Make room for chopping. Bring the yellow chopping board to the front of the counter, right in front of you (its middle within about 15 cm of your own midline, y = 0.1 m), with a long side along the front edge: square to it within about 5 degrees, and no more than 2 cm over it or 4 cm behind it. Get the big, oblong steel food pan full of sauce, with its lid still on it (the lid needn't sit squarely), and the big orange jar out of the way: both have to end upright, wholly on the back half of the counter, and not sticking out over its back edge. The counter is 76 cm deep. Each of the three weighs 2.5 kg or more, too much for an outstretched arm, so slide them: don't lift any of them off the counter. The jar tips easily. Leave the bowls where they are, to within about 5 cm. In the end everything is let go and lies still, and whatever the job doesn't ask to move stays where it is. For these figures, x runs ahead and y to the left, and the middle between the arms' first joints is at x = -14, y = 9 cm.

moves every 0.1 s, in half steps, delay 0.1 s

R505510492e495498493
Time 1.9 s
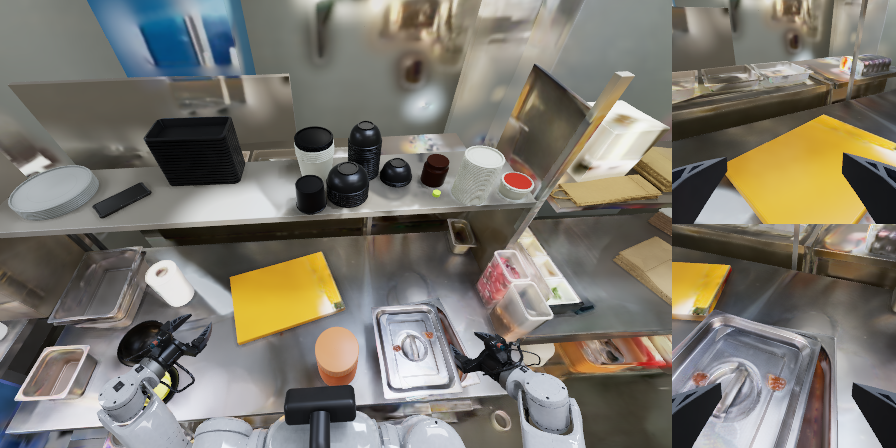C549 R593728330469559575592498540089e589697207 L387728347535527590593500464090e415750244

R515540471500506504500e476496479
R529578439497512508500e450490461
R534608407495516512500e429482448
R525622378495518512500e413476445
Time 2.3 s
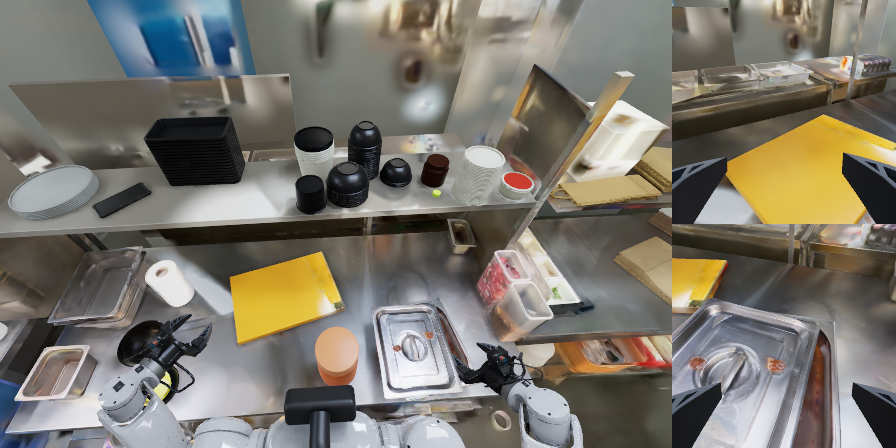C549 R596738323470558576593500536089e582695202 L387728347535527590593500464090e415750244

R507624360495520512500e401472445
R487612354497520512500e398468455
R472590364497518510500e405468466
R467566390497516508500e422474478
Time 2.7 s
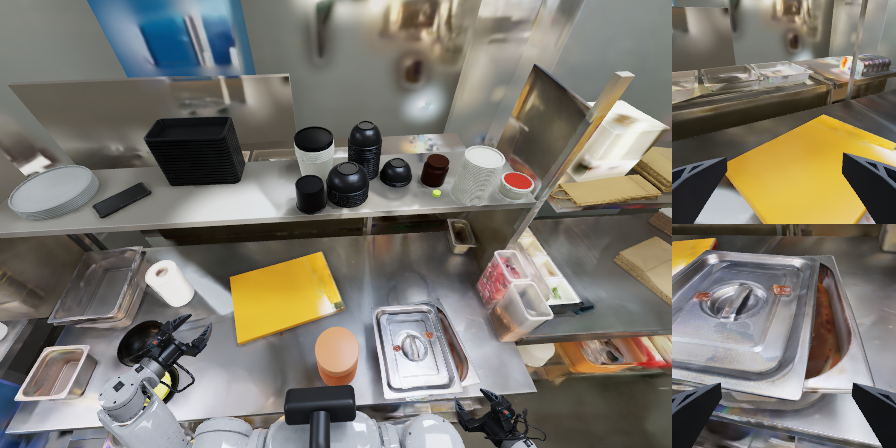C549 R597760296476557579597506525089e565690193 L387728347535527590593500464090e415750244

R475538433499510506500e451484489
R489516471e480494496
R497506492
hold
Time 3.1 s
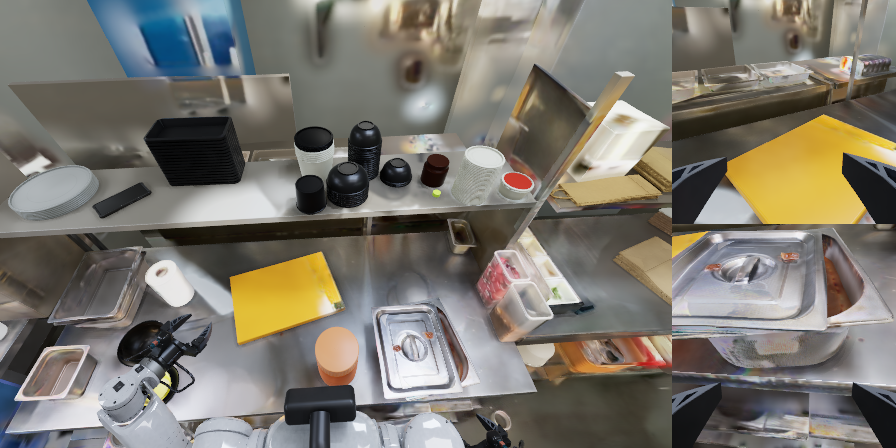C549 R593767285478556580598510520089e556687190 L387728347535527590593500464090e415750244

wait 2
R500510504502500498500e504502500
R494532519509500495500e520514504
R478556540519500494500e537528510
R459568550524498497500e549538515
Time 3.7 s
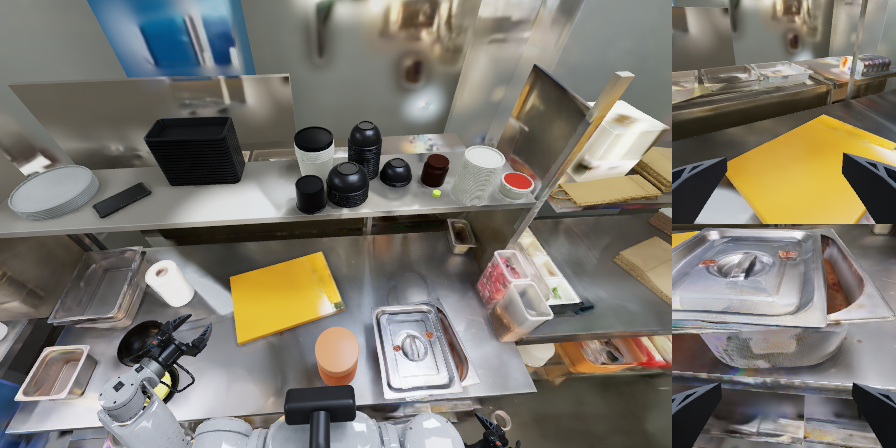C549 R592771287481553583598505519089e558689191 L387728347535527590593500464090e415750244

R445564546524498499500e550538519
R446548536522498500500e544532519
R457530522514498501500e529522513
R479514510e513510507
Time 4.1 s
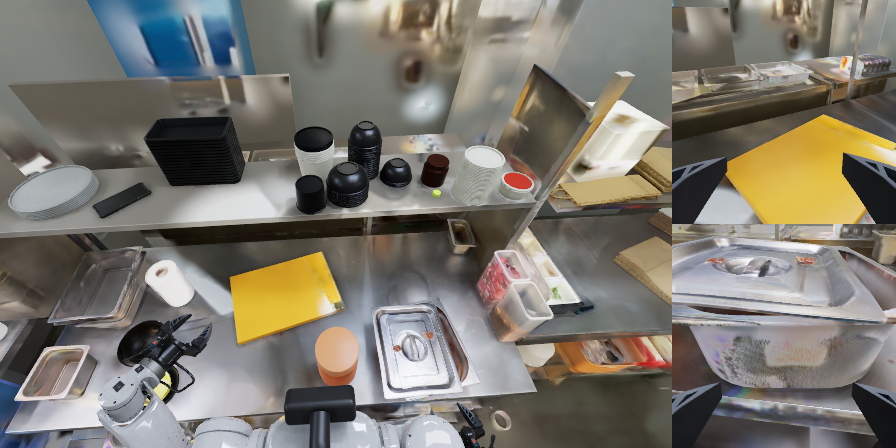C549 R583781296482539590598500520089e566695193 L387728347535527590593500464090e415750244

R494504503
hold
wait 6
R501502512 L508504499500502500500
R501502524 L517506496500504500500
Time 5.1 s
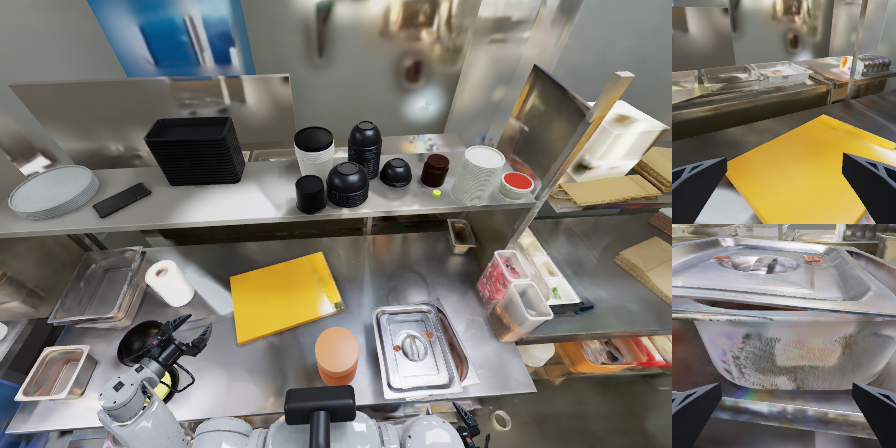C549 R582783297481538591598500521089e568697194 L387728347535527590593500464090e415749243

R501502530 L523510494498506500500e493490467
R499502532 L523510494498506500500e486484458
R499502532 L521514494498506504500
R499502532 L523512494498506502500
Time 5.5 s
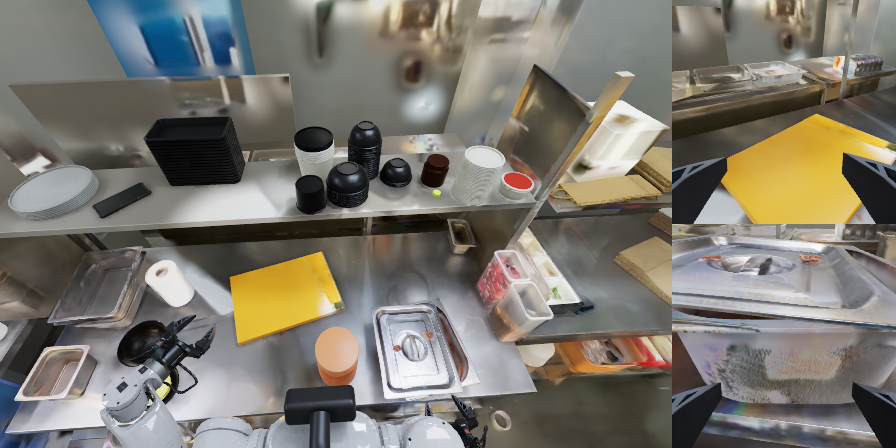C549 R582784302481538591598500520089e570700196 L391729347538528588592500461090e414748239

R499502530 L523510496498506500500e489486469
R499502528 L521508496500506500500e486482462
R493500525500502502500 L519514492498506502500
R487498527498506500500 L521512494498506502500
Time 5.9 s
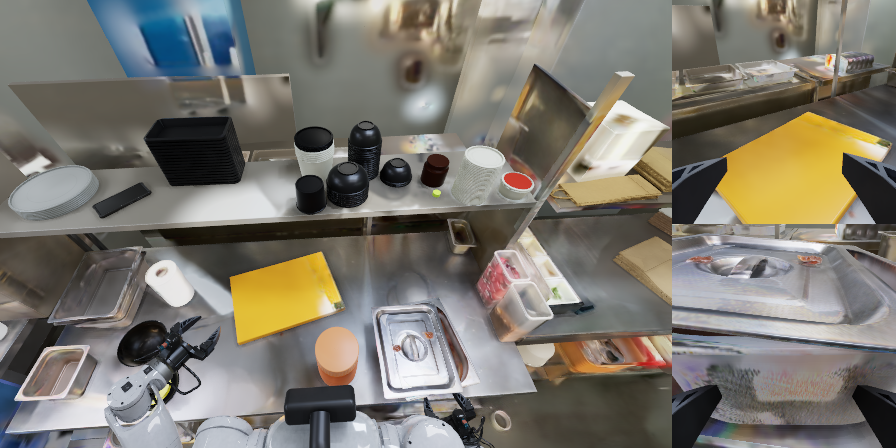C549 R582785307482539590598500520089e571703197 L394731346541528587590501457090e413746234

R480492534502508500500 L523510494498506502500
R478488536504508502500 L523510494498506500500e493486475
R478488536502508502500 L523510494498506500500e491484471
R480488534502508500500 L523514494498506502500
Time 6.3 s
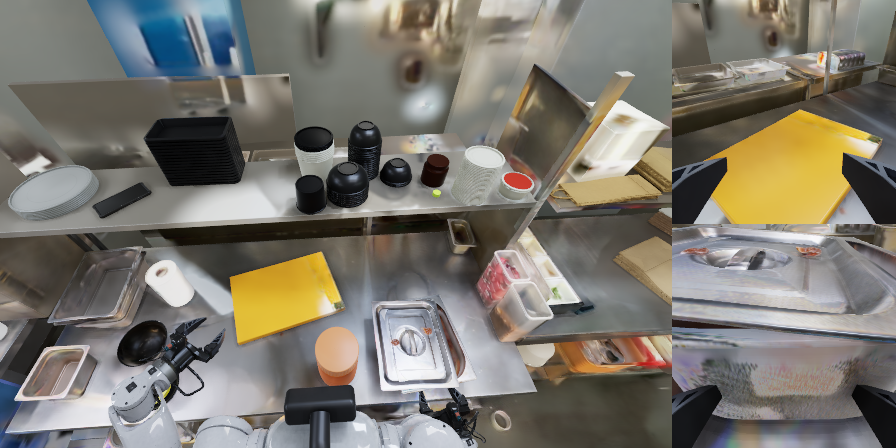C549 R580786311486540590599500515089e570705197 L398732345543528585589501454090e413745231

R480488536502508500500 L523510494500506502500
R481488532502508500500 L519508496498506500500
R482486532502506500500 L519510494e494488481
R482488534502508502500 L521510494500506500500e492486479
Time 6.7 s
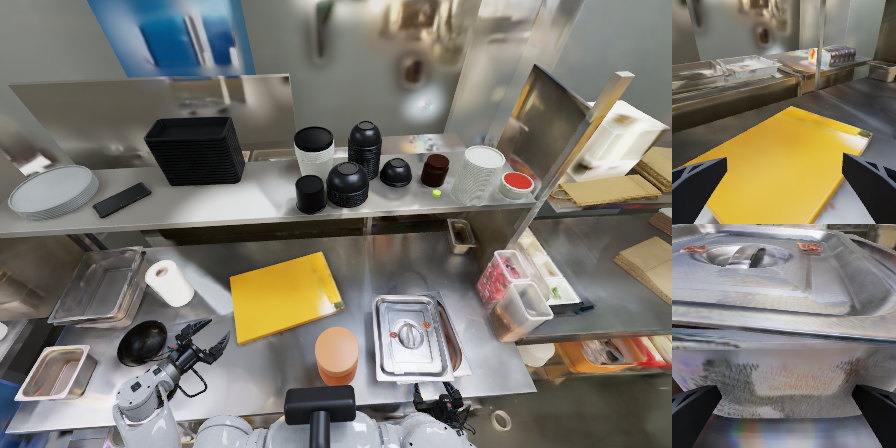C549 R577786317492542590600499509089e568708198 L402734344547529583587501451090e412743228

R484488537502508502500 L523512492498506502500
R484486537504508500500 L521510494498506502500
R484488537502508500500 L523510496498506502500
R484488537502508502500 L523510494498506502500
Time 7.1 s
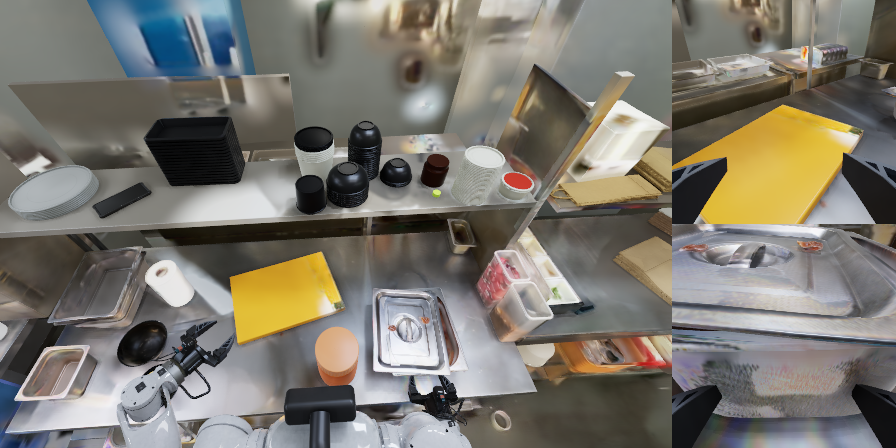C549 R574786322497544590600499503089e567712199 L406736343550530581585501448090e412742225

R484486537502508500500 L523510494500506500500
R484488533502508500500 L519510494500506500500
R486488533504508502500 L519510494e494488485
R488488535502508502500 L521510494498506502500e492486483
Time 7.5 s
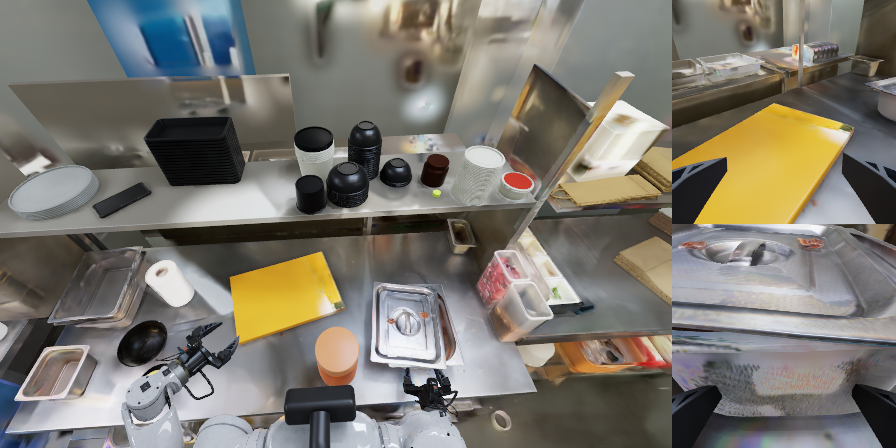C549 R572786327502545589600499498089e565716200 L409737342552531580583502445090e412742225

R488488537502508500500 L523512492498508502500
R488486537502508500500 L523510494498506500500
R488488537502510500500 L523510494498506500500
R490486537502510500500 L521510494
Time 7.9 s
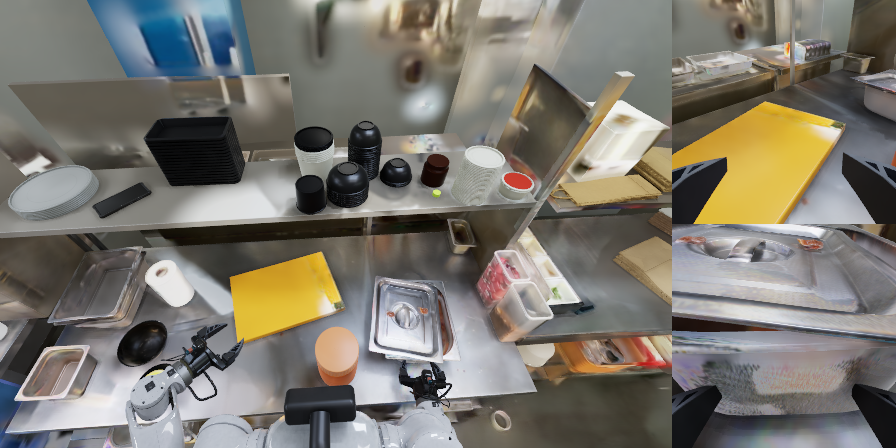C549 R570786333508546588600499491089e563723203 L414739341555532577581502441090e412740222

R488486537504508502500 L521510494500506502500
R490488533504508502500 L521510494e493490489
R492488533502508500500 L521508494498506500500e493488489
R494490534500508500500 L521510492498506500500
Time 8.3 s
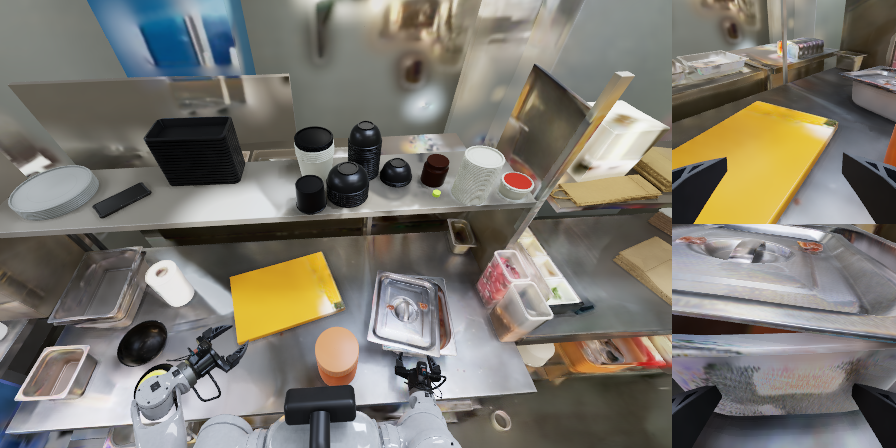C549 R568786338513547587599500485089e561729207 L417740340557532575579502439090e412739221

R494488536502508500500 L521510492498506500500
R494488538502510500500 L521510492498506502500
R494490536502510502500 L523510494500506502500
R494490536502510502500 L523508494500506500500
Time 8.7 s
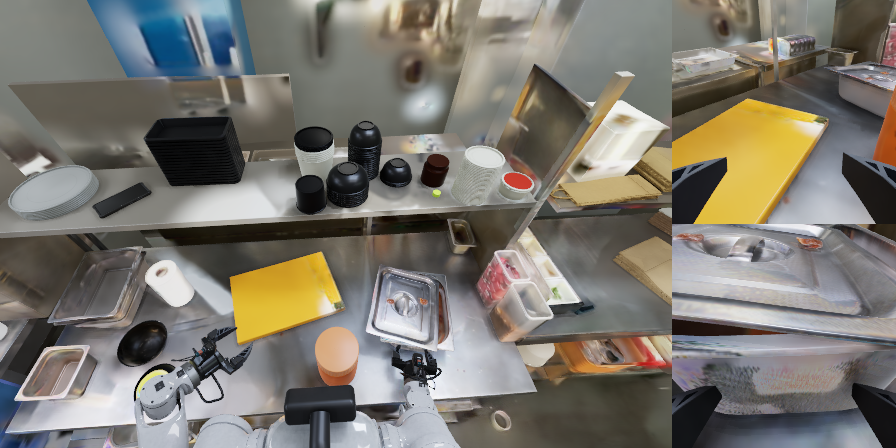C549 R567785344518548586598499480089e558735212 L421742339560533573577502436090e412738220

R496490536502510500500 L521510492498506500500
R496490534502508500500 L519508494498506502500
R499490532502508502500 L521508494500506502500
R501492532502508502500 L523508494500506500500
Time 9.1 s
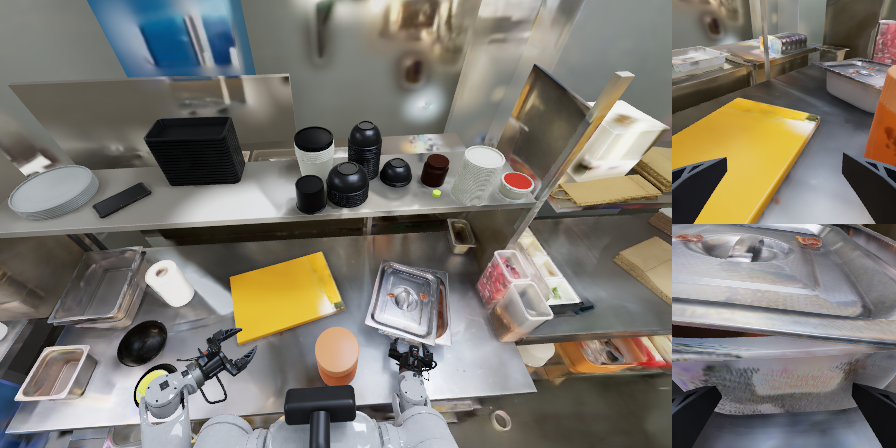C549 R566785350523549584597499474089e555741218 L425744338562534570574502433090e412738219

R502492534502508500500 L523510492498506500500e493490491
R504492535500510500500 L521510492498506500500e491490491
R504492535500510500500 L521510492498506502500
R504490537502510500500 L521510494500506502500
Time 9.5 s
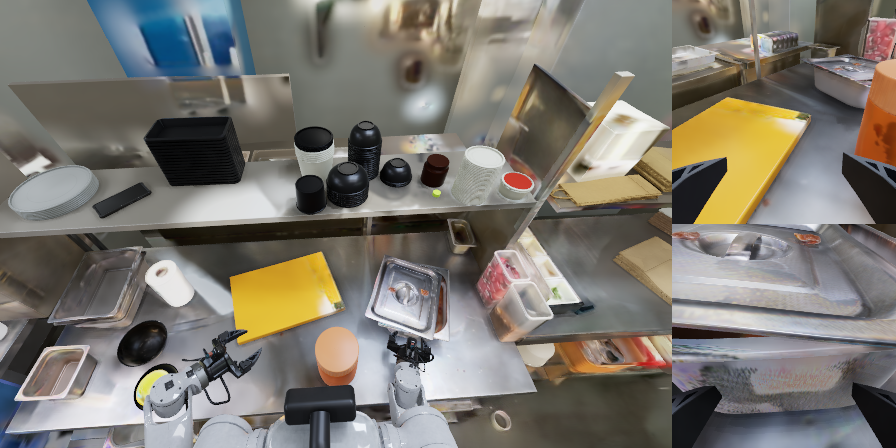C549 R566785356528551582595499468089e552746224 L429745337565534568572502430090e411737218

R504490535502508502500 L521510494500506502500
R505492531500508502500 L519508494498506500500
R511492525500502500500 L521510492498506500500
R518492522 L525512491500508502500
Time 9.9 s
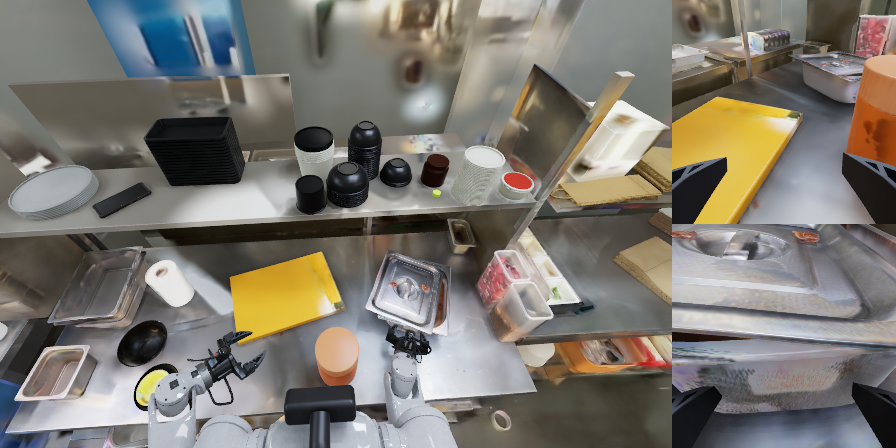C549 R567785361531552580593500464089e549750231 L432747336567535565569502428090e411736218

R524492521502496500500 L527512491500508502500
R526492519500496500500 L527510491498508500500
R528492517 L525510493498508500500
R526490517502500498500 L521510492500506502500
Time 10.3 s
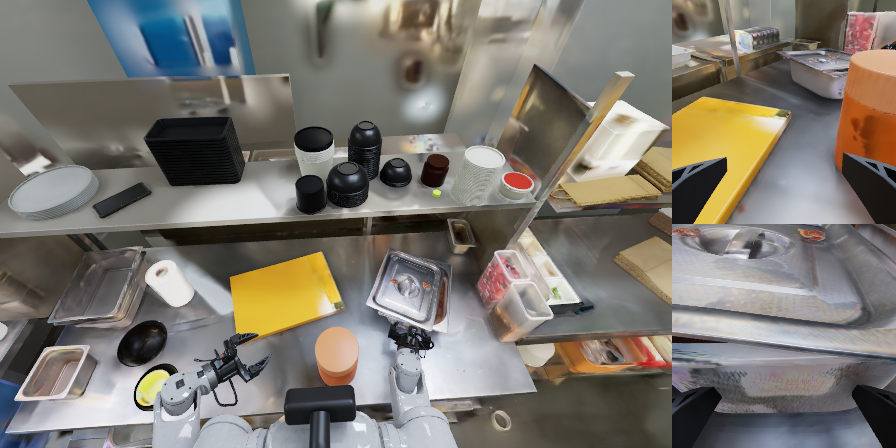C549 R569785364527553580595500468089e552751234 L437749334570536562565502424090e411736218

R523490514502500498500 L517508494
R521492512502498498500 L517506496500504500500
R519492512 L515506496498504500500
R521492512500500500500 L513506495498504500500
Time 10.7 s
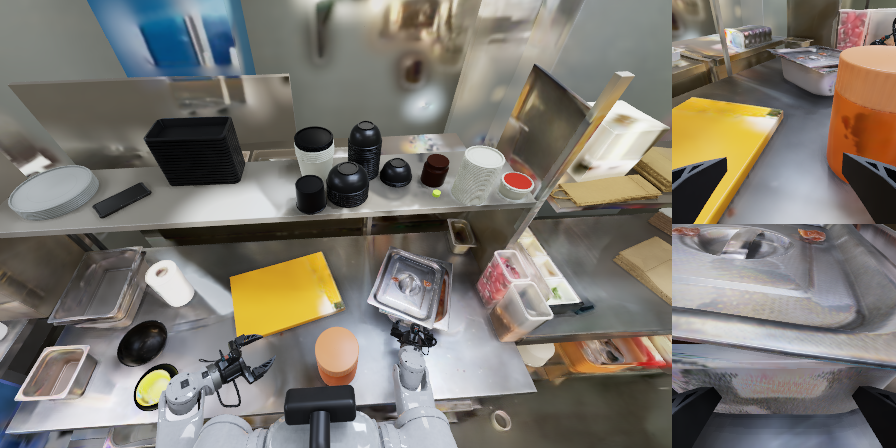C549 R571785367526553581595500470089e554751236 L441750333572536560563502423090e411736217

R519492512500498500500 L513506495500504502500
R517490512 L513506495
R515490512 L513504495500504500500
R513492511 L510504497e490496501
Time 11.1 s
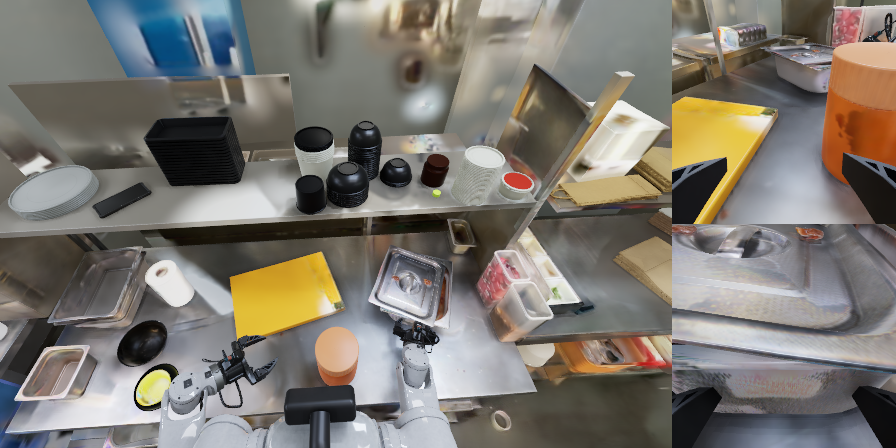C549 R573785368524554581596500471089e556751237 L443751333573537558562502421090e410736217

R513492509502498500500 L508504497498504500500
R511492509 L508506497
R511492509 L508504497
R509492509 L508504497
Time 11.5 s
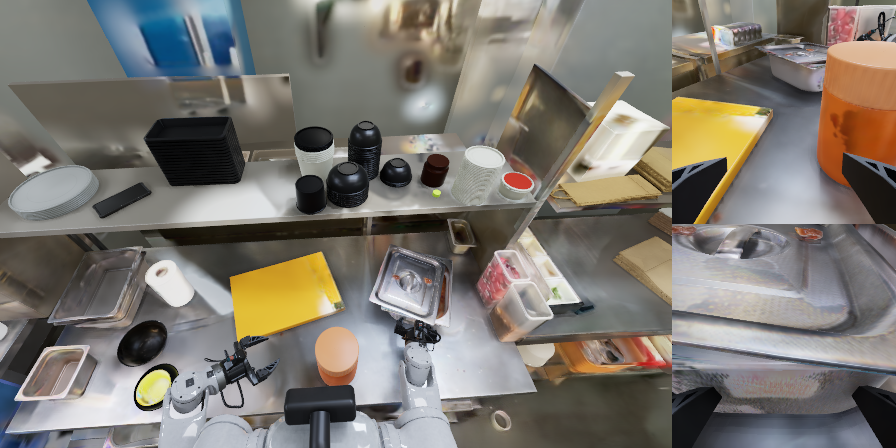C549 R574785369523554581596500472089e557751238 L444752332574537556560501420090e409735217

R509492507 L506504497500502500500
R509492509502498498500 L508504497
R511492509 L508504499500504500500
R511492509 L506504499
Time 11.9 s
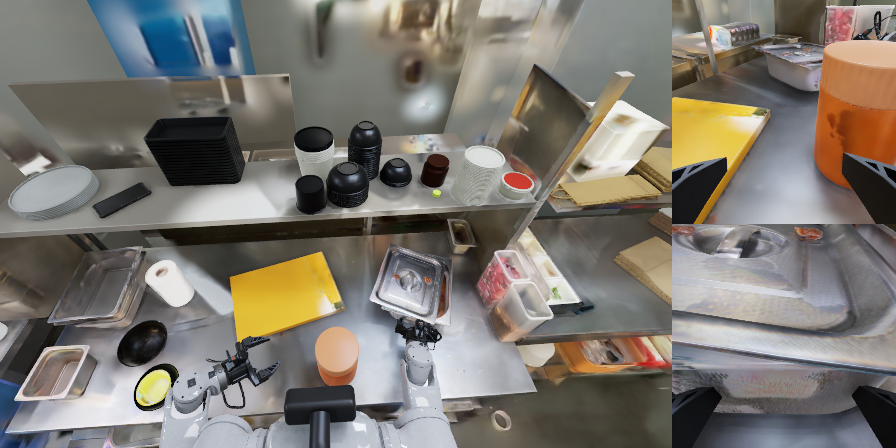C549 R575785370523554581596500473089e558751239 L445752332574537556559501420090e409735217

R509492509502500500500 L506504499
R509492509 L508504497
R509492509502498500500 L506504497500502502500
R507492507 L504502498
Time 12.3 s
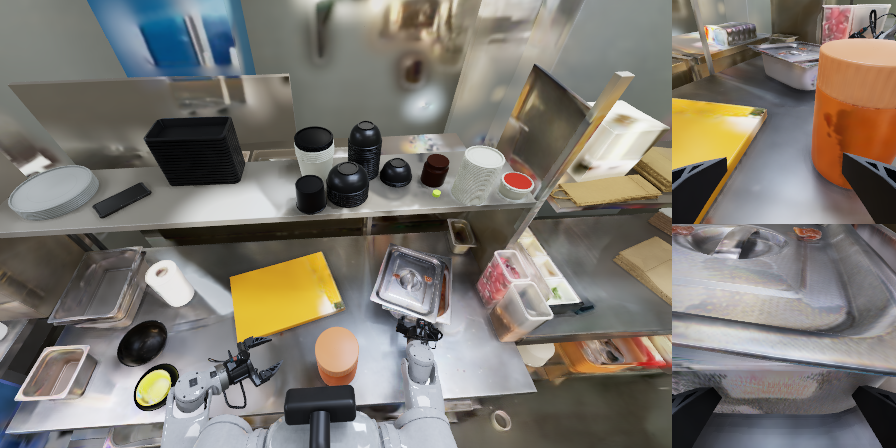C549 R576785371522554581597500474089e559751240 L447753331575537555558501419090e409735217

R506492505
R504492504
R504492504
R504494504
R504494504
R504494502
R504494502
R504494502
R504494502
R504494502
R504494502
R504494502
R511492513500498500500 L506504497500502500500
R516492524500494500500 L513506495500504500500
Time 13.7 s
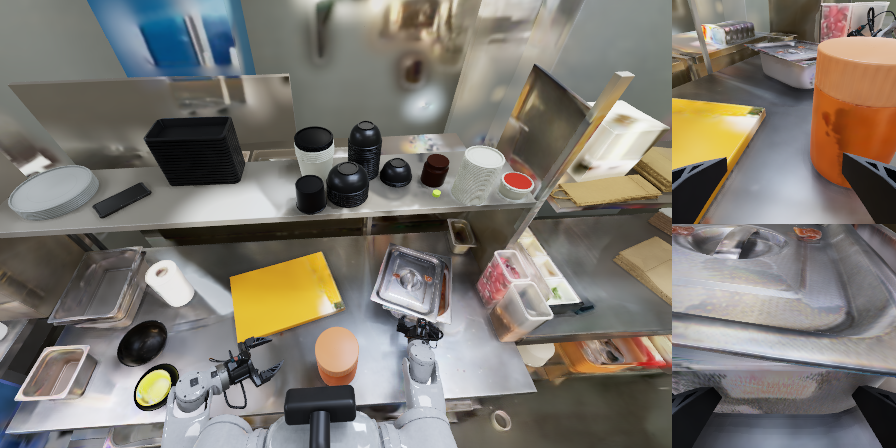C549 R576785371521554581597500475089e560751241 L447754331575538554557502418090e409735217

R521492530500492500500 L517506494498504500500
R519492528500492500500 L517506496498504500500
R519492528500492500500 L517508496500506500500
R519492528500490500500 L515508496
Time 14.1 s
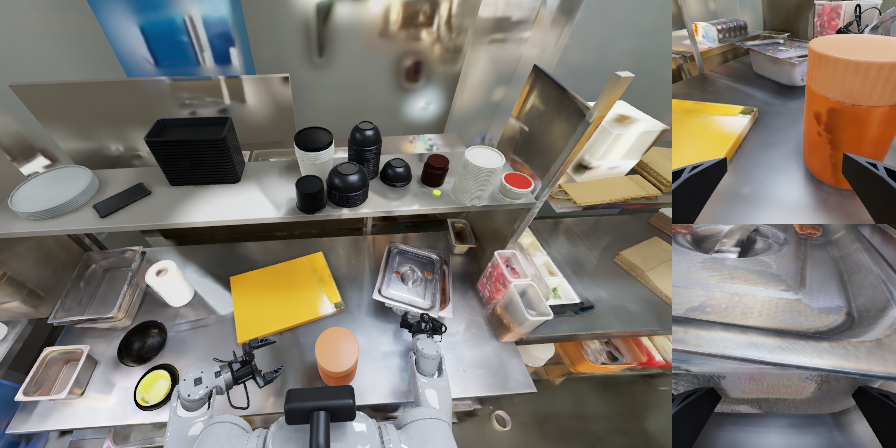C549 R580785376517556581598500480089e565751245 L451755330577538551555501416090e409735218

R519492528500490500500 L515508494500504500500
R514492520 L511506495
R512492521502496500500 L511506495498504500500
R513494526500494500500 L513506495
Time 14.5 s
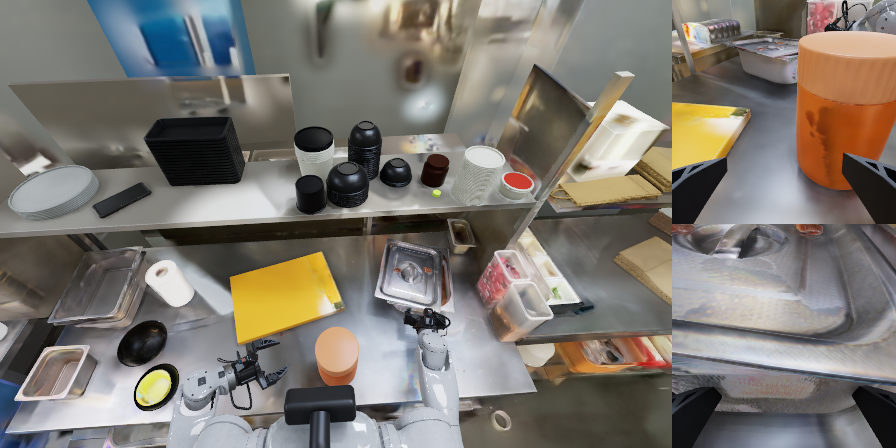C549 R582785380513556582599500485089e570750249 L453756329578538549553502415090e408735218

R515492532500492500500 L515506496500504502500
R515492532500492500500 L515506496500504502500
R513494530500492500500 L515506494500504500500
R513494530500492500500 L515506494500504500500
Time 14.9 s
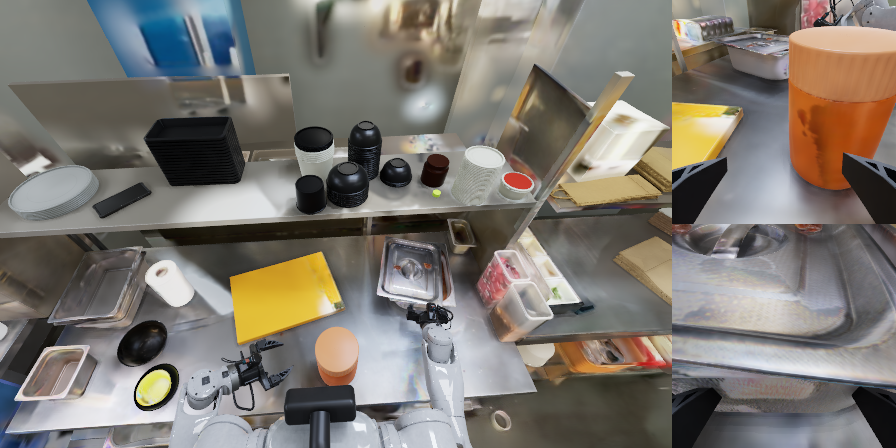C549 R586785385508557582600499490089e574749254 L456757328579539547550501414090e408735218

R511494529500492502500 L515508496500504500500
R509494527500494502500 L513506495500504500500
R509494527502494500500e528484525 L513506495498504500500
R509494529502492500500e530482525 L513508495498504500500
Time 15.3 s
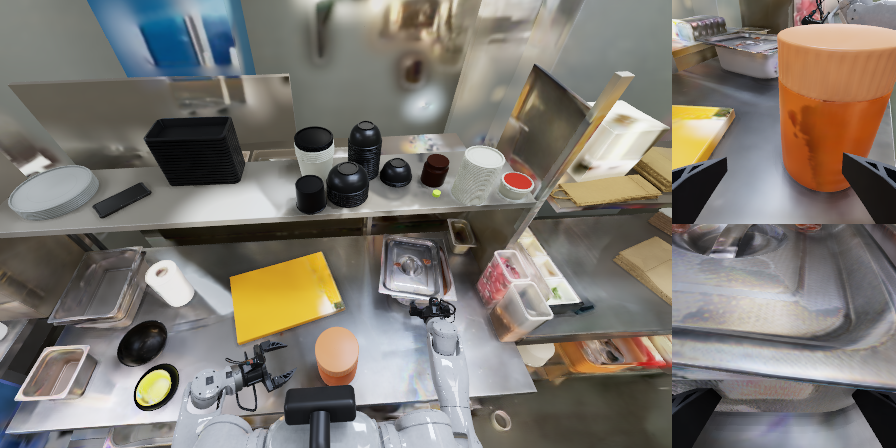C549 R588785390504558581600500495089e579747260 L459758327581539544548501412090e408735219

R511494531502492498500 L513508495500504500500
R511494533502492500500 L513508495500504502500
R509494531502492500500 L515508496498504502500
R509494531502492500500 L515506496500506500500
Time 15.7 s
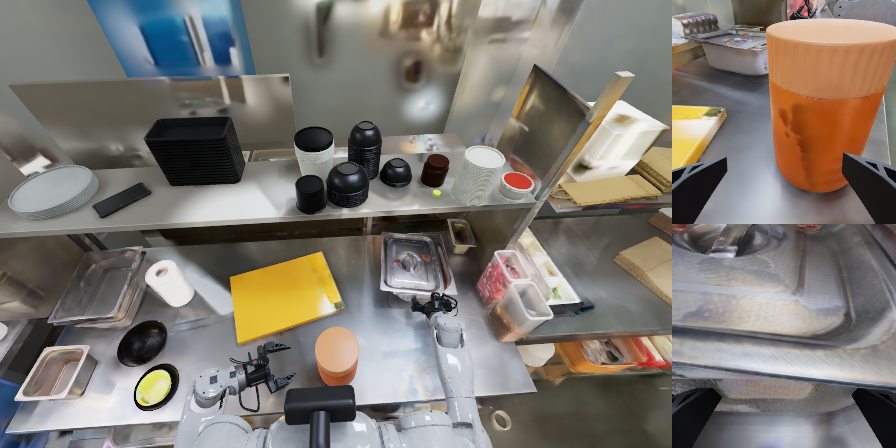C549 R590785396500558581600500500089e583744265 L462760326582540542545501411090e407735219

R509494531502492500500 L515506496
R509492529500492500500 L513508495498504500500
R507494529500494500500 L513506495
R507494531502494500500 L513508495500504500500
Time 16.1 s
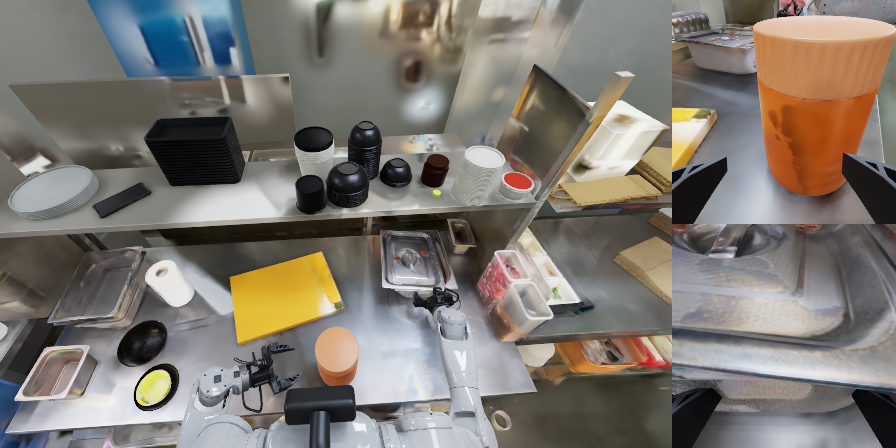C549 R592785401496558581600500505089e586741271 L465761325583540539542501409090e407736220

R505494533502492500500 L513508495500504500500
R505494533502492500500 L513508495500504502500
R505494533502494500500 L513508495498504502500
R505494533502494500500 L515506496498506500500
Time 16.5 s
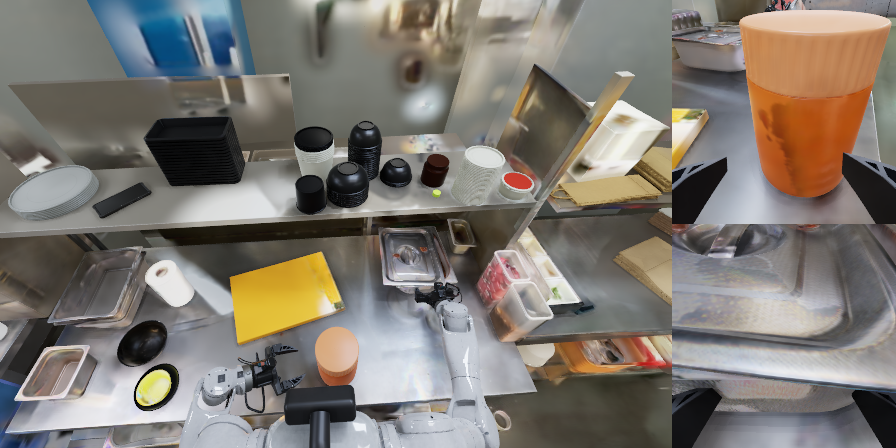C549 R594785407492558581600500510089e587739277 L467763324584541537540501408090e407736221

R505494533502492500500 L515506496
R503494528502494500500 L513508495500504500500
R501490508 L511506495
R497486492 L510506497500502500500
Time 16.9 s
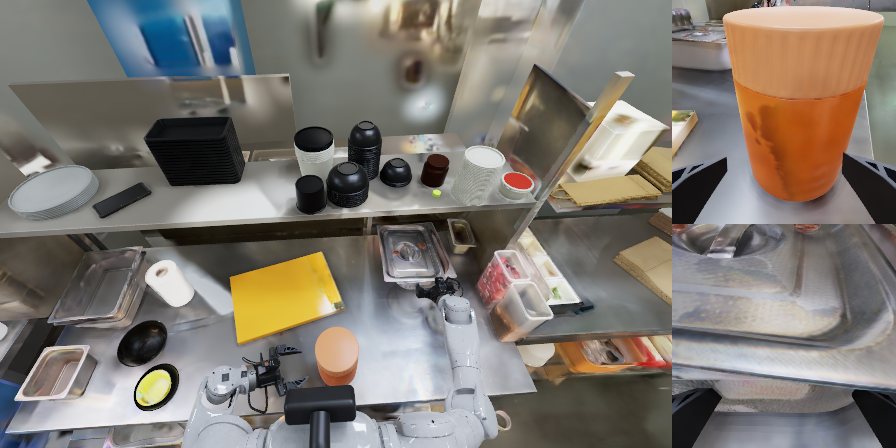C549 R595784412489558581599500513089e587736283 L470764323585541534537500407090e406737222

R498486484504498500500 L510506497500504500500
R498494480 L508504497
R500498480 L506504497
R500496484 L506504497498502500500
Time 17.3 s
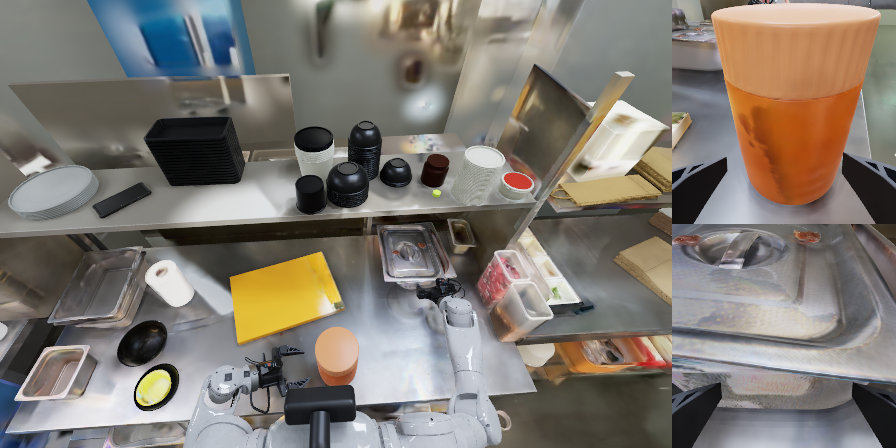C549 R595781409488556582599499514089e588737280 L472764323585541532535501406090e406737223

R500498484 L506504497
R497498486 L504504498500502500500
R499500486500500502500 L504504496
R499500486 L504504498
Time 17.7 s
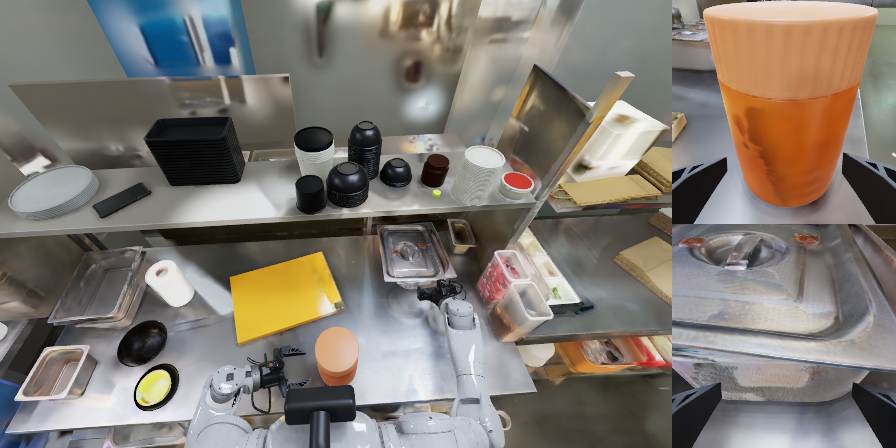C549 R595780407488556582599499514089e589737277 L473765322585541531534500406090e406737223

R499500488 L504504498500502500500
R499500490 L504502498
R499500490500500500500 L502502498
R499500490 L502502498
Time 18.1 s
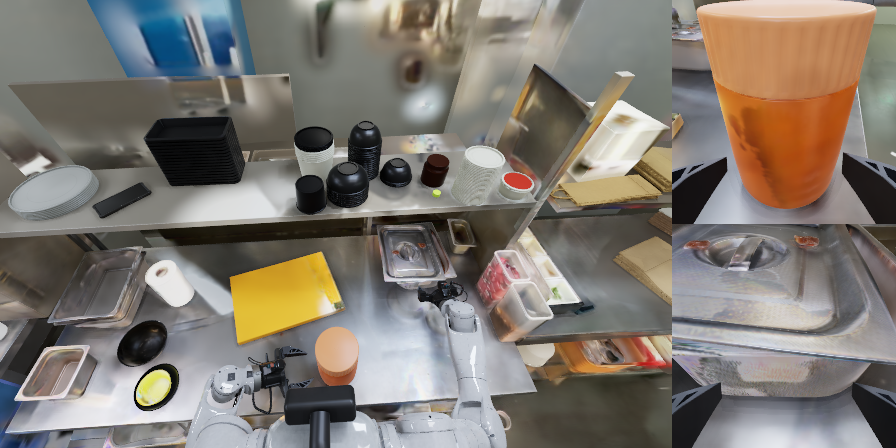C549 R595779406488556582599500514089e590737275 L474765322586542531533500406090e406737223

R499500490 L504502498498502500500
R499500490 L504502498
R499502490 L502504498
R499502490500500502500 L502504496
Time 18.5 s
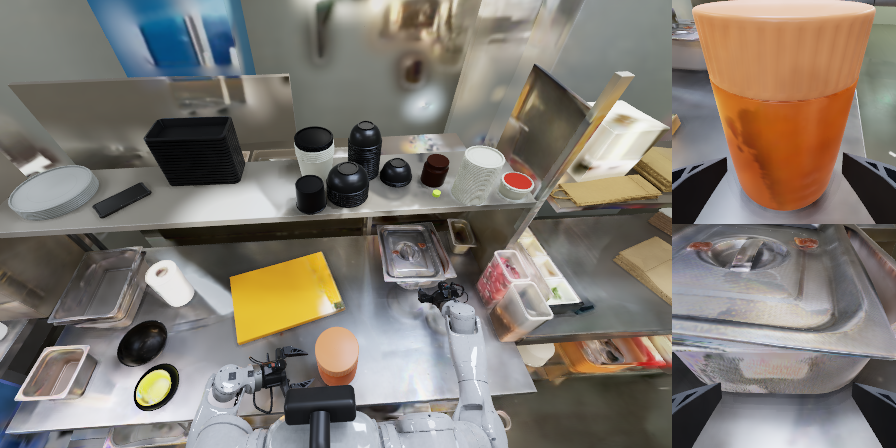C549 R595779404488555583599499514089e590737273 L475766322586542530533500406090e406738224

R499500490 L502504496500502500500
R499500490 L504504496
R499500490 L504504498
R499502490
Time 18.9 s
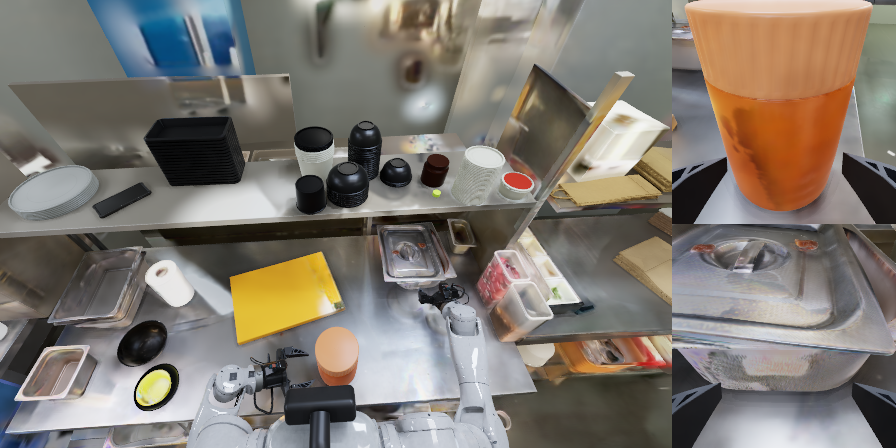C549 R595778403488555583599500514089e590737272 L476766321586542529532500405090e406738224

R499504494
R498504496
R498504496
R498504496
R498504496
hold
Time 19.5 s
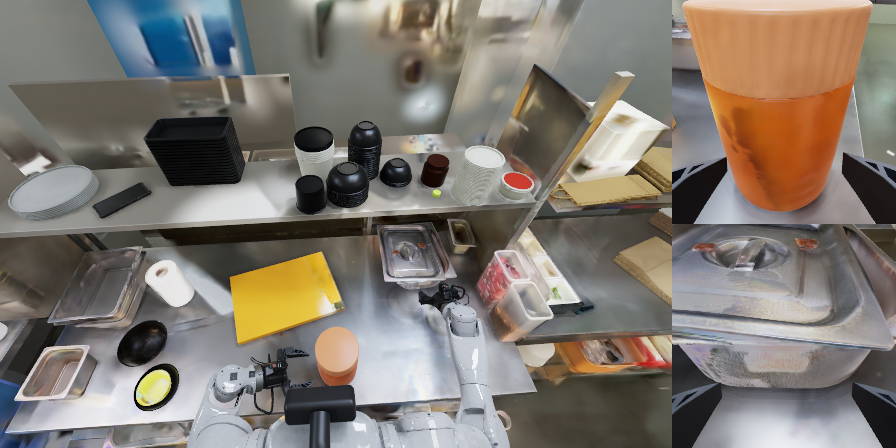C549 R595778402488555583599500514089e591737271 L476766321586542529532500405090e406738224

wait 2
R495500489502500500500 L510502505
R490498479 L519502510
R487498472504500500500 L525502513
R485496472 L527502513
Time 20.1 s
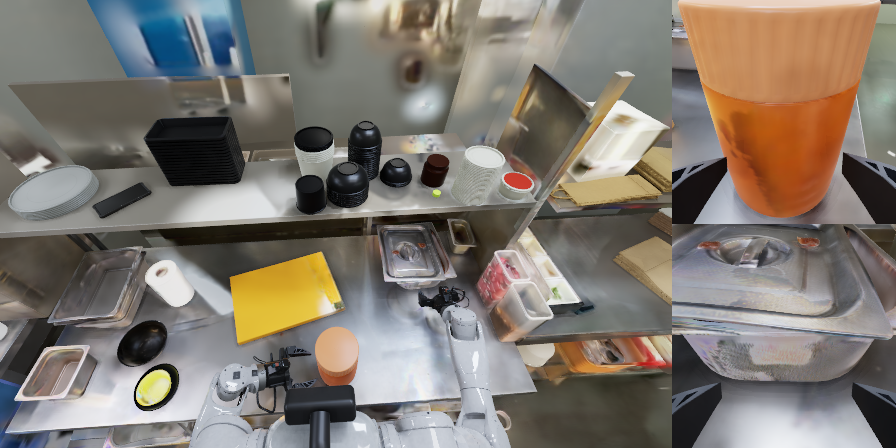C549 R594778400488555583599500514089e591737269 L477767322586542529532500405090e406739225

R490498483 L517500508
R490498483 L517500510
R488498477502498500500 L521504512
R485500472 L525502513
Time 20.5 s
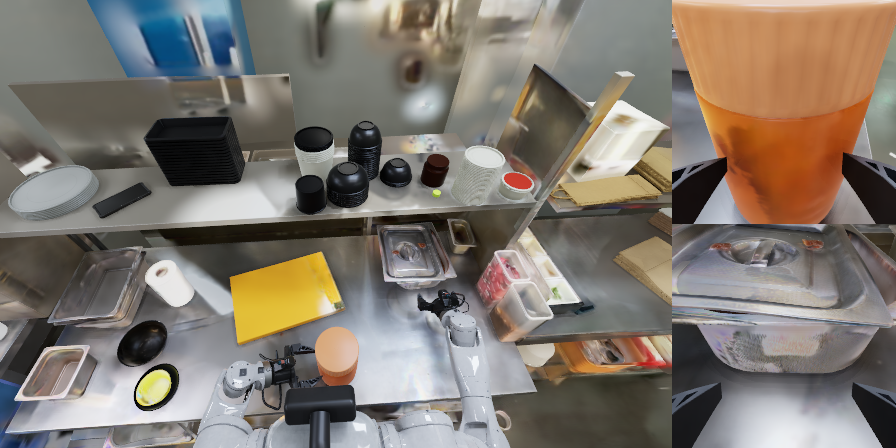C549 R593777396488553584599499514089e591738264 L481767324586542529532500405090e408741228

R485496474504500502500 L525502513
R490498483 L517500510
R490500481 L519500512500500502500
R488496477 L523498512
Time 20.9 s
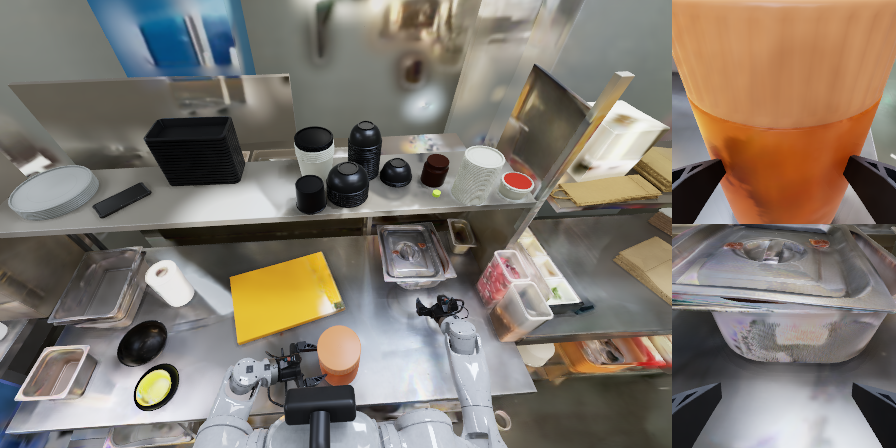C549 R590776390488552585599500515089e590739257 L486768327586542529532500405090e409743231

R485496472502498500500 L529498515
R487496472 L529498515
R490500483 L519496510
R490498483504500502500 L519496508500498500500
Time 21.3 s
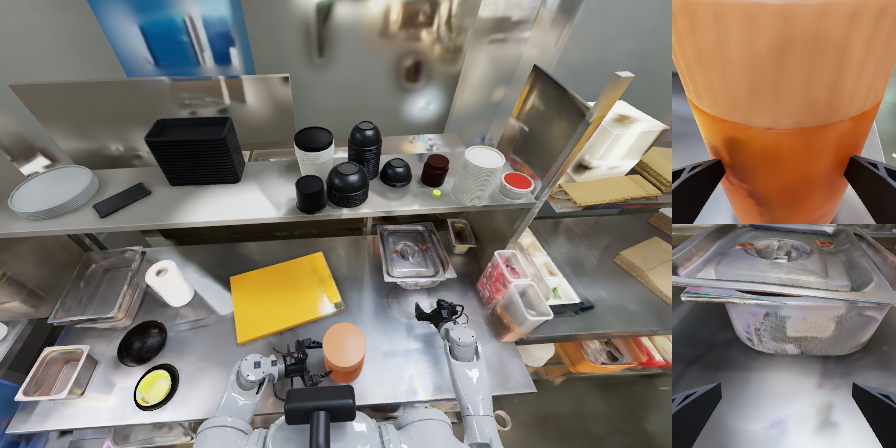C549 R588776385487551585599499516089e589739252 L490768329586543528532500405090e411745235

R488498477 L523498510
R487500472 L529496513
R487496474502500500500 L529496515
R492496481 L521496510
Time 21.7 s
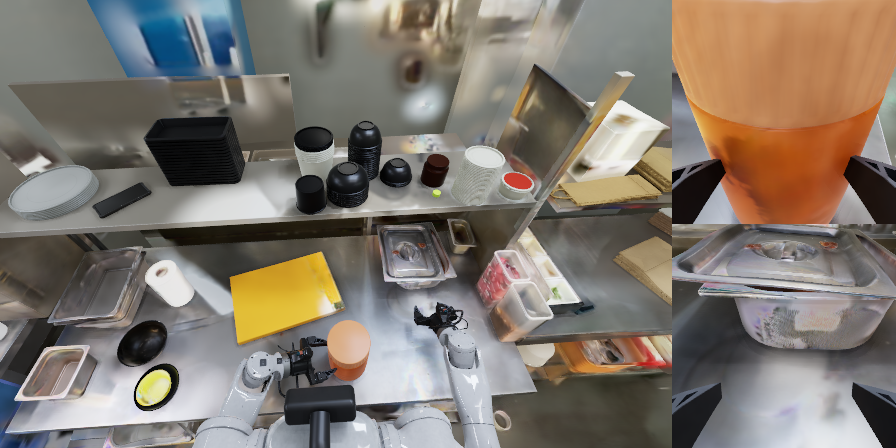C549 R586775381487550586599500516089e588739247 L494768331585544529533500405090e413747237

R492498481502500500500 L521496510
R490496477 L525496511
R487498472504500500500 L529496513500498500500
R487496472 L529496513
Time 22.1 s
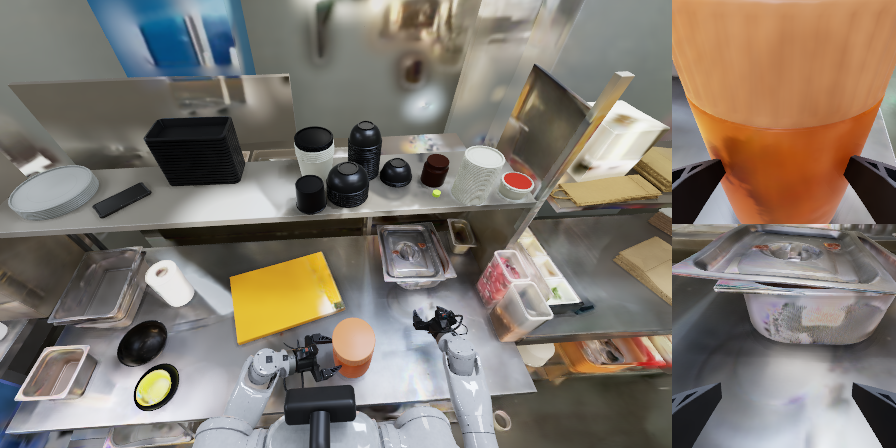C549 R584774377486548587599500516089e587738243 L499768334585544529533500406090e415749240

R492500481 L521496510
R492498483502500500500 L521496510
R490496479 L523496512
R487498472502498502500 L529496513
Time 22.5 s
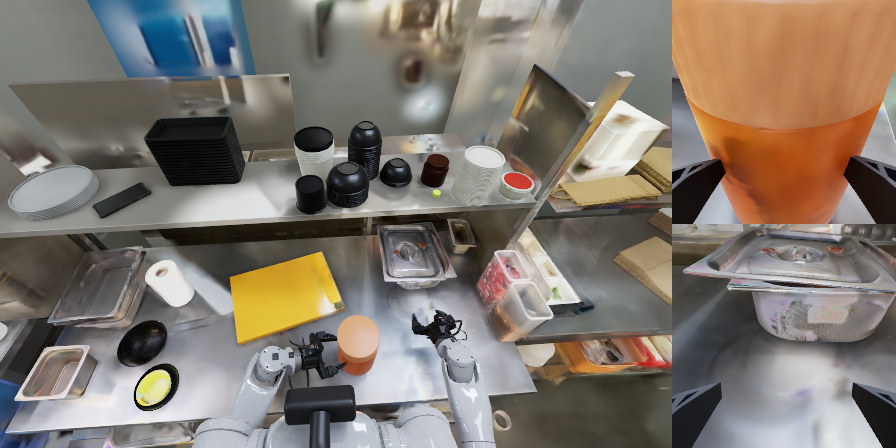C549 R582774373486547587599500516089e586738238 L502768335585544530533500406090e417750243

R489496473 L529496513
R492500481 L521496508
R492498481502500500500 L521496508500500500500
R490496477 L525496511
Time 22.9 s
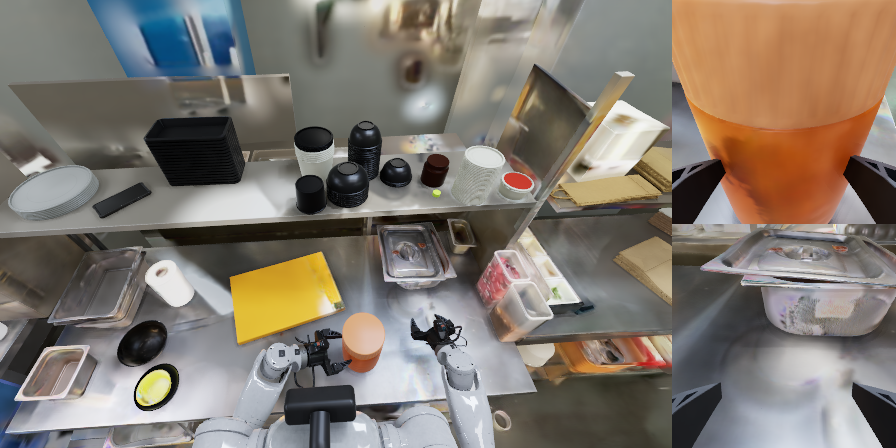C549 R580773368485546587599500517089e584736233 L507768338584544530534500406090e420752246

R487498472504500500500 L529496513
R487496472 L529496513500498500500
R492500481 L519496510
R494496481 L521496510
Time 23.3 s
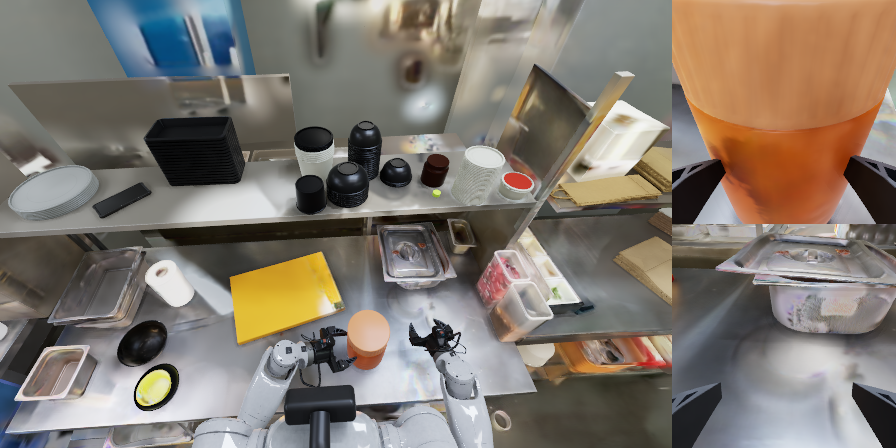C549 R578773363485544588599500517089e582735227 L511768340584545531535500406090e423753249

R490496477502500500500 L525498513
R489498473 L529496513
R489498473504500500500 L527496513
R492496481 L519496508
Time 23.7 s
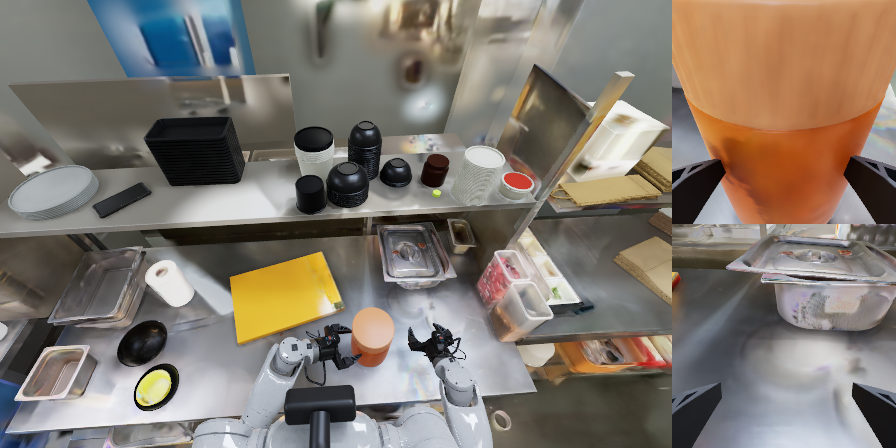C549 R576772359485543589599500517089e580733223 L515768343584545531535500406090e426754252

R492500481 L502494500
R492496481 L488494495
R490498481 L483494492
R492498483502500500500 L481498492
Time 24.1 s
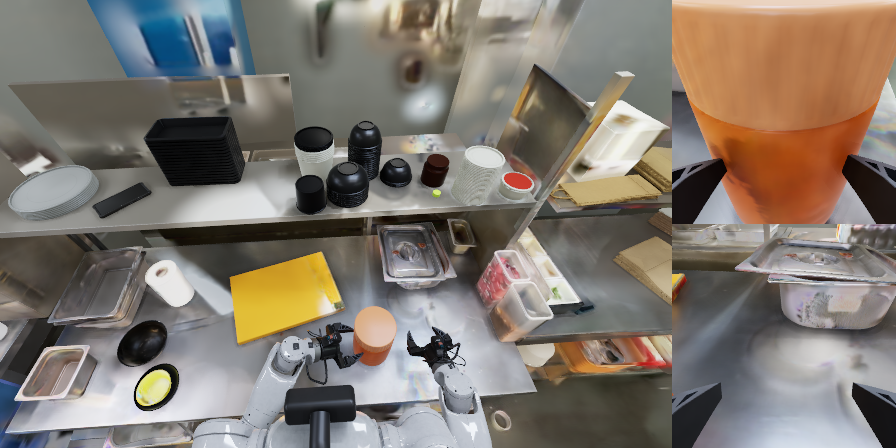C549 R574771355485542589599500517089e578731219 L516767343584545531535500406090e426754253

R494498483 L483498492
R494500483 L485496492
R495498487502500500500 L486498495
R495498489 L486498495
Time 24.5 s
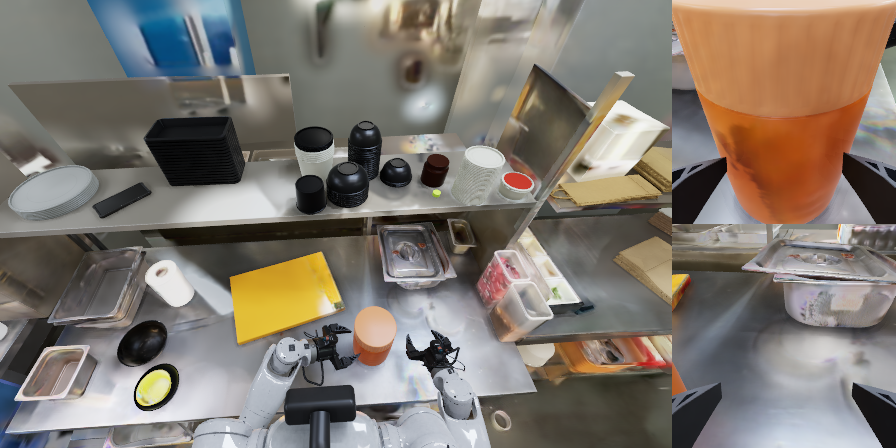C549 R573771352485541590599500517089e576730216 L513767342584545531535500406090e424753251

R495500489 L488498495
R495498489 L488498495
R497498492502498500500 L488498495
R497498492 L490498495
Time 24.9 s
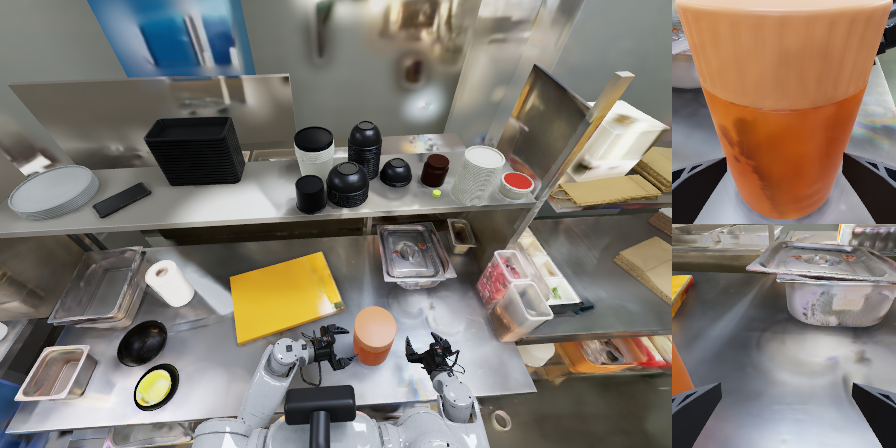C549 R572770350484541590598500518089e575729214 L511767341584545531535500406090e423753250

R499502492 L490498495
R497502492 L490498495
R497500492 L490498495
R497498492 L492498495
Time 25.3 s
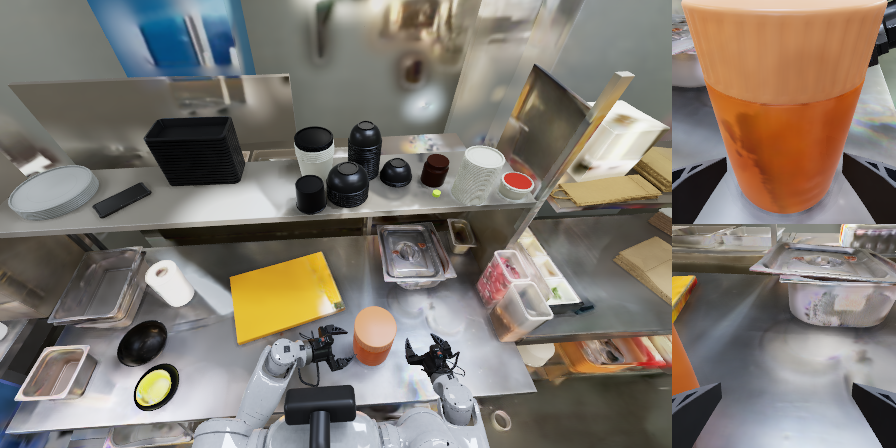C549 R571770348484540590598500518089e575728213 L510766341584545531535500406090e422753249

R497498494 L492498495
R497498494 L492498495
R497500494502500502500 L492498495
R497500492 L492498495
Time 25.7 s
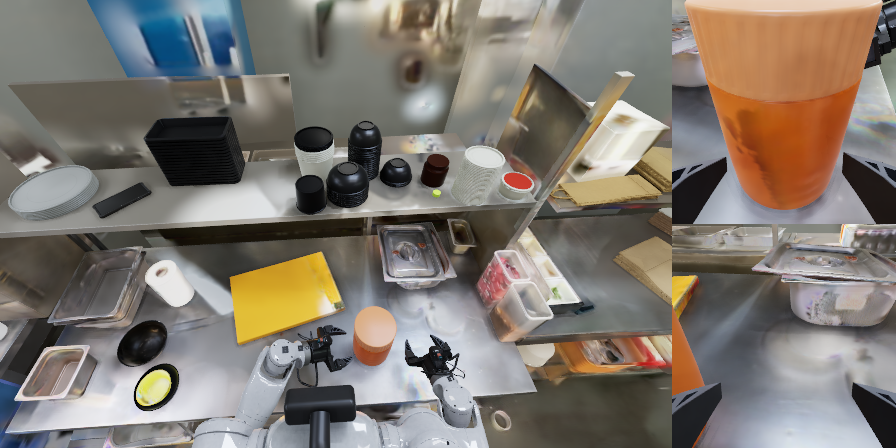C549 R571770347484540590598500518089e574727212 L509766340584545531535500406090e422752249

R497502492 L490498495
R497500492 L490498495
R496498496 L494500497
hold
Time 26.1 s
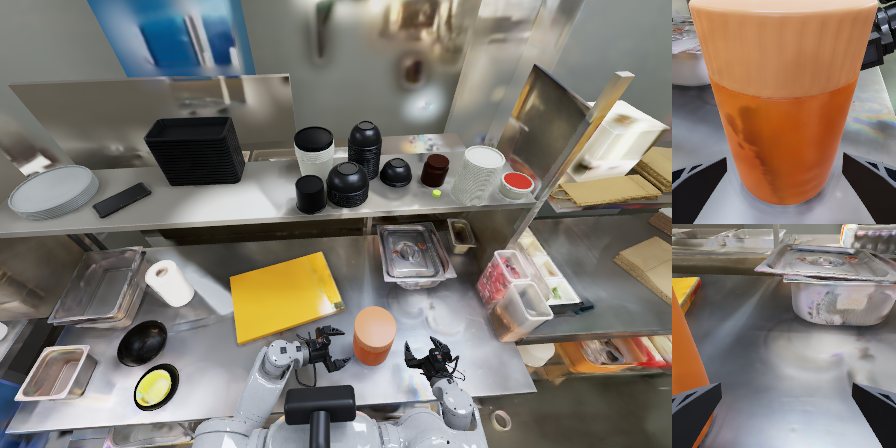C549 R570770346483540590598500518089e573726211 L507766340584545531535500406090e421752248

hold
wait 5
L496500502e498500500
L489498511498494498500e494498499
L479498526498486496500e490496499
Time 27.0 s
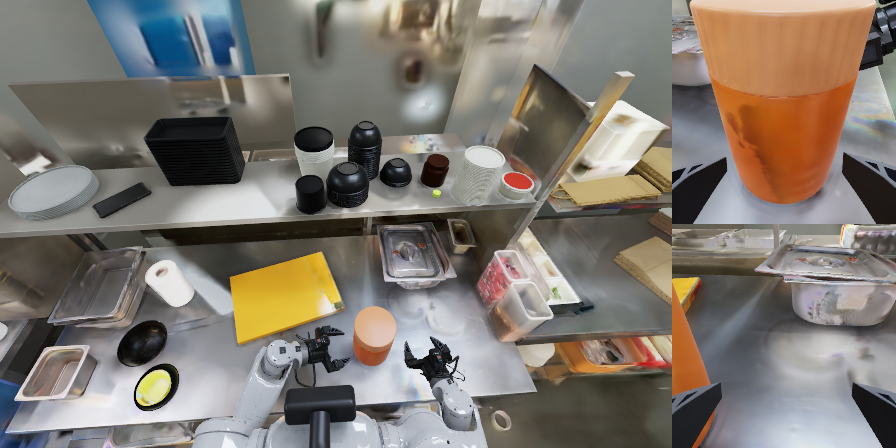C549 R570770346483540590598500518089e573726210 L507766340584544531535499406090e420752248

L468502539497480494500e484496498
L455504549495476491500e480494500
L439506560493470491500e476492499
L422506568491466491500e474490499
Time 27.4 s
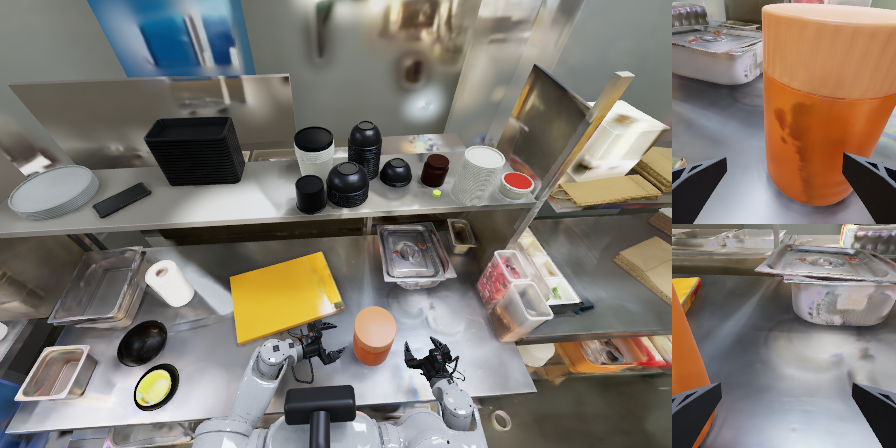C549 R570770346483540590598500518089e573726210 L500765349581540543549494413090e417751247

L408510571489462491500e470488499
L393514575489456491500e468486497
L380518574487452491500e466484496
L366522570485450490500e464482496
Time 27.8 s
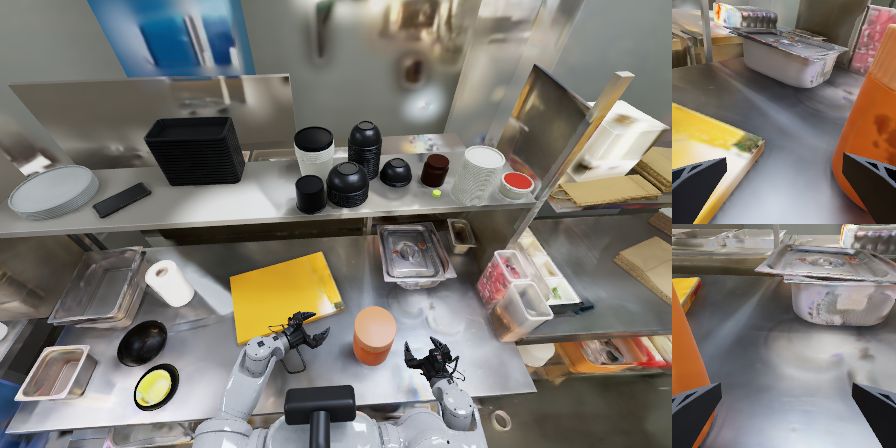C549 R570770346483540590598500518089e573726210 L480766364569538562571483432090e411748247

L354526565483450492500e464482498
L345528554481450494500e466480498
L341528543481450494500e466480498
L342530532480450496500e466478498
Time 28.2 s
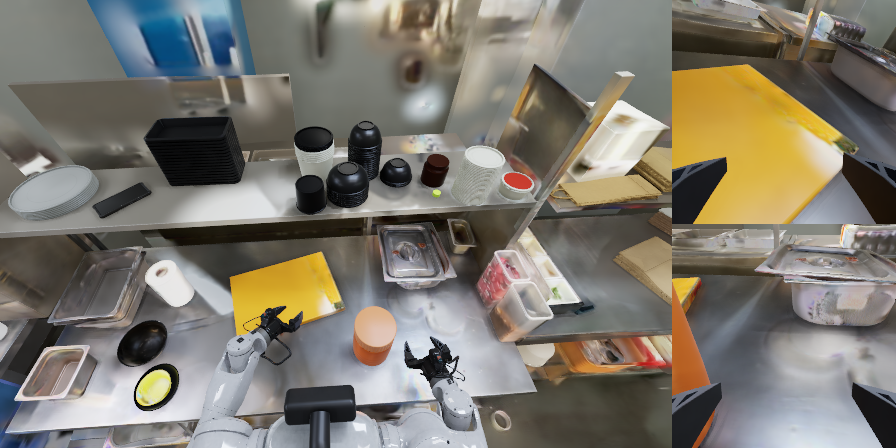C549 R570770346483540590598500518089e573726210 L451770376546543578589470464090e404745247

L345532520478452496500e468478499
L354530509478456496500e470480501
L365528500478460496500e472480501
L380526493480464496500e476482499
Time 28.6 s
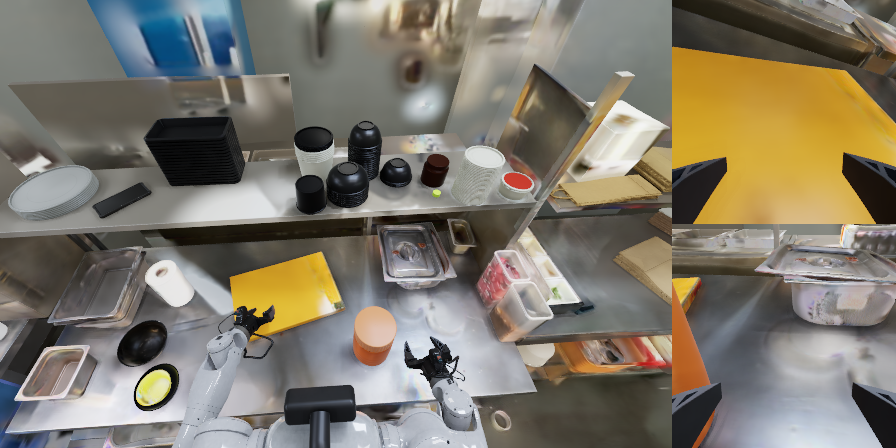C549 R570770346483540590598500518089e573726210 L420776380521554582593463500090e398741246

L395522487482468496500e478482500
L411518485484472496500e482484498
L429512484488478499500e486488501
L449510487490484499500e490492499
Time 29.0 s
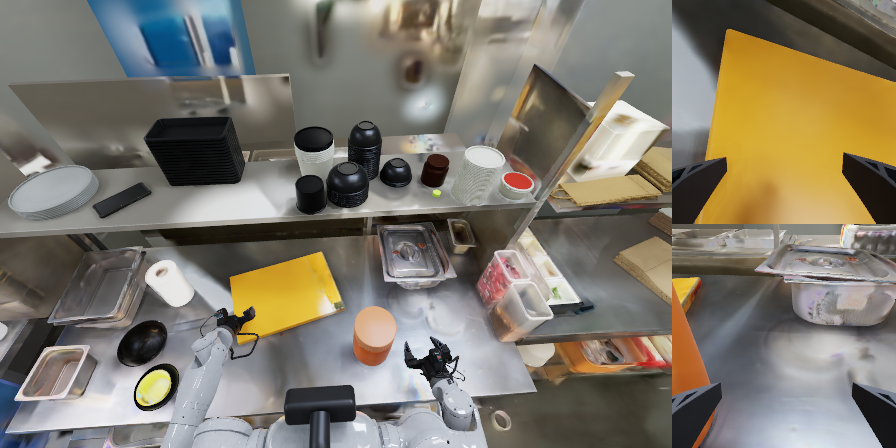C549 R570770346483540590598500518089e573726210 L402780378507562578589462523090e394738247

L471508491494492499500e494494501
L488504497e498498502
L496502500
hold
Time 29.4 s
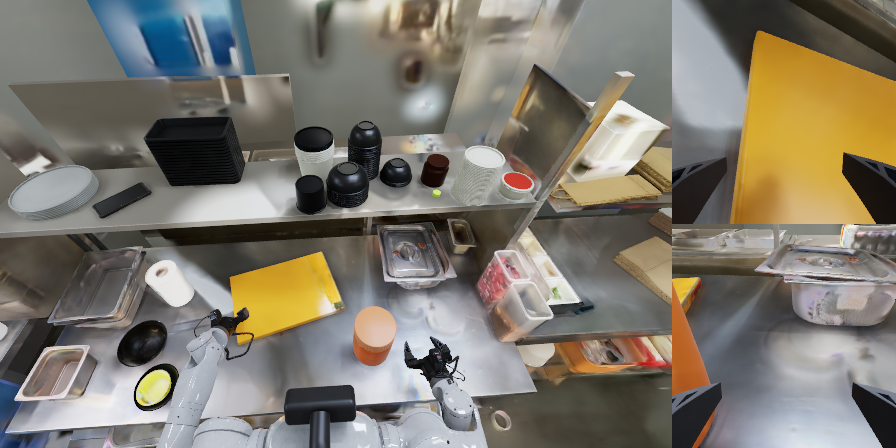C549 R570770346483540590598500518089e573726210 L395781376501565576587462531090e393736246

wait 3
R498500496502498496500e508490497
R490496485503490492500e535462492
R473496469503480488500e567426493
R452494457503472488500e590396504
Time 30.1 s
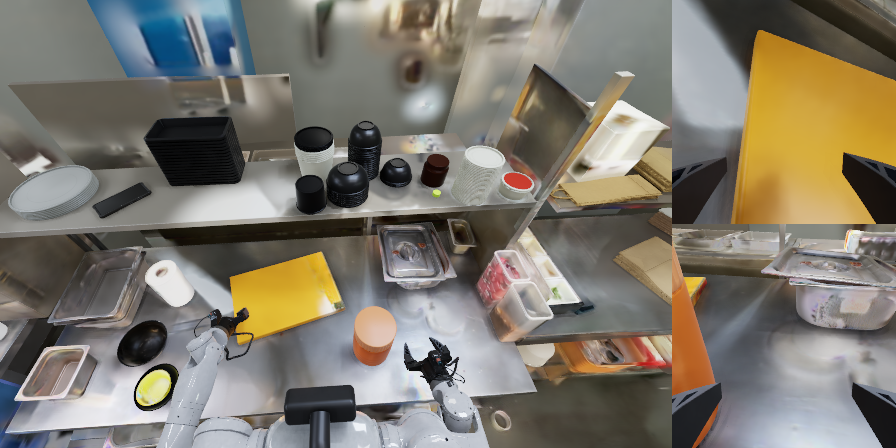C549 R569769344481538591597496522089e578720210 L395781376501565576587462531090e393736246

R429500444503466494500e600382523
R412500438500464504500e596386542
R410504434497468510500e581402555
R424502442497476512500e562426557
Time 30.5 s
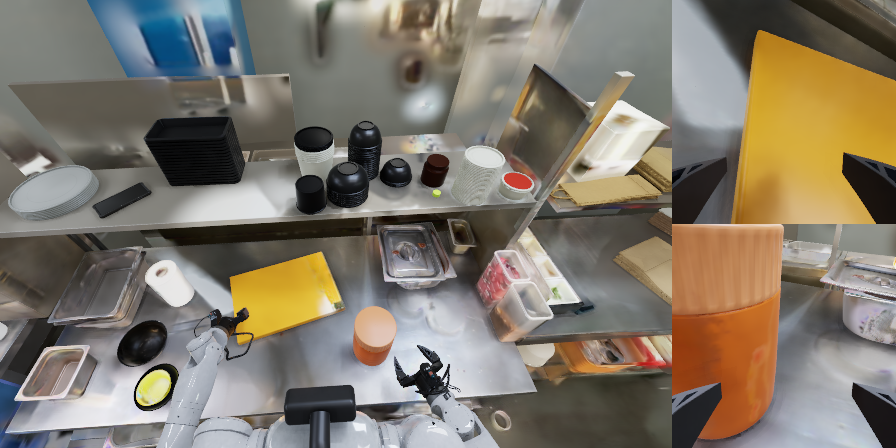C549 R555767333462535586590494542089e595700214 L395781376501565576587462531090e393736246

R450504461495486510500e538456540
R478504484495494506500e516484520
R494502497
hold
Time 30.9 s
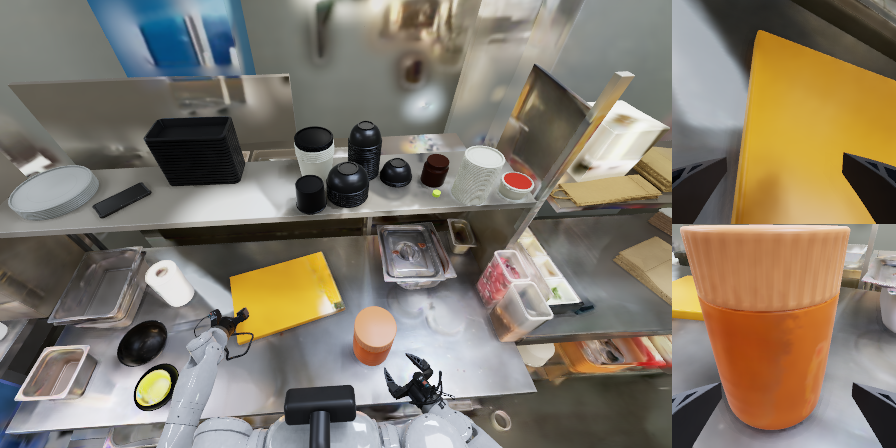C549 R546767327453534581587500550089e602691221 L395781376501565576587462531090e393736246

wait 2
R490500503502506500500
R479502508502512500500
R469500511502514502500
R469498511502514502500
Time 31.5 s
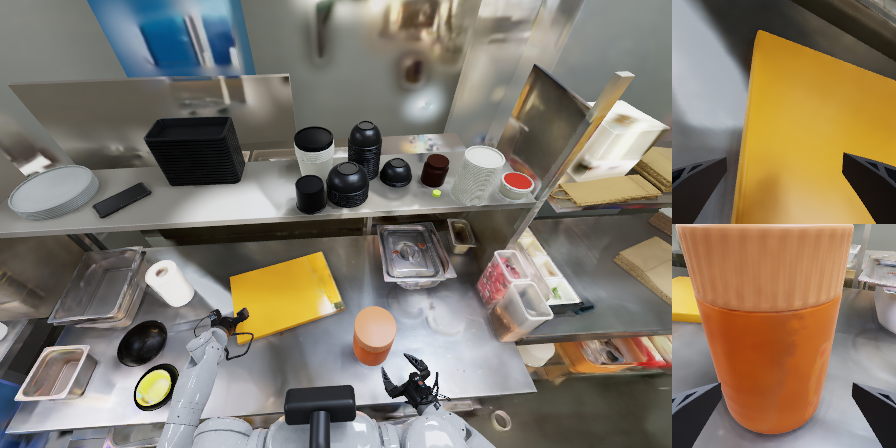C549 R544768327458534584589499545089e602694221 L395781376501565576587462531090e393736246

R477498508502508502500
R479498508502510502500
R477500510502514500500
R469498511504514502500
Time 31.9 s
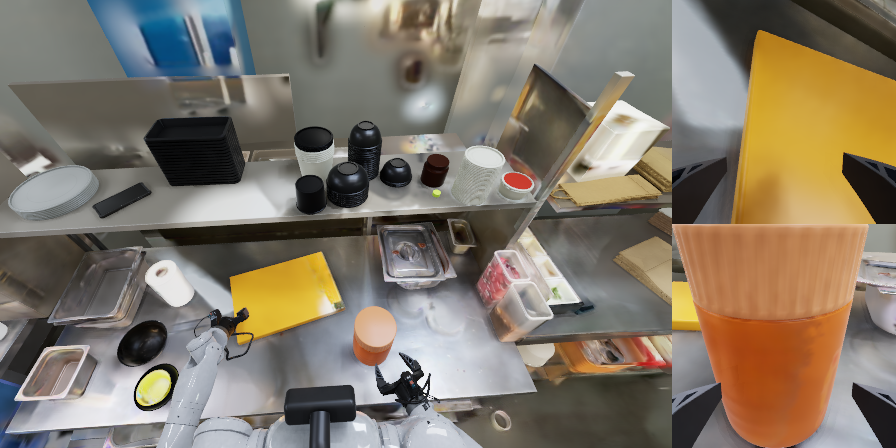C549 R540768329465533588593499538089e600700221 L395781376501565576587462531090e393736246

R471498511504514502500
R479498508502510502500
R486498517500508502500
R491498525498510500500
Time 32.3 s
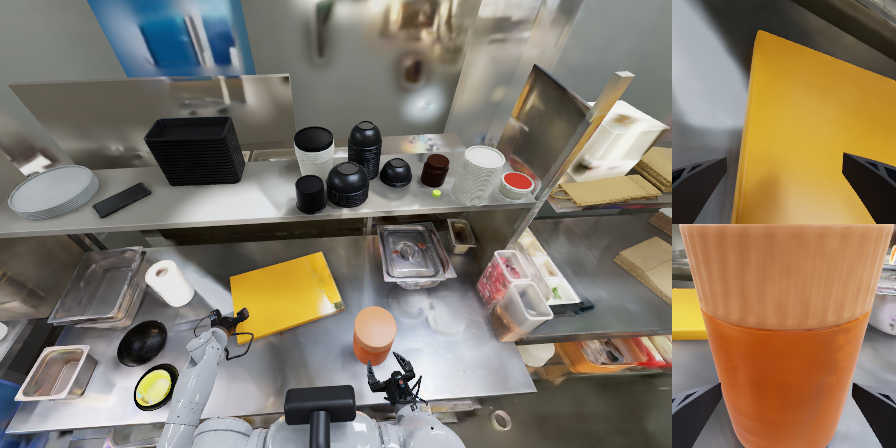C549 R535768330471532590595500530089e597707219 L395781376501565576587462531090e393736246

R491494531500510500500
R489494531500510502500
R491496531500510500500
R494494534500512500500
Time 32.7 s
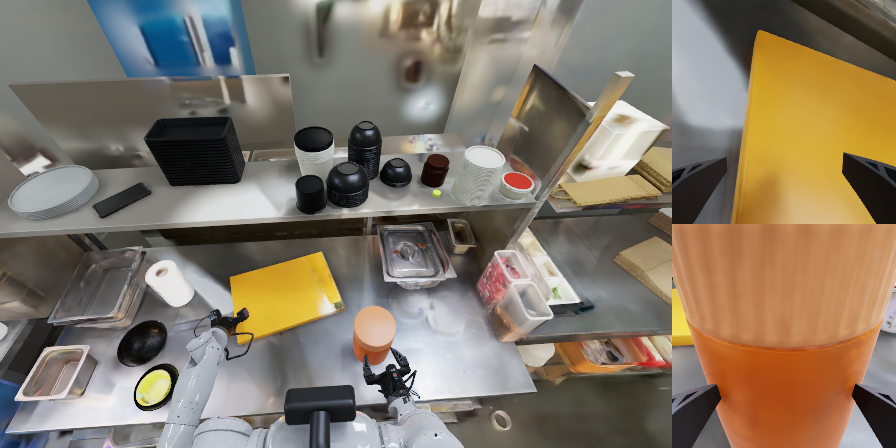C549 R533769336477534591597500524089e594715220 L395781376501565576587462531090e393736246

R499492528500508500500
R501492528500506500500
R503492532500506498500
R504492537498506500500
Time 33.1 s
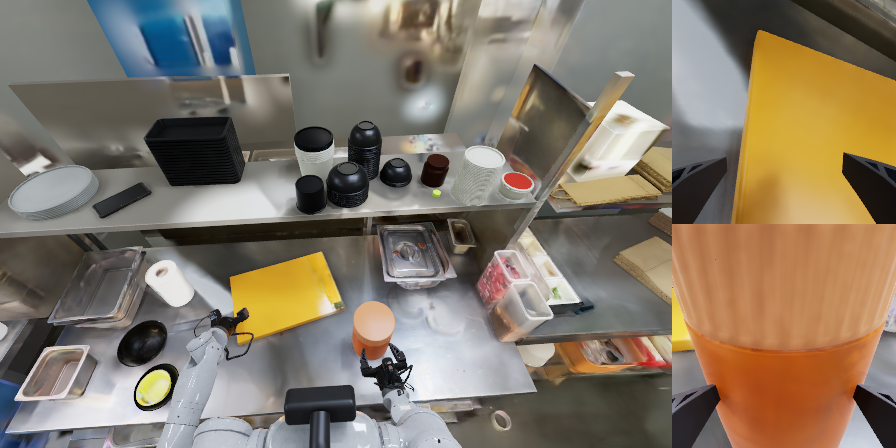C549 R532769340482536592598500520090e591722222 L395781376501565576587462531090e393736246

R504492537
R506492537500504498500
R506492537498506498500
R504492537498506500500
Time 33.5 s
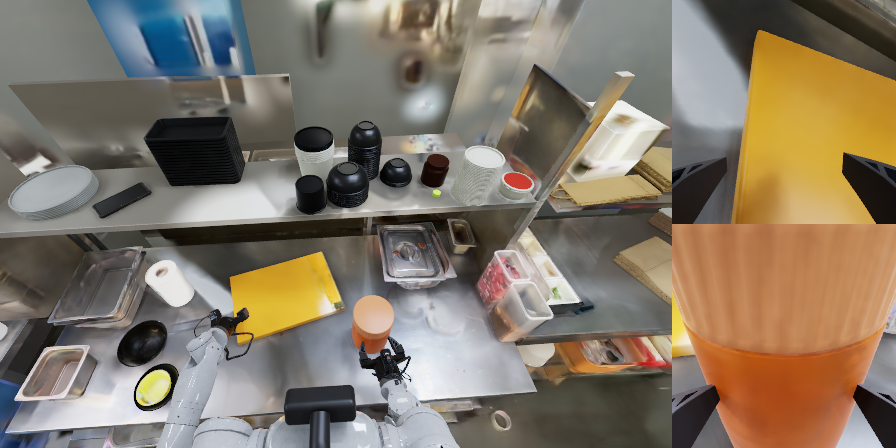C549 R531769346484539591598500518090e588727226 L395781376501565576587462531090e393736246

R505492533
R507494533500504498500
R507494533498502498500
R506494537498502500500
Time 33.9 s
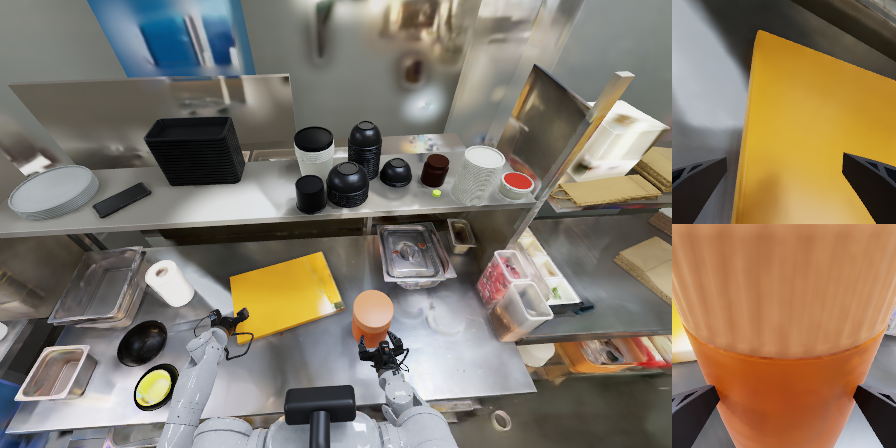C549 R531769352485541590599500516090e586733230 L395781376501565576587462531090e393736246

R506494537498502500500
R506494537498502498500
R506494537
R506494537498502500500
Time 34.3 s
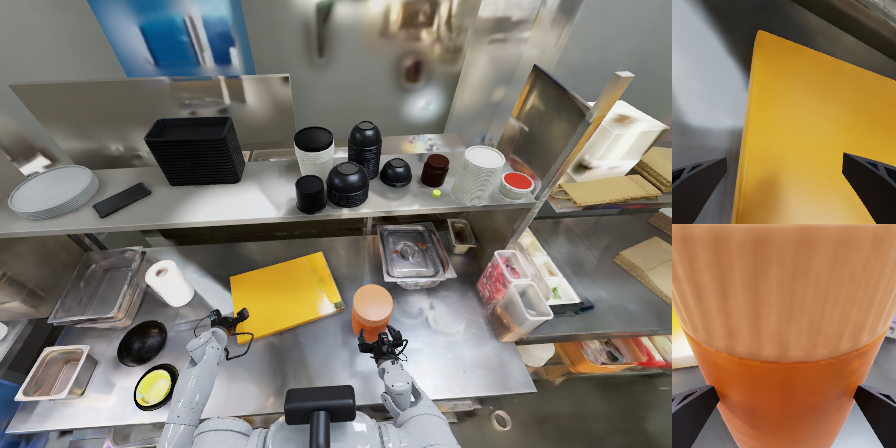C549 R531769357486544589599500516090e585736234 L395781376501565576587462531090e393736246

R505494531
R503494530498502500500
R503494532
R500494536498502500500
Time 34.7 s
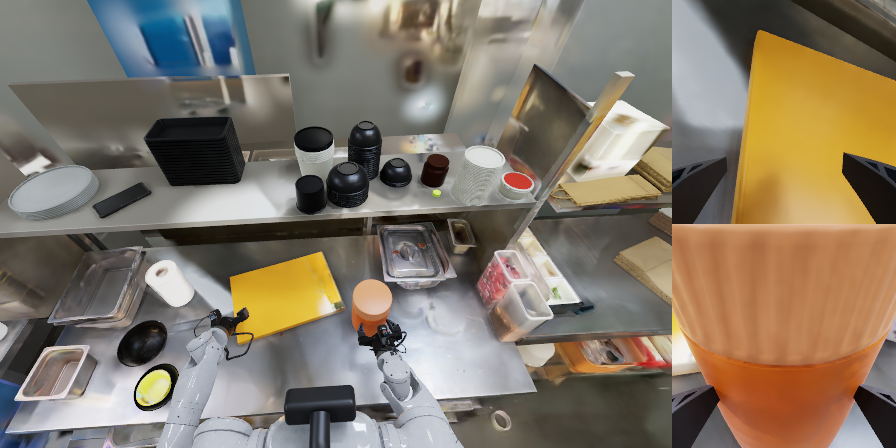C549 R531769362486546588599500516090e583740239 L395781376501565576587462531090e393736246

R500494536498500498500
R498494536498500498500
R498494536498502500500
R498494536496502500500
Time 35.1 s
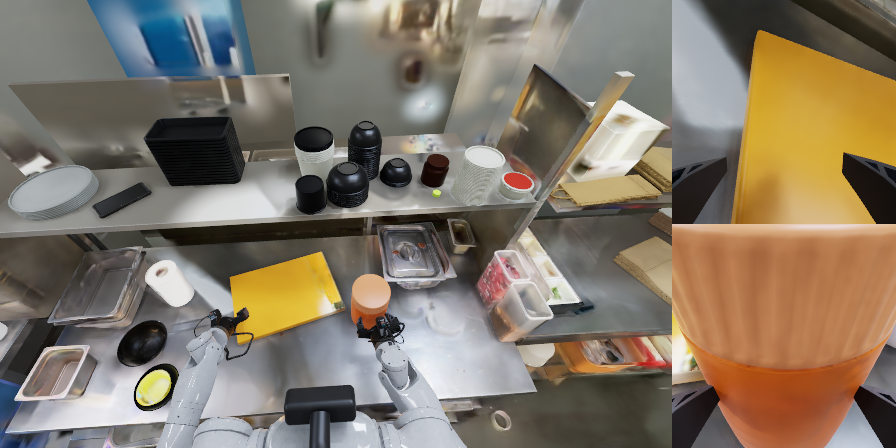C549 R531769369486549586599499516090e581744246 L395781376501565576587462531090e393736246

R499494528
R497494528
R495496532498500500500
R494496536
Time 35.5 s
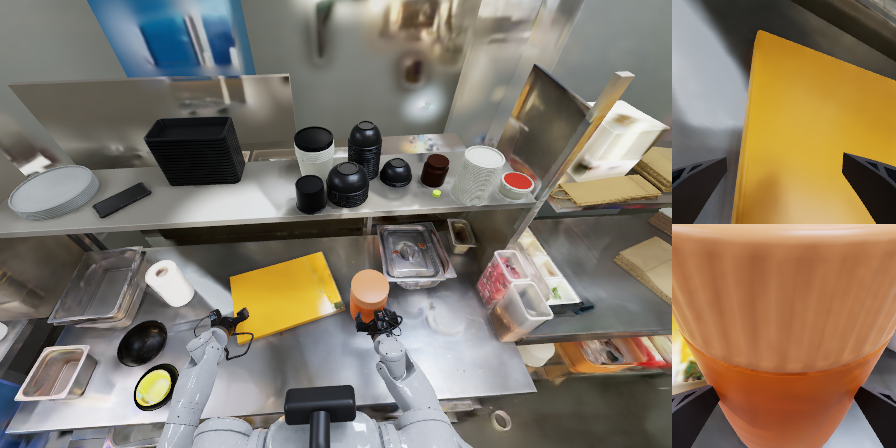C549 R530769374486551585599499516090e578747252 L395781376501565576587462531090e393736246

R492494533498502502500
R493496531496502502500
R490494533e501500546
R492494533498500500500e507496547
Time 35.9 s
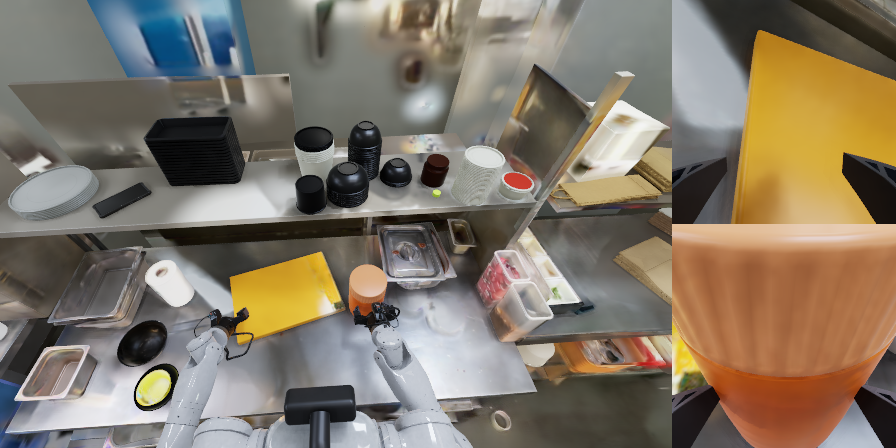C549 R528769380487554583599500516090e575749259 L395781376501565576587462531090e393736246

R495496528
R495496528
R493496531500502500500
R490496533500504500500
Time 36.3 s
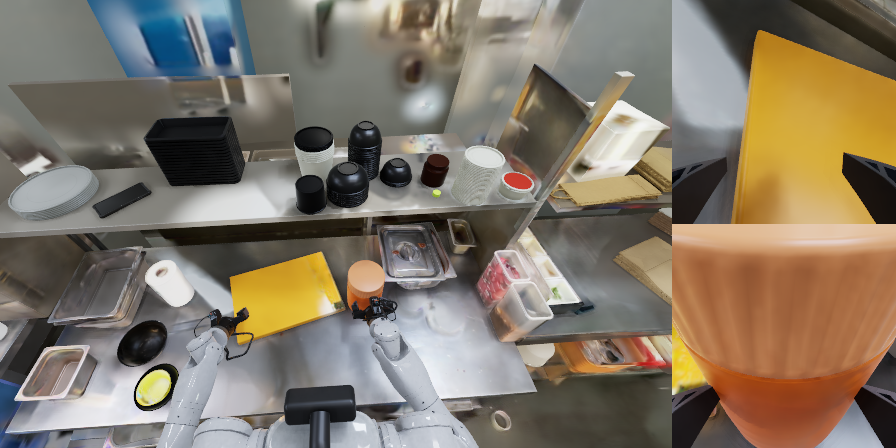C549 R527769384487555583599500516090e576748265 L395781376501565576587462531090e393736246

R490496533e494498540
R490496533500504500500e498494538
R492494533502504500500
R492494533
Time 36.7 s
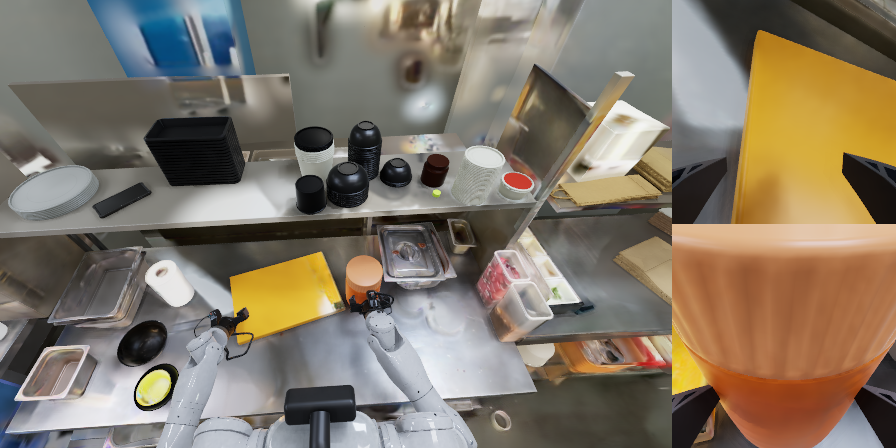C549 R525769391489555583599500514091e573749272 L395781376501565576587462531090e393736246

R493496527502504500500
R495496528500506500500
R495496530500506500500e492494533
R494494534502506500500e496492538
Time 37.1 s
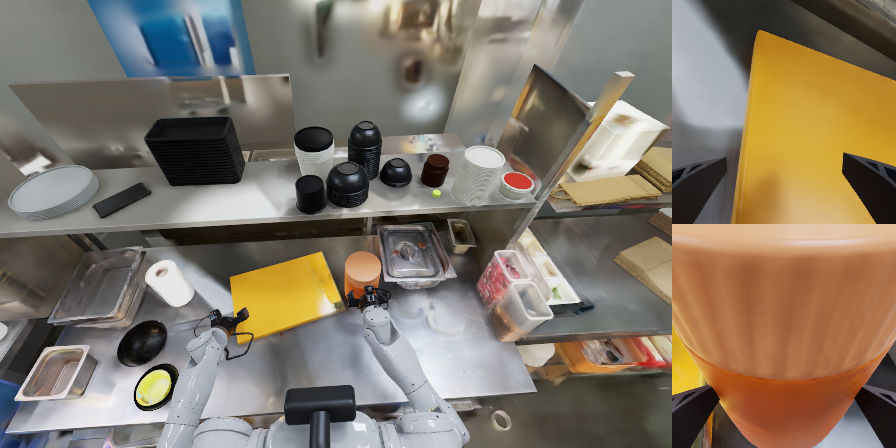C549 R523769396491555583599500511091e570749277 L395781376501565576587462531090e393736246

R496494534502506498500
R496494534502508500500
R496494536502508500500
R496494536502506500500
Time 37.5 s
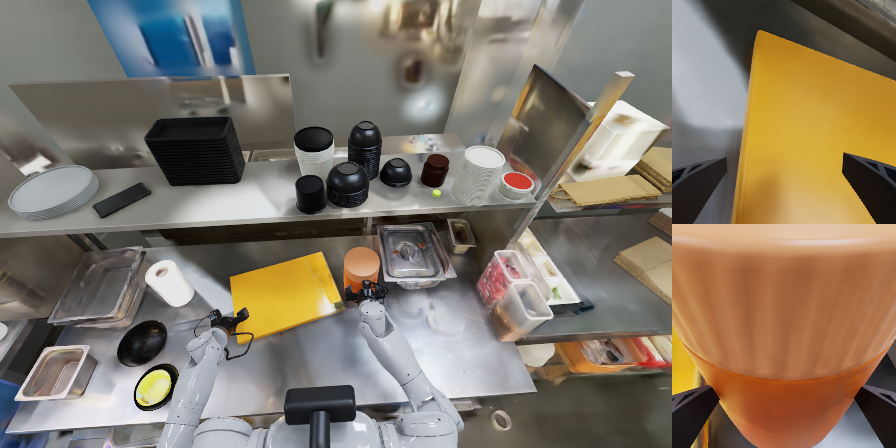C549 R522769401494555583600500507091e568748282 L395781376501565576587462531090e393736246

R497494528e493492529
R499494528500504500500e495490530
R501496532500506500500
R500494536502506500500
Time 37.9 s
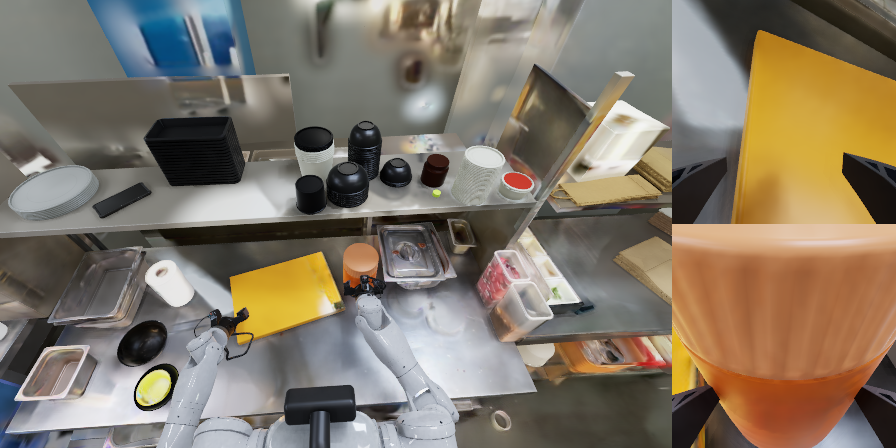C549 R521769407497555583600500504091e565747288 L395781376501565576587462531090e393736246

R500494534
R500494534502504500500
R500494534502506500500
R500494534
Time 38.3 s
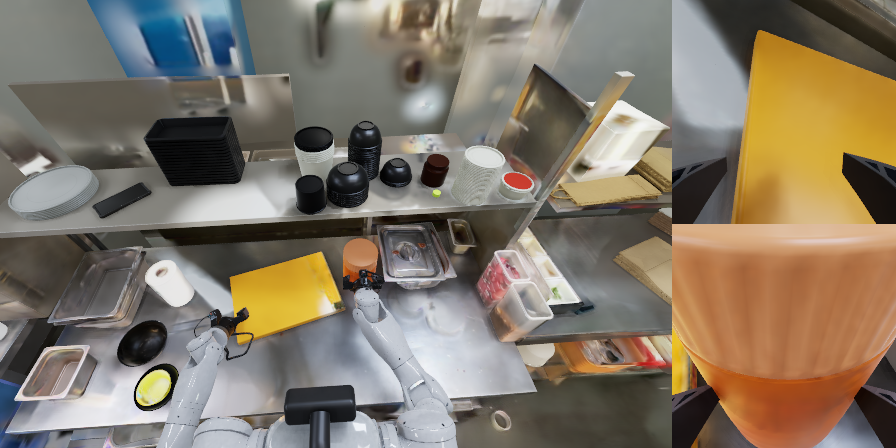C549 R521769413499555583600500501091e562746293 L395781376501565576587462531090e393736246

R501494528500504500500e493486527
R503494508
R505492490500500498500
R506492483498498500500
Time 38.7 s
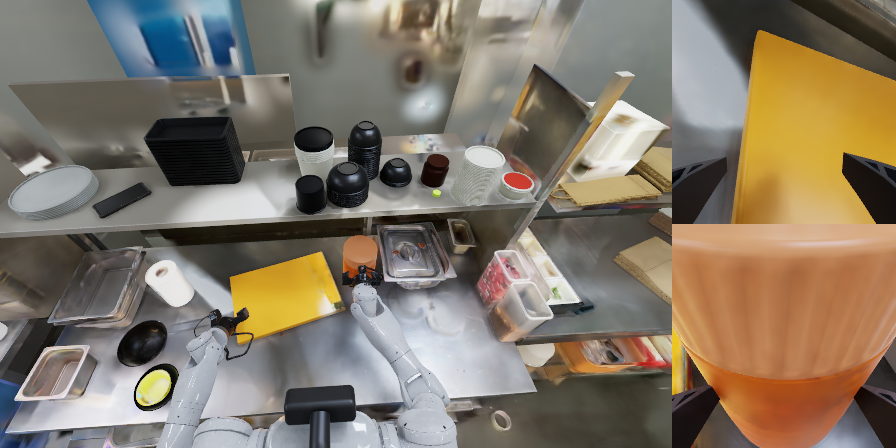C549 R521768416500555583600500500090e561744296 L395781376501565576587462531090e393736246

R504496482
R506496485498498500500
R504498484e519496496
R505496486
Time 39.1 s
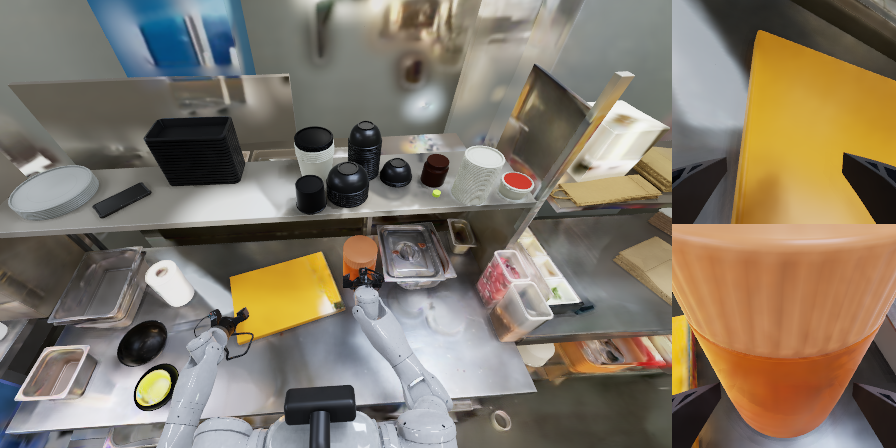C549 R521768413499557582600500501090e563745294 L395781376501565576587462531090e393736246

R503496488
R501498490498498500500
R501500490
R505496492
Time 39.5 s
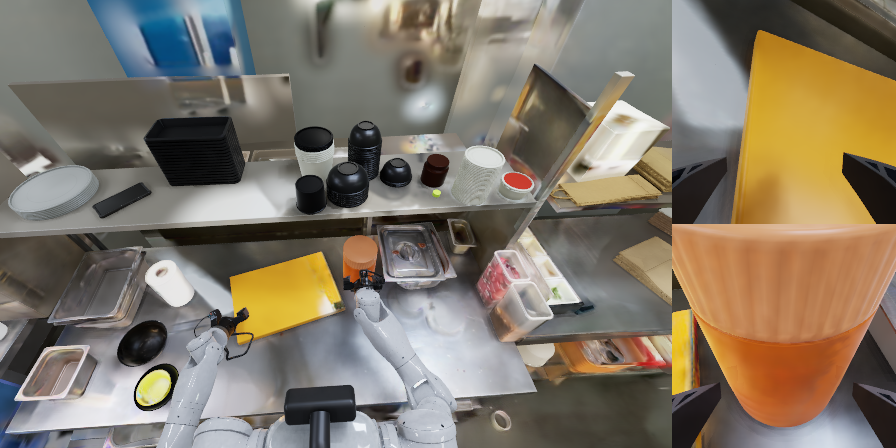C549 R521768410498557582600500502090e565745293 L395781376501565576587462531090e393736246

R503498492e518492502
R505498492e522490504
R503494494500498498500
R501494494
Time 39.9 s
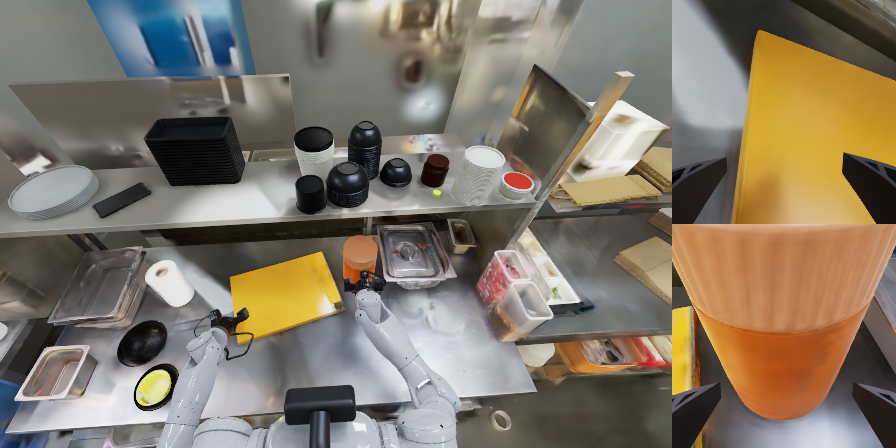C549 R522768408498558582600500502090e568744293 L395781376501565576587462531090e393736246

R501496494
R503498492498498500500
R503500492
R505496494
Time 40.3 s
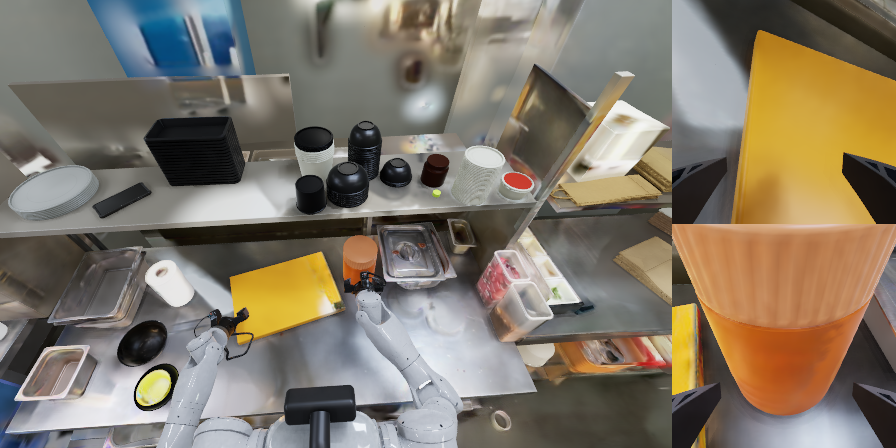C549 R522767407497558581600500504090e569743292 L395781376501565576587462531090e393736246

R501498492e518490504
R503498492e520488504
R502496498
R500496500
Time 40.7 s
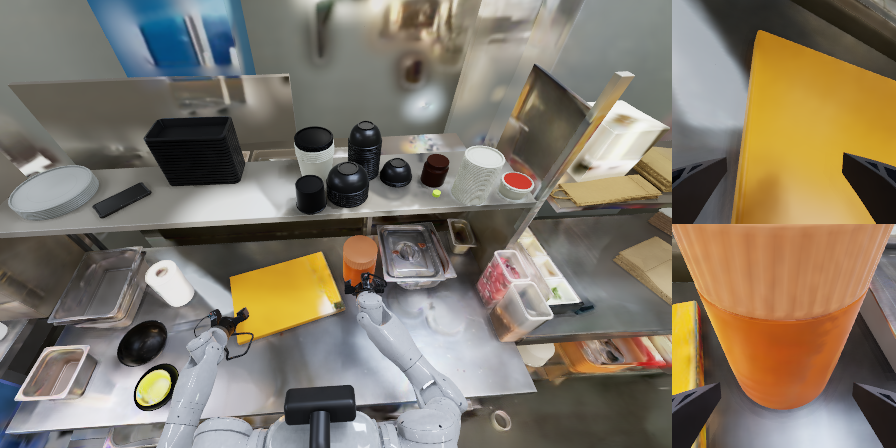C549 R522767405497559581600500504090e571742292 L395781376501565576587462531090e393736246

R500496502
R502496502
R502496502
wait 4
R480508498496492504500e503494506
R435528489488478515500e514482518
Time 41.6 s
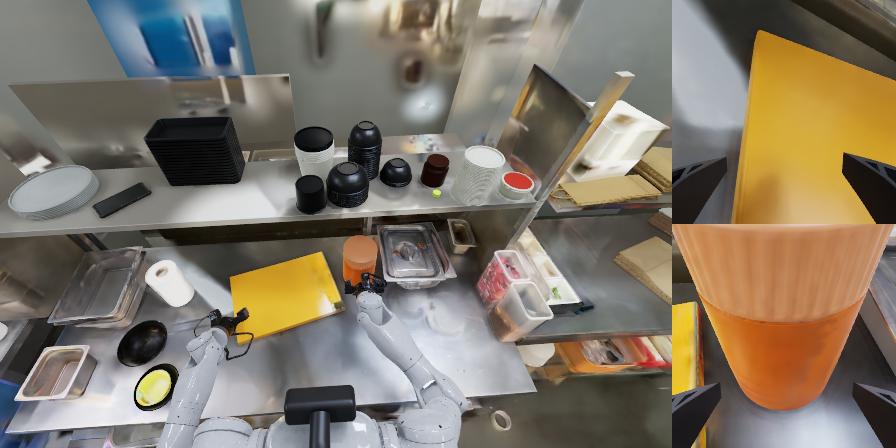C549 R521767405496559581600501505090e572741293 L395781376501565576587462531090e393736246

R394554475481464528500e525468529
R388566460476462534500e535458534
R415564453473468531500e535454532
R448550460477476528500e531458525
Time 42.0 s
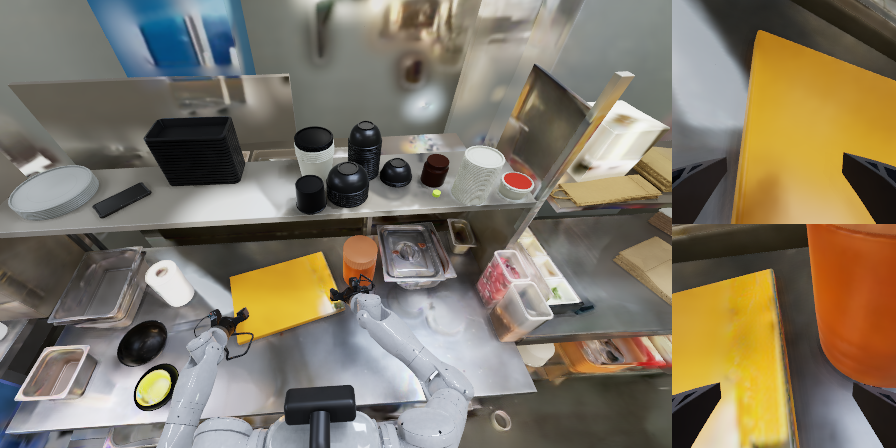C549 R500776399464565567593525526090e577736298 L395781376501565576587462531090e393736246

R480532478486488517500e523472514
R501518492494496503500e510488505
R502506498
hold
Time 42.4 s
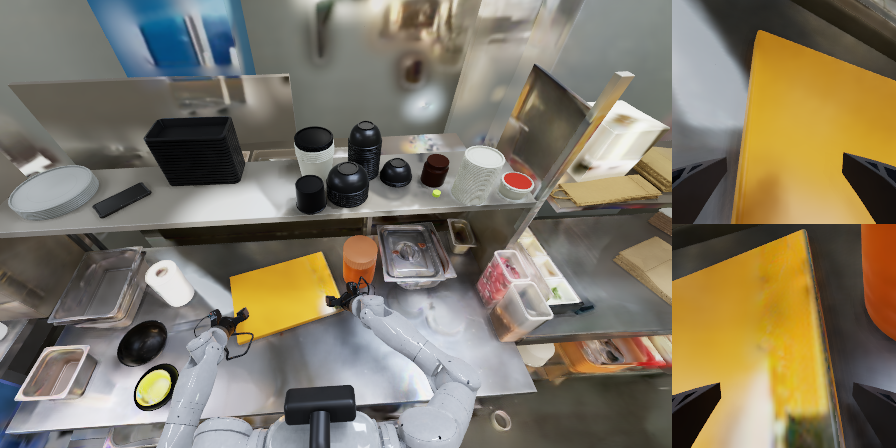C549 R495781395452566558587537531090e580731301 L395781376501565576587462531090e393736246

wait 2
R497510508 L502510500
R490516515 L502520500
R484520516 L502526498
R484522516 L502524500
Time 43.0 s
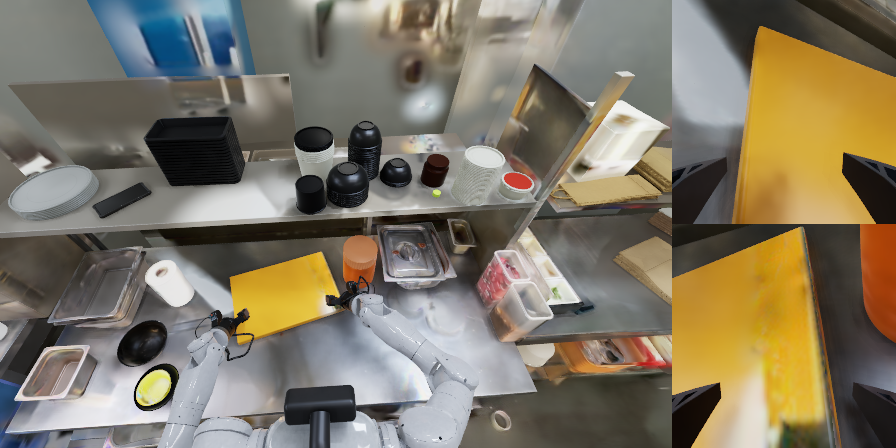C549 R495784397452566558588537531090e579731302 L395784376501565576587462531090e393737247

R484522518 L504524500
R484522516 L504524500
R484518516 L502522500
R479514508 L512516503
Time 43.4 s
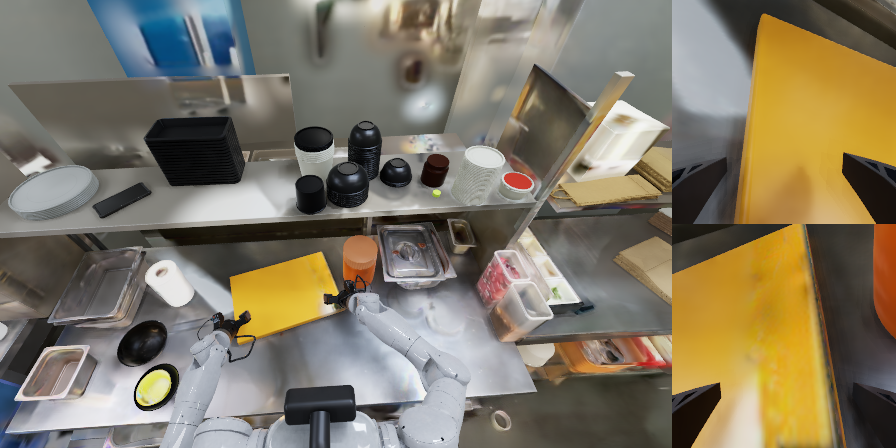C549 R492788401452566558588537531090e574732305 L396788376501565576587462531090e394737247

R474508503 L519508508
R472506499 L523504508
R480502500 L515502508
R491500491 L510500497
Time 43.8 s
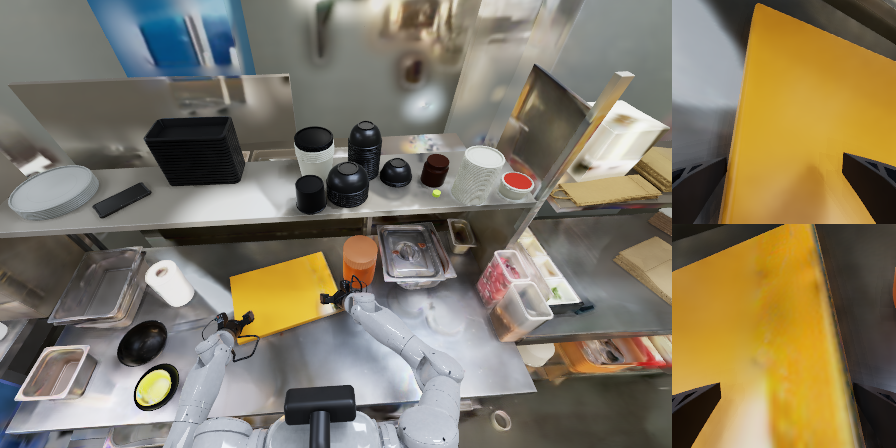C549 R489789402452566558588537531090e571732306 L399790377502566576587462531090e395739248

R494500483498498500500 L505498490
R496502477 L503500486498502500500
R496502477496498502500 L501500488
R496504477 L499498490
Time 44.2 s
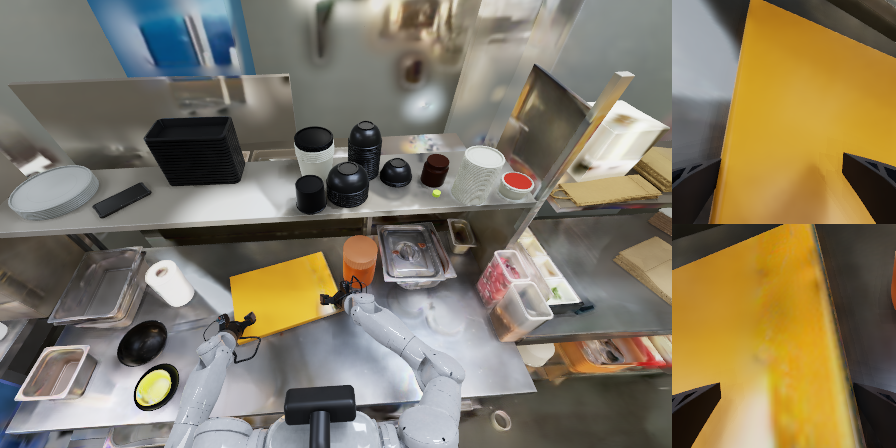C549 R489789400452567558588536531090e572733305 L400790375502566575587462530090e395739247

R496504479 L501500488
R494506479496500500500 L501500490498502500500
R494506479 L501500492
R494504481 L499496494
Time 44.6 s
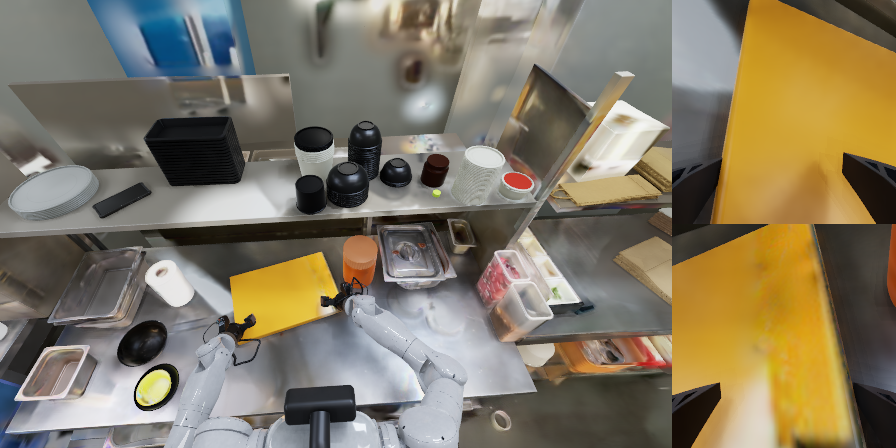C549 R490789398453567557588537530090e573733304 L401791374503567575588462530090e395738245

R494504481 L501498492
R494504481 L501498494
R494504483496498502500 L501498494
R494504483 L501498494498502500500
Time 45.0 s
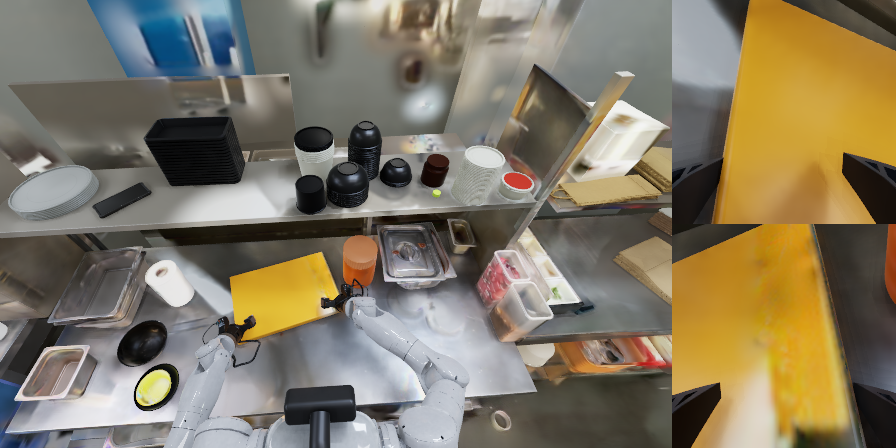C549 R490789396453568557588537529090e574733303 L401791372503567574588462530090e395738244

R494504483 L501498494
R494506481 L498496496
R494506481496498500500 L501498494
R494506483 L501500494
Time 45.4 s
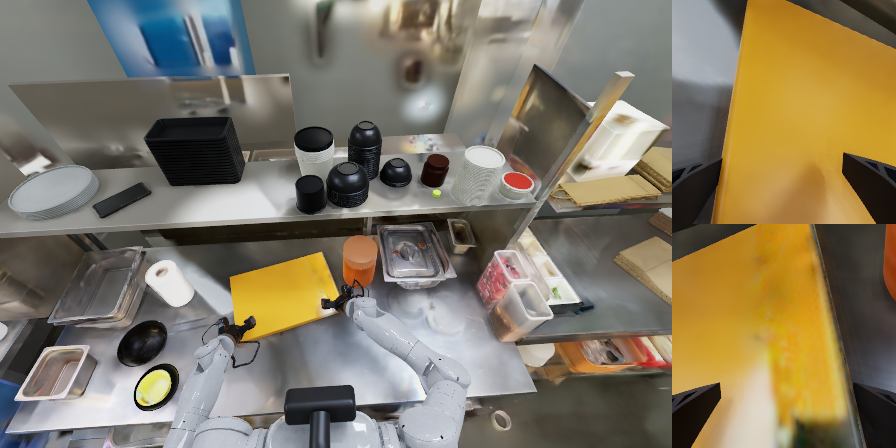C549 R491789395453568556588537529090e575733303 L401790371504567574588462529090e394737243

R494504483 L499500494
R494504483 L499498494
R494504483 L498498496
R491504487
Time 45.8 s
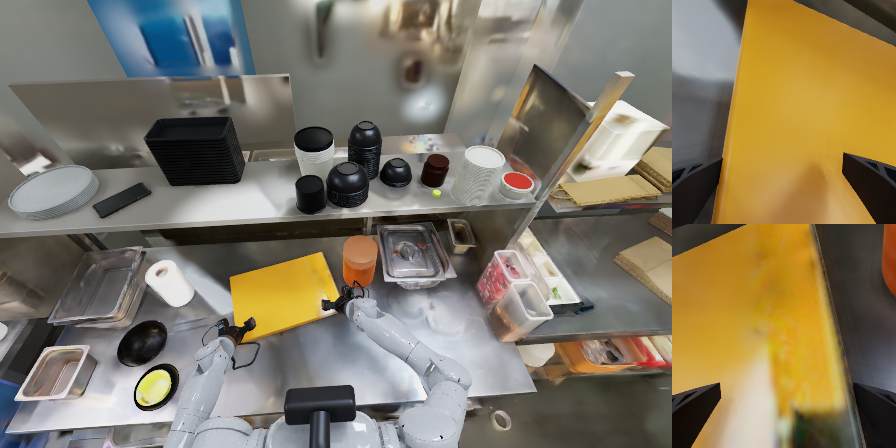C549 R491789394454569556589536529090e576733302 L401791370504568574588462529090e394737243

R491504489
R491504489
R491504489
R491504491
R491504491
R493504491
R493504491
R493504491
R493504491
R493504491
R493504491
R493504491
R492504503 L497500508
R490504517502500502500 L492500517
R489502527 L492500521502500500500
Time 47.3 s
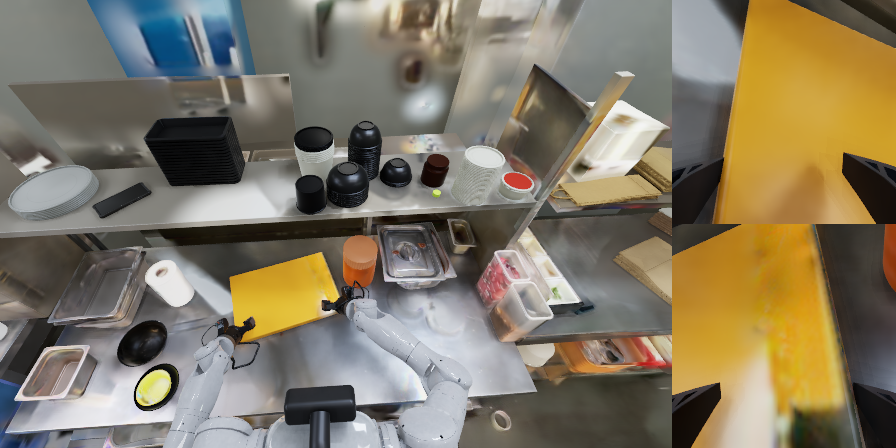C549 R491789393453569555588537529090e575733302 L401790371504567574588463530090e394737243

R491498531506502503500 L493500523
R492494535508502503500 L492502523504500502500
R496496534506502501500 L492500523
R490494519 L508502515
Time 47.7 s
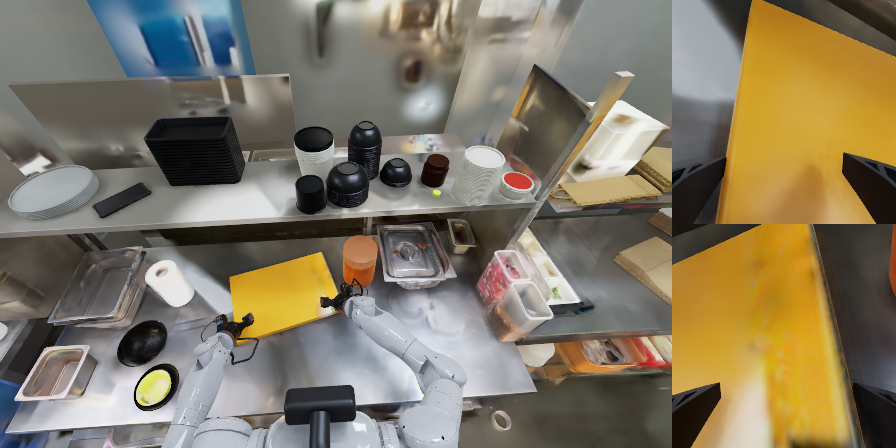C549 R489790398452567557588538529090e572733304 L398790375503566575588463529090e394738246

R483494506 L523500512
R480494502 L527502509
R485494490 L518500498
R490492481500498502500 L519500490
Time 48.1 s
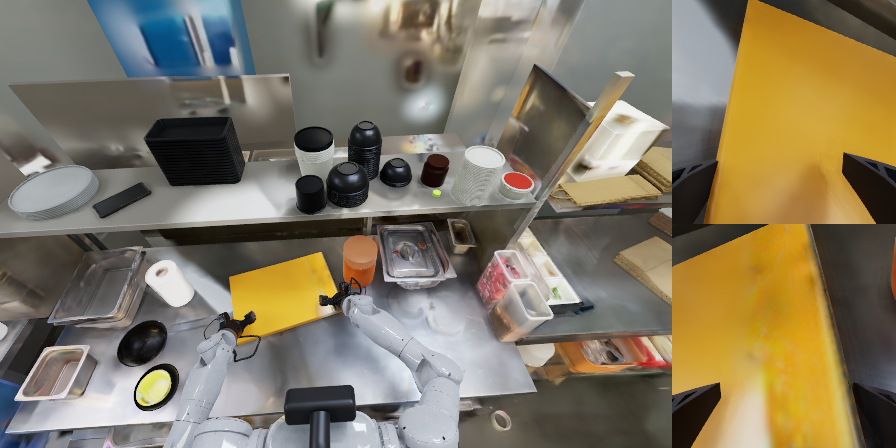C549 R488790400454567559589536528090e571734305 L400790377501566575588464530090e395739248

R491492475 L522500484498504496500
R492494477496498502500 L522500484498506496500
R492496479 L522500486498506496500
R492496481 L522500486498506496500
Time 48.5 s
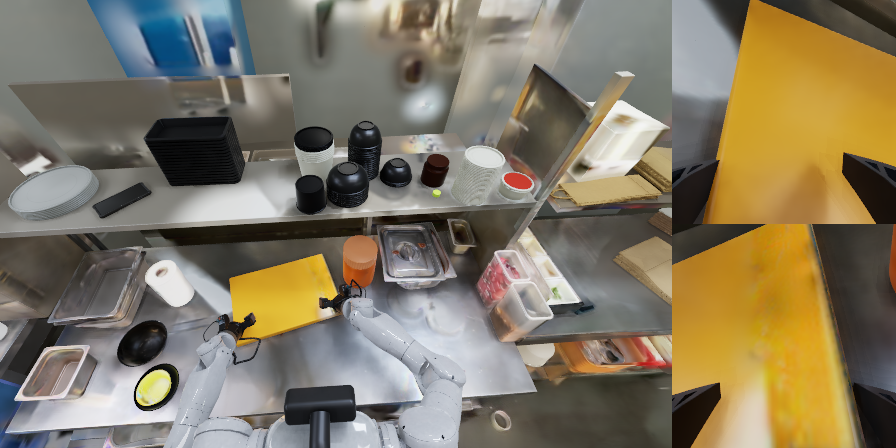C549 R489790396455568558589536527091e572734303 L400790374501566575588464530090e395738246

R494496483 L523502488498506496500
R494496483498498502500 L523502488498506496500
R494496483 L523502490498506496500
R494496485 L523502490498506496500
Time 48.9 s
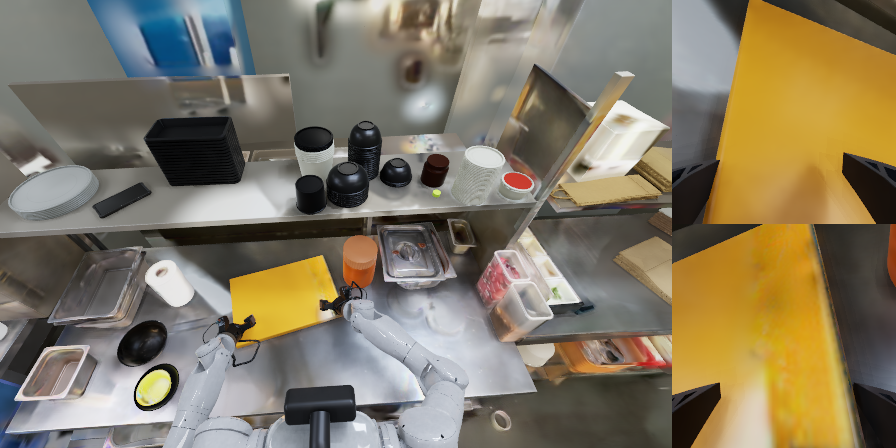C549 R489790394455568557589536527091e574734302 L400790372502567574589465529090e394737244

R493498487498498502500 L521502490499504494500
R493498487 L521502490499504494500
R493498487 L521502492500504496500
R493498487498498500500 L523504492500506496500
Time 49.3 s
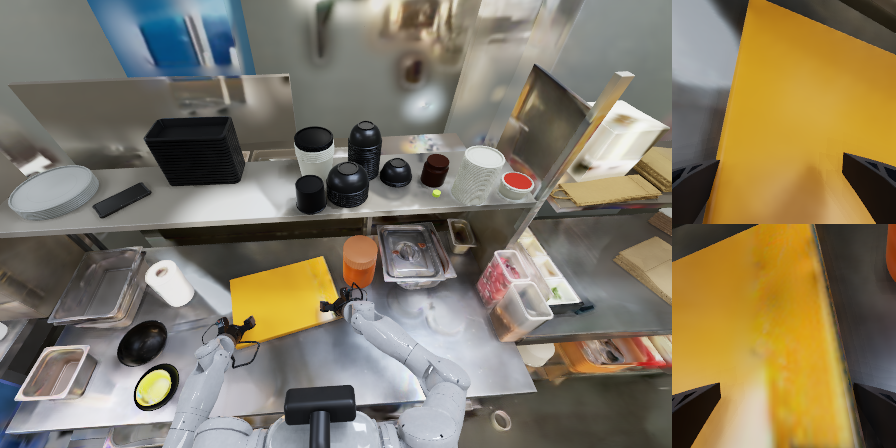C549 R489790392455569557589537527091e575734301 L401790371503567574589464529090e394737243

R493498487 L523504492498506496500
R493498487 L521504490498506496500
R493498487498498502500 L521504490498504496500
R493498487 L521504490498504496500
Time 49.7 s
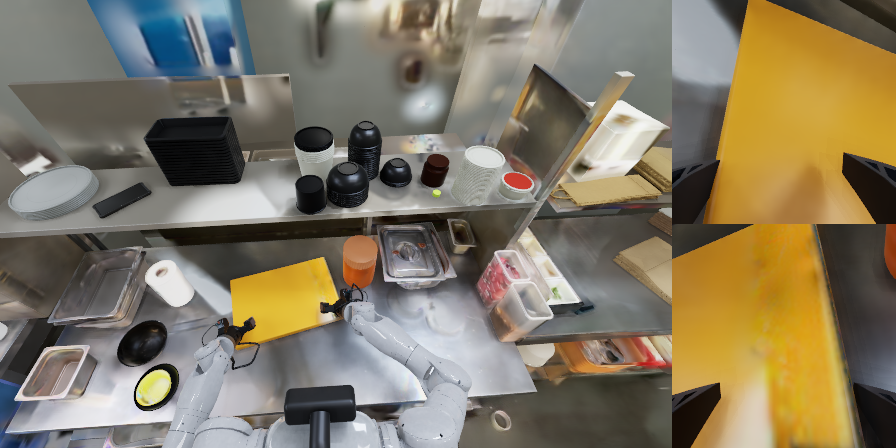C549 R490790391455569556589536527091e575734301 L401790370504567574589464528090e394736242

R493498487 L521504492498504496500
R493498487498498502500 L521504492498504496500
R493498487 L521504490498504496500
R491498489 L521504492498504496500
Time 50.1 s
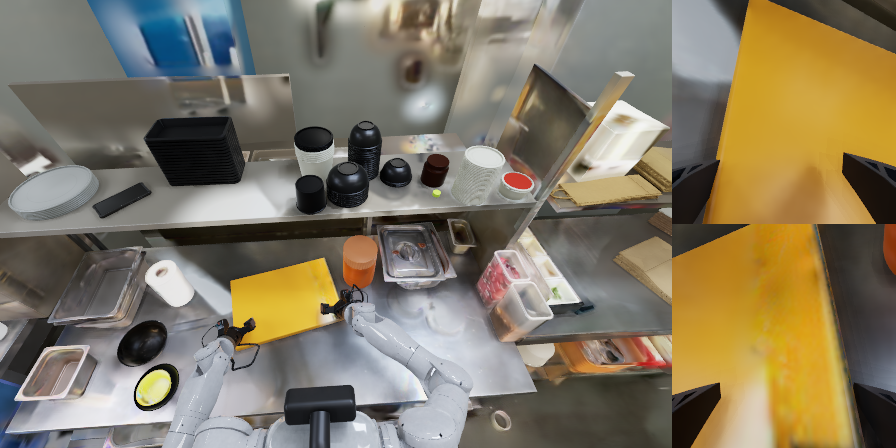C549 R490790390455570556589536526091e576734300 L401790369504568574589464528090e394736242

R491498493 L521504494498504496500
R491498493 L521504496498504496500
R491498493 L521504496498504496500
R490498495 L521504496498504496500
R490498495 L521504496498504496500
R490498495 L521504496498504496500
R490498495 L521504496498504496500
R490498495 L521504496498504496500
R490498495 L521504496498504496500
R490498495 L521504496498504496500
R490498495 L521504496498504496500
R490498495 L521504496498504496500
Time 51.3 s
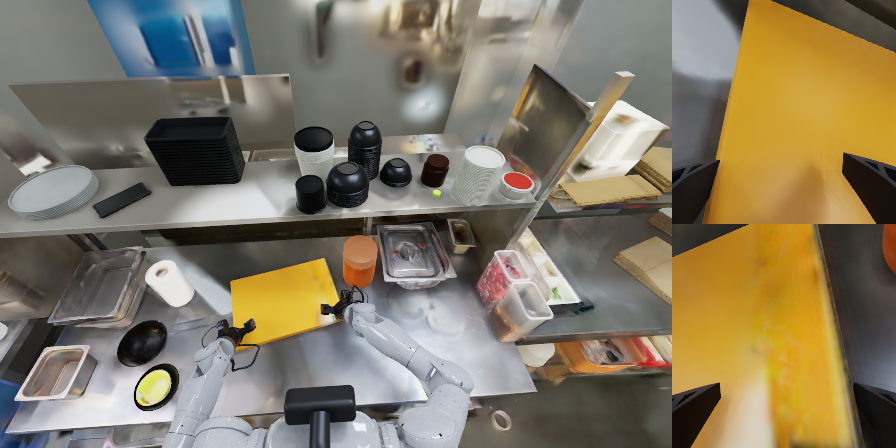C549 R490790389455570556589536526091e576734300 L401790369504568573589464529090e394736241

R490498495 L520504498498504496500
R492498483496498502500 L523504488498506496500
R495498471494498501500 L524504480498508496500
R496498463494498499500 L527504477497508494500
R494500463 L527504475497506494500
R494500463496498502500 L527504475496506496500
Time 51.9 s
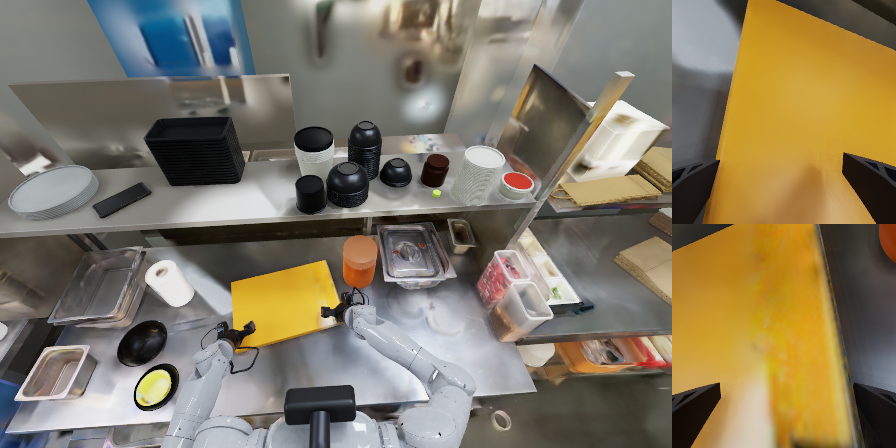C549 R491790385456572554590536525091e578734298 L402790366505569573589464527090e393735239

R494498461494498501500 L527504475496508496500
R494498461494498501500 L529504475497508494500
R492500461494498501500 L529504473497508494500
R491500473 L528504481497506494500
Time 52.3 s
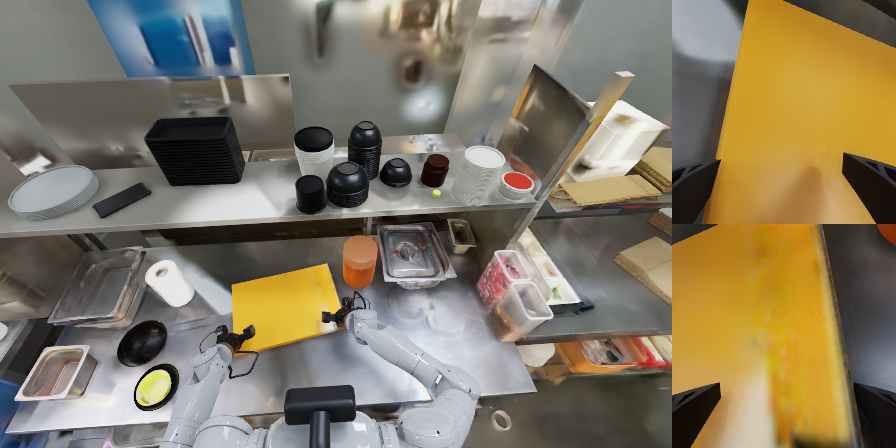C549 R492789379457574552590536523091e581735296 L403790362507570571590465526090e392733236

R491500471 L528504481497508494500
R494500465496498502500 L529504477497508494500
R494500461494498501500 L531504473497508494500
R494498461494498501500 L531506473497508494500
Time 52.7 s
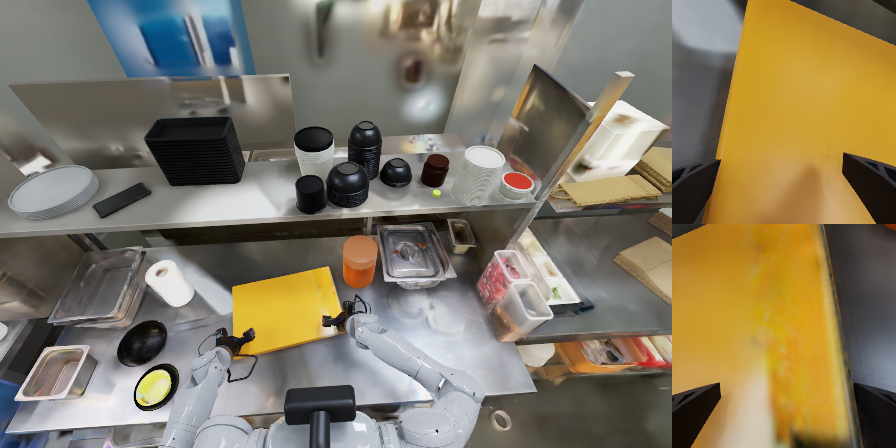C549 R493790374458575551591536522091e582735294 L404789359508571570590465525090e392731233

R496498461494498501500 L531506471495508493500
R494498461494498501500 L531506471495510493500
R494498461494498501500 L531506471497510494500
R494498461494498501500 L531504471497508494500
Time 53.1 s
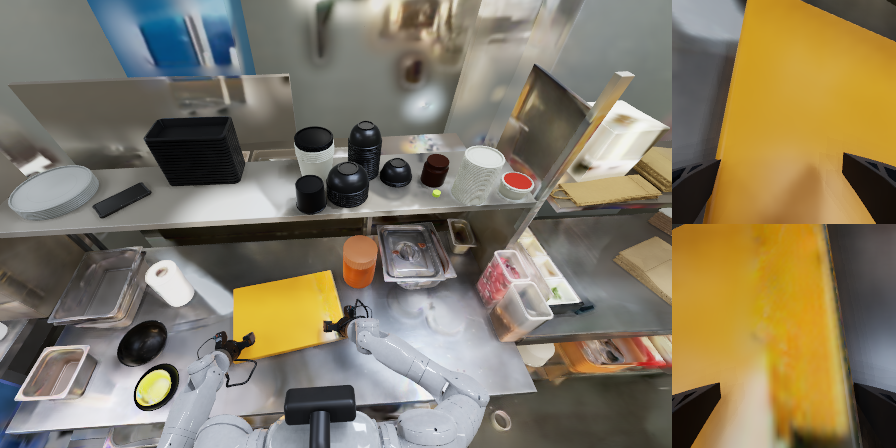C549 R494790369459577549591536521091e584734292 L404790355510572569591465523090e391730231

R494498461494498503500 L531506471495508493500
R494498463494500503500 L531506471495508493500
R496498461494500501500 L531506471495508493500
R496498461494498501500 L533506469495510493500
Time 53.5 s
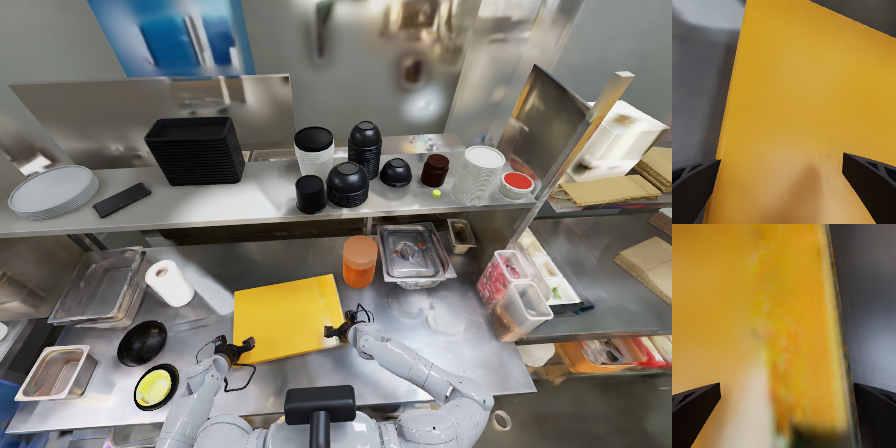C549 R496790362460579546591536519091e587734289 L406790350512573567591465522090e391727228

R496498463494498503500 L533504469497510494500
R496498463494498503500 L533504469497508494500
R496498461 L531504471495508493500
R496498461496500502500 L531504471495508493500
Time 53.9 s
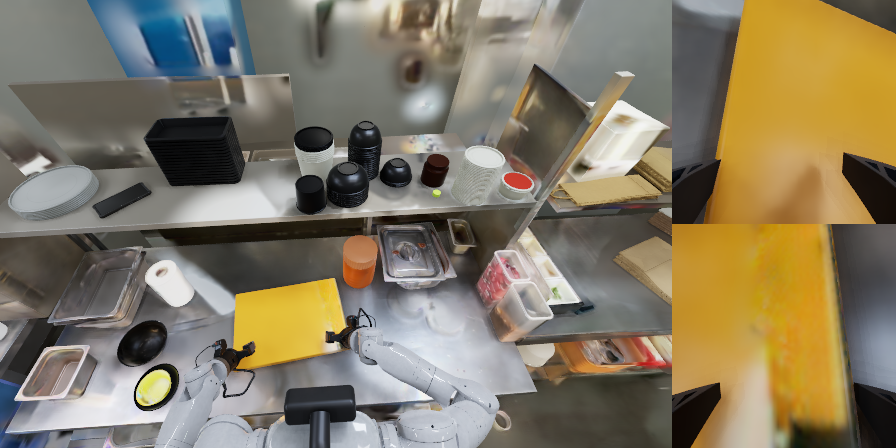C549 R497790357460581544592536517091e589733286 L407790346514574566592465520090e390725225

R496498461494500501500 L533504471495508493500
R496498463494498501500 L533504469497508494500
R496498463494498501500 L533504469497510492500
R496498461494500503500 L533504469495510491500
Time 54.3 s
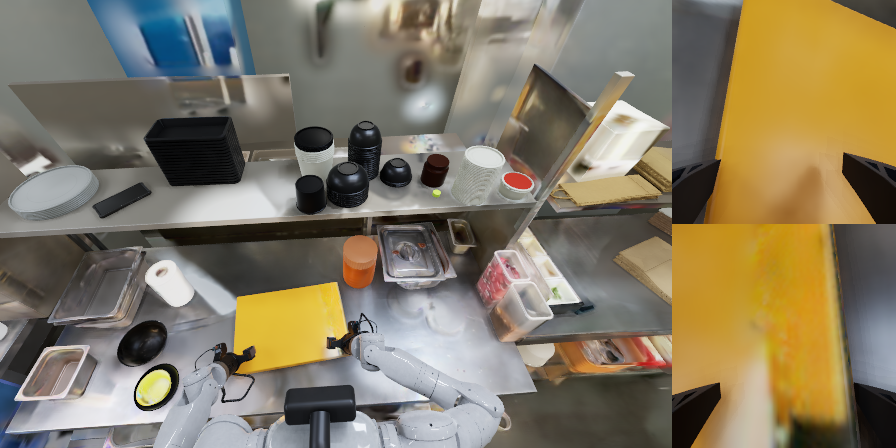C549 R499790351461582542592536516091e591732284 L408790342516575564592465518090e390723222

R496498461494500503500 L533506469495508493500
R496498461494498501500 L533504469495508493500
R496498461494498501500 L533504469495508493500
R498498462494498503500 L533504469495508493500
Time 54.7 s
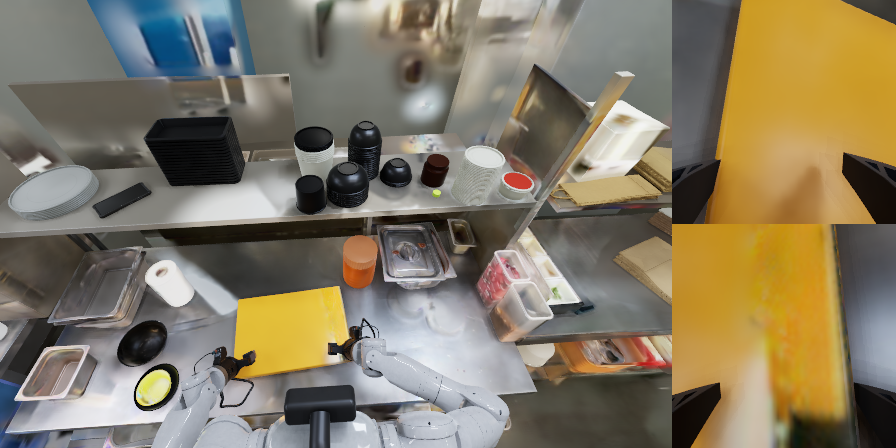C549 R500790345462584539592536514091e593731282 L409790338518576562593466516090e390720220

R498498462494498503500 L533504469495508491500
R498498464494500501500 L533504469495508491500
R498498464494500501500 L534504467495508493500
R498498462494500503500 L536504468495508493500
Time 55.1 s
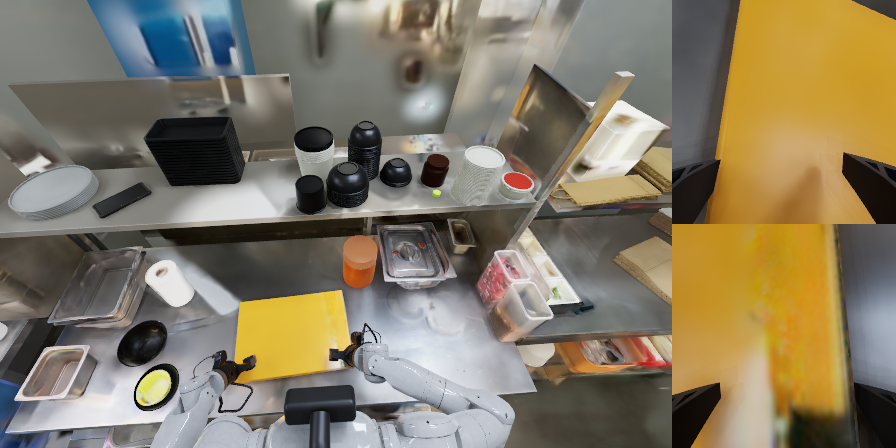C549 R501790340462585537593536512091e595730280 L410790334519577561593465515090e390718218

R498498462494500503500 L534504467497508492500
R498498462494498501500 L536504468497508492500e495478487
R498498462494498501500 L536504468495508493500e495478489
R498498464494500503500 L536504468493508493500
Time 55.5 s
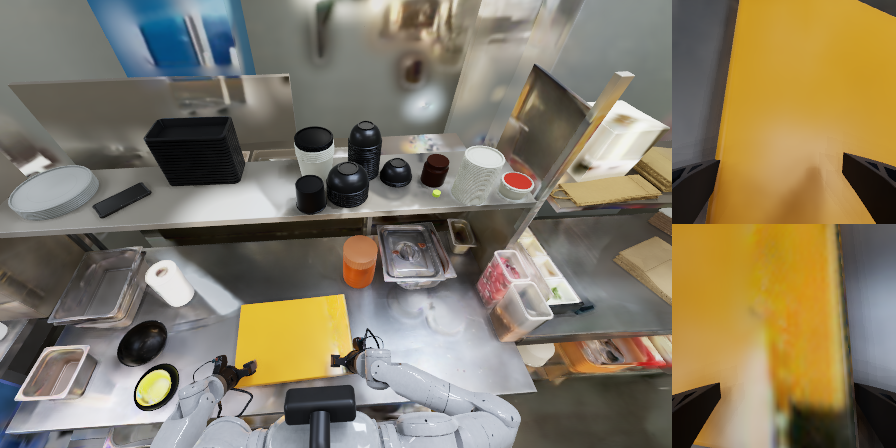C549 R503790333463586534593536510091e598728277 L412790330521578559593466512090e390715215

R495498473 L531504475495506491500
R495498475 L531502477495506491500
R495498473496498502500 L533502475495508491500
R495498471494498501500 L533502475495508493500
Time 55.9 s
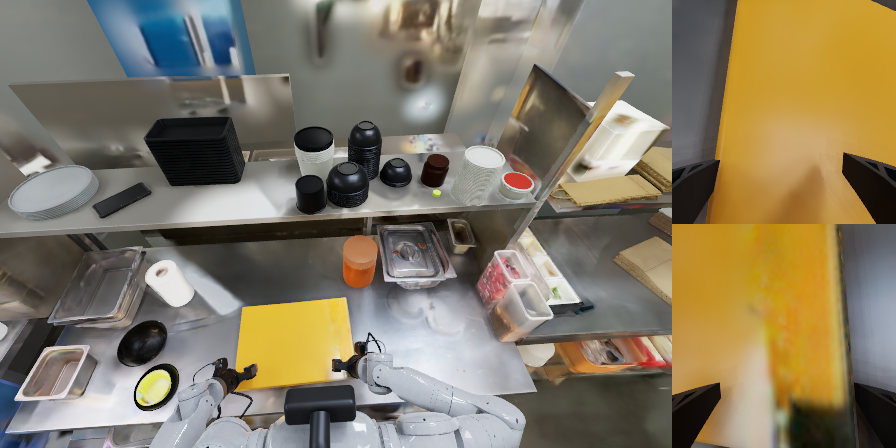C549 R504790329463587533593536509091e599726276 L413790327522579557593466511090e390713214

R495498471494498503500 L533504475497506494500
R495498473 L533502477497506492500
R494498477496500504500 L531502477497506492500
R494498477 L531502477495506491500
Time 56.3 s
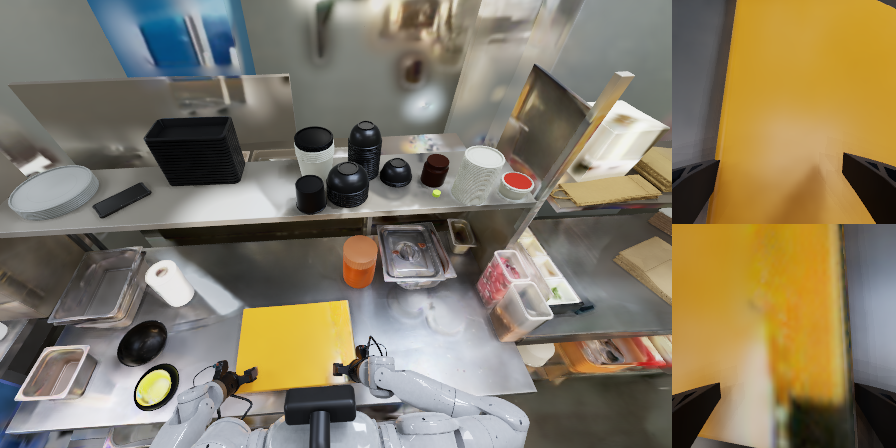C549 R505790325463588531593536508091e601725275 L414790324523579556593466510090e390711212

R494498479 L530502479495506491500
R494498479 L530502481497506492500
R494498481496498502500 L530502481497506494500
R494498483 L530504481497504494500
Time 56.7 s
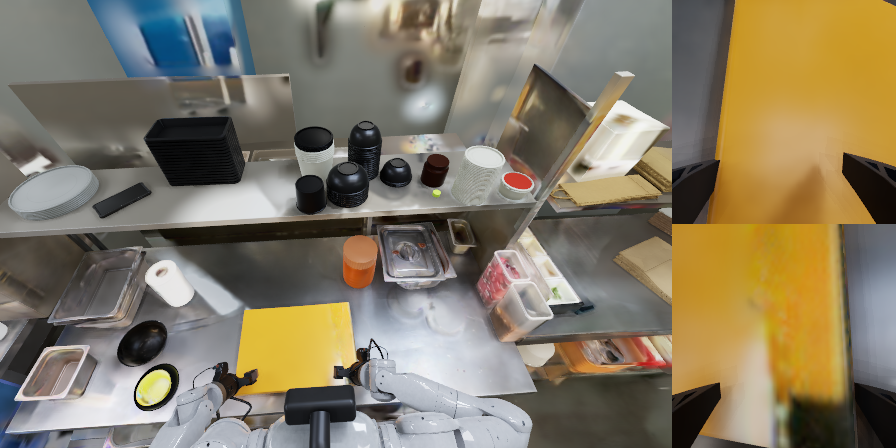C549 R506790323463588530593536507091e602724274 L415790323524580555594466509090e390710212

R494498485 L530502483497504492500
R494498485 L530502483495504491500e496490500
R492498485 L530502483495504491500e494490499
R492498485498500504500 L530502483497506494500
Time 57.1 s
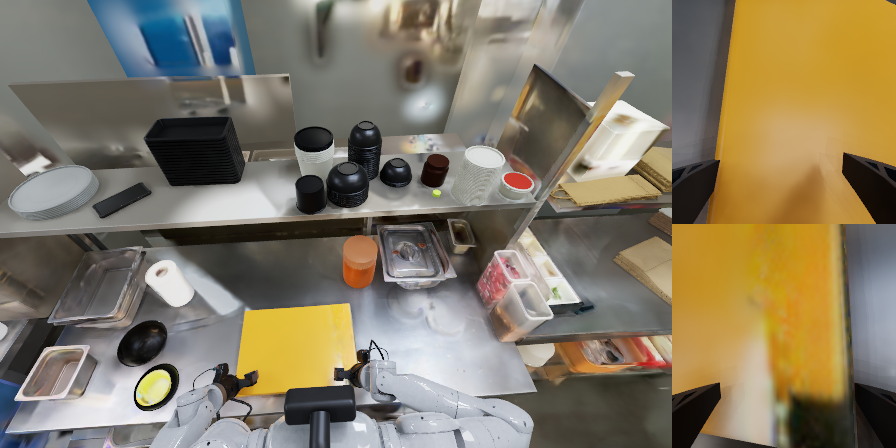C549 R506790321464589529593536507091e602723273 L415790322524580555594466509090e390709211

R492498483 L530502481497506492500
R494498483 L530502481497506492500
R492498483496498502500 L530502483497504492500
R492498485 L530502483497504494500
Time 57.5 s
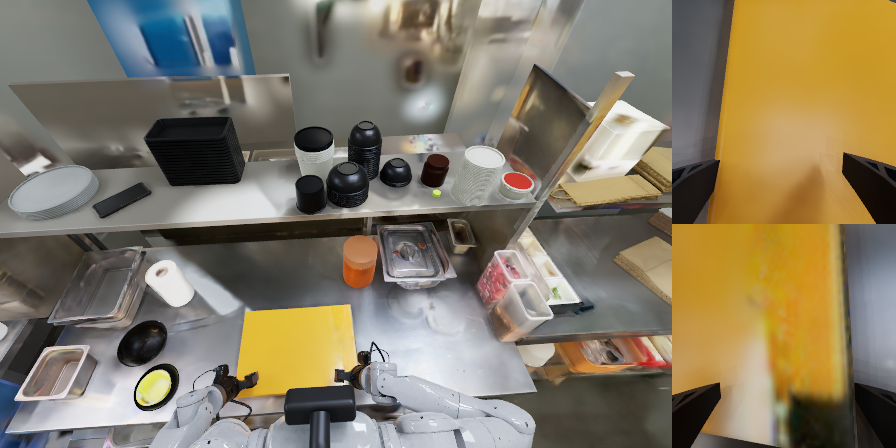C549 R507790320464589529593536506091e603723273 L416790320525580555594466508090e390707211

R492496485 L530502483495504493500
R492496485 L528502483495504491500
R491496487 L528502485497504492500
R491498491 L528502487497504492500
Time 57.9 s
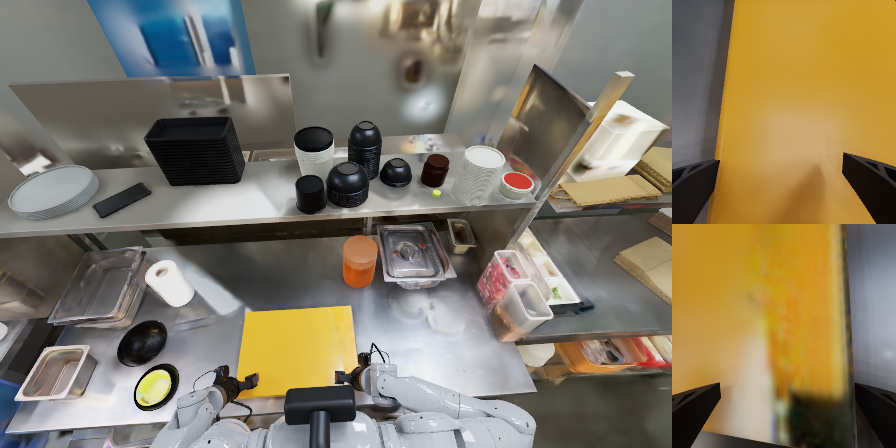C549 R507790318464589528593535506091e603722272 L416790319525581554594466508090e390707210

R491498493 L528502487497504492500
R491498493 L528502487497504492500
R491496493 L528502487497504492500
R491496493 L527502489497504492500
R491498493 L527502489497504492500
R491498493 L527502489497504492500
R491498493 L527502489497504492500
R491498493 L527502489497504492500
R491498493 L527502489497504492500
R491498493 L527502489497504492500
R491498493 L527502489497504492500
R491498493 L527502489497504492500
R492498481494498503500 L529502477497504492500
R493498469492496503500 L532502465495506491500
R496496461490496503500 L533504457493504493500
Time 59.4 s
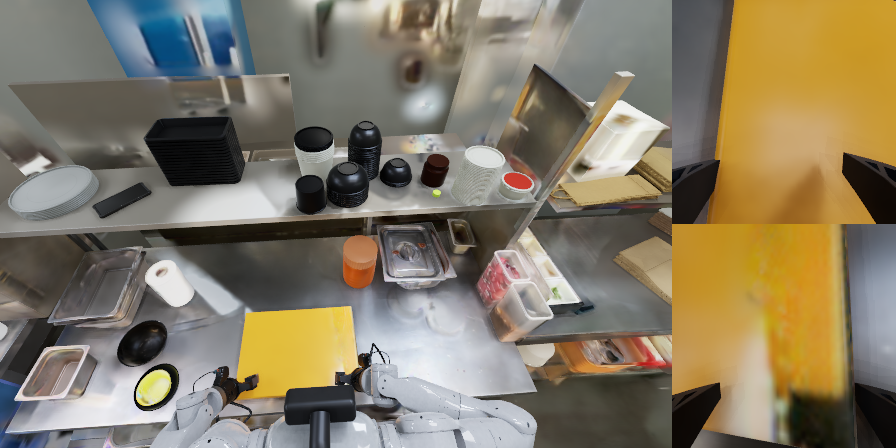C549 R507790317464590526593536506091e603722272 L416790318525581554594466507090e391706210

R494496459490496503500 L531504455493504493500
R494496461490494503500 L531502455493504491500
R494496463490494503500 L531502457495504491500e527494473
R493496469492496503500 L530502463495504491500e529502475
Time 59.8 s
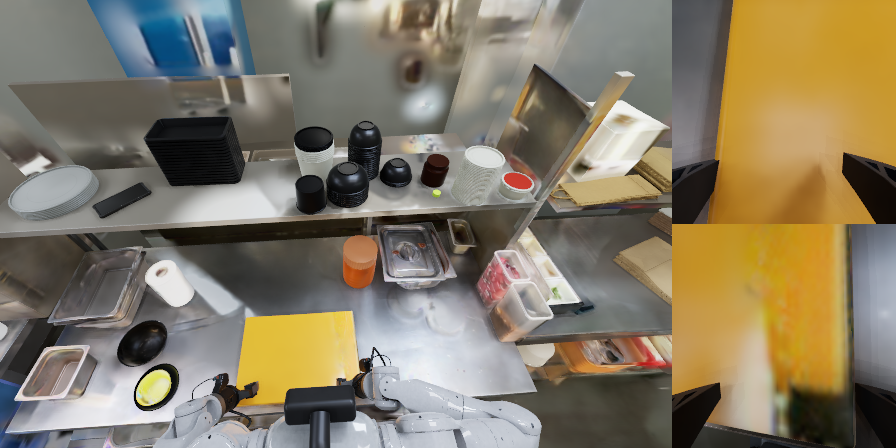C549 R508790312464591521593535506091e604720271 L417790313526582552594466507090e392703206

R500494482494498503500 L517498476495502491500
R507492491496498504500 L503496486497504492500
R514490501 L491494493499502494500
R519490508500498500500 L480494496e506504497
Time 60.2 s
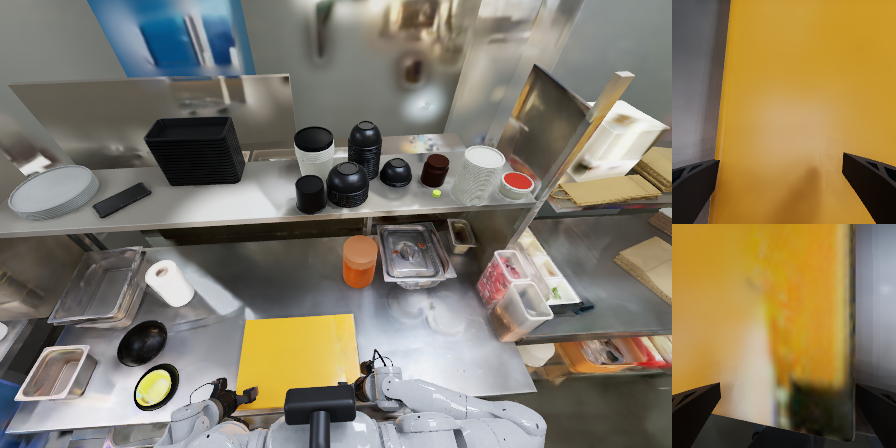C549 R509789307462591515592538506090e606717271 L418789309529582550593463506090e396702203

R525494513 L474496497e506506497
R522486518500500498500 L476488501
R520478520 L482480502
R519474526502502500500 L486476501
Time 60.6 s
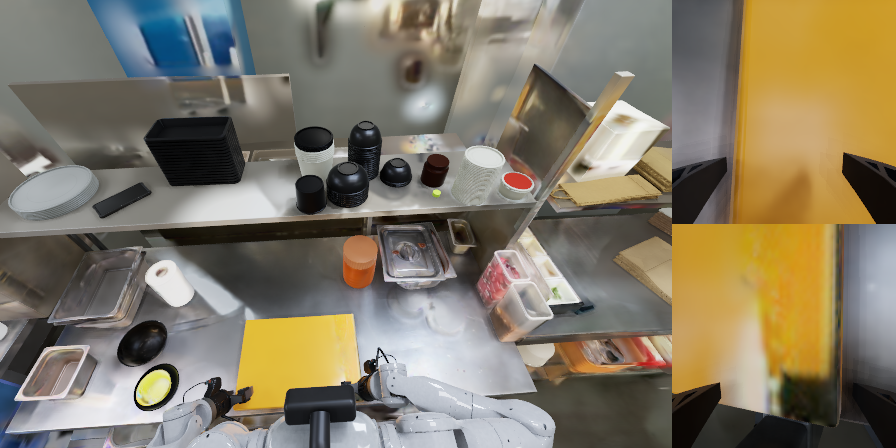C549 R511788307461591512592538506090e608712271 L414788308530582549593463506090e396702203

R518474524502500502500 L488476501
R519474526 L488476501
R519474526502500500500 L488474501502500500500e513500489
R518474524 L488474501e513500489
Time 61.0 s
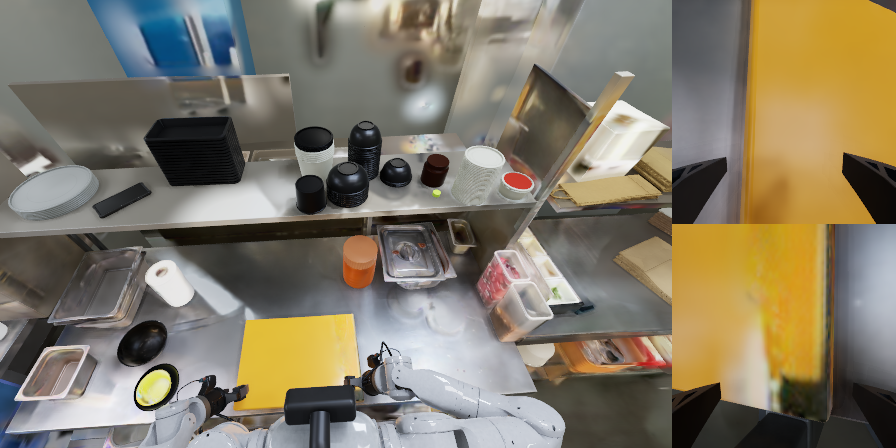C549 R514782310459590511591541506090e610706271 L411782309530582549593463506090e397701202

R520476524500502498500 L486478501
R518480522 L484480502502498498500
R519482526502500498500 L480482500
R519484526 L474484499502498500500
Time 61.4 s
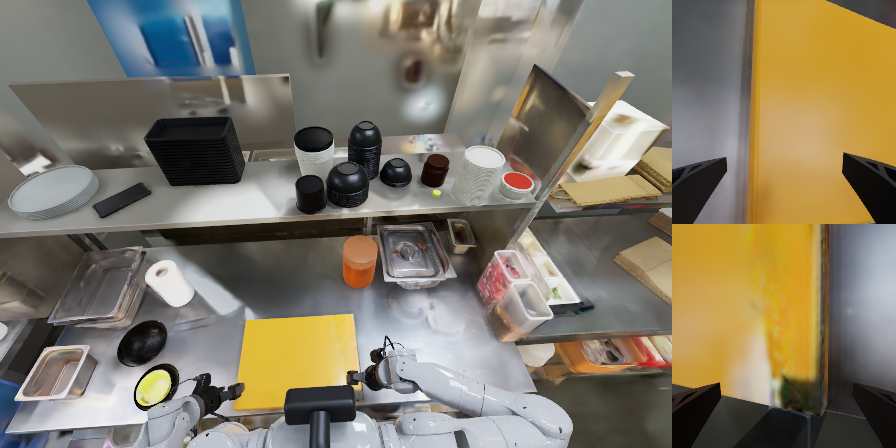C549 R516777312458590509591542506090e612702272 L408777309530581551593463505090e398700201

R519484528 L474484499
R517484526502502500500 L472484497502498500500
R519484526 L472484497502496500500
R521484526 L472484497502496500500
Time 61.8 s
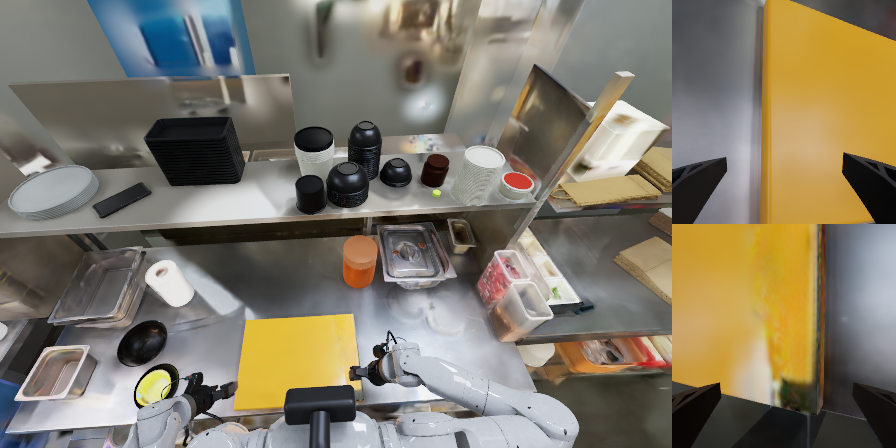C549 R518774314457590508590543506090e612699272 L404774310529580553593463506090e398699200

R516488522 L484490498
R510494515 L492498497
R507498513
R507500511
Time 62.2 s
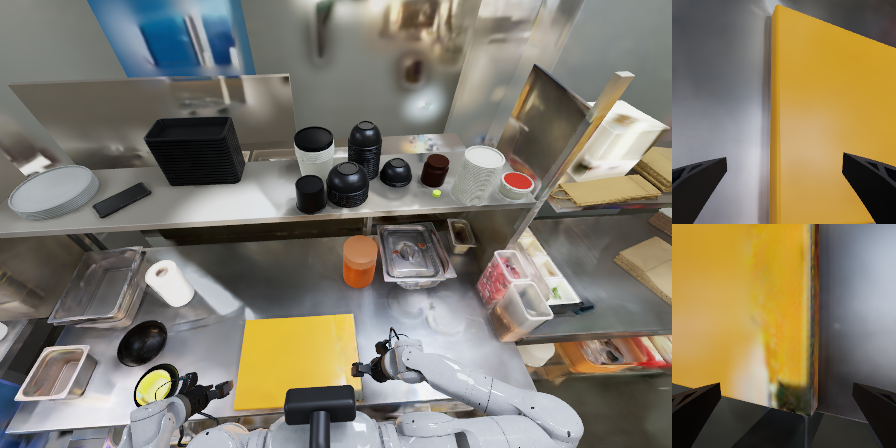C549 R519773316457590508590543506090e613697271 L401772310528580554593463506090e399698200

R507500511
R507500511
R505500509
R503500506
R502500504
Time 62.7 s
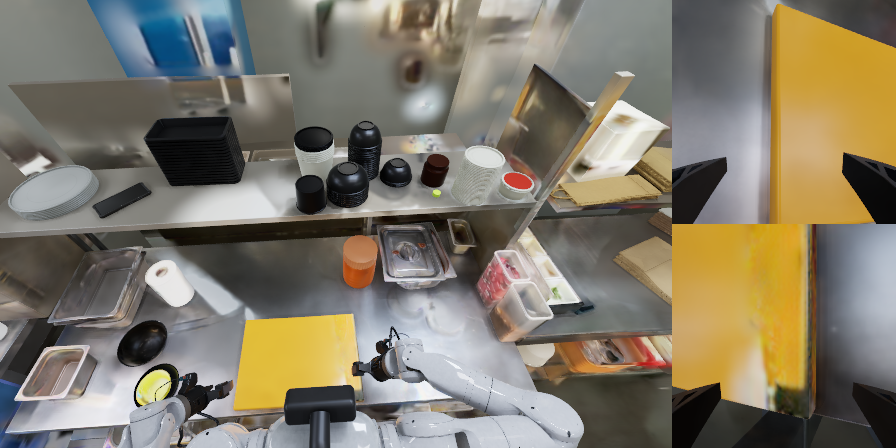C549 R520773317457590509590542506090e613697271 L401772309529580553592462506090e399698199

hold
hold
hold
hold
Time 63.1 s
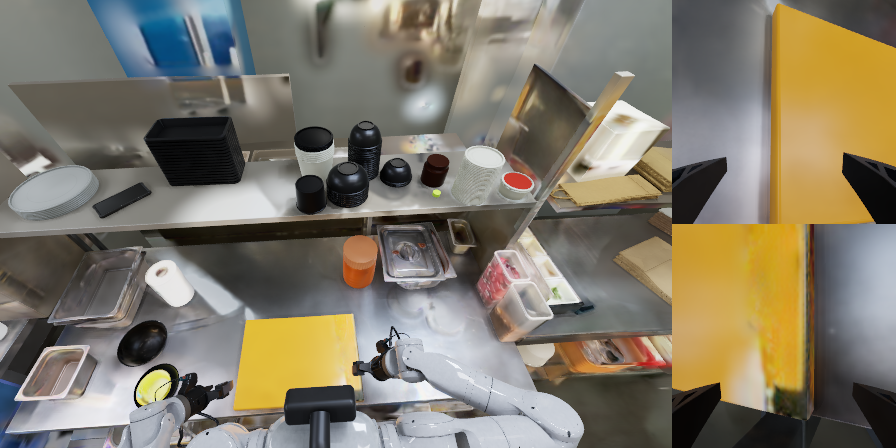C549 R520773317458590509591542506090e613697271 L401772309529580553592462506090e399698199

hold
hold
hold
hold
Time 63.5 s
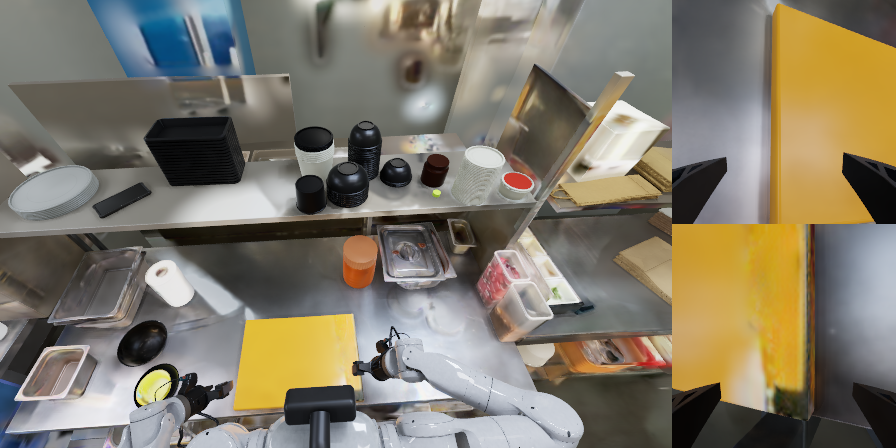C549 R520773317458590509591542506090e613697271 L401772309529580553592462507090e399698199

hold
hold
hold
hold
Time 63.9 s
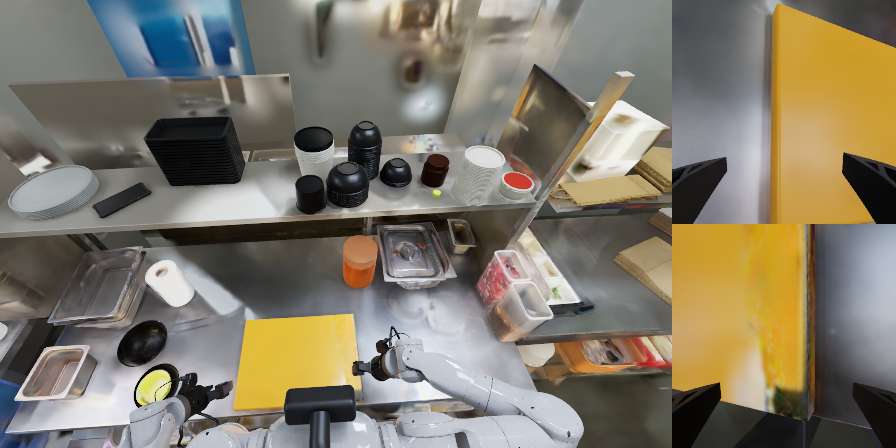C549 R520773317458590509591542506090e613697271 L401772309529580553592462507090e399698199

done
